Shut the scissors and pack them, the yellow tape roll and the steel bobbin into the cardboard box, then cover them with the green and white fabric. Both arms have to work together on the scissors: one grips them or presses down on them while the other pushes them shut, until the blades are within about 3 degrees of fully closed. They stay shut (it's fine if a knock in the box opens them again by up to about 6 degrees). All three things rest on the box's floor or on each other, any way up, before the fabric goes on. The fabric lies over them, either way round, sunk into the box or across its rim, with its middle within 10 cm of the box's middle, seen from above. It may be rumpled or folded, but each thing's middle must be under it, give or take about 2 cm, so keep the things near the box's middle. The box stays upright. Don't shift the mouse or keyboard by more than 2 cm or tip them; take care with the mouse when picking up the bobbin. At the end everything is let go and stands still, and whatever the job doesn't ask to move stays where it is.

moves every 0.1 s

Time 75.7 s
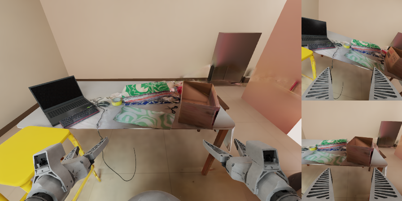C534 R574606333500538593600497502119e555563171 L443608333500539592595472511119e459563170 E500533

R494499502500496500460 E496499
R487498504499492500460
R478496508498486500460
R472494510499482500475
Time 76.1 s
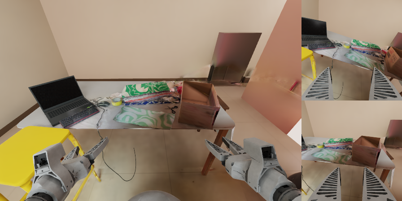C534 R570606333490540591599497512068e559567173 L443608333500539592595472511119e459563170 E500533

R469492512499481500482
R469493512499480500500
R468493512499480499500
R469494512498480499500
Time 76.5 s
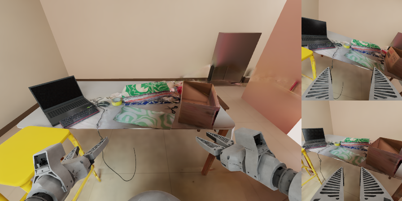C534 R556604337463542583591498542049e576582186 L443608333501539592595472511119e459563170 E500533

R469494512497480498500e553529550
R470494512498481497500e554523555
R470496511498481496500
R471497511497481496500
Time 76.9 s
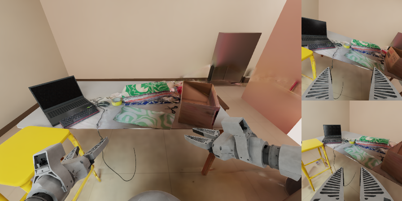C534 R545603340446547570579498562049e593590203 L443608333500539592595472511119e459563170 E500533

R471497511497481495500
R471497511497481494500
R472497511496481494500
R474497512496482493500
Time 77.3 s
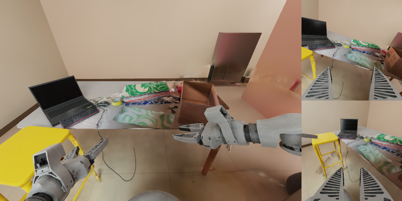C534 R531604342432556547556499583049e610590233 L443608333500539592595472511119e459563170 E500533

R476498513497483492500
R477497513497483492500e526470572
R478496513497483491500e520466573
R481495516498484490500
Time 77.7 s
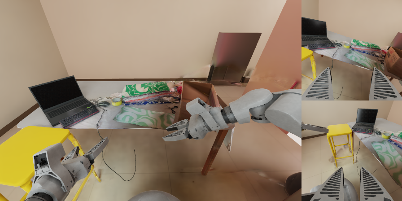C534 R519608343429566523533503594049e618580260 L443608333501539592595472511119e459563170 E500533

R481493517499485491500
R484490520500487492500
R489489519501491494500
R490489516501493495500
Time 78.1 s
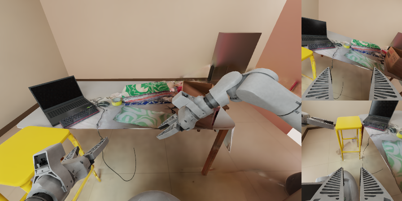C534 R512608346433574508517504599049e616572281 L443608333501539592595472511119e459563170 E500533

R489495510500494495500
R490494510500495496500
R491495508500495497500e496483521
R493496507500496498500e499482517
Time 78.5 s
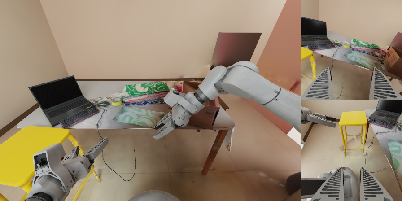C534 R508609347437578501509506599049e612568290 L443608333501539592595472511119e459563170 E500533

R496493508
R497495506501498499500
R495499501499497498500
R494498504500497498500
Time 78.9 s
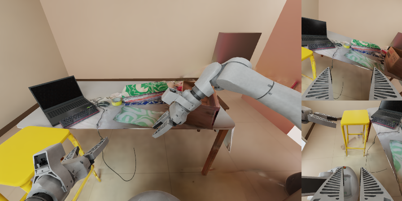C534 R507609348439579498506506600049e611564294 L443608333501539592595472511119e459563170 E500533

R495498505500497498500e498487512
R497498503e501487508
R499493505
R500496503
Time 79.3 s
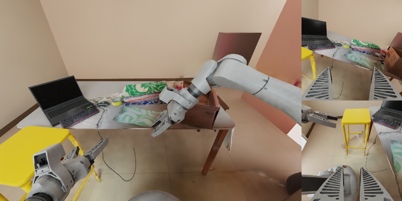C534 R506608349440580497504506600049e611561297 L443608333501539592595472511119e459563170 E500533

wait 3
B505499499
B510498498
B515497498
B519496498
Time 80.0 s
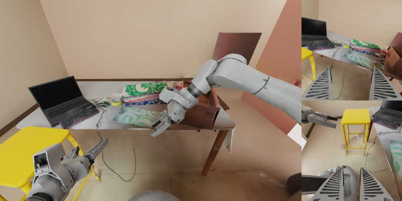C533 R502608352440580497504506600049e607561300 L439608336501539592595472511119e455563174 E500533

B521495498
B521495497
B521495497
B521495497
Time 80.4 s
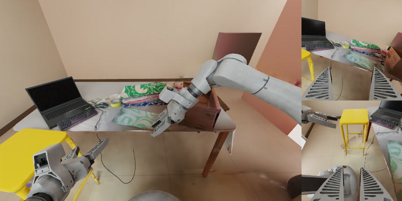C533 R508608350440580497503506600049e613561298 L445608334500539592595472511119e462562171 E500533

B521494497
B521494497
B521494497
B522494497
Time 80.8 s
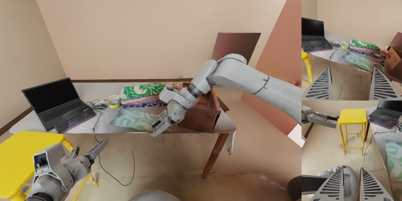C533 R505608355440580496502506600049e610561304 L442608338499539592595472512119e460562176 E500533

B522495497
B522495497
B522495497
B521495496
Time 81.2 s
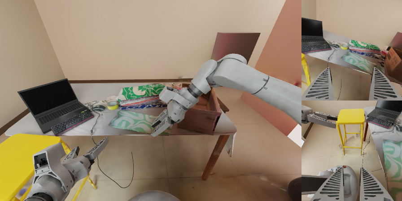C533 R503611352440580497504506600049e608564301 L440611336501539592595472511119e456565174 E500533

B521494496
B521494497
B521494497
B522494497
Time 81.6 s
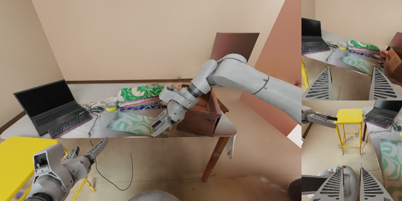C533 R501607352440580496502506600049e606560301 L438607335499539592595472512119e456562173 E500533

B522495497
B522495497
B521495496
B521495496
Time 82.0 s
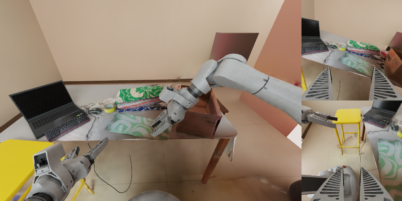C533 R500608351440580497503506600049e605561301 L437608335500539592595472512119e455563173 E500533

B521494497
B521494497
B522494497
B522494497
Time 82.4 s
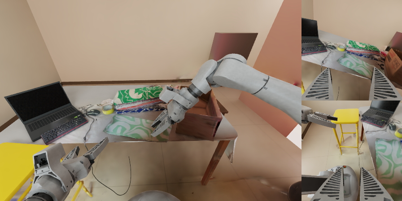C533 R500607346440580497503506600049e605560295 L437607330500539592595472511119e454562167 E500533

B522495497
B522495497
B521495496
B521495496
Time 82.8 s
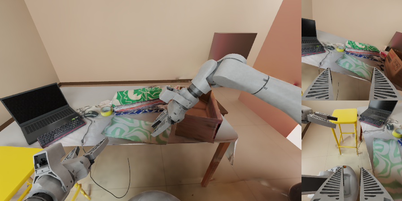C533 R503606350440580497503506600049e607559299 L440606334500539592595472511119e456561172 E500533

B521495497
B521494497
B521494497
B522494497
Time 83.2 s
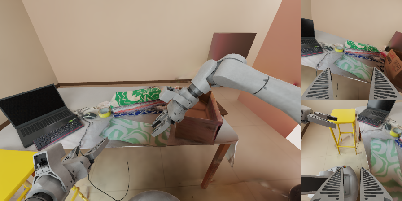C533 R503606351440580496502506600049e609559301 L441606334499539592595472512119e459561172 E500533

B522494496
B522495497
B522495497
B521495497
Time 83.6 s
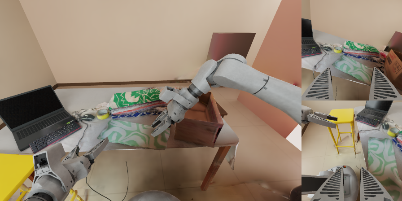C533 R501605351440580496503506600049e606558300 L438605334500539592595472512119e456560172 E500533

B521495496
B521495496
B521494497
B522494497
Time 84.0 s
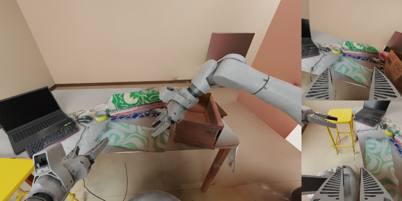C533 R501606350440580497503506600049e606559298 L439606334500539592595472511119e455561171 E500533

B522494497
B522495497
B522495497
B521495497
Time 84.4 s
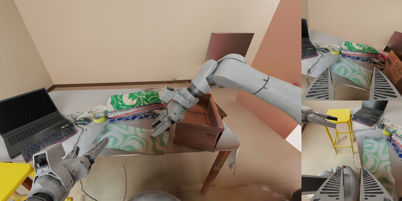C533 R500608351440580497503506600049e605560300 L437607335500539592595472512119e454562173 E500533

B521495496
B521494497
B521494497
B522494497
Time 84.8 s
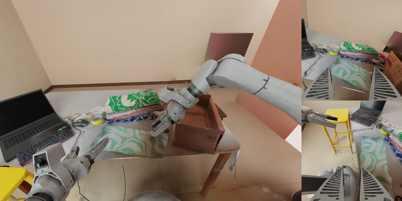C533 R502610347440580497503506600049e607562296 L439610331500539592595472512119e456564169 E500533

B522495497
B522495496
B522495496
B521495497
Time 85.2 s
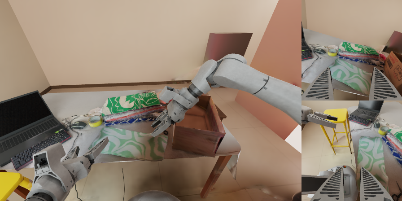C532 R501606352440580497504506600049e606559300 L438606336500539592595472511119e454561173 E500533

B521494497
B521494497
B521494497
B522495497
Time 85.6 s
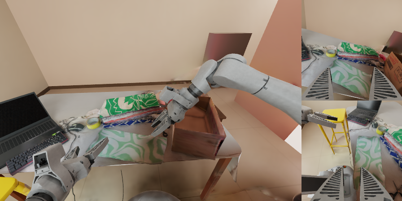C533 R504608349440580497503506600049e609561298 L441608332500539592595472512119e459563170 E500533

B522495497
B522495496
B522495497
B522495497
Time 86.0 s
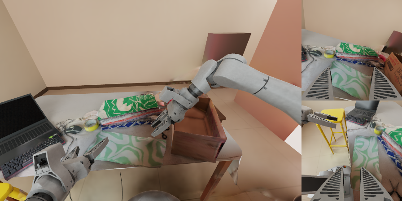C533 R501606351440580497503506600049e606559300 L438606334500539592595472512119e456561172 E500533

B521494497
B521494497
B521494496
B521495496
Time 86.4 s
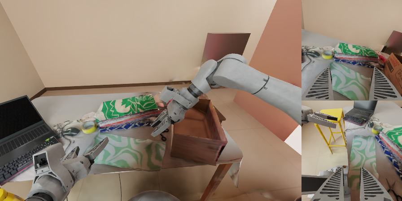C533 R505607354440580497503506600049e609560303 L442607338500539592595472512119e459561175 E500533

B522495497
B522495497
B522495497
B522495497
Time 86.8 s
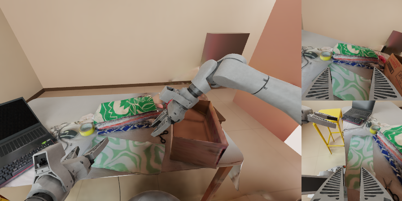C534 R500606350440580496502506600049e605559299 L437606333500539592595472512119e455560171 E500533

B522494497
B521494497
B521494496
B521495496
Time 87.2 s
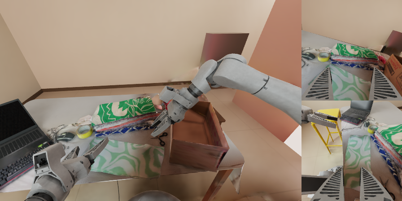C533 R499608347440580496502506600049e604561298 L436608330499539592595472513119e455563168 E500533

B521495496
B522495497
B522495497
B522495497
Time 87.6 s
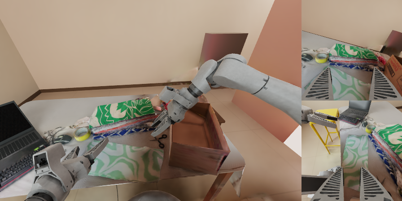C533 R503609352440580497504506600049e608561300 L440609336501539592595472511119e457563173 E500533

B522494497
B522494497
B521494497
B521495497
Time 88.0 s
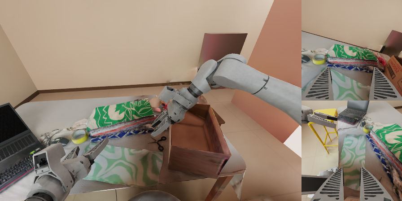C533 R503610350440580497503506600049e608563300 L440610334500539592595472512119e458565171 E500533

B521495497
B522495496
B522495496
B522495497
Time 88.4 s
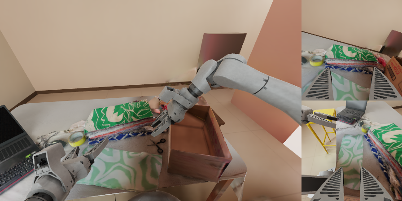C533 R501607351440580497503506600049e606559300 L438607335500539592595472512119e455561173 E500533

B522494497
B522494497
B521494497
B521495497
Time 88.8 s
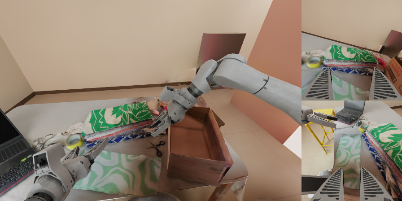C533 R503609352440580496501506600049e609562302 L441609334499539592595472513119e460564172 E500533

B521495496
B522495496
B522495497
B522495497
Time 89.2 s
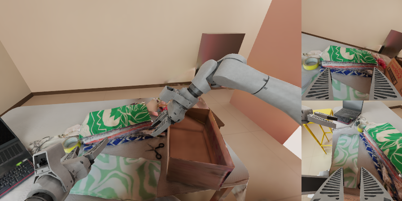C533 R502609349440580496502506600049e608562299 L439609332499539592595472513119e458564170 E500533

B522495497
B522494497
B521494497
B521494496
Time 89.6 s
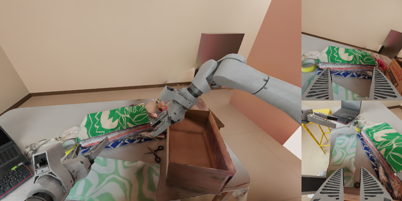C533 R507612348440580497503506600049e612565298 L444612332500539592595472512119e462566170 E500533

B521495496
B522495496
B522495497
B522495497
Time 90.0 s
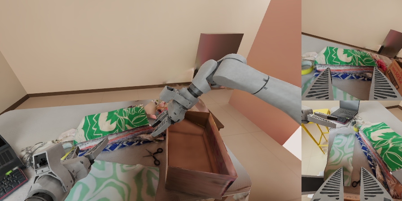C533 R501607351440580497503506600049e606560300 L438607335500539592595472511119e454562173 E500533

B522495497
B522495497
B522495497
B521494497
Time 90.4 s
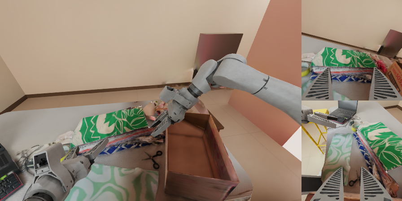C533 R500608351440580497503506600049e605561300 L437608334500539592595472512119e455562172 E500533

B521494497
B521494496
B521495496
B522495497
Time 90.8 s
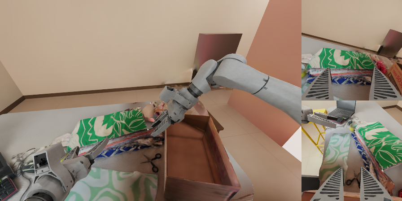C533 R501606351440580497503506600049e606559300 L438606334500539592595472512119e456561172 E500533

B517496498
B512497498
B508497499
hold
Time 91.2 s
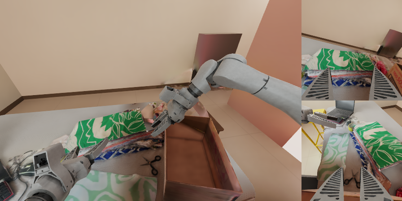C533 R499608351440580496502506600049e605561301 L437608334499539592595472513119e456563172 E500533

hold
hold
hold
hold
L505505504500504502460
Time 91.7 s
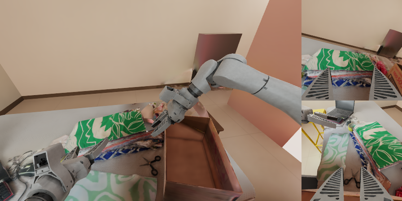C533 R503606351440580497504506600049e608559299 L440606335501539592595472511119e457561172 E500533

L509511508500508503460
L516519513500513506460e454518510
L521524516500517507460e444521515
L524524519501519508460
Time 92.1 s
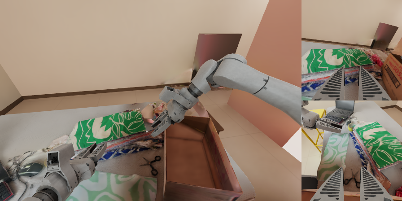C533 R503606351440580497504506600049e608559299 L446613338512540591598479496042e443567176 E500533

L524523520501519507460
L513514513501511505475
L512515513501511506494
L518521515501516507500
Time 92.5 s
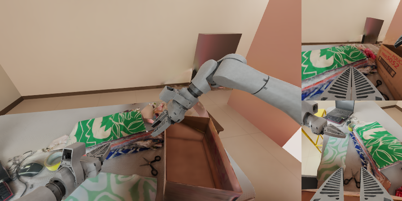C533 R503606351440580497504506600049e608559299 L454622344530541586596487473000e429574185 E500533

L513514512501511505500
L511513512501511506500
L518520513500516507500
L523524515499519508500
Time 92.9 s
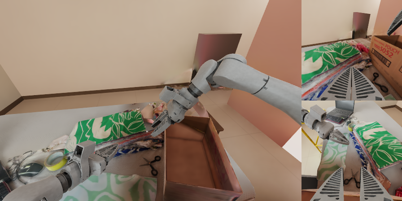C533 R503606351440580497504506600049e608559299 L461630349543544579589494455000e417579196 E500533

L524522514500519508500
L525521511499519508500
L525521509499519508500
L525520507499519508500
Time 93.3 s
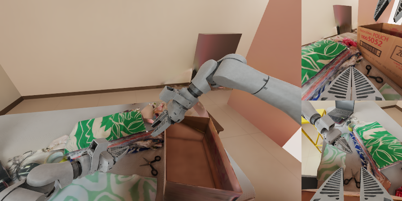C533 R503606351440580497504506600049e608559299 L473639351558550564574501433000e406581213 E500533

L525520505498518508500
L526518505498518508500
L525518504497518508500
L524518504497518508500
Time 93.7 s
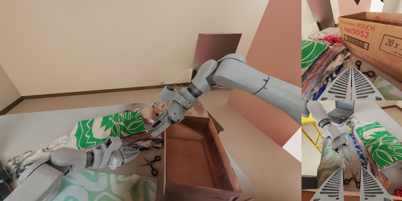C533 R503606351440580497504506600049e608559299 L486648350568558545553503415000e399582233 E500533

L523517506498518508500
L523517507498518508500
L523516508498518507500
L522513510499517507500
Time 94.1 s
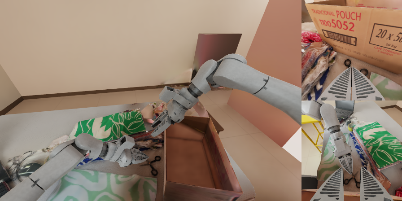C533 R503606351440580497504506600049e608559299 L498657348571567522529501404000e398581254 E500533

L519510511500515506500
L513505511500511504500
L512504509500508503500
L512505507500508503500
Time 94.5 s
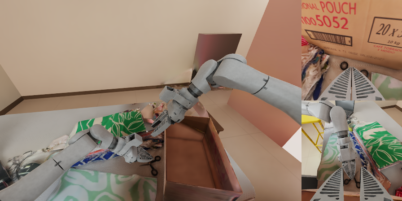C533 R503606351440580497504506600049e608559299 L504661349570571510513501401000e402581268 E500533

L512505505500507503500
L509503506500506502500e504492524
L508502504500505502500e502491521
L501500508
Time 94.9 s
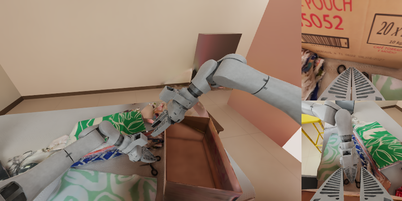C533 R503606351440580497504506600049e608559299 L508663349568573503505500400000e404579276 E500533

L502500506501502501500
L503502502500502501500
L505502502500503501500
L505503502499503501500e501491515
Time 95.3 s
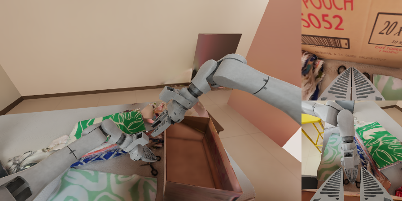C533 R503606351440580497504506600049e608559299 L510664349567574500501499400000e405579279 E500533

L505502502500503501500e501490517
L499499507
L499498505
hold
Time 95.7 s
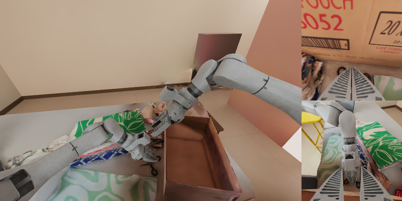C533 R503606351440580497504506600049e608559299 L510664350566575499499500400000e405576283 E500533

hold
hold
L500502500
L500505500
L500506500
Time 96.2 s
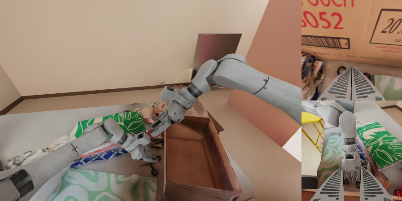C533 R503606351440580497504506600049e608559299 L510665350566575500499500400000e405576283 E500533

L500506499
L501506499e500496505
L501507499e500496505
L497505503
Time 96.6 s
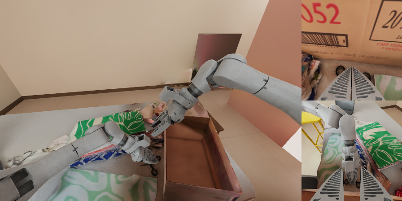C533 R503606351440580497504506600049e608559299 L511668349566575499499500400000e406576284 E500533

L499505502
L500506500
L500504500
L501504500
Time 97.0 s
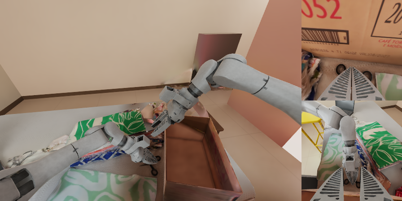C533 R503606351440580497504506600049e608559299 L510669349566575500499500400000e406576284 E500533

L501506500
L501506500
L501505500e501498504
L500505500e501497505
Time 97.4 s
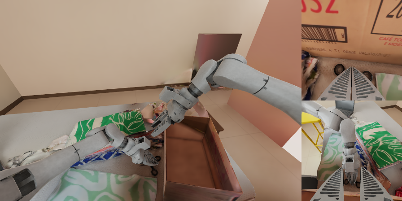C533 R503606351440580497504506600049e608559299 L511672349567575499499500400000e406576284 E500533

L499503502
L499503502
L500504501
L500504501
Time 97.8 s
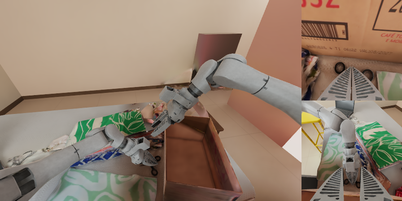C533 R503606351440580497504506600049e608559299 L510673349566575499499500400000e406576285 E500533

L500500500
L500500500
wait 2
L500499500
L500498500
L490498503
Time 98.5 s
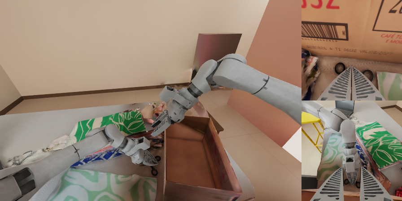C533 R503606351440580497504506600049e608559299 L510673349566575499499500400000e406576285 E500533

L479499506
L479499506
L484499505
L487499504
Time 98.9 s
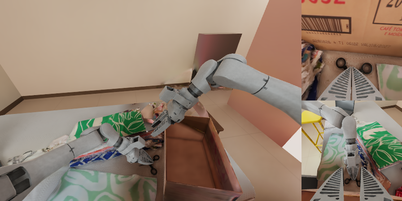C533 R503606351440580497504506600049e608559299 L503673351566575499499500400000e404574284 E500533

L486499505
L486499504
L485500504
L488500504
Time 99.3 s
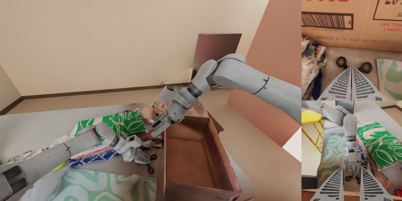C533 R503606351440580497504506600049e608559299 L499673352567575499499500400000e403573284 E500533

L490500504
L497494501
L504488499e495492502
L505478499e491488502
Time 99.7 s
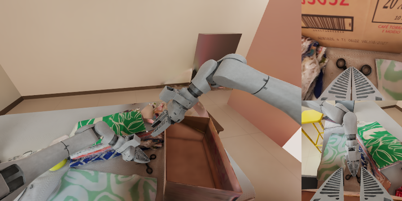C533 R503606351440580497504506600049e608559299 L498670352567575499499500400000e401571284 E500533

L498472503
L496481503
L498493501
hold
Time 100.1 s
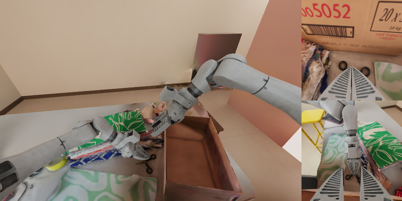C533 R503606351440580497504506600049e608559300 L498664353566575500499500400000e399568284 E500533

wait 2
R498508503500499497500 L499498498500496498500
R496516506500499493500 L498498496501492497500
R493522512501499488500 L494502490500488497500
R491526515502498485500 L493503486500485496500
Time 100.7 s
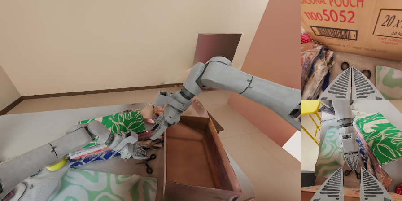C533 R503614352448586496503507600049e603558304 L497662353569572508510502400000e396568278 E500533

R492514511502498491500e481484521 L495505487500491497500
R491513512502498491500e479482521 L495507484499491497500
R493522516502498487500 L495501491501486496500
R492516514502498490500 L495504487500490497500
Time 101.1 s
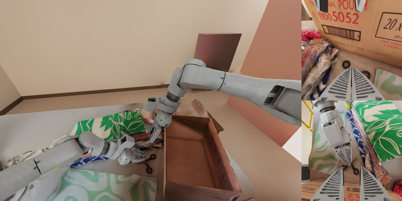C533 R500625357465594496501505600049e591553313 L495662351570567523529502404000e390568266 E500533

R491516512501498490500 L496507483499490497500
R494527512501499486500 L495502490501486496500
R493519510502499489500 L497504486501490497500
R495520508502498490500e470488511 L498505485501491497500
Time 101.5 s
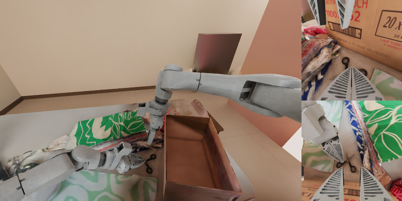C533 R499635360481598496500504600049e579551318 L493662348568564535544503410000e388567256 E500533

R501529508501499488500e466490509 L497501490502488496500
R497522508502499490500 L498503488501489496500
R500523504502498490500 L498504486500490496500
R507531503502499489500 L497502489501488496500
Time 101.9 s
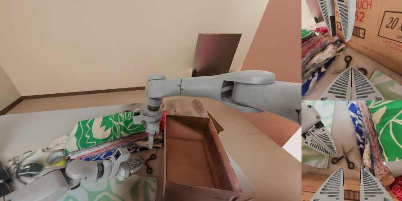C533 R501646362496600497499502600049e567549320 L490663346564560548558503419000e387568248 E500533

R508531501501499490500 L499502489501489496500e504508471
R507528498501500492500 L500502489501490496500e506509473
R506524496501500493500 L499502492502491497500
R507520496501500494500e486503498 L499501493502493498500
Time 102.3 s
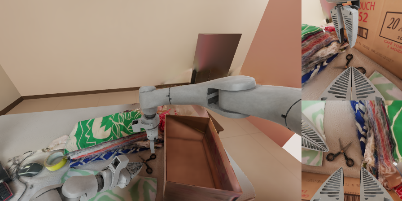C533 R504657362508600499500501600049e560553319 L489663343560556557569501427000e389570239 E500533

R506516497500499496500e490501499 L499500496501495498500
R503510499500499497500 L500499497501496499500
R501507500 L500499499501497499500
R501507499500500498500 L500499499501498499500
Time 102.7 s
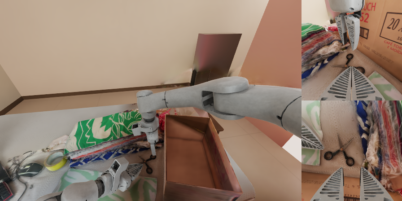C533 R506660362512599499499501600049e557553319 L489663342558555561572500431000e390571236 E500533

R503508498 L499500500501498500500
R502507497500500498500 L498500500501497500500
R502507498 L499500499
R502507499501500498500 L500499498502498499500
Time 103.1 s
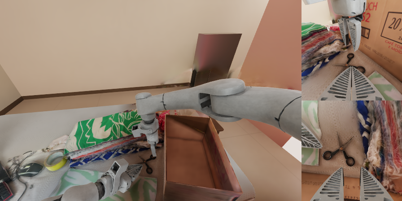C533 R507662362514599499500501600049e555554318 L489664341556554563574500433000e390572234 E500533

R503507499
R502507498e496497500 L499501499501498500500
R502505499e497496501 L498502499
R498499502
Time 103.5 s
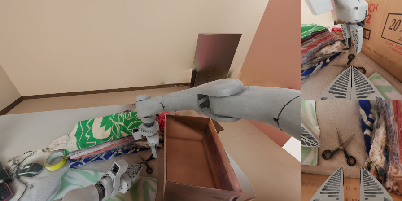C533 R508665361515599500500500600049e554554318 L489663341555553564576501435000e391572233 E500533

R498498502
hold
hold
hold
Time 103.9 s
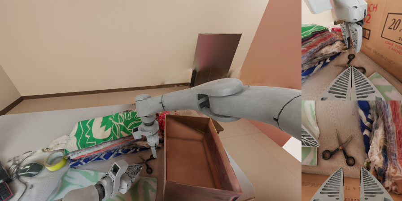C533 R508665361515599500500500600049e554554318 L488663341555553565576501435000e391572233 E500533

hold
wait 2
R500502499500500499463 L501501501
R500505499500500499463 L502503502
R499506498499500500480 L501504504
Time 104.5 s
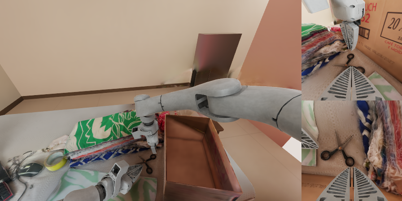C533 R507665362515599500500500600008e553554318 L489664341555553565576501435000e391573233 E500533

R500506498 L500503504
R501507497 L501503504
R500508497 L502503504
R500509497 L502503504
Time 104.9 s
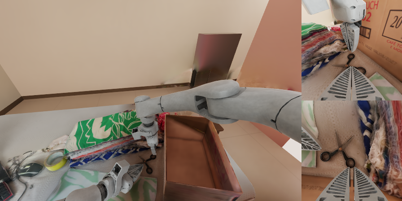C533 R507667361515599499500501600010e553555317 L490665342555553565576501435000e392574233 E500533

R500507498 L501503503
R501507499e498499500 L501503503
R501507500e498499500 L501504503
R499505502 L502505503
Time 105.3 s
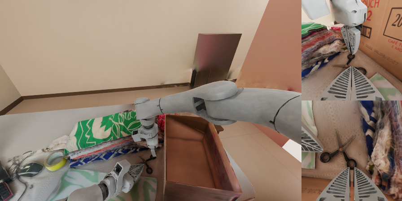C533 R507669360515599499500501600010e552555317 L490666343555553565576501435000e393575234 E500533

R499504502 L501504503
R500505500 L501503504
R501507498 L501504504
R501507498 L502504504
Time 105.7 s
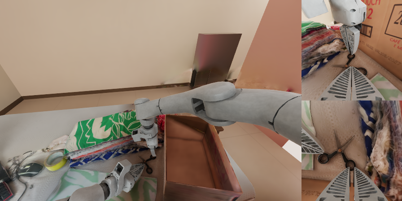C533 R507670361515599499500501600010e551556317 L491668344555553565576501435000e394577235 E500533

R501505498 L501503503
R501505499 L501503503
R501505499 L501505503
R501506500 L502505503
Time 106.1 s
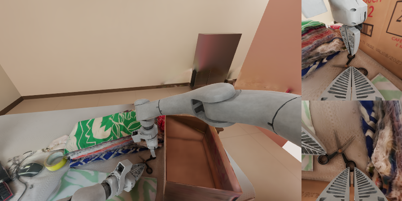C533 R507671361515599499500501600010e551556316 L492669345555553565576501435000e395578235 E500533

R501506500 L501503503
R501506500e498499500
R500500500 L500500500
R500500500 L500500500
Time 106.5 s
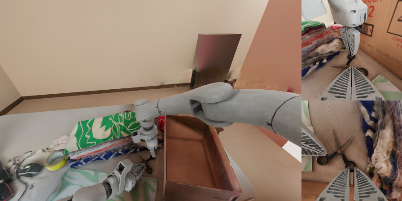C533 R502674362515599500498500600010e546558317 L488671346554552566577501436000e393581234 E500533

hold
hold
hold
R501501500
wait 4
L500502501
L500505501
L499507501
L500506500
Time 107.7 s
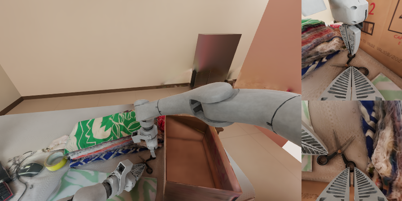C533 R502674362515599500498500600010e546558317 L488673346554553566577501436000e394581235 E500533

L500505500
L501505500
L500506500
L500505500
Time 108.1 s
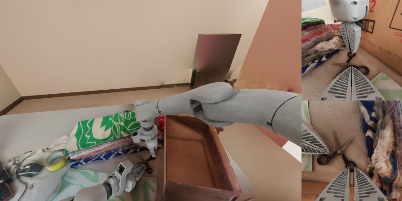C533 R502674362515599500498500600010e546558317 L488674346554553566577501436000e394582235 E500533

L500505500
L501505500
L501506499
L500500500
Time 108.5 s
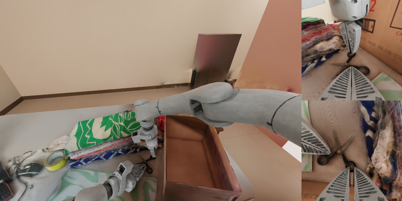C533 R502674362515599500498500600010e546558317 L488675347554552566577501436000e395583235 E500533

L500500500
hold
hold
L500500500
L500499500
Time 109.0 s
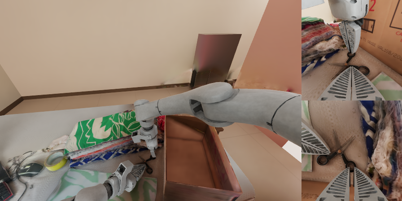C533 R502674362515599500498500600010e546558317 L488674347554553566577501436000e395582235 E500533

hold
hold
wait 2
L502501500
L504501501
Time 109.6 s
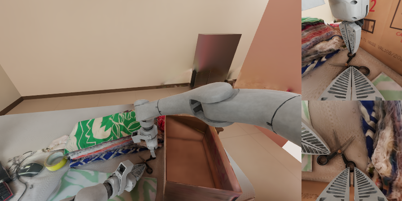C533 R502674362515599500498500600010e546558317 L488674347554553566577501436000e395582235 E500533

L506500501
L507499502
L507500502
L507500502
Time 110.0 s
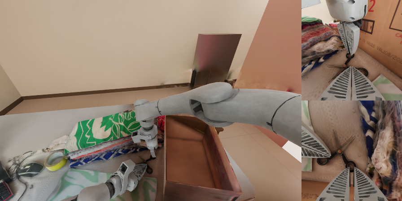C533 R502674362515599500498500600010e546558317 L490674347554553566577501436000e396583236 E500533

L506500502
L506500503
L506500503
L506500504
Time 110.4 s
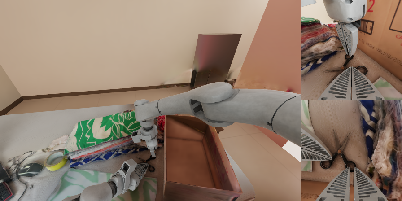C533 R502674362515599500498500600010e546558317 L493674348554553566577501436000e397585237 E500533

L505500504
L505501505
L504501505
L503501505
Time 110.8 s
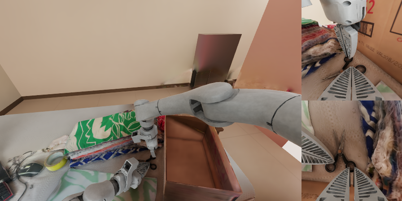C533 R502674362515599500498500600010e546558317 L494674350554552566577501436000e398586238 E500533

L503502505
L503503505
L502503505
L502502505
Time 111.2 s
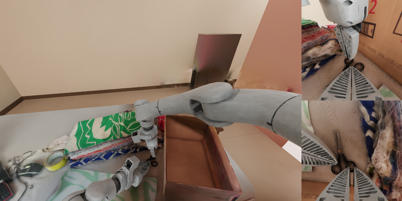C533 R502674362515599500498500600010e546558317 L495674352554552566577501436000e399587239 E500533

L502502505
L501502506
L501502505
L500500500
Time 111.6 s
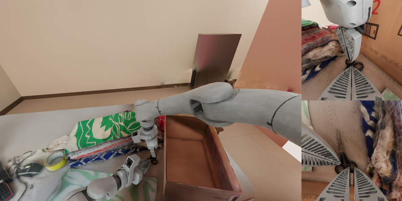C533 R502674362515599500498500600010e546558317 L495673354554552566577501436000e399587240 E500533

L500500500
hold
hold
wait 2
L496492499500500500530
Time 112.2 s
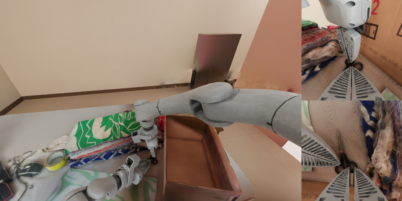C533 R502674362515599500498500600010e546558317 L495673354554553566577501436004e398586240 E500533

L493483497500500500530
L484481492499502500522
L474484491498503501500
L476489491498502502500
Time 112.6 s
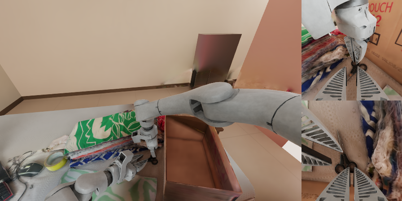C533 R502674362515599500498500600010e546557318 L487665353554553565576502435029e392579238 E500533

R500494500 L476490490497503502500
R499489500 L472489489497503501500
R500486502 L472490490498503502500e485475493
R497486501500498502540 L475490489498503502500
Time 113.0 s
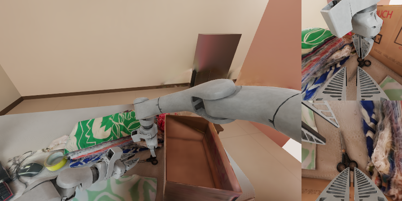C533 R502670361515599499497501600018e548555319 L475659351555556562574502433029e385569236 E500533

R495487499500496503540 L477490490497503501500
R495489500500496503527 L480493490497503501500
R491491499500493505508 L485495491498502501500
R488492497500491506500e516485508 L489495492
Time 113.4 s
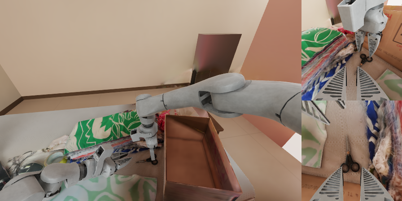C533 R499667358509600499489502599052e553552321 L467656349555559559572502431029e381561235 E500533

R490494498500492505500e513487507 L493497494499502499500
R492493502501494504500 L499499495
R493495501501494504500 L499501499
R494496501501495503500
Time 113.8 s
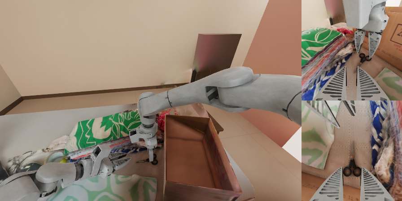C533 R496665356504600498480502598052e557549323 L466655348557559558571501429029e381559234 E500533

R495496502501495503500
R496497503501496502500
R496497504501496502500
R496498503501496502500
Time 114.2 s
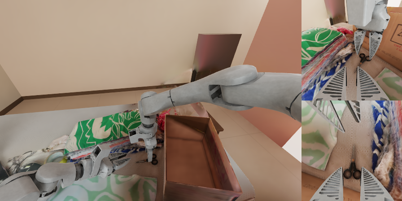C533 R494664355501600498476502597052e559548323 L466655348557558558571501430029e381559234 E500533

R497497503501496502500
R499498504502498501500
R500499505
R501499505
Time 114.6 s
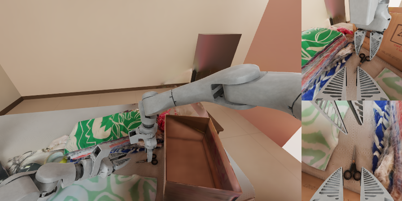C533 R493664354499600498472501596052e561547323 L466655348557558558571501430029e381559234 E500533

R501499505
R500499505
R500499505
R500499503
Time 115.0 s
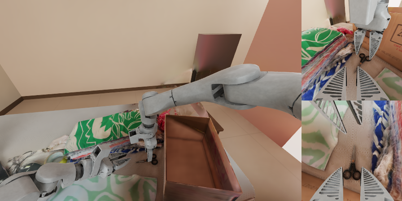C533 R493664355499600499473501596052e561547323 L466655348557558558571501430029e381559234 E500533

R500500502
hold
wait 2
R500503501499500500495
R499505501499501500495
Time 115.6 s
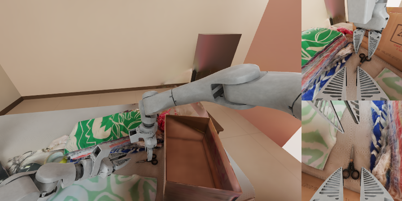C533 R493664356499600500473500596050e561547323 L466655348557558558571501430029e381559234 E500533

R499507498
R499509495499502500500
R499509496
R499509496499502500500
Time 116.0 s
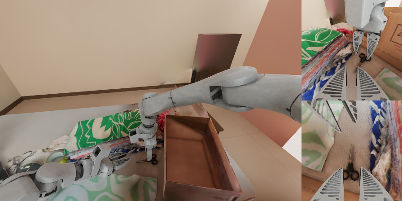C533 R493666357499600500475500597048e560549323 L466655348557558558571501430029e381559234 E500533

R499509496
R499509496499502501500
R499508495
R500509495498502500500
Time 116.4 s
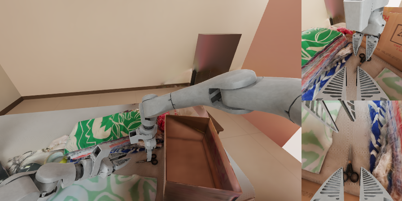C533 R492668357498600501477499597048e559551322 L466655348557558558571501430029e381559234 E500533

R500509495
R499509494498502500500
R499509493
R499509494499502500500
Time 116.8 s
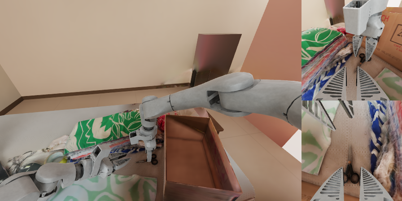C533 R493670357498600500479499598048e559552321 L466655348557558558571501430029e381559234 E500533

R499507494
R499507493
R499508494
R499508494
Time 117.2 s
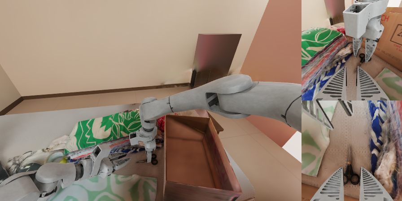C533 R493672357499600501480499598048e558554321 L466655348557558558571501430029e381559234 E500533

R499508494
R499508494
R499508495
R500507495
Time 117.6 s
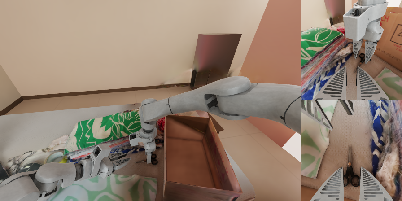C533 R492673357498600500480499598048e557555320 L466655348557558558571501430029e381559234 E500533

R500507496
R500508496
R500508496
R500507496
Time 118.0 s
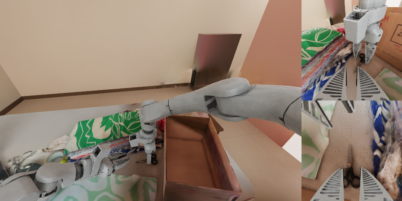C533 R492675357498600500480500598048e557555320 L466655348557558558571501430029e381559234 E500533

R500507496
R500508496
R500508496
R500507497
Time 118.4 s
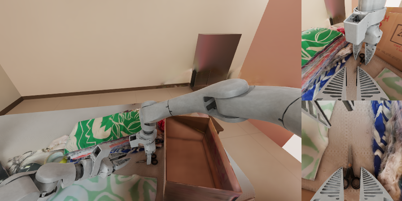C533 R492676357498600500481500598048e557556320 L466655348557558558571501430029e381559234 E500533

R500500500
hold
R500500499
hold
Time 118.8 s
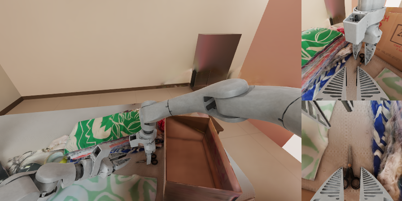C533 R492675357498600500480500598048e557556320 L466655348557558558571501430029e381559234 E500533

hold
R501500499
R501500499500500500495
R501501499500501500495
R501501499500501500490
R500501499500500500490
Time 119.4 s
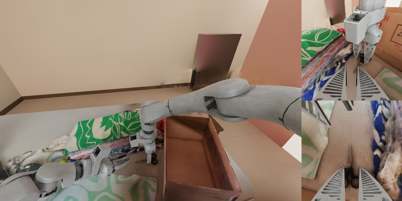C533 R492675357499600500480499598037e557556320 L466655348557558558571501430029e381559234 E500533

R499500498499500500490
R499501499499500500490
R499501499500500500490
R499501499500500500490
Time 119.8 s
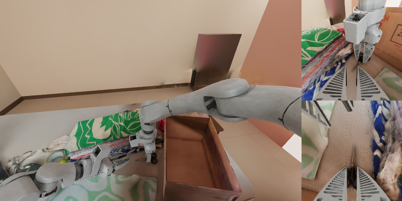C533 R492675357498600500480500598025e557556320 L466655348557558558571501430029e381559234 E500533

R500501499500500500490
R501501499500500500495
R501501499500500500495
R501500500499501500495
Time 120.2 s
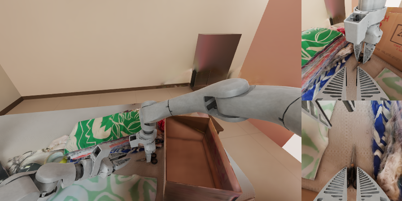C533 R492675357498600500480499598025e557556320 L466655348557558558571501430029e381559234 E500533

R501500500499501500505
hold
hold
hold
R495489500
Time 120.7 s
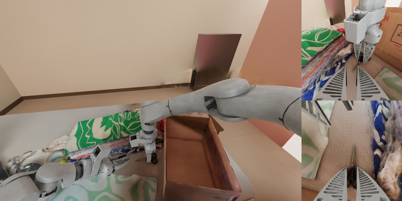C533 R493675357499600500481500598025e557556320 L466655348557558558571501430029e381559234 E500533

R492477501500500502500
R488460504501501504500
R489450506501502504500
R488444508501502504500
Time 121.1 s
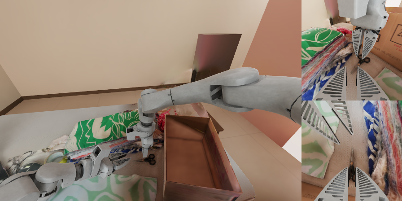C533 R487659356493600499482500598019e560548323 L466655348557558558571501430029e381559234 E500533

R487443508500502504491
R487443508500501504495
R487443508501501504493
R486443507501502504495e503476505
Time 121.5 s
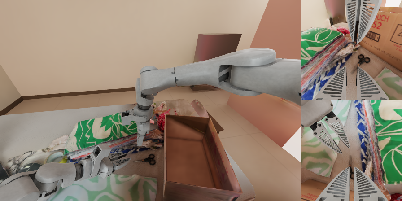C533 R481640357488599498483499599010e561538325 L466655348557558558571501430029e381559234 E500533

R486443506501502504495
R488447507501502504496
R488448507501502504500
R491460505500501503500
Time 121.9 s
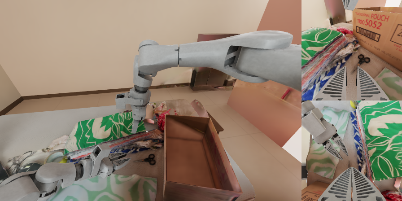C533 R474617358481598499486499599000e561529326 L466655348557558558571501430029e381559234 E500533

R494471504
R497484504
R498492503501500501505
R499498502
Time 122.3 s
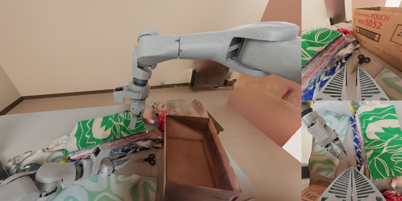C533 R473611358480598499486498599000e561525327 L466655348557558558571501430029e381559234 E500533

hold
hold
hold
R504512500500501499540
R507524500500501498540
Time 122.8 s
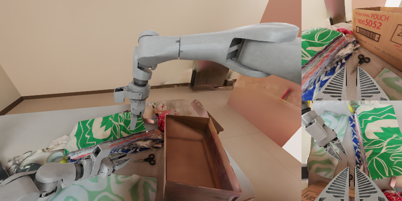C533 R474613359480598500487498599024e561526327 L466655348557558558571501430029e381559234 E500533

R511534497499500496540
R512538497500500496519
R510537498501500497510
R511538497500500496500
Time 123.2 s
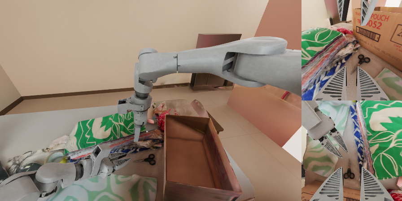C533 R478627357485599499487499599052e561533326 L466655348557558558571501430029e381559234 E500533

R513539498500500496500e498513499
R511538498500500496500e497513499
R505523497
R505524497500500498500
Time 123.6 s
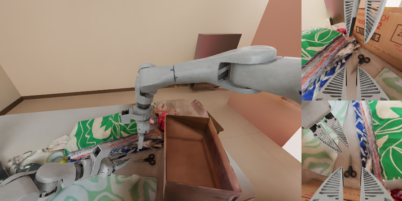C533 R482639357489599499488499599052e560538325 L466655348557558558571501430029e381559234 E500533

R508531499500500497500
R511539498500500496500
R506525499
R505522498
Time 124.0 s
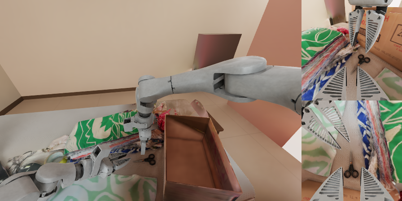C533 R485650356493600499488500599052e559543324 L466655348557558558571501430029e381559234 E500533

R506523500500499498500
R508525499e495507498
R504520499500499498500
R502515499
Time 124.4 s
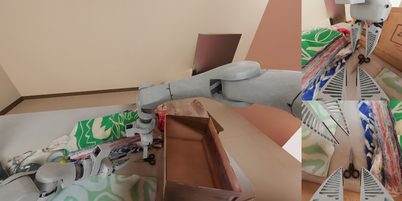C533 R488657356495600499488500599052e558545324 L466655348557558558571501430029e381559234 E500533

R501509499
R502509499500500499500
R503509500
R503509500
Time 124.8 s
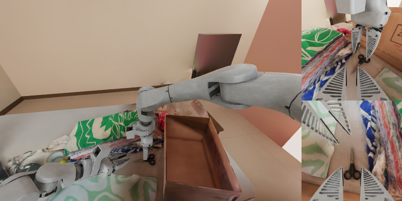C533 R488660355496600499488501599052e557547323 L466655348557558558571501430029e381559234 E500533

R503508501
R502508502
R503508502501500499500
R503508501e495500500
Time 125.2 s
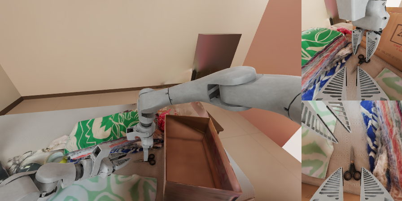C533 R489663355497600499488500599052e557548323 L466655348557558558571501430029e381559234 E500533

R502506501e496498501
R499501502
R499499503
hold
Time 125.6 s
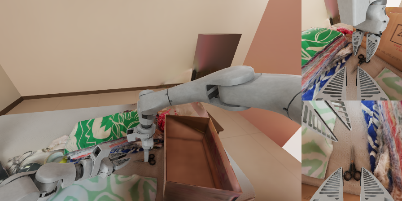C533 R489664355497600500488500599052e557548323 L466655348557558558571501430029e381559234 E500533

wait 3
R500502500500499499495
R500505500500499499495
R499506501
R500507501500499500500
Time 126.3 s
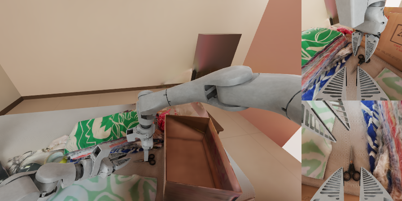C533 R489665356498600500487500599048e556548323 L466655348557558558571501430029e381559234 E500533

R500508499
R500508499499498500500
R500508500
R500507500
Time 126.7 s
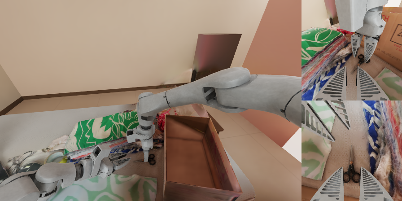C533 R489667356497600499486500599048e555549322 L466655348557558558571501430029e381559234 E500533

R500508499
R501508499500498500500
R501508499
R501508499
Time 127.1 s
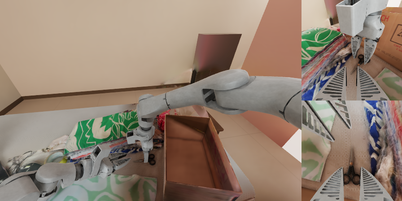C533 R489669356497600500484500599048e555550322 L466655348557558558571501430029e381559234 E500533

R501509499
R500509499
R500507499
R501507499
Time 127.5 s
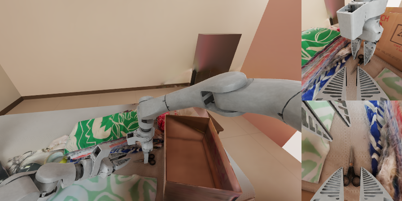C533 R489671356497600500485500599048e555552321 L466655348557558558571501430029e381559234 E500533

R501507499
R501507499
R501506499
R501506499
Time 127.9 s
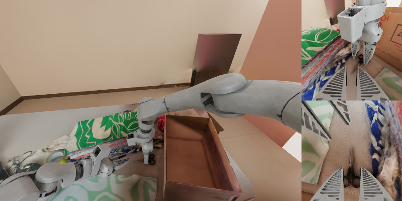C533 R489673356497600499485500599048e554553321 L466655348557558558571501430029e381559234 E500533

R501507499
R501507499
R501507499
R501506499
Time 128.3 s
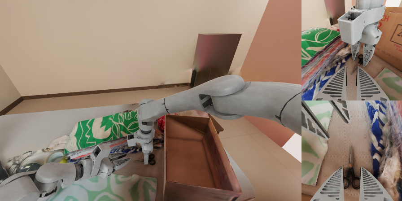C533 R489675356497600500485500599048e554554320 L466655348557558558571501430029e381559234 E500533

R501506498
R501506499
R501507499
R501507499
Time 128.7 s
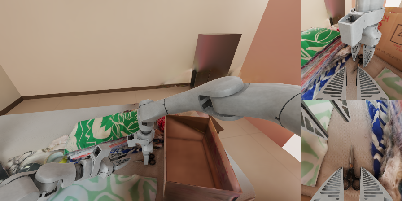C533 R489676356497600499485500599048e553554320 L466655348557558558571501430029e381559234 E500533

R500500500
hold
R501500500
hold
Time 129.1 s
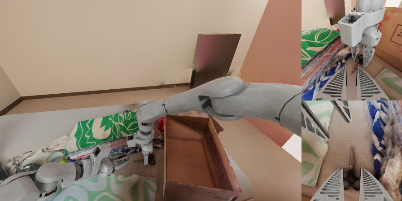C533 R488676356497600499484500599048e553554320 L466655348557558558571501430029e381559234 E500533

R501500501
R501499501
R501499501500501500495
R501500501500501500495
R500500501500500500490
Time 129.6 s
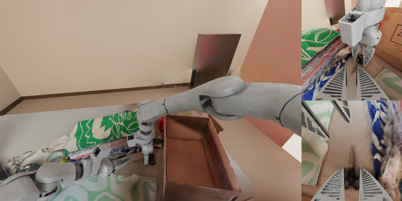C533 R489675356497600499485500599041e554554320 L466655348557558558571501430029e381559234 E500533

R500501500500500500490
R500501500500500500490
R500501500500500500490
R500500500500500500490
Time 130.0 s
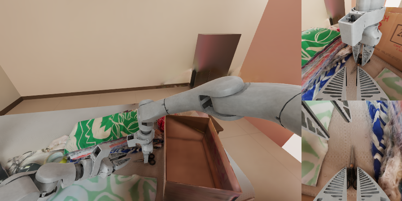C533 R489675356497600499485500599026e554554320 L466655348557558558571501430029e381559234 E500533

R500500501500500500490
R500501501500500500490
R500501501500500500495
R500500500500500500495
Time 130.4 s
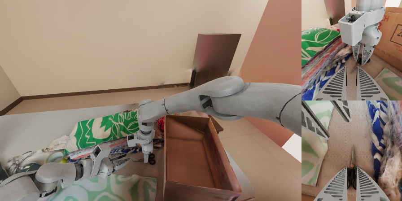C533 R489675356497600499485500599024e554554320 L466655348557558558571501430029e381559234 E500533

R500500500500500500495
R500501500500500500505
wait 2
R499489501
R497477502
R495460504500500502500
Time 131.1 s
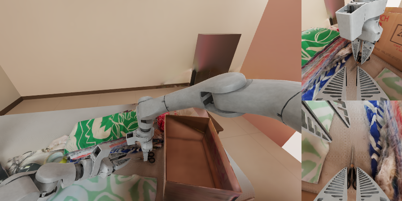C533 R488672356497600500484500599024e554552321 L466655348557558558571501430029e381559234 E500533

R494451504
R495445506499501502500
R494443506
R494442507500501502500
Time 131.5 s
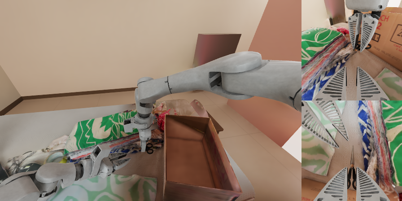C533 R485649358494600499485500599024e557539325 L466655348557558558571501430029e381559234 E500533

R494442507e507471506
R495443506500500502500e506471504
R496445507501500502500
R495446507501501502500
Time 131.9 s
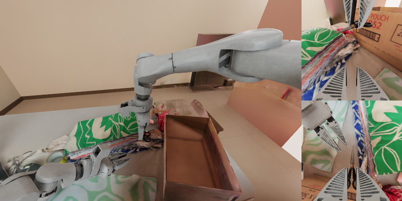C533 R482627360491600500485499599024e559527326 L466655348557558558571501430029e381559234 E500533

R494447505500501502500
R495459503
R497470503
R498485500
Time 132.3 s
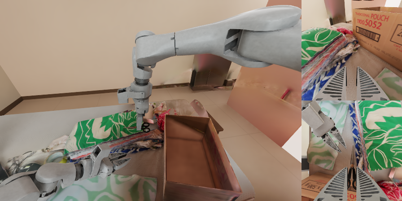C533 R481613361490599500486499599024e559519326 L466655348557558558571501430029e381559234 E500533

R498494499
R499499497
R499499497
R499499497
R499499498
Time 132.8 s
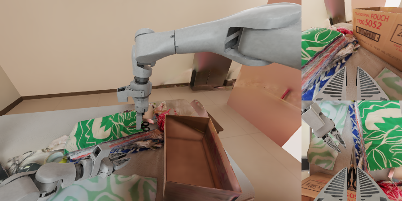C533 R481612361490599500486499599024e559518326 L466655348557558558571501430029e381559234 E500533

hold
hold
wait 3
R513500500 L489499504499500502500
R525500501499501499500 L478497509498500504500
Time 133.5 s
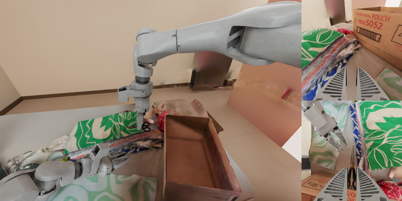C533 R483612361490599499486500599024e561517326 L463654350556559558571502429029e380558235 E500533

R535499504 L470497511497500505500
R537498504500502499500 L468497511496501505500
R539498504500502498500 L467498511496501505500
R525499503 L479500507498500504500
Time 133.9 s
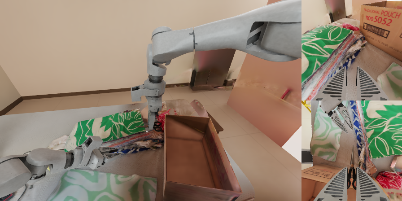C533 R497611361492600498488501599024e571515325 L452652354553565555570504429029e378552238 E500533

R524499504500501499500 L479498508498500504500e499498502
R532499504500501498500 L473496511497501504500e499497503
R539498506500502498500 L466495515498500505500
R526498505 L476497512499500504500
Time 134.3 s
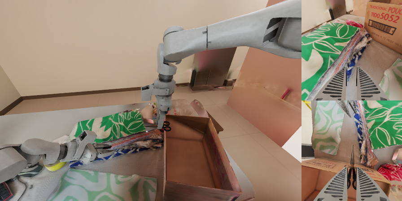C533 R508611362494600497490502599024e579513323 L442650357550569553569505428029e377550240 E500533

R526498505501501499500 L476497510498500504500
R533499505500501498500 L471496512497501505500
R539498506500502498500 L465494515497501505500e500498508
R526498506 L477495511499500504500e501506502
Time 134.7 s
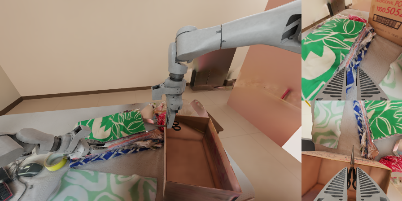C533 R520610362496600496492503600024e587511321 L432649361546574549568506427029e377547243 E500533

R526498505501501499500 L476494511499499504500
R533499504501501498500 L471496508498501504500
R539499505500502498500 L462495511498501506500
R525499505 L474495509499500504500e501504503
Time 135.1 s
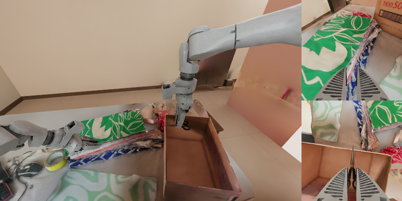C533 R532610363498600496495504600024e594510317 L421648363542578547567508426029e377545245 E500533

R523506505501501499500 L474496505499501504500e501507501
R529514504501502498500e515501492 L469497504498501504500
R535517505501503498500 L461497504498501505500
R520509505 L475497504499501504500
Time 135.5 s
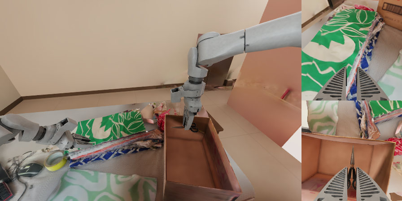C533 R541615364500600496497504600024e599510314 L410647364539581544565509425029e377545246 E500533

R512517504501501500500 L476498500499501504500e501506500
R510530505501502500500 L470499496498502504500e501507498
R513540502500503500500 L464500496498501504500
R509528500 L476499499499501503500
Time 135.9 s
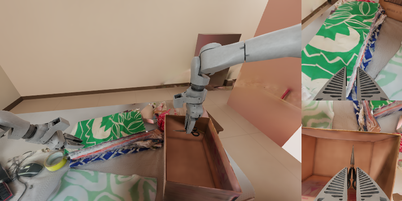C533 R546624365499600497501503600024e601516314 L398647362536584541563511423029e377545246 E500533

R506528500500502500500 L477500496499502503500
R505534503501502500500 L471502491498502504500e500502499
R506541500501503500500 L464503488497502506500e500502500
R503529499 L478502493498501503500
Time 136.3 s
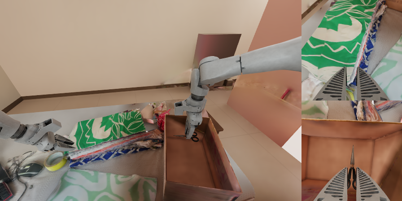C533 R547636366499600499503501600024e602523314 L388647358532587537560511421029e376544247 E500533

R503529498499502500500 L479503492498501503500
R504534500500503501500 L473506487496502504500
R504541498500503501500e501532498 L468508483495502505500
R502529497e501525498 L478504490497501504500
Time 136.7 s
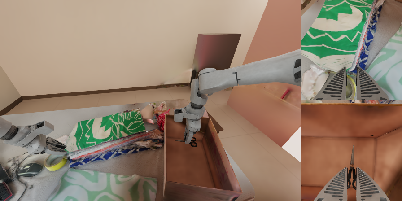C533 R548647366497600499507501600024e602531314 L378649353529590532558510419029e376542248 E500533

R506532497499502500500 L480506487497501504500e500501499
R506536501501503500500 L475511480495501505500e500501499
R506541500 L472513477494501505500
R503527498 L483509485496501503500
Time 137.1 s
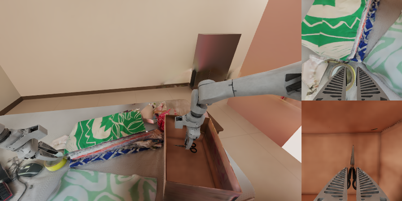C533 R550659366497600499511501599024e601538313 L369653347524594526556509418029e376542248 E500533

R502521499500501500500 L483509484496501503500
R502521501 L478512479495501504500
R501525499 L473514474494501505500
R500522499 L473514474493501505500
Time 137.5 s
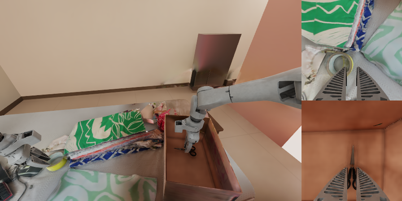C533 R550666366497600500512501599024e600543313 L361657338519596519555506417029e376541248 E500533

R501517500 L473515473493501505500
R501515501 L472512477494501505500
R501510501e499511498 L483507486497501503500
R500509500e499511498 L485504490497501503500
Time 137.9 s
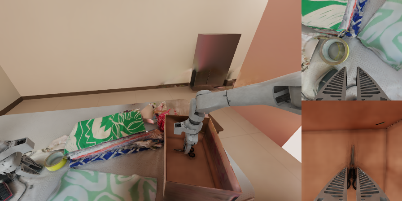C533 R549670367496600500511500599024e599546312 L353662330515598512554502416029e376540250 E500533

R503511497 L484507486496501504500
R503511497 L483506487497501504500
R502509500 L486505489497501503500
R500507501 L488506489497501502500
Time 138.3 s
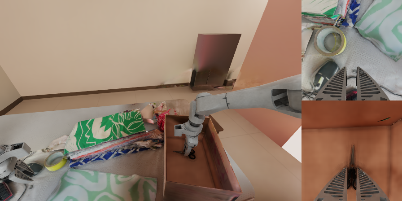C533 R550673366497600499512501599023e599548312 L348664325511599508553501415029e376540251 E500533

R501505502 L492502496e500505500
R501504501 L493501498e500505499
R501503501 L496503497499500501500
R501503501 L495503496
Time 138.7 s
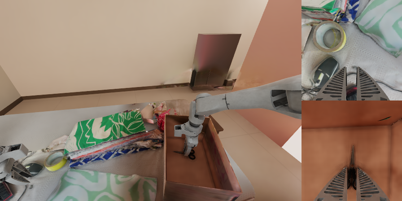C533 R550673366497600499512501599023e599548312 L345665323509599506552500415029e377541251 E500533

R501502501 L495503496
R501502501 L495502496499500501500
R500502501 L495502496
L495503496499500501500
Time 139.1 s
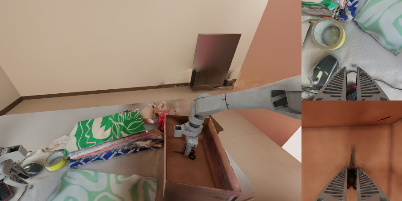C533 R550674366497600500512501599023e599549312 L344666321509600505552500415029e377541251 E500533

L496502497
L498501499
hold
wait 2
R500500500500500500514
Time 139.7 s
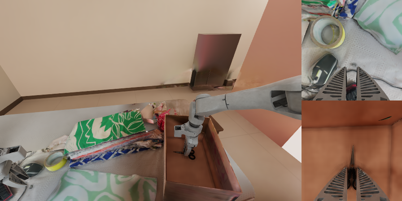C533 R550674366497600500511500599023e598549312 L343666321508600504552499415029e377541251 E500533

R500500500500500500513
R501500500500500500509
hold
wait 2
R500489500499501500500
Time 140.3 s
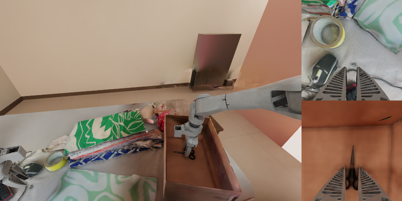C533 R550674366497600500511501599034e599548312 L343666320508600504552500415029e377541251 E500533

R501477500
R502459502499502502500
R501448501499502503500
R502441503499502503500
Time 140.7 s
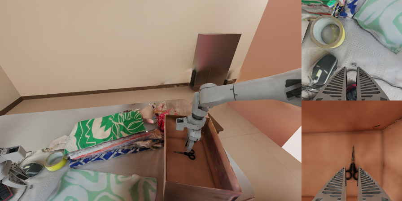C533 R551659366495600498512502599034e603540311 L343666320508600504552500415029e377541251 E500533

R502440502498502503500
R503440503498503503500e513477494
R503440502499503503500e512479493
R505443501499502503500
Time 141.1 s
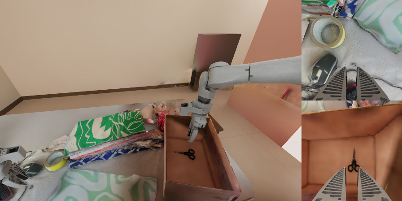C533 R551636365491599495515506599034e608531309 L343666320508600504552500415029e377541251 E500533

R504442502499502503500
R503442505
R502445504499502502500
R502457504
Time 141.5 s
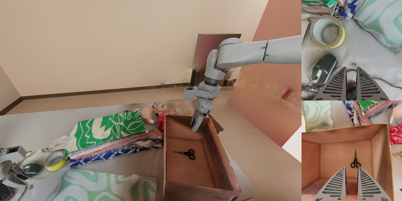C533 R552615365487599493516509598034e610521307 L343666320508600504552500415029e377541251 E500533

R503468505
R502483503
R502493502
R502499500
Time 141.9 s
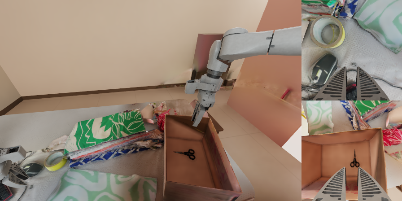C533 R552609366487599494516509598034e610518307 L343666320508600504552500415029e377541251 E500533

hold
hold
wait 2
L502502500499503501500
L503503499499506502500
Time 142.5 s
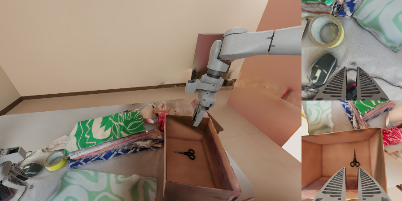C533 R552609366487599494517509598034e610518307 L343667320507600504550499414029e377541251 E500533

L505503500499507502500
L505503499499506501500
L504504500499505501500
L504505500499505501500
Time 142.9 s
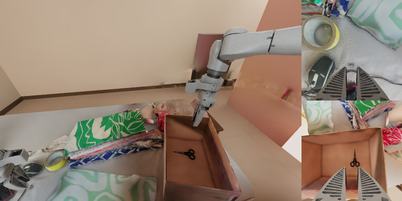C533 R552609366487599494517509598034e610518307 L344669319506600501544499410029e377541252 E500533

L504504502500506501500
L504502502500504501500
L503503501
L501505500
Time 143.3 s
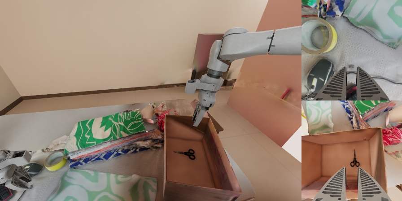C533 R552609366487599494517509598034e610518307 L345670319505600501540499408029e377542252 E500533

L500505502
L500505502
L501505502
L501505501
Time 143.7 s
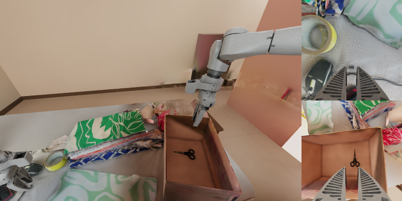C533 R552609366487599494517509598034e610518307 L345672319504600501540499408029e377543252 E500533

L501505501
L500506501
L500505502
L501504502
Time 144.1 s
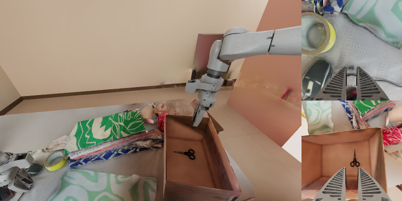C533 R552609366487599494517509598034e610518307 L345674319504600501540499408029e377545253 E500533

L501504502
L501505501
L501504502
L500503502
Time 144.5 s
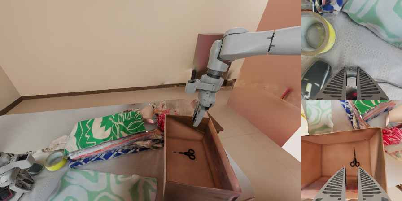C533 R552609366487599494517509598034e610518307 L345676319504600501540499408029e377546253 E500533

L500503501
L501504501
L500500500
hold
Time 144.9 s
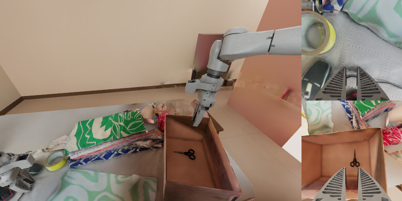C533 R552609366487599494517509598034e610518307 L345676320504600501540499408031e377546254 E500533

L500500500
L501499500
hold
hold
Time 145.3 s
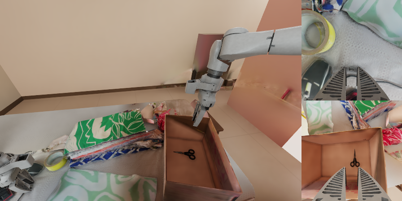C533 R552609366487599494517509598034e610518307 L345676319504600501540499408031e377546253 E500533

L502498501
L502498501500500500495
L502499501500500500495
L501500501500500500494
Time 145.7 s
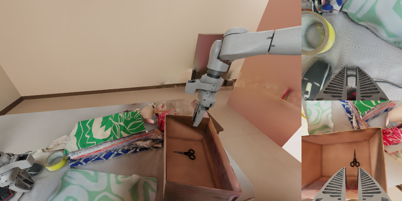C533 R552609366487599494517509598034e610518307 L345676319504600501540499408026e377546253 E500533

L501500501500500500494
L500500501500500500494
L500500501500500500494
L500500500500500500494
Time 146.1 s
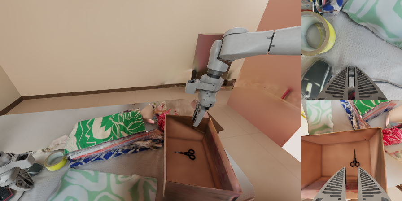C533 R552609366487599494517509598034e610518307 L345676320504600501540499408015e377546253 E500533

L500500500500500500494
L500500500500500500495
L500500500500500500495
L500500500500500500495
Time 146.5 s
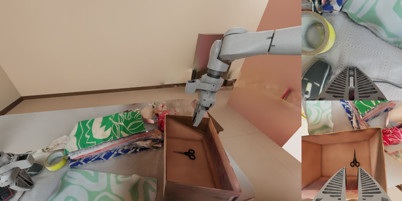C533 R552609366487599494517509598034e610518307 L345676319504600501540499408013e377546253 E500533

L500500500500500500507
hold
hold
hold
R508499502500504502500 L504489505501499498500
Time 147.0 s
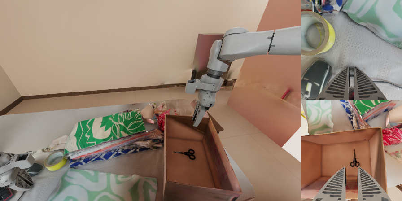C533 R553609366487599494517509598034e611518307 L346675320505600502540500408013e377545253 E500533

R517498504500508503500 L509478509503499497500
R523497505500510503500 L513474510503499496500
R525497506501511503500 L516477507503499496500
R526497506501512503500 L518476510503498496500
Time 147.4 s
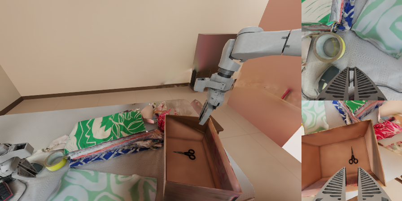C533 R562608368483598496530509595034e615519302 L351663328510599510542504410013e376540250 E500533

R516498504500508502500e507494492 L512490500
R515498505500507503500e506494492 L515494502501499497500e499503492
R519493510502509503500 L522488512503498496500e499504490
R525495509501511503500 L527487515504498495500
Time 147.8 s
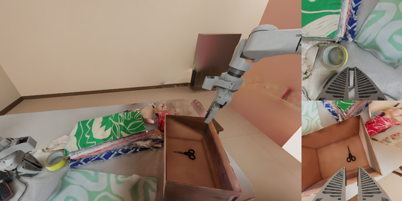C533 R570607370479598499541509591034e618519298 L358657332514598514545507411013e376539247 E500533

R517498504500508502500 L517493508502499497500
R517498503500508503500 L519495508502498497500
R521497504500510503500 L525492514503497496500
R526497506501512503500 L530491519504497495500
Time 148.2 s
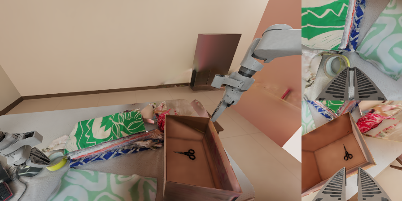C533 R578607372476597502552511585034e621520294 L367653338519596519548508412013e376540244 E500533

R516498504501508503500 L519494513503498497500
R517497505500508503500 L519492515504498497500
R521496507500510503500e504498493 L525491517504497496500
R525496507501511503500 L530490519504497495500
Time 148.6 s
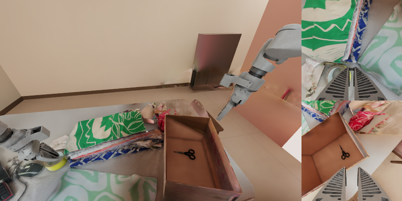C533 R585606373474596504561513578034e623520292 L375650343522595524550510414013e376541243 E500533

R516495507502507502500 L519492514503498497500
R516496506501508503500 L519492515504498497500
R521497506500510503500 L525490519505497496500
R527497507501512503500 L530488522505497495500e500502501
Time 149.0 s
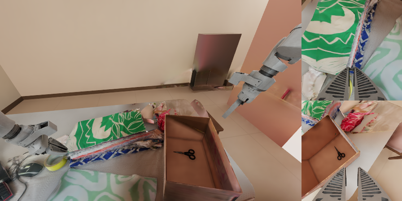C533 R594605376472596509570513571034e624521289 L384647350525592530554512417013e376543243 E500533

R516498504501507503500 L519492515503498497500e500500502
R515499504500507502500 L518493513503498498500
R517498505500508503500e501497498 L525490517504497496500
R521499505500510503500 L531488520504497495500
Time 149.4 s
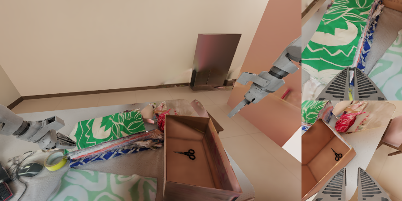C533 R603605377470594513578517560034e625521287 L394642358529588537558514420013e376544243 E500533

R514495508502507502500 L519492514503498497500
R508496506501504501500 L520490513503499497500
R508498504500504501500 L527490514503499496500
R510498503500505502500 L533487516504499496500
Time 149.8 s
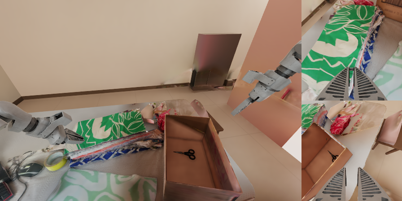C533 R608603379470594516582517555034e625521287 L404638363532585541560515422013e377546245 E500533

R505499502500503502500 L521490511503499497500
L523491509502500497500
R497501500 L529490510501500497500
R497501500e500494499 L535486512502500496500e503514507
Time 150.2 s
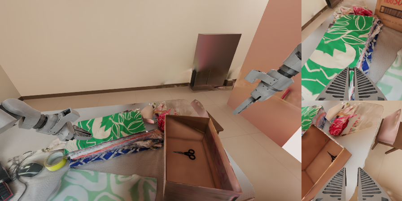C533 R614602376469594517584518552034e628519284 L419633368536583542560514421013e379547248 E500533

R497501501e500493500 L522489509502500498500e503513504
R500494506 L523490507502501498500
R499499502 L529489505501502497500
R501503499 L534486506501502497500
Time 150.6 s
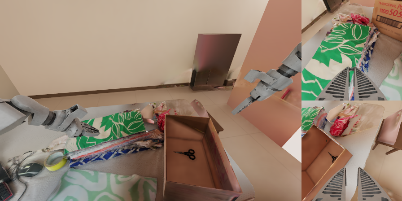C533 R613601377469593518584518552034e628518284 L430629370540581543559513420013e380550250 E500533

R501502499 L523489506
L523489504501501498500
L530488502500502497500
L537486502500503497500
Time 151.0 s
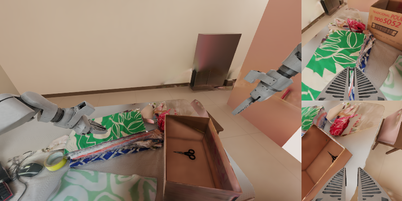C533 R613601377469593517584518552034e628518284 L439626370543580542558511419013e381551253 E500533

L523488504501502498500
Re500493499 L523488503501502498500
Re500493499 L530488501500503497500
R500495505 L537485502500504497500
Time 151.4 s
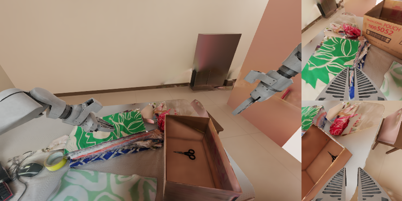C533 R613601377469593518583518552034e628516284 L452621370548579540555509417013e382552258 E500533

L523488504
R502505497 L523486504501502498500
R501504497 L530487502500502497500
L537485502500503497500
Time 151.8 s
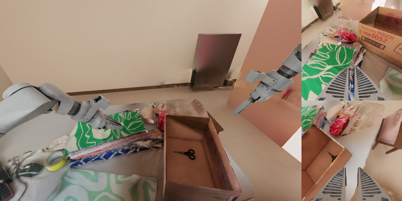C533 R614601377469594517584518552034e628516284 L463618370551577538552507415013e383554264 E500533

L525487503500502498500
L525487502500502498500
L531488500500503498500
Re500494499 L537486499500504498500
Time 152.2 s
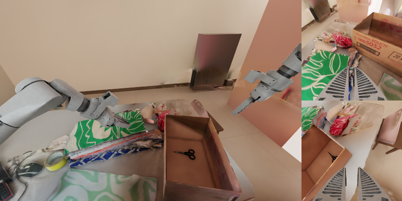C533 R613602377469594517584519552034e628516284 L474614369554577535549505413013e386556270 E500533

Re500493499 L525488501500503498500
R501495504 L525489500500503499500e504496517
L531492495499503500500e507496522
R502502499 L535488496500503500500
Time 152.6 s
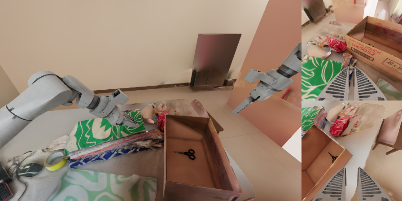C533 R613601377469593518583518552034e628514284 L485611367556577531546503411013e389556278 E500533

R501502499 L524489499
L526491496499503500500
L531495491498504501500
L537491491498505500500e507479529
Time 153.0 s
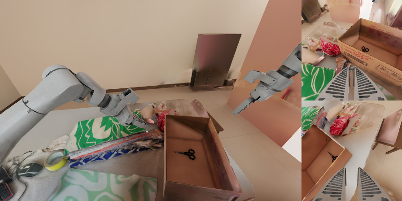C533 R613601377469593517584518552034e628514284 L497610362557578525541499409013e393555286 E500533

L522491497
L517490502501501502500
L527496491498503503500
L530493493499504503500
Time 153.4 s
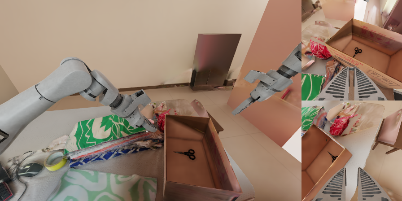C533 R613601377469593517584518552034e628514284 L508610357556580520537497407013e396547295 E500533

L519490502
Re500494500 L521493497500502502500e511480521
Re500494500 L527498489497503503500e518476527
R500496504 L533491493499504502500
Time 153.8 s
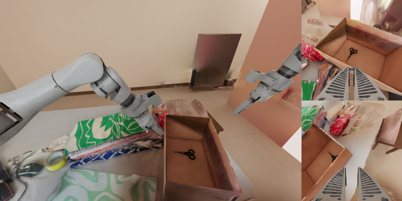C533 R613601377469593517583518552034e628513284 L517610352554583515533496406013e401539304 E500533

L524491499
R502503498 L524496492499503502500e519485520
R502503498 L528500486497504503500e526480524
L535493490498504503500
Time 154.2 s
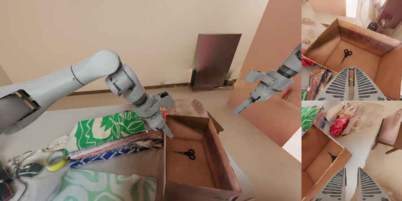C533 R614601377469594517584518552034e628513284 L527609347551585510529494404013e410534313 E500533

L525493496499503501500
L525498492499503502500
L528504488498503503500e529478518
L535503484497504504500e536472519
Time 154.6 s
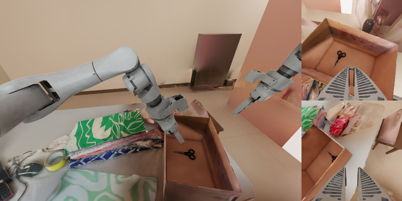C533 R613601377469593517584518552034e628513284 L537611341548588504524491403013e421530319 E500533

L524494498
L521505498500501502500
L522520493499499504500e529488510
L527525488499499504500e536485510
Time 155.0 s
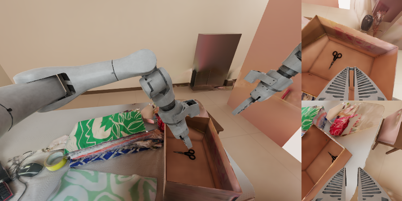C533 R613601377469593517584518552034e628513284 L545617337543590501524490403013e432525323 E500533

L519509499
L511514502501498502500
Re500495499 L507528502501496504500e520499504
Re500494499 L508536499501495504500e523502504
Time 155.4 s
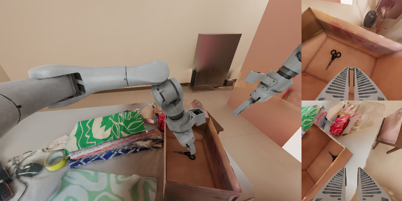C533 R613602377469593517584519552034e628512284 L548626336538592504528493404013e440524325 E500533

R500497503 L508519503501497502500
L506521502501497502500
L505530502501495504500
L505538499501494504500
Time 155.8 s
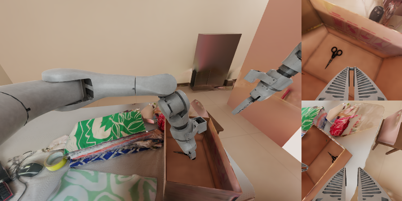C533 R613601377469593518583518552034e628511284 L549635337534594507532496406013e445526326 E500533

L506524499501497502500
L505525498500497502500
L505532503501495504500
L505539502502494505500
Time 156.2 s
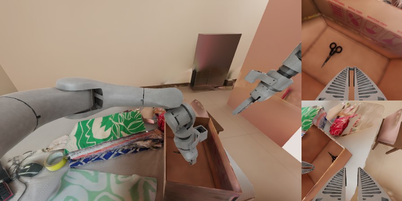C533 R613601377469593517584518552034e628511284 L551648337528595511539499408013e453533325 E500533

L505525500501497502500
L505524499501497502500
L503528503501496503500
L504529501501497503500
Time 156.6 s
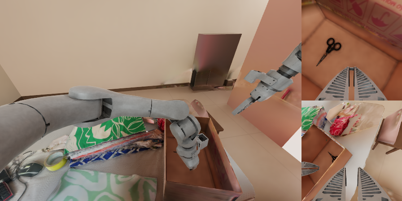C533 R613601377469593517584518552034e628511284 L551659336524596512543501410013e459538324 E500533

L504520502
L503516501
L502515502501499500500
L502514502
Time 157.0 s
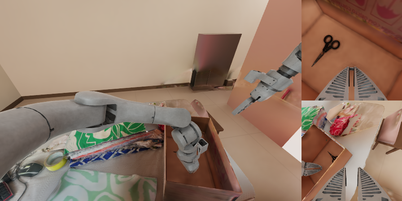C533 R613601377469593517584518552034e628511284 L552665336522597513544502410013e462542322 E500533

L502511502
L501509502
L501508503
L501507503
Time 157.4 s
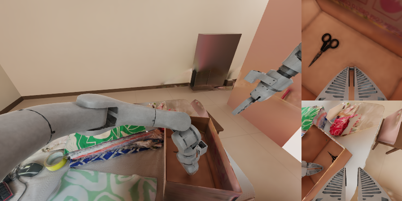C533 R613601377469593517584518552034e628511284 L552668336522597513544502410013e463543322 E500533

L502507503
L502507503
L501507503
L501504503
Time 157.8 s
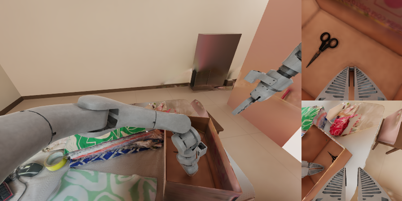C533 R613601377469593517584518552034e628511284 L552671336522597513544502410013e463544321 E500533

L501502503
L501501503
L501501503
L501501503
L501501502
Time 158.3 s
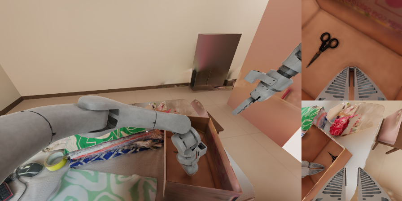C533 R613601377469593517584518552034e628511284 L552671336522596514544502410013e464545321 E500533

hold
hold
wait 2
L500500500500499500518
L500500500500499500518
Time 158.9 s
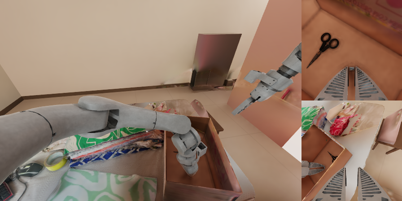C533 R613601377469593517584518552034e628511284 L552671337522596514545503411018e464545321 E500533

L500500500500500500512
hold
hold
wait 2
L500488500499501499500
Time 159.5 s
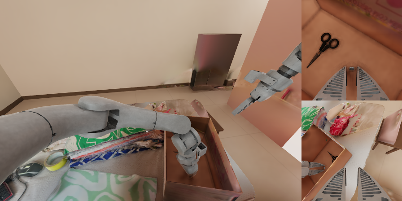C533 R613601377469593517584518552034e628511284 L552671337522596514545503411029e464545321 E500533

L499475501499502498500
L498458504500503497500
L496449506500504497500
L496444508500505496500
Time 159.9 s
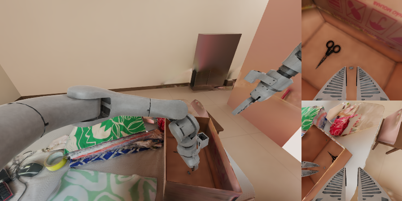C533 R613601377469593517584518552034e628511284 L553654337528595512541499409029e456536324 E500533

L496443508500505496500e475474506
L495442507499505496500e476473504
L494444506499505496500
L493443508500504496500
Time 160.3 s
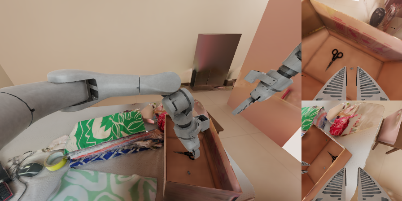C533 R613601377469593517584518552034e628511284 L553631339535593508534495406029e447525326 E500533

L493443508500504496500
L481450515500502497517
L469458522501500499517e469464493
L463475524501497500510e471469492
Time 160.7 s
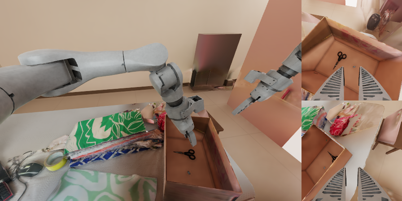C533 R613601377469593517584518552034e628511284 L545613344538592507532494406044e437514324 E500533

L465486524501496500500
L467493523501495501500
L478497516501497501500
L478497515501497501500e486486494
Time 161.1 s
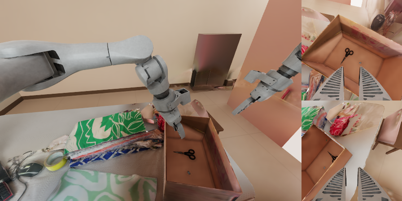C533 R613601377469593517584518552034e628511284 L534611350537592509537494407045e429509322 E500533

L471498518501497501500e483484492
L467495525503496501500
L478497517502497500500
L478499514501497501500
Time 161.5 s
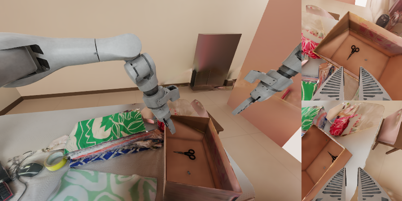C533 R613601377469593517584518552034e628511284 L525610357537592512541495409045e423506319 E500533

L471499517501496501500e487488492
L465499522501495501500e485486490
L479494518502497500500
L479496517501497501500
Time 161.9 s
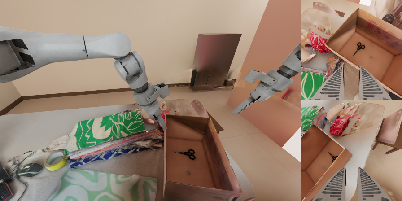C533 R613601377469593517584518552034e628511284 L515609363535593514545496411045e418502316 E500533

L472499518501496501500
L464500522501495502500
L475500514501497501500e492491493
L475501513500497501500e492490493
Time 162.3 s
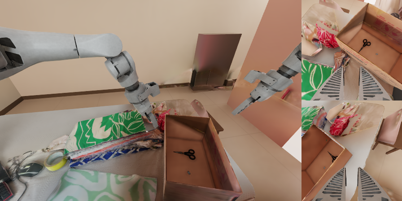C533 R613601377469593517584518552034e628511284 L505610367533593515549497413045e414501314 E500533

L471497519501496500500
L465500520501495501500
L475502513501496501500
L474503510500497501500
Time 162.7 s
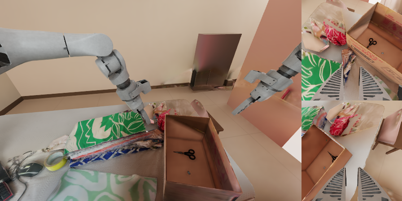C533 R613601377469593517584518552034e628511284 L494610373532593518554498416045e410500310 E500533

L467505512500496501500e488497491
L461507514500495501500e487497489
L476500513501497500500
L476502511501497499500
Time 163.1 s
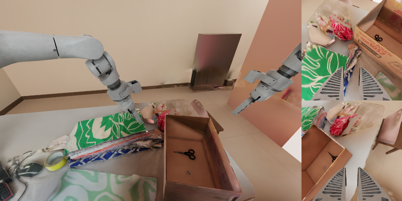C533 R613601377469593517584518552034e628511284 L484612376530594518557498418045e406500307 E500533

L469506510500496500500
L462509510500495500500
L475506507500497500500
L475507506500497500500
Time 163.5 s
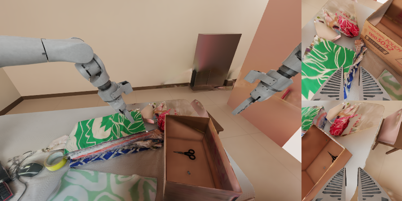C533 R613601377469593517584518552034e628511284 L472614380530593520561497421045e401501303 E500533

L469510506499497500500
L462513507499495500500
L475508505500497500500
L475508505500497500500
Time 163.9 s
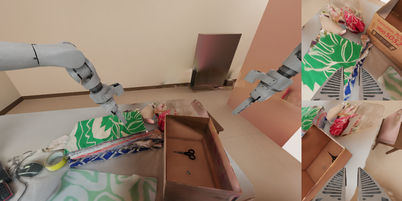C533 R613601377469593517584518552034e628511284 L461618381529594520564497423045e398503301 E500533

L469510505499497499500
L462513506499496499500
L475509505500497500500
L475508504500497500500
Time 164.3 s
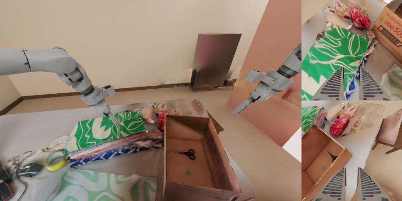C533 R613601377469593517584518552034e628511284 L451622383529593520567495426045e395505298 E500533

L469511504499496500500
L461513505499495500500
L475509504
L475509502500498500500
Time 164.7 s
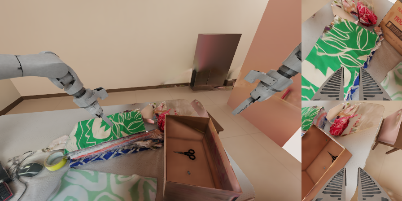C533 R613601377469593517584518552034e628511284 L440625384529594521570494429045e393506296 E500533

L469511501499497500500
L461513501499496501500
L474509501
L475509498500498501500
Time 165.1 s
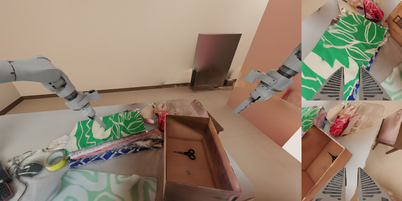C533 R613601377469593517584518552034e628511284 L429629384528594521572494431045e391508294 E500533

L469512497499497501500
L461514496499496501500
L474509498e495509495
L475510496500498501500e494509494
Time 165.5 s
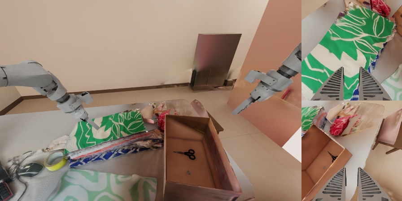C533 R613601377469593517584518552034e628511284 L418632384526594522574494433045e389510292 E500533

L469515490498498502500
L462516489498497502500
L475509495
L475510493500498502500
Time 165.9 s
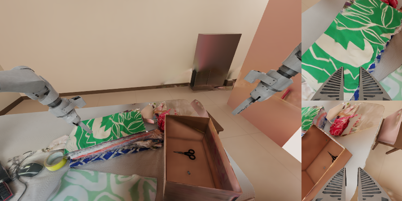C533 R613601377469593517584518552034e628511284 L407637380524595521576495436045e388512290 E500533

L470512490500498503500
L463514487499498503500
L475509492
L476509492499498502500
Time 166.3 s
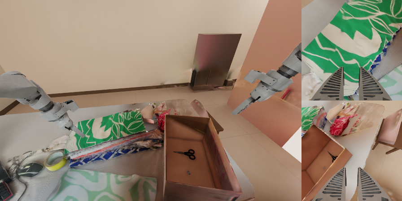C533 R613601377469593517584518552034e628511284 L397641377521596521578497437045e386514288 E500533

L470512489
L463515486499498502500
L475510491
L476510491499498502500
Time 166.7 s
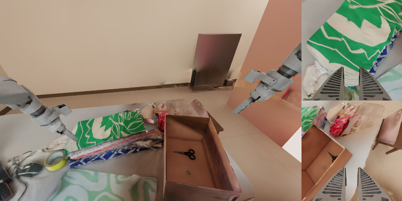C533 R613601377469593517584518552034e628511284 L387645373519596520579497439045e385515286 E500533

L470512489499498503500
L463514485499498503500
L476509490
L476510490499498502500
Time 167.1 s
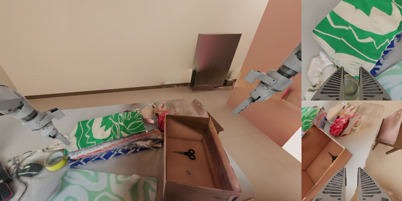C533 R613601377469593517584518552034e628511284 L377648370516597520581499441045e385517285 E500533

L470512488499498503500
L464515485499498503500
L476510489
L478509490499499502500
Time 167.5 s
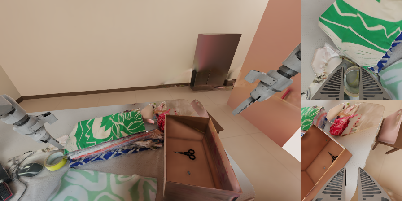C533 R613601377469593517584518552034e628511284 L366652366513597520582501443045e385519285 E500533

L477509490
L476510489499499502500
L481509492
L485507493499499502500
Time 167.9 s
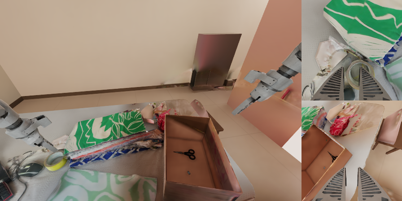C533 R613601377469593517584518552034e628511284 L359655363511597520583502444045e385521286 E500533

L490505495
L492504496
L491504496
L493504496
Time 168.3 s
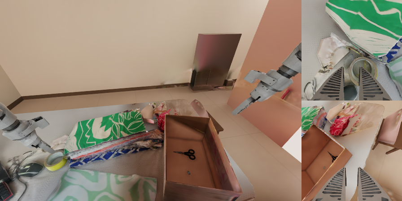C533 R613601377469593517584518552034e628511284 L355656362510598520583503445045e385522286 E500533

L494504497
L494503497499500501500
L494503497
L494503497
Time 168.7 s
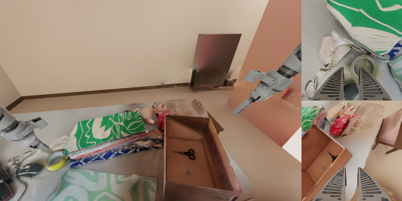C533 R613601377469593517584518552034e628511284 L353657361509598519583503445045e386522287 E500533

L496503497
L499502498
hold
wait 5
L501510499500498500500
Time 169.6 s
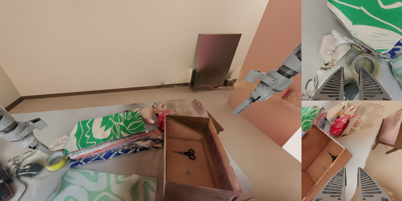C533 R613601377469593517584518552034e628511284 L352658361509598519583503445045e386523287 E500533

L502518499500496499500
L501514499
L500512501
L500512503
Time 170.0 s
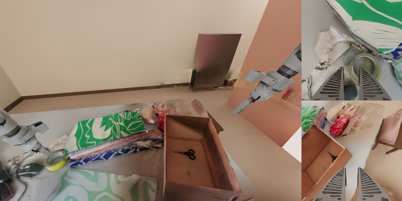C533 R613601377469593517584518552034e628511284 L353664360509598519585502448045e387526290 E500533

L500513502
L499509502
L499507502
L500506502
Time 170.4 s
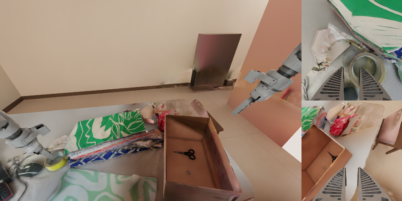C533 R613601377469593517584518552034e628511284 L353667360509598519585502447045e389529292 E500533

L500506502
L500505503
L499505503
L499505503
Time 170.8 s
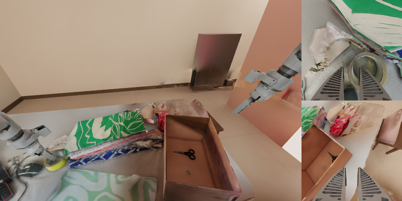C533 R613601377469593517584518552034e628511284 L353670360509598519585502447045e390531293 E500533

L500503503501499500494
L500501502501499500494
L500500502501500500488
L500499502500500500488
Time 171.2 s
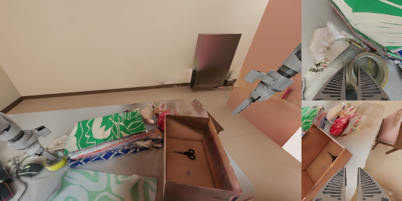C533 R613601377469593517584518552034e628511284 L353671360509598519585503448031e390532293 E500533

L500499502500500500488
L500499501500499500488
L499499501500499500488
L500500501500500500490
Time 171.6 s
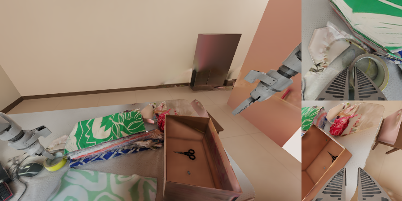C533 R613601377469593517584518552034e628511284 L353671360509598519585503448014e390532293 E500533

L500500501500500500493
L500500501500500500495
L500500501500500500495
L500500501500500500504
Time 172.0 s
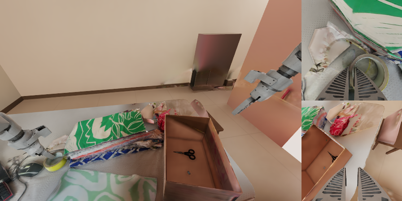C533 R613601377469593517584518552034e628511284 L353671360509598519585503448013e390532293 E500533

hold
hold
hold
L500487499499501499500
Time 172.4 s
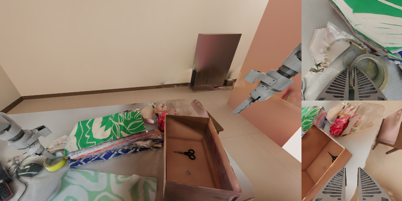C533 R613601377469593517584518552034e628511284 L353671360509598519585503448013e390532293 E500533

L500475497498502499500
L497457495497503499500
L497446495496504498500
L499439498496504497500
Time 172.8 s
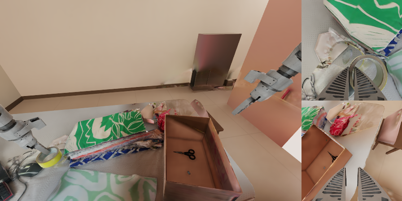C533 R613601377469593517584518552034e628511284 L353653358513598513582497443012e387522289 E500533

L503439499496504497500
L520448507498504497500
L535458514499505497500
L539474515500505497500
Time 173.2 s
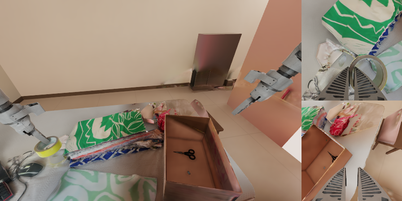C533 R613601377469593517584518552034e628511284 L363635361518598509578491439012e386513286 E500533

L534486514501503497500
L533492512501503498500
L523494509
L525494509501502498500
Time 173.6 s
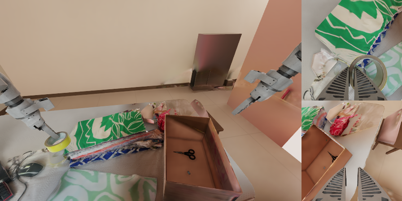C533 R613601377469593517584518552034e628511284 L374632365521597509576490436012e386511286 E500533

L530494511501502497500
L535492514501503497500
L524495510
L524495510500502499500
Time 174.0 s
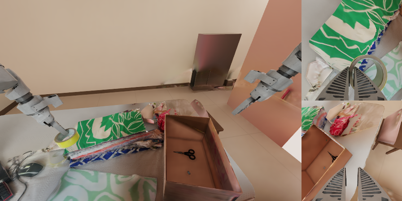C533 R613601377469593517584518552034e628511284 L385629369524597509574488434012e387510287 E500533

L530494511500502498500
L536492514501503497500
L524495509
L524495508500502499500
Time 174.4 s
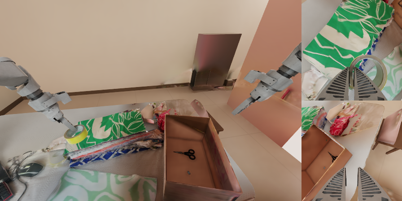C533 R613601377469593517584518552034e628511284 L395627373527596510572486432012e388509289 E500533

L531493509500503498500
L538492512501504498500
L524495508
L525495505500502499500
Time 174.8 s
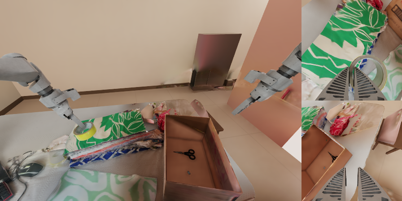C533 R613601377469593517584518552034e628511284 L407625376530595509569485429012e390507292 E500533

L531494506501502498500
L538492507501504498500
L525495503
L526495502500502499500
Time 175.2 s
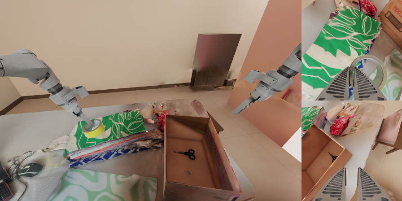C533 R613601377469593517584518552034e628511284 L419622379533594509567484427012e391506294 E500533

L531494502501502499500
L538493502501504498500
L525495500500503499500
L525495499500503500500
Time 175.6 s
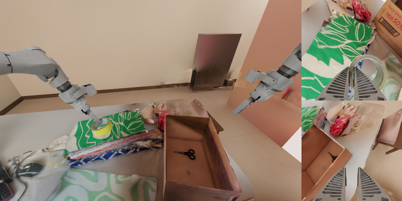C533 R613601377469593517584518552034e628511284 L430620379535593509564484425012e393505295 E500533

L532494498500503499500
L538492498501504499500
L524496498
L525496495500502500500
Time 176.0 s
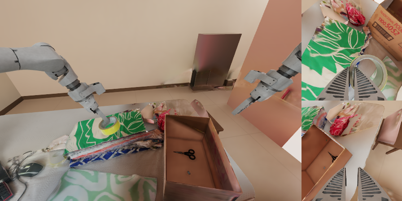C533 R613601377469593517584518552034e628511284 L442617379536593509561484422012e394504297 E500533

L531494495500503499500
L538494494500504499500
L525497495e502504504
L525497494500503500500e502505504
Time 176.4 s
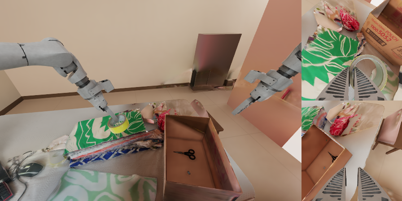C533 R613601377469593517584518552034e628511284 L454613378538592509558484420012e396504299 E500533

L528500492500503500500
L536497491500504500500
L524498494
L525498494500503500500
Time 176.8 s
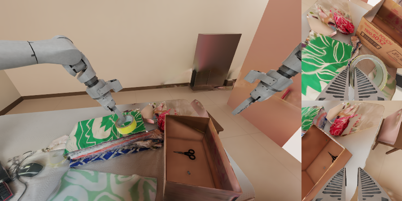C533 R613601377469593517584518552034e628511284 L465612376539592508555484418012e398504301 E500533

L531496494
L537495491500504500500
L524498493500503500500
L525498493500503500500
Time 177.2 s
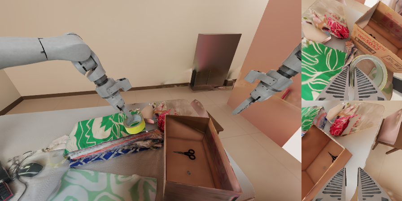C533 R613601377469593517584518552034e628511284 L477610375540591508552484416012e401504304 E500533

L530497492501503500500
L537497489501504500500
L524499491500503501500e511493508
L524499491500503501500e513491508
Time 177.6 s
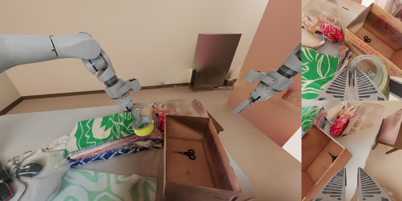C533 R613601377469593517584518552034e628511284 L488609371540592506550484415012e405503307 E500533

L531494494502503500500
L537493492502504500500
L525497492501503500500
L524499490500503501500
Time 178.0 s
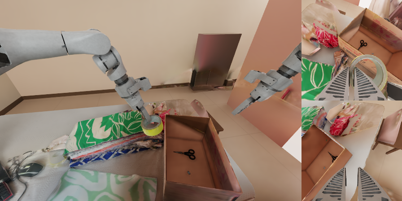C533 R613601377469593517584518552034e628511284 L500606369540591507547486413012e410501311 E500533

L529499488500503501500e518491509
L536498487501504501500e522489511
L524495496502502500500
L524496494501502500500
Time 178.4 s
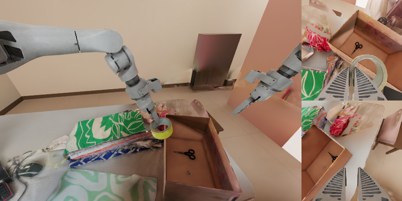C533 R613601377469593517584518552034e628511284 L511606364540592506544486411012e417498314 E500533

L529497490501503501500
L536496487502504501500
L525497492
L525497493501502500500e520489504
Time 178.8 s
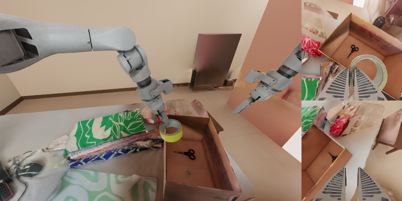C533 R613601377469593517584518552034e628511284 L522605359539592505541488409012e424497317 E500533

L530497491501502501500e525487505
L536494490502503501500
L525497493502503500500
L524502492502502501500
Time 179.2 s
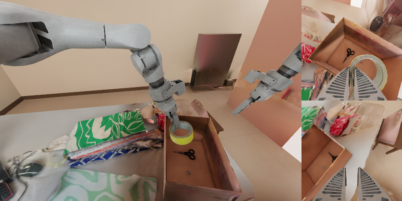C533 R613601377469593517584518552034e628511284 L532604356539592505538489408012e432494318 E500533

L528507490502502502500
L535510486501503502500
L522508491
L514518493501500502500
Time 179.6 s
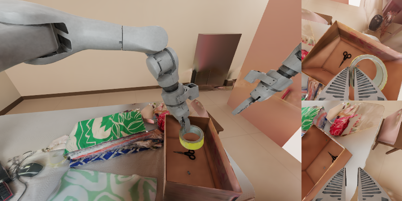C533 R613601377469593517584518552034e628511284 L543607352536593506536492407012e443495321 E500533

L511530494502499504500
L514536491502500504500
L510523493
L505524494501499503500
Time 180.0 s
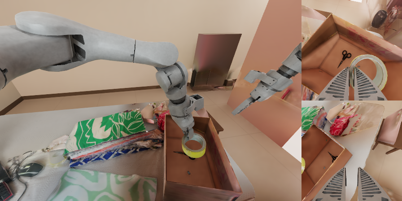C533 R613601377469593517584518552034e628511284 L547618349532594509537496407012e450499322 E500533

L502532497501498504500
L503539495501499504500
L503527496
L503527497501499503500
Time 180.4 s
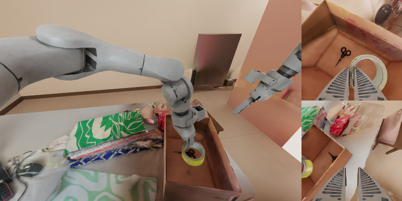C533 R613601377469593517584518552034e628511284 L547629348527596511539499408012e456505324 E500533

L502533500503498504500
L503539496502498505500e517530503
L503526494e510523502
L501528494500500503500
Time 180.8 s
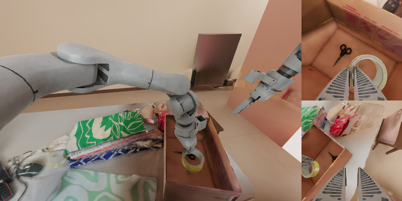C533 R613601377469593517584518552034e628511284 L548641347522597513541503409012e462514324 E500533

L500534498502499504500
L502539497503498504500
L503525497
L502521498501500501500
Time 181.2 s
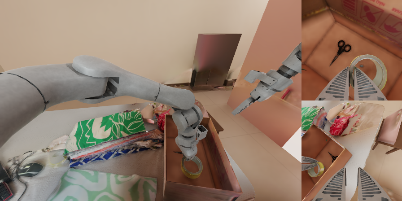C533 R613601377469593517584518552034e628511284 L549652345518597516543507410012e468520323 E500533

L500522502
L500523500501500502500
L501519499
L502515500e502516499
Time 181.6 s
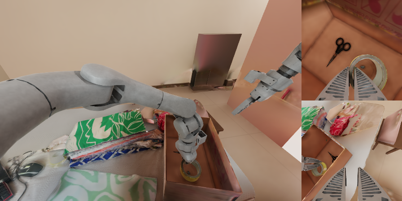C533 R613601377469593517584518552034e628511284 L549660345516597517543508410012e471525322 E500533

L500513502e499514500
L498510500
L497508501
L498508501
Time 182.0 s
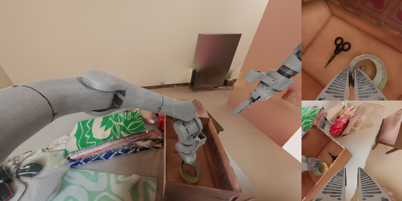C533 R613601377469593517584518552034e628511284 L549663345516597517543508410012e471529322 E500533

L498508501
L500507501
L500507502
L500507502
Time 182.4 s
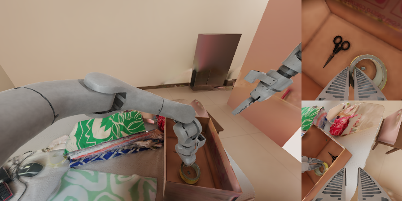C533 R613601377469593517584518552034e628511284 L549665345516597516543508410012e472530322 E500533

L500505502
L500502501
L499501501
L499501502
L500501502
L499501502
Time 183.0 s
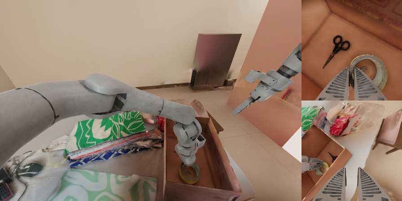C533 R613601377469593517584518552034e628511284 L549666345516597517543508410012e472530322 E500533

hold
hold
hold
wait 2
L500501500499500500525
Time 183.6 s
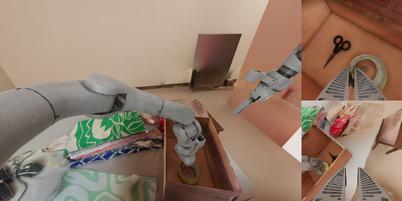C533 R613601377469593517584518552034e628511284 L549666345516597517543508410016e472530322 E500533

L500501500499500500525
L499500501500500500516
hold
hold
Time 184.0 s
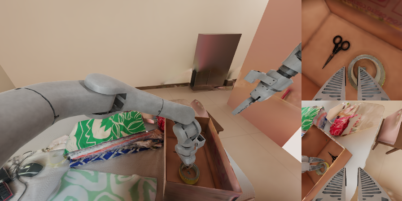C533 R613601377469593517584518552034e628511284 L549666345517597516543508410035e472530322 E500533

hold
hold
L501487501500499499500
L501475501500498498500
L502457500499497497500
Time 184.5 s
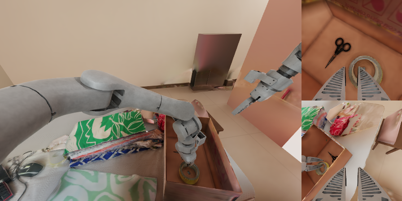C533 R613601377469593517584518552034e628511284 L550660345518597517544507411035e469527323 E500533

L502447501498497496500
L502441503499497496500e473476506
L501441504499497496500e474476504
L500443500498497496500
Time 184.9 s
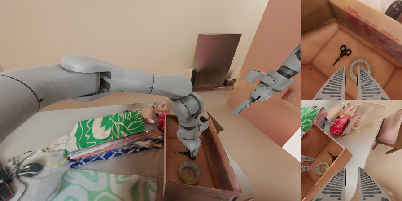C533 R613601377469593517584518552034e628511284 L551637346523596515549502413035e460517325 E500533

L500441502499496496500
L501441503499496496500
L502443504499497496500
L501456503500498497500
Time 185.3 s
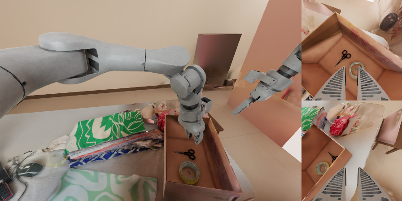C533 R613601377469593517584518552034e628511284 L552617346527595515553498415035e454507324 E500533

L501468502500498498500e494471493
L501484500e498480495
L502491502
L501498498
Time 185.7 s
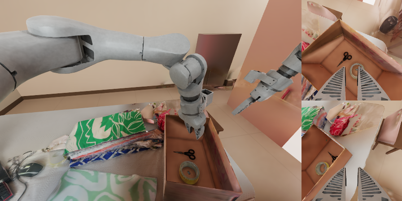C533 R613601377469593517584518552034e628511284 L552610347528595516554498416035e453500322 E500533

L501500496
L501500496
hold
hold
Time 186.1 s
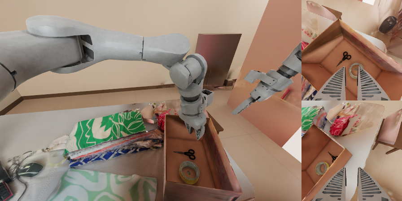C533 R613601377469593517584518552034e628511284 L552609346529595515554497416035e453499322 E500533

hold
B496500501
B491499502
B486499503
B482499503
B479500503
B478500503
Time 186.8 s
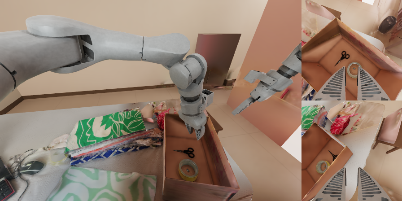C533 R611603374469593517583518552034e626513281 L550612343529595515554497416035e451502319 E500533

B478501503
B478501503
B478501503
B478501504
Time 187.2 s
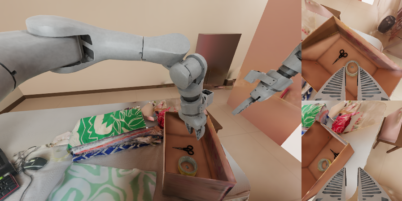C533 R612598382469593517583518553034e627508289 L551606351528595516555497417035e452496325 E500533

B478501504
B478501504
B478501504
B478501504
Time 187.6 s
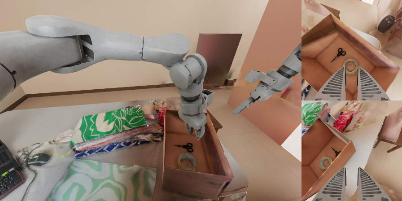C532 R612603374469593517583518552034e627513281 L551612343529595515554497416035e452502319 E500533

B478501504
B478501504
B478501504
B478501504
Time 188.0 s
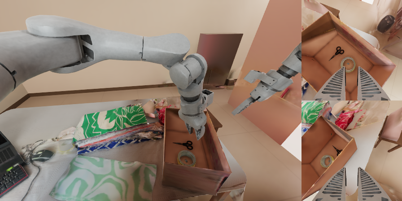C533 R614603377469593517583518552034e629514284 L553612346529595515554497416035e454502322 E500533

B478501503
B478501503
B478501503
B478501504
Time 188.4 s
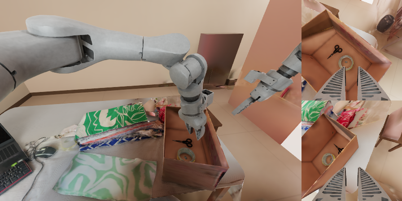C533 R613601376469593517583518552034e627511283 L551610345529595515554497416035e453500321 E500533

B478501504
B478501504
B478501504
B478501504
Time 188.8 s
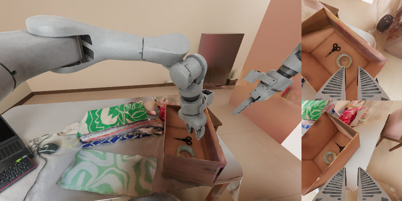C533 R610604379469593517583518553034e626514286 L549612347528595516555497417035e451502322 E500533

B478501504
B478501503
B478501504
B478501504
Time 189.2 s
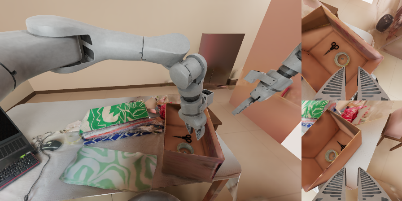C533 R613603375469593517583518552034e628513282 L552612344529595515554497416035e453502319 E500533

B478501504
B478501504
B478501504
B478501504
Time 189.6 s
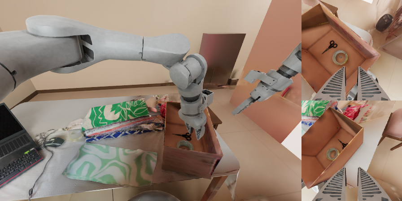C533 R611600375469593517583518552034e626510282 L550609344529595515554497416035e451499320 E500533

B478501503
B478501503
B477501503
B477501504
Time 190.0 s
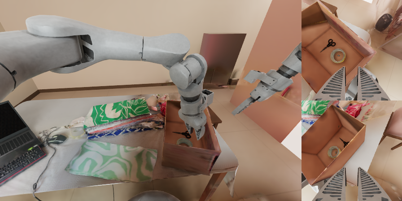C533 R611604378469593517583518553034e626514285 L550612346529595515555497416035e451502322 E500533

B478501504
B478501504
B478501504
B478501504
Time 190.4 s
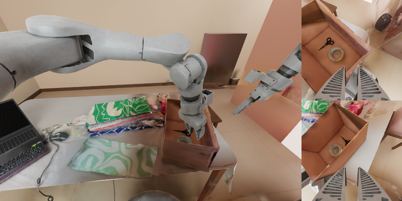C532 R612603381469593517583518553034e627513288 L551612349528595516555497416035e452502324 E500533

B478501504
B478501504
B478501504
B483501502
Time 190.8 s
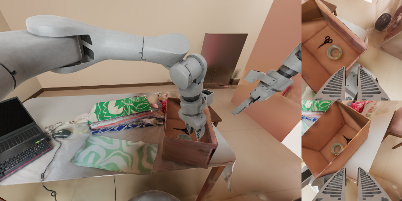C532 R614601374469593517584518552034e628511281 L552609343529595515554497416035e453499319 E500533

B488501502
B493501501
hold
hold
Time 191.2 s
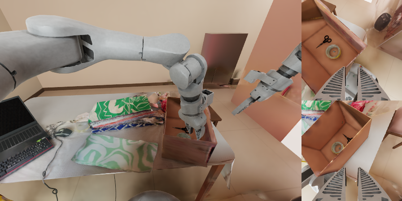C533 R611605377469593517583518553034e626515284 L550613346529595515555497416035e451503321 E500533

hold
hold
R490500503501501499520 L489500507501498500520
R480501506502502499520 L478500514502496500520
R472500507503502500512 L470499521503494500512
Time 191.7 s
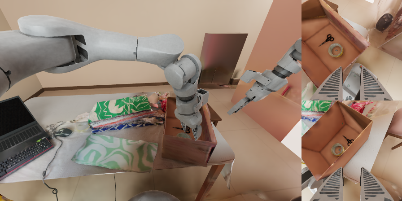C533 R606605379470593520584516552052e626515284 L545613348528594517557498418053e447502321 E500533

R471500507503502500500 L467499523504493501500e478487495
R470500507503502500500 L466499524504493501500e480485494
R481501503 L481495517503496500500
R482504501500501500500 L480497516503496500500
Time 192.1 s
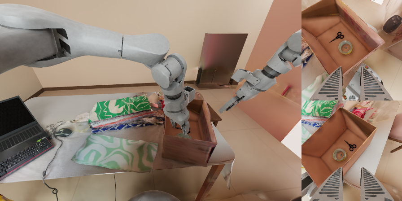C533 R597604382471593524585513551053e626515284 L535613355526594522563501422054e440499319 E500533

R476503505501502500500 L473499519503495500500
R470504506502502500500 L467499524504493501500e481490493
R480505502 L477499518503495501500e491487494
R480505501501501500500 L480495517503496500500
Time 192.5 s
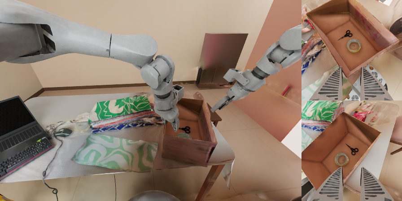C533 R587604385472592528587512548053e625515285 L523613361523593527569504428054e433496317 E500533

R475503505502502499500 L473496520503495500500
R470503506502502499500 L467498523504493501500
R480503503 L477499517503495501500
R480503503501501500500 L477499516503496500500e490493494
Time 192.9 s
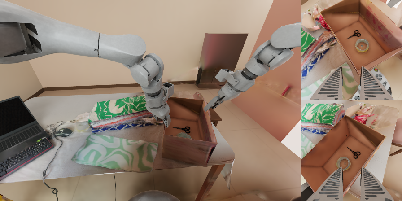C533 R578605387474591531588509546053e624515287 L513613367520593532574507433054e427496315 E500533

R474503504502502500500 L471500519503495500500e486493492
R469503505502502500500 L468496523504494500500
R479503503 L478498516503496500500
R479502502501501501500 L477500513502497500500
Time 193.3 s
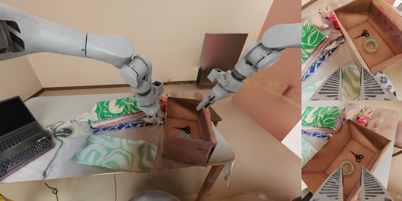C533 R569605389475590534589508544053e623515290 L503613373518592536578509438054e421495313 E500533

R474502502502503501500 L470502515502496500500
R470502502502503501500 L464502517502495500500
R479502500e497506506 L475502511502497501500
R480502499500501500500e497507507 L475503511501498500500
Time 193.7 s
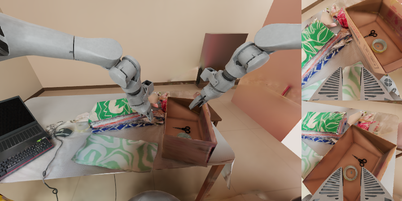C533 R560604390475589538591507541053e622515291 L492614378517591539581510443054e414496310 E500533

R477507495499503501500 L469504513501497500500
R472506496500503501500 L462505514501496500500
R480503499 L474504510501497500500
R480502498500502501500 L473505509501498500500
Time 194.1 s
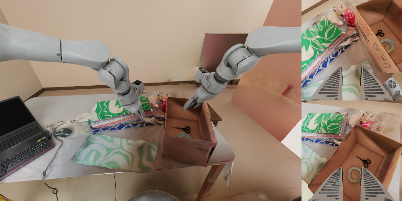C533 R552605390476589539592508538053e621516294 L481615382516590541584510446054e408498306 E500533

R476502496500504502500 L468506511501498500500
R471502496501504502500 L462508510501497500500
R480502497 L473506507
R479503496500502501500 L473507507500497500500
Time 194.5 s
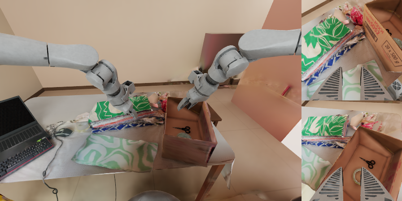C533 R543605389477588542594509534053e619516296 L470617386515589542585510449054e402500302 E500533

R475503496500503501500 L467508509500497499500
R470503495500503501500e493507511 L460509511501497499500e480514487
R480503496e495508508 L471507507
R480510491499502501500 L471510505500497500500
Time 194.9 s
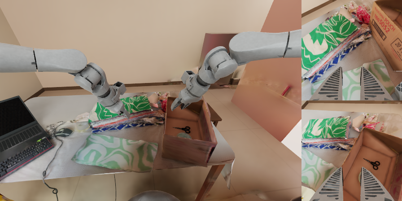C533 R534605388477587543595509530053e616517299 L459619389516589544587509451054e396504298 E500533

R473509491499503501500 L467511507500497500500
R466507491499503501500 L460513507500496500500
R477505494 L471510504499497500500
R476507492 L472511503499497500500
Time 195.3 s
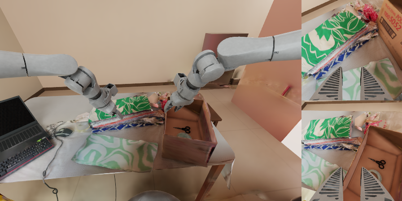C533 R524607385478587544596510527053e612517304 L448623391515588544589508454054e392506294 E500533

R471509490500502501500 L467514504500497501500
R465511487 L460517504500496500500
R476509489 L472511503e492512493
R475510489498501500500 L473512503499497500500e493511494
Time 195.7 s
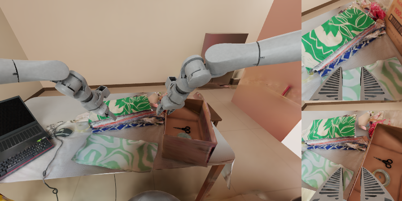C533 R514610382479587545596511525053e607517309 L438627392514588545590507458054e389509291 E500533

R470511488e476493517 L469518499498497501500
R464513486499501499500e471492519 L462521499498496501500
R475506492 L474513500
R475508491499501500500 L473514500499497500500
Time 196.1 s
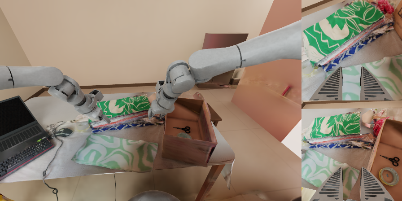C533 R503613378480587544597510524053e598516314 L427633392513589544592506461054e388512290 E500533

R472514487498502500500 L469517501500497500500
R467517485498502500500e466496516 L462520501499496500500
R478513489e474489511 L475513500499497500500
R482512494500502499500 L474514499499497500500
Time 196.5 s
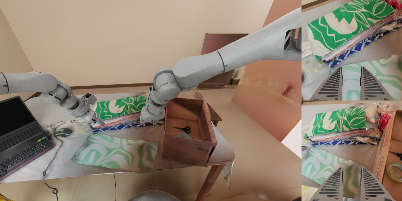C533 R493619374481588543597510521053e588515319 L417638392512589543593505464054e386514288 E500533

R481518493500505498500 L470519498499496500500
R479527487498505498500 L463523497498495501500
R485521489498503499500e475503508 L475516498499497501500
R493526490498505499500e477504506 L477516496499497500500
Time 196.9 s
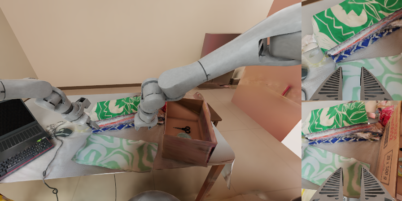C533 R487626370485589543598509516053e579518322 L408644391510590542595504468054e386517288 E500533

R496530494499507498500 L474520494498496500500
R495537492499508498500 L468524492497495501500
R498528491498505498500 L479516495498497501500
R502529491498505498500 L483515495499497500500
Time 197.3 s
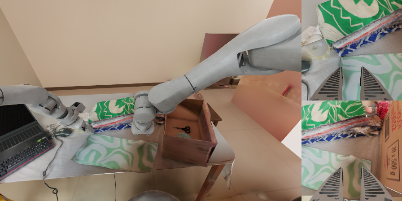C533 R486637369492590544600506506053e570524324 L399651388509591540596502474054e386519289 E500533

R507534494498508497500 L482517494498497500500
R508541492497509497500e481524501 L478521491497496500500
R504529492498506498500e486514501 L484514494498497501500
R503525494499505499500 L486514494498497501500
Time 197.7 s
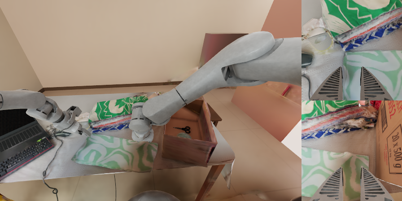C533 R489649368499590543600503496053e565531324 L392657386507592538598501478054e387521290 E500533

R504526495498506499500 L487514495499497500500
R506528493498506498500 L486514494498497500500
R505523494498505498500 L489512494
R504520494498504499500 L491510496499498500500
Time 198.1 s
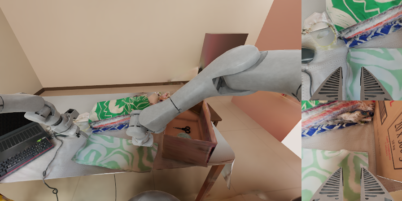C533 R490657367503591541599501489053e561538324 L388661384506593537598501481054e387523291 E500533

R503513496 L494507497
R503511495499502499500 L495506498
R502510496 L495505498499499500500
R503511496499502499500 L494505497
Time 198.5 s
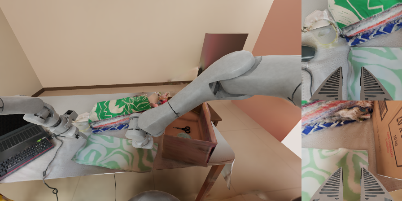C533 R490661366505591541599500487053e560540323 L386663384506593537598500482054e387524291 E500533

R503510497 L496505498
R503509497499502499500 L496505497
R503508497 L496505498499499500500
R503508496499502499500 L495505498
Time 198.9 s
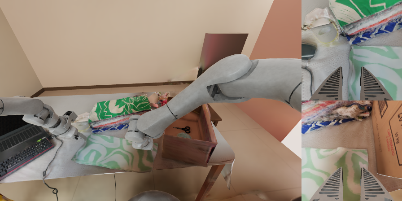C533 R491663366506591541599500486053e559542323 L386664383506593537599500483054e387525291 E500533

R503507497 L496504499
R502505497 L498503499
R502504497 L498502499
R501503497 L498501499
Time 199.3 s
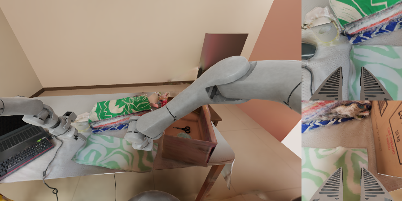C533 R491664366507591540599499485053e559543323 L385665383506593536599500483054e388525292 E500533

R502503498
R501502499
R501502499
hold
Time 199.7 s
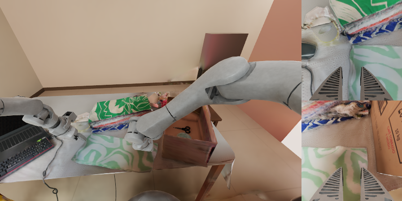C533 R491664365507591540599499484053e558543323 L385665383506593536599500483054e388525292 E500533

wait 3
L499510499
L497519499
L499522499
L500520499
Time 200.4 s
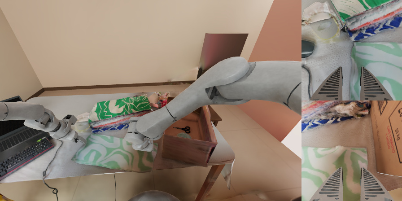C533 R492665365507591540599499484053e558543323 L383670382506593536599500484054e389528294 E500533

L502517500
L502516500
L502510501500500499460
L502504501500500499460
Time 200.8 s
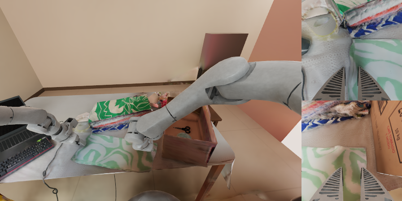C533 R492665365507591540599499484053e558543323 L383676382506593536599500483024e391532296 E500533

L501500501500500500464
L502500501500500500490
L502500501500500500493
L502500501500500500493
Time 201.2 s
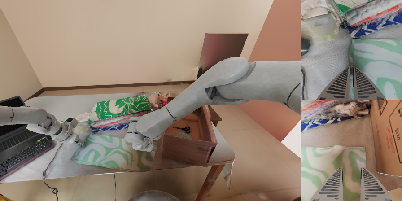C533 R492665365507591540599499484053e558543323 L383676382506593536599500483008e391532296 E500533

L502500500500500500493
L498490500
L494481500
L489472501
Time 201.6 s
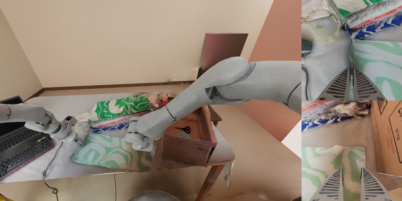C533 R492665365507591540599499484053e558543323 L383672382506593536599500483008e390529294 E500533

L487469501
L486467501
L486467501
L488472501
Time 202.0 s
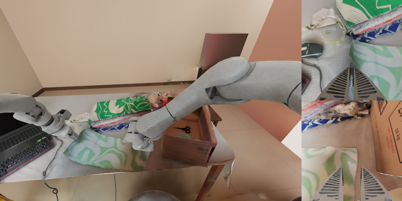C533 R492665365507591540599499484053e558543323 L379661382506593536599500483008e387523290 E500533

L490477501
L494487501
L497495501
hold
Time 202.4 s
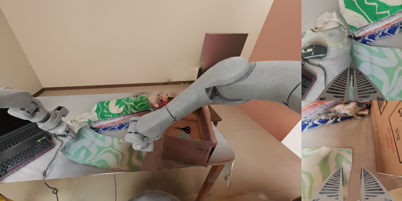C533 R492665365507591540599499484053e558543323 L377656382506593536599500484008e386521288 E500533

hold
hold
hold
hold
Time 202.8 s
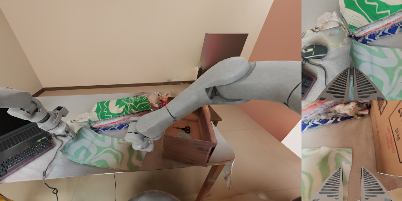C533 R492665365507591540599499484053e558544322 L376656382506593536599500483008e386521288 E500533

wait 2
R499506498501501500500
R498513496503502500500
R497517495504502500500
R496516497504501500500
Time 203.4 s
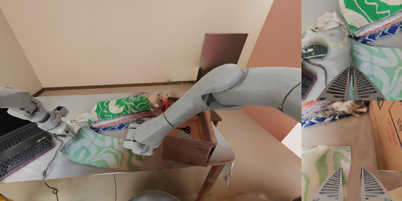C533 R492670364509590543598499481053e556548321 L376656382506593536599500483008e386521288 E500533

R496514498
R496513499
R497511501
R497510502
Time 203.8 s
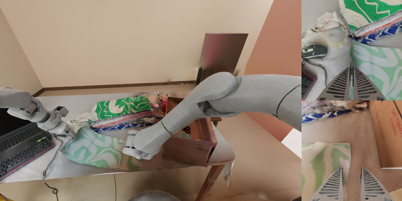C533 R492675363510590544598499481053e554552320 L376656382506593536599500483008e386521288 E500533

R497506502501499500460
R497502502501499500460
R499501501500499500463
R500501501500499500489
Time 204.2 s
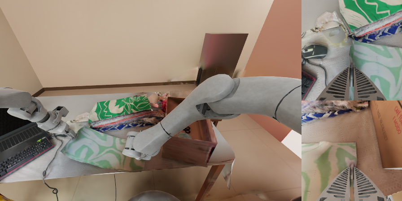C533 R491676363509589544598499481008e554553319 L376656382506593536599500483008e386521288 E500533

R499500501500499500492
R499500501500500500492
R499500501500500500492
R495490501501499502492
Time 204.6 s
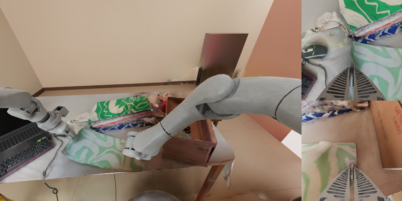C533 R491676363509589544598499481008e554553319 L376656382506593536599500483008e386521288 E500533

R490480502501498504492
R486470505502497506492
R485466508502497506492
R485464508502497506492
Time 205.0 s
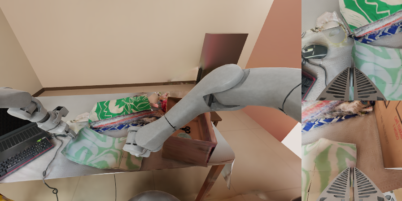C533 R486666362501589545599506486008e558547322 L376656382506593536599500483008e386521288 E500533

R485464508502497507492
R487469507502497506492
R490474508502498505492
R493484506502499503492
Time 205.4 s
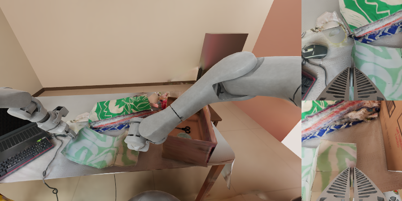C533 R481657363493589546599513489008e562541323 L376656382506593536599500483008e386521288 E500533

R497492505
R498495504
R498496504
R499496504
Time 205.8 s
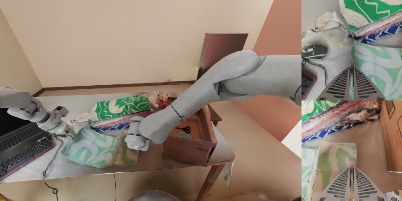C533 R481656364492588546598514489008e562540323 L376656382506593536599500483008e386521288 E500533

R499497503
R499498502
hold
hold
hold
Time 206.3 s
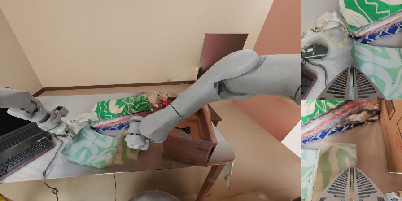C533 R481655364492588547598514490008e563539324 L376656382506593536599500483008e386520288 E500533

R501487500500499502492 L501487501500500499493
R502475500500498503492 L501475501
R505458503501496505492 L501457502
R506447502502495507492 L502447502500500499493
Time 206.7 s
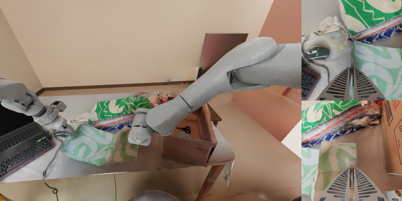C533 R481643364485587547598520494008e570532324 L377644382507593535599499483008e384516284 E500533

R507440503502495508492 L502440504500500498493
R507440504502495508492 L502439504
R510440505501495508492 L504439504500500499493
R512440504501495508492 L505440504
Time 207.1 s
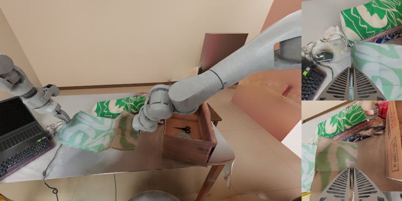C533 R483619364471583547595532502008e587518320 L378621383509593535599497483008e383508280 E500533

R523445508501497506492e550481475 L515445508500500498493
R531451511500499504492e549487471 L526449513500501497493
R537468514500501501492 L532465515
R537481514500502498492 L533479514500501498493
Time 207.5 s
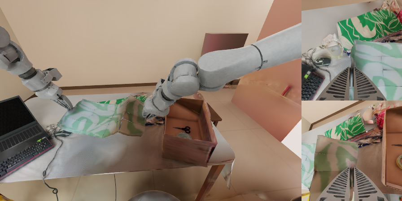C533 R494602369466581547593536505008e604512310 L388604388512593535598494482008e386501282 E500533

R536488512499502497492 L532488512
R524493507 L521494508
R526496508498503498492 L522498508499501499493
R532498510498503497492 L528498510
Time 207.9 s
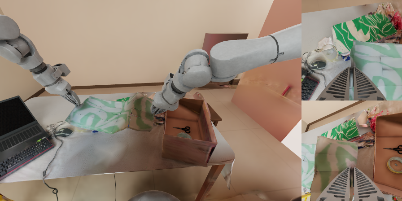C533 R504599373470583548594533503008e610510305 L398600392513593535598493481008e389499286 E500533

R537497513498504497492 L534496513499501498493
R526498508499503498492 L523499508
R526498508499502498492 L523499508499501499493
R532498510499502497492 L529498511e516490516
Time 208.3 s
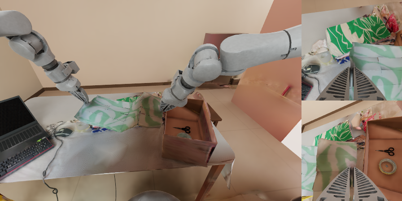C533 R515598377474584548595530499008e614510301 L408599396515593534598491480008e393498291 E500533

R537496514499503496492 L535497514499501498493e520488519
R525497510499502497492 L523492514
R526498509499502498492 L524494512
R532499509499503497492 L529497512500501499493
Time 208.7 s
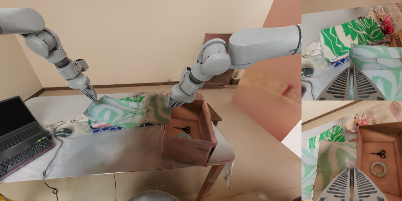C533 R524596381478585548596527497008e617510297 L417597400517593534597490479008e398495296 E500533

R538497512499503496492 L536496514
R525498508499502497492 L525498509
R526499507499502498492 L526499508500501499493
R533500507499502497492 L531499509e519494513
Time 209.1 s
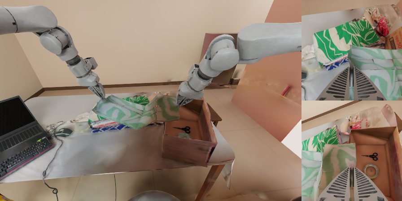C533 R537595386483586548597523493008e619510294 L430597404519592533597488478008e404494301 E500533

R539499509499503497492e507496488 L538498511499501498493e524493516
R526499506499502498492e504493492 L525495511
R524496506500501498492 L526497508
R530498505500501497492 L532501506
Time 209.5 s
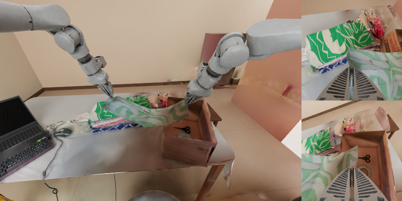C533 R549595388487587548598520491008e622509290 L442595407520592533596487477008e411492305 E500533

R537500506499502497492 L538500508500501499493
R525500504 L526501506
R526501503499502498492 L526502504
R532502503499502497492 L532502504
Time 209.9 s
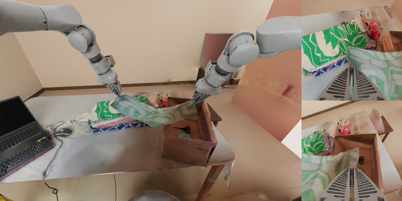C533 R560594390491588547598517488008e624510287 L453595409521592532596486476008e416492309 E500533

R537502504499502497492 L539502505500500499493
R526502502 L527502504
R525502501499501498492e502495493 L527502503
R531503501499502497492e503495493 L532502503500500499493
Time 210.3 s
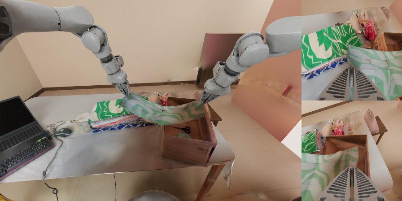C533 R570596391494588546598514486008e625510285 L463595410521592533596486476008e421492311 E500533

R536498504500502497492 L539502503
R524499502 L527502502
R525502501499501498492 L527502502499501499493
R531502502499501497492 L532502503
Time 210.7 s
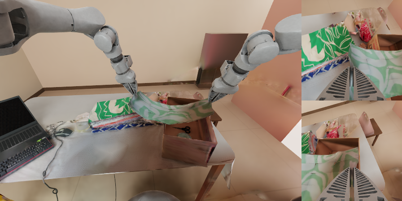C533 R583595393498588547598510484008e626510282 L477595412523592532596485475008e428492314 E500533

R536503501499502497492 L540503502
R524502500 L528504501
R524503501499501499492e501496497 L528504501
R529504502499501498492e500496498 L532503502500500499493
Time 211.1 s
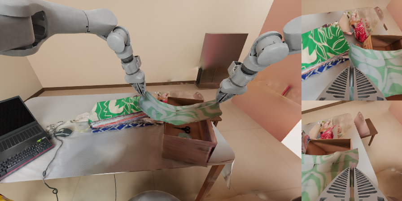C533 R592596393501589546598508483008e627511281 L487596412523592532596485475008e435493316 E500533

R534500504499501497492 L540503502
R521501501 L525503501
R511507500499501498492 L525508499
R505512502 L530512499
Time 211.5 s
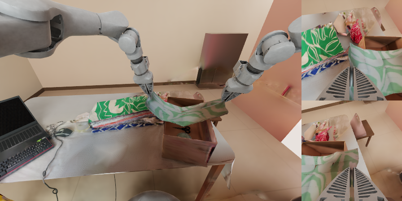C533 R601596395504589546598505482008e627510281 L500598413523592532595485474008e443495318 E500533

R505514502 L531512498
R494519501499499499492 L529515497e513515506
R484523502499498500492 L531520496e512518507
R486518500 L518519496
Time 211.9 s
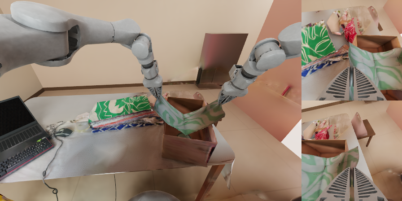C533 R598602397504589546598505483008e626511283 L511603411524592532595484474008e449500320 E500533

R485518501499498500492 L516518496
R478521503499497500492 L520519497500498501493
R475526502499497500492 L525522495
R479524501 L524520494
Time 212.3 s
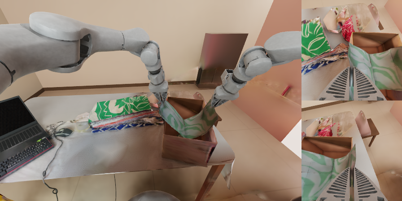C533 R590608399502589546599505486008e624512287 L519609410523592532596485475008e454504321 E500533

R487517499 L515514496e505512503
R489514499499499499492 L512512497e503512503
R488514499 L509514498
R489514499498499500492 L509513497
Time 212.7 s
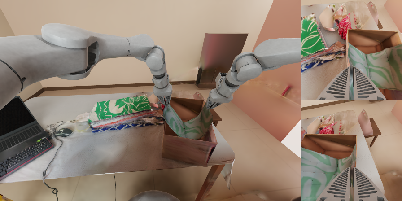C533 R586612400502589546599504487008e623512290 L524614409523592532596484475008e456507322 E500533

R492512498 L507509499
R493511497e499508504 L505507500
R493510497499500500492e500508503 L505506500500500500493
R497512495 L505506500
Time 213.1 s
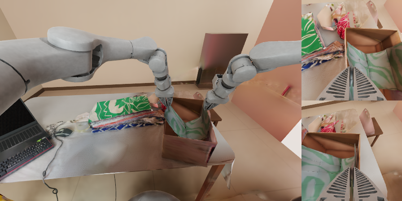C533 R583614400501589546599505488008e622514291 L526616409523592532596484475008e458509322 E500533

R498510497 L504506500
R497508499 L504506500
R496508499499499499492 L504506500
R497507498 L504505500
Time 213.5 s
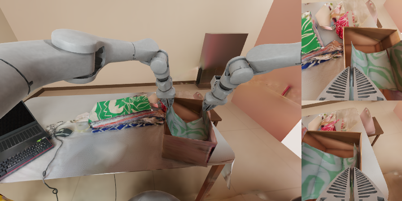C533 R581616400502589546599504489008e621514292 L528617408523592532596484475008e460510322 E500533

R499506498 L502504500
R500504498 L500503501
R501504498 L499503501
R501503499 L499502501
R501503498 L499502501
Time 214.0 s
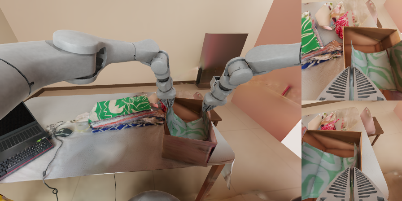C533 R581617400502589546599504489008e621514293 L528617408523592532596484475008e460510322 E500533

R501503499
R500502499
hold
hold
hold
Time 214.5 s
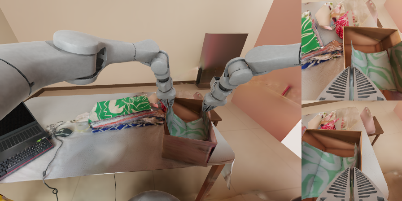C533 R581617400502589545599504489008e621515293 L528618408523592532596484475008e460510322 E500533

R500500500500500500527 L500500500500501500528
R500500500500500500527 L500500500500501500528
R500500500500500500522 L500501499500500500522
hold
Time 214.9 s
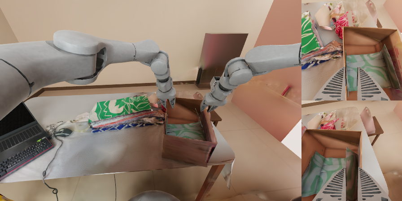C533 R581617400502589545599504489032e621515293 L528618409523592532596484475034e460510322 E500533

hold
hold
hold
R506492499500501501500 L498492501
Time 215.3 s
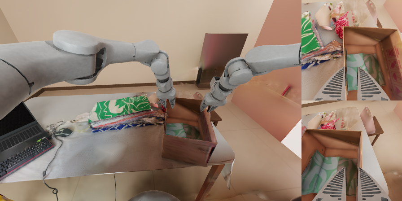C533 R581617399502589545599504489033e621514292 L528618409523592532596485475034e460510322 E500533

R511484498499503501500 L496484502500501499500
R517472497499505502500 L494473502501502499500
R520466497499506502500 L493468503501503499500
R517470498499505502500 L494472502
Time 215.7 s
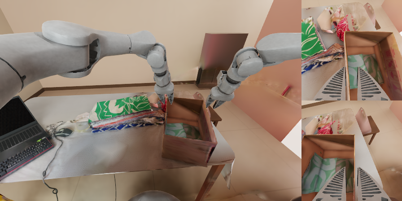C533 R588608398503590543598505483033e623512289 L525609409524591532595484472034e457506321 E500533

R512477498499504501500 L496478502
R506488499 L499487502
R502494500 L500494502
L501498500e496501501
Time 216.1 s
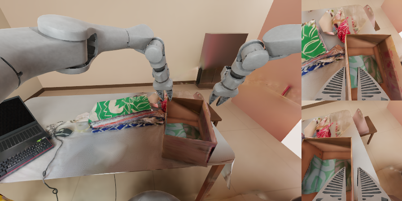C533 R590604398504590543598505480033e623511288 L525605410525591532595484472034e457504321 E500533

L502498499e495501501
L498502499
hold
hold
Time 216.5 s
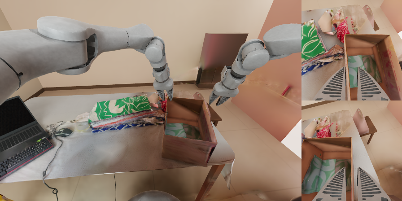C533 R590603398504590543598505480033e623511288 L525605410525591532595484472034e456504321 E500533

hold
hold
hold
hold
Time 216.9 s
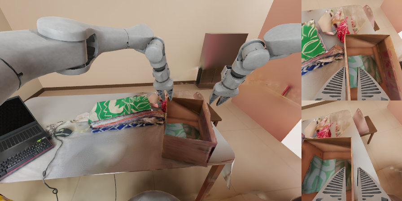C533 R590603397504590543598505480033e623511288 L525605410525591532595484472034e456504321 E500533

hold
hold
hold
hold
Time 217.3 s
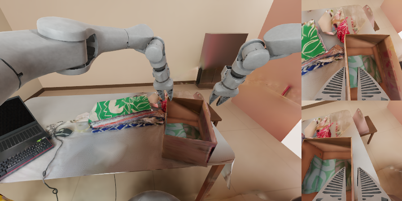C533 R590603397504590543598505480033e623511288 L525605410525591532595484472034e456504321 E500533

hold
hold
hold
hold
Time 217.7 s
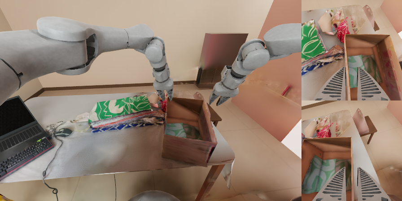C533 R590603397504590543598505480033e623511288 L525604410525591532595484472034e456504321 E500533

hold
hold
hold
hold
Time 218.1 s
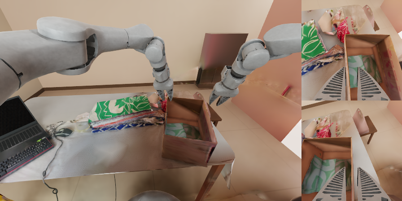C533 R590603397504590543598505480033e623511288 L525604410525591532595484472034e456504321 E500533

done
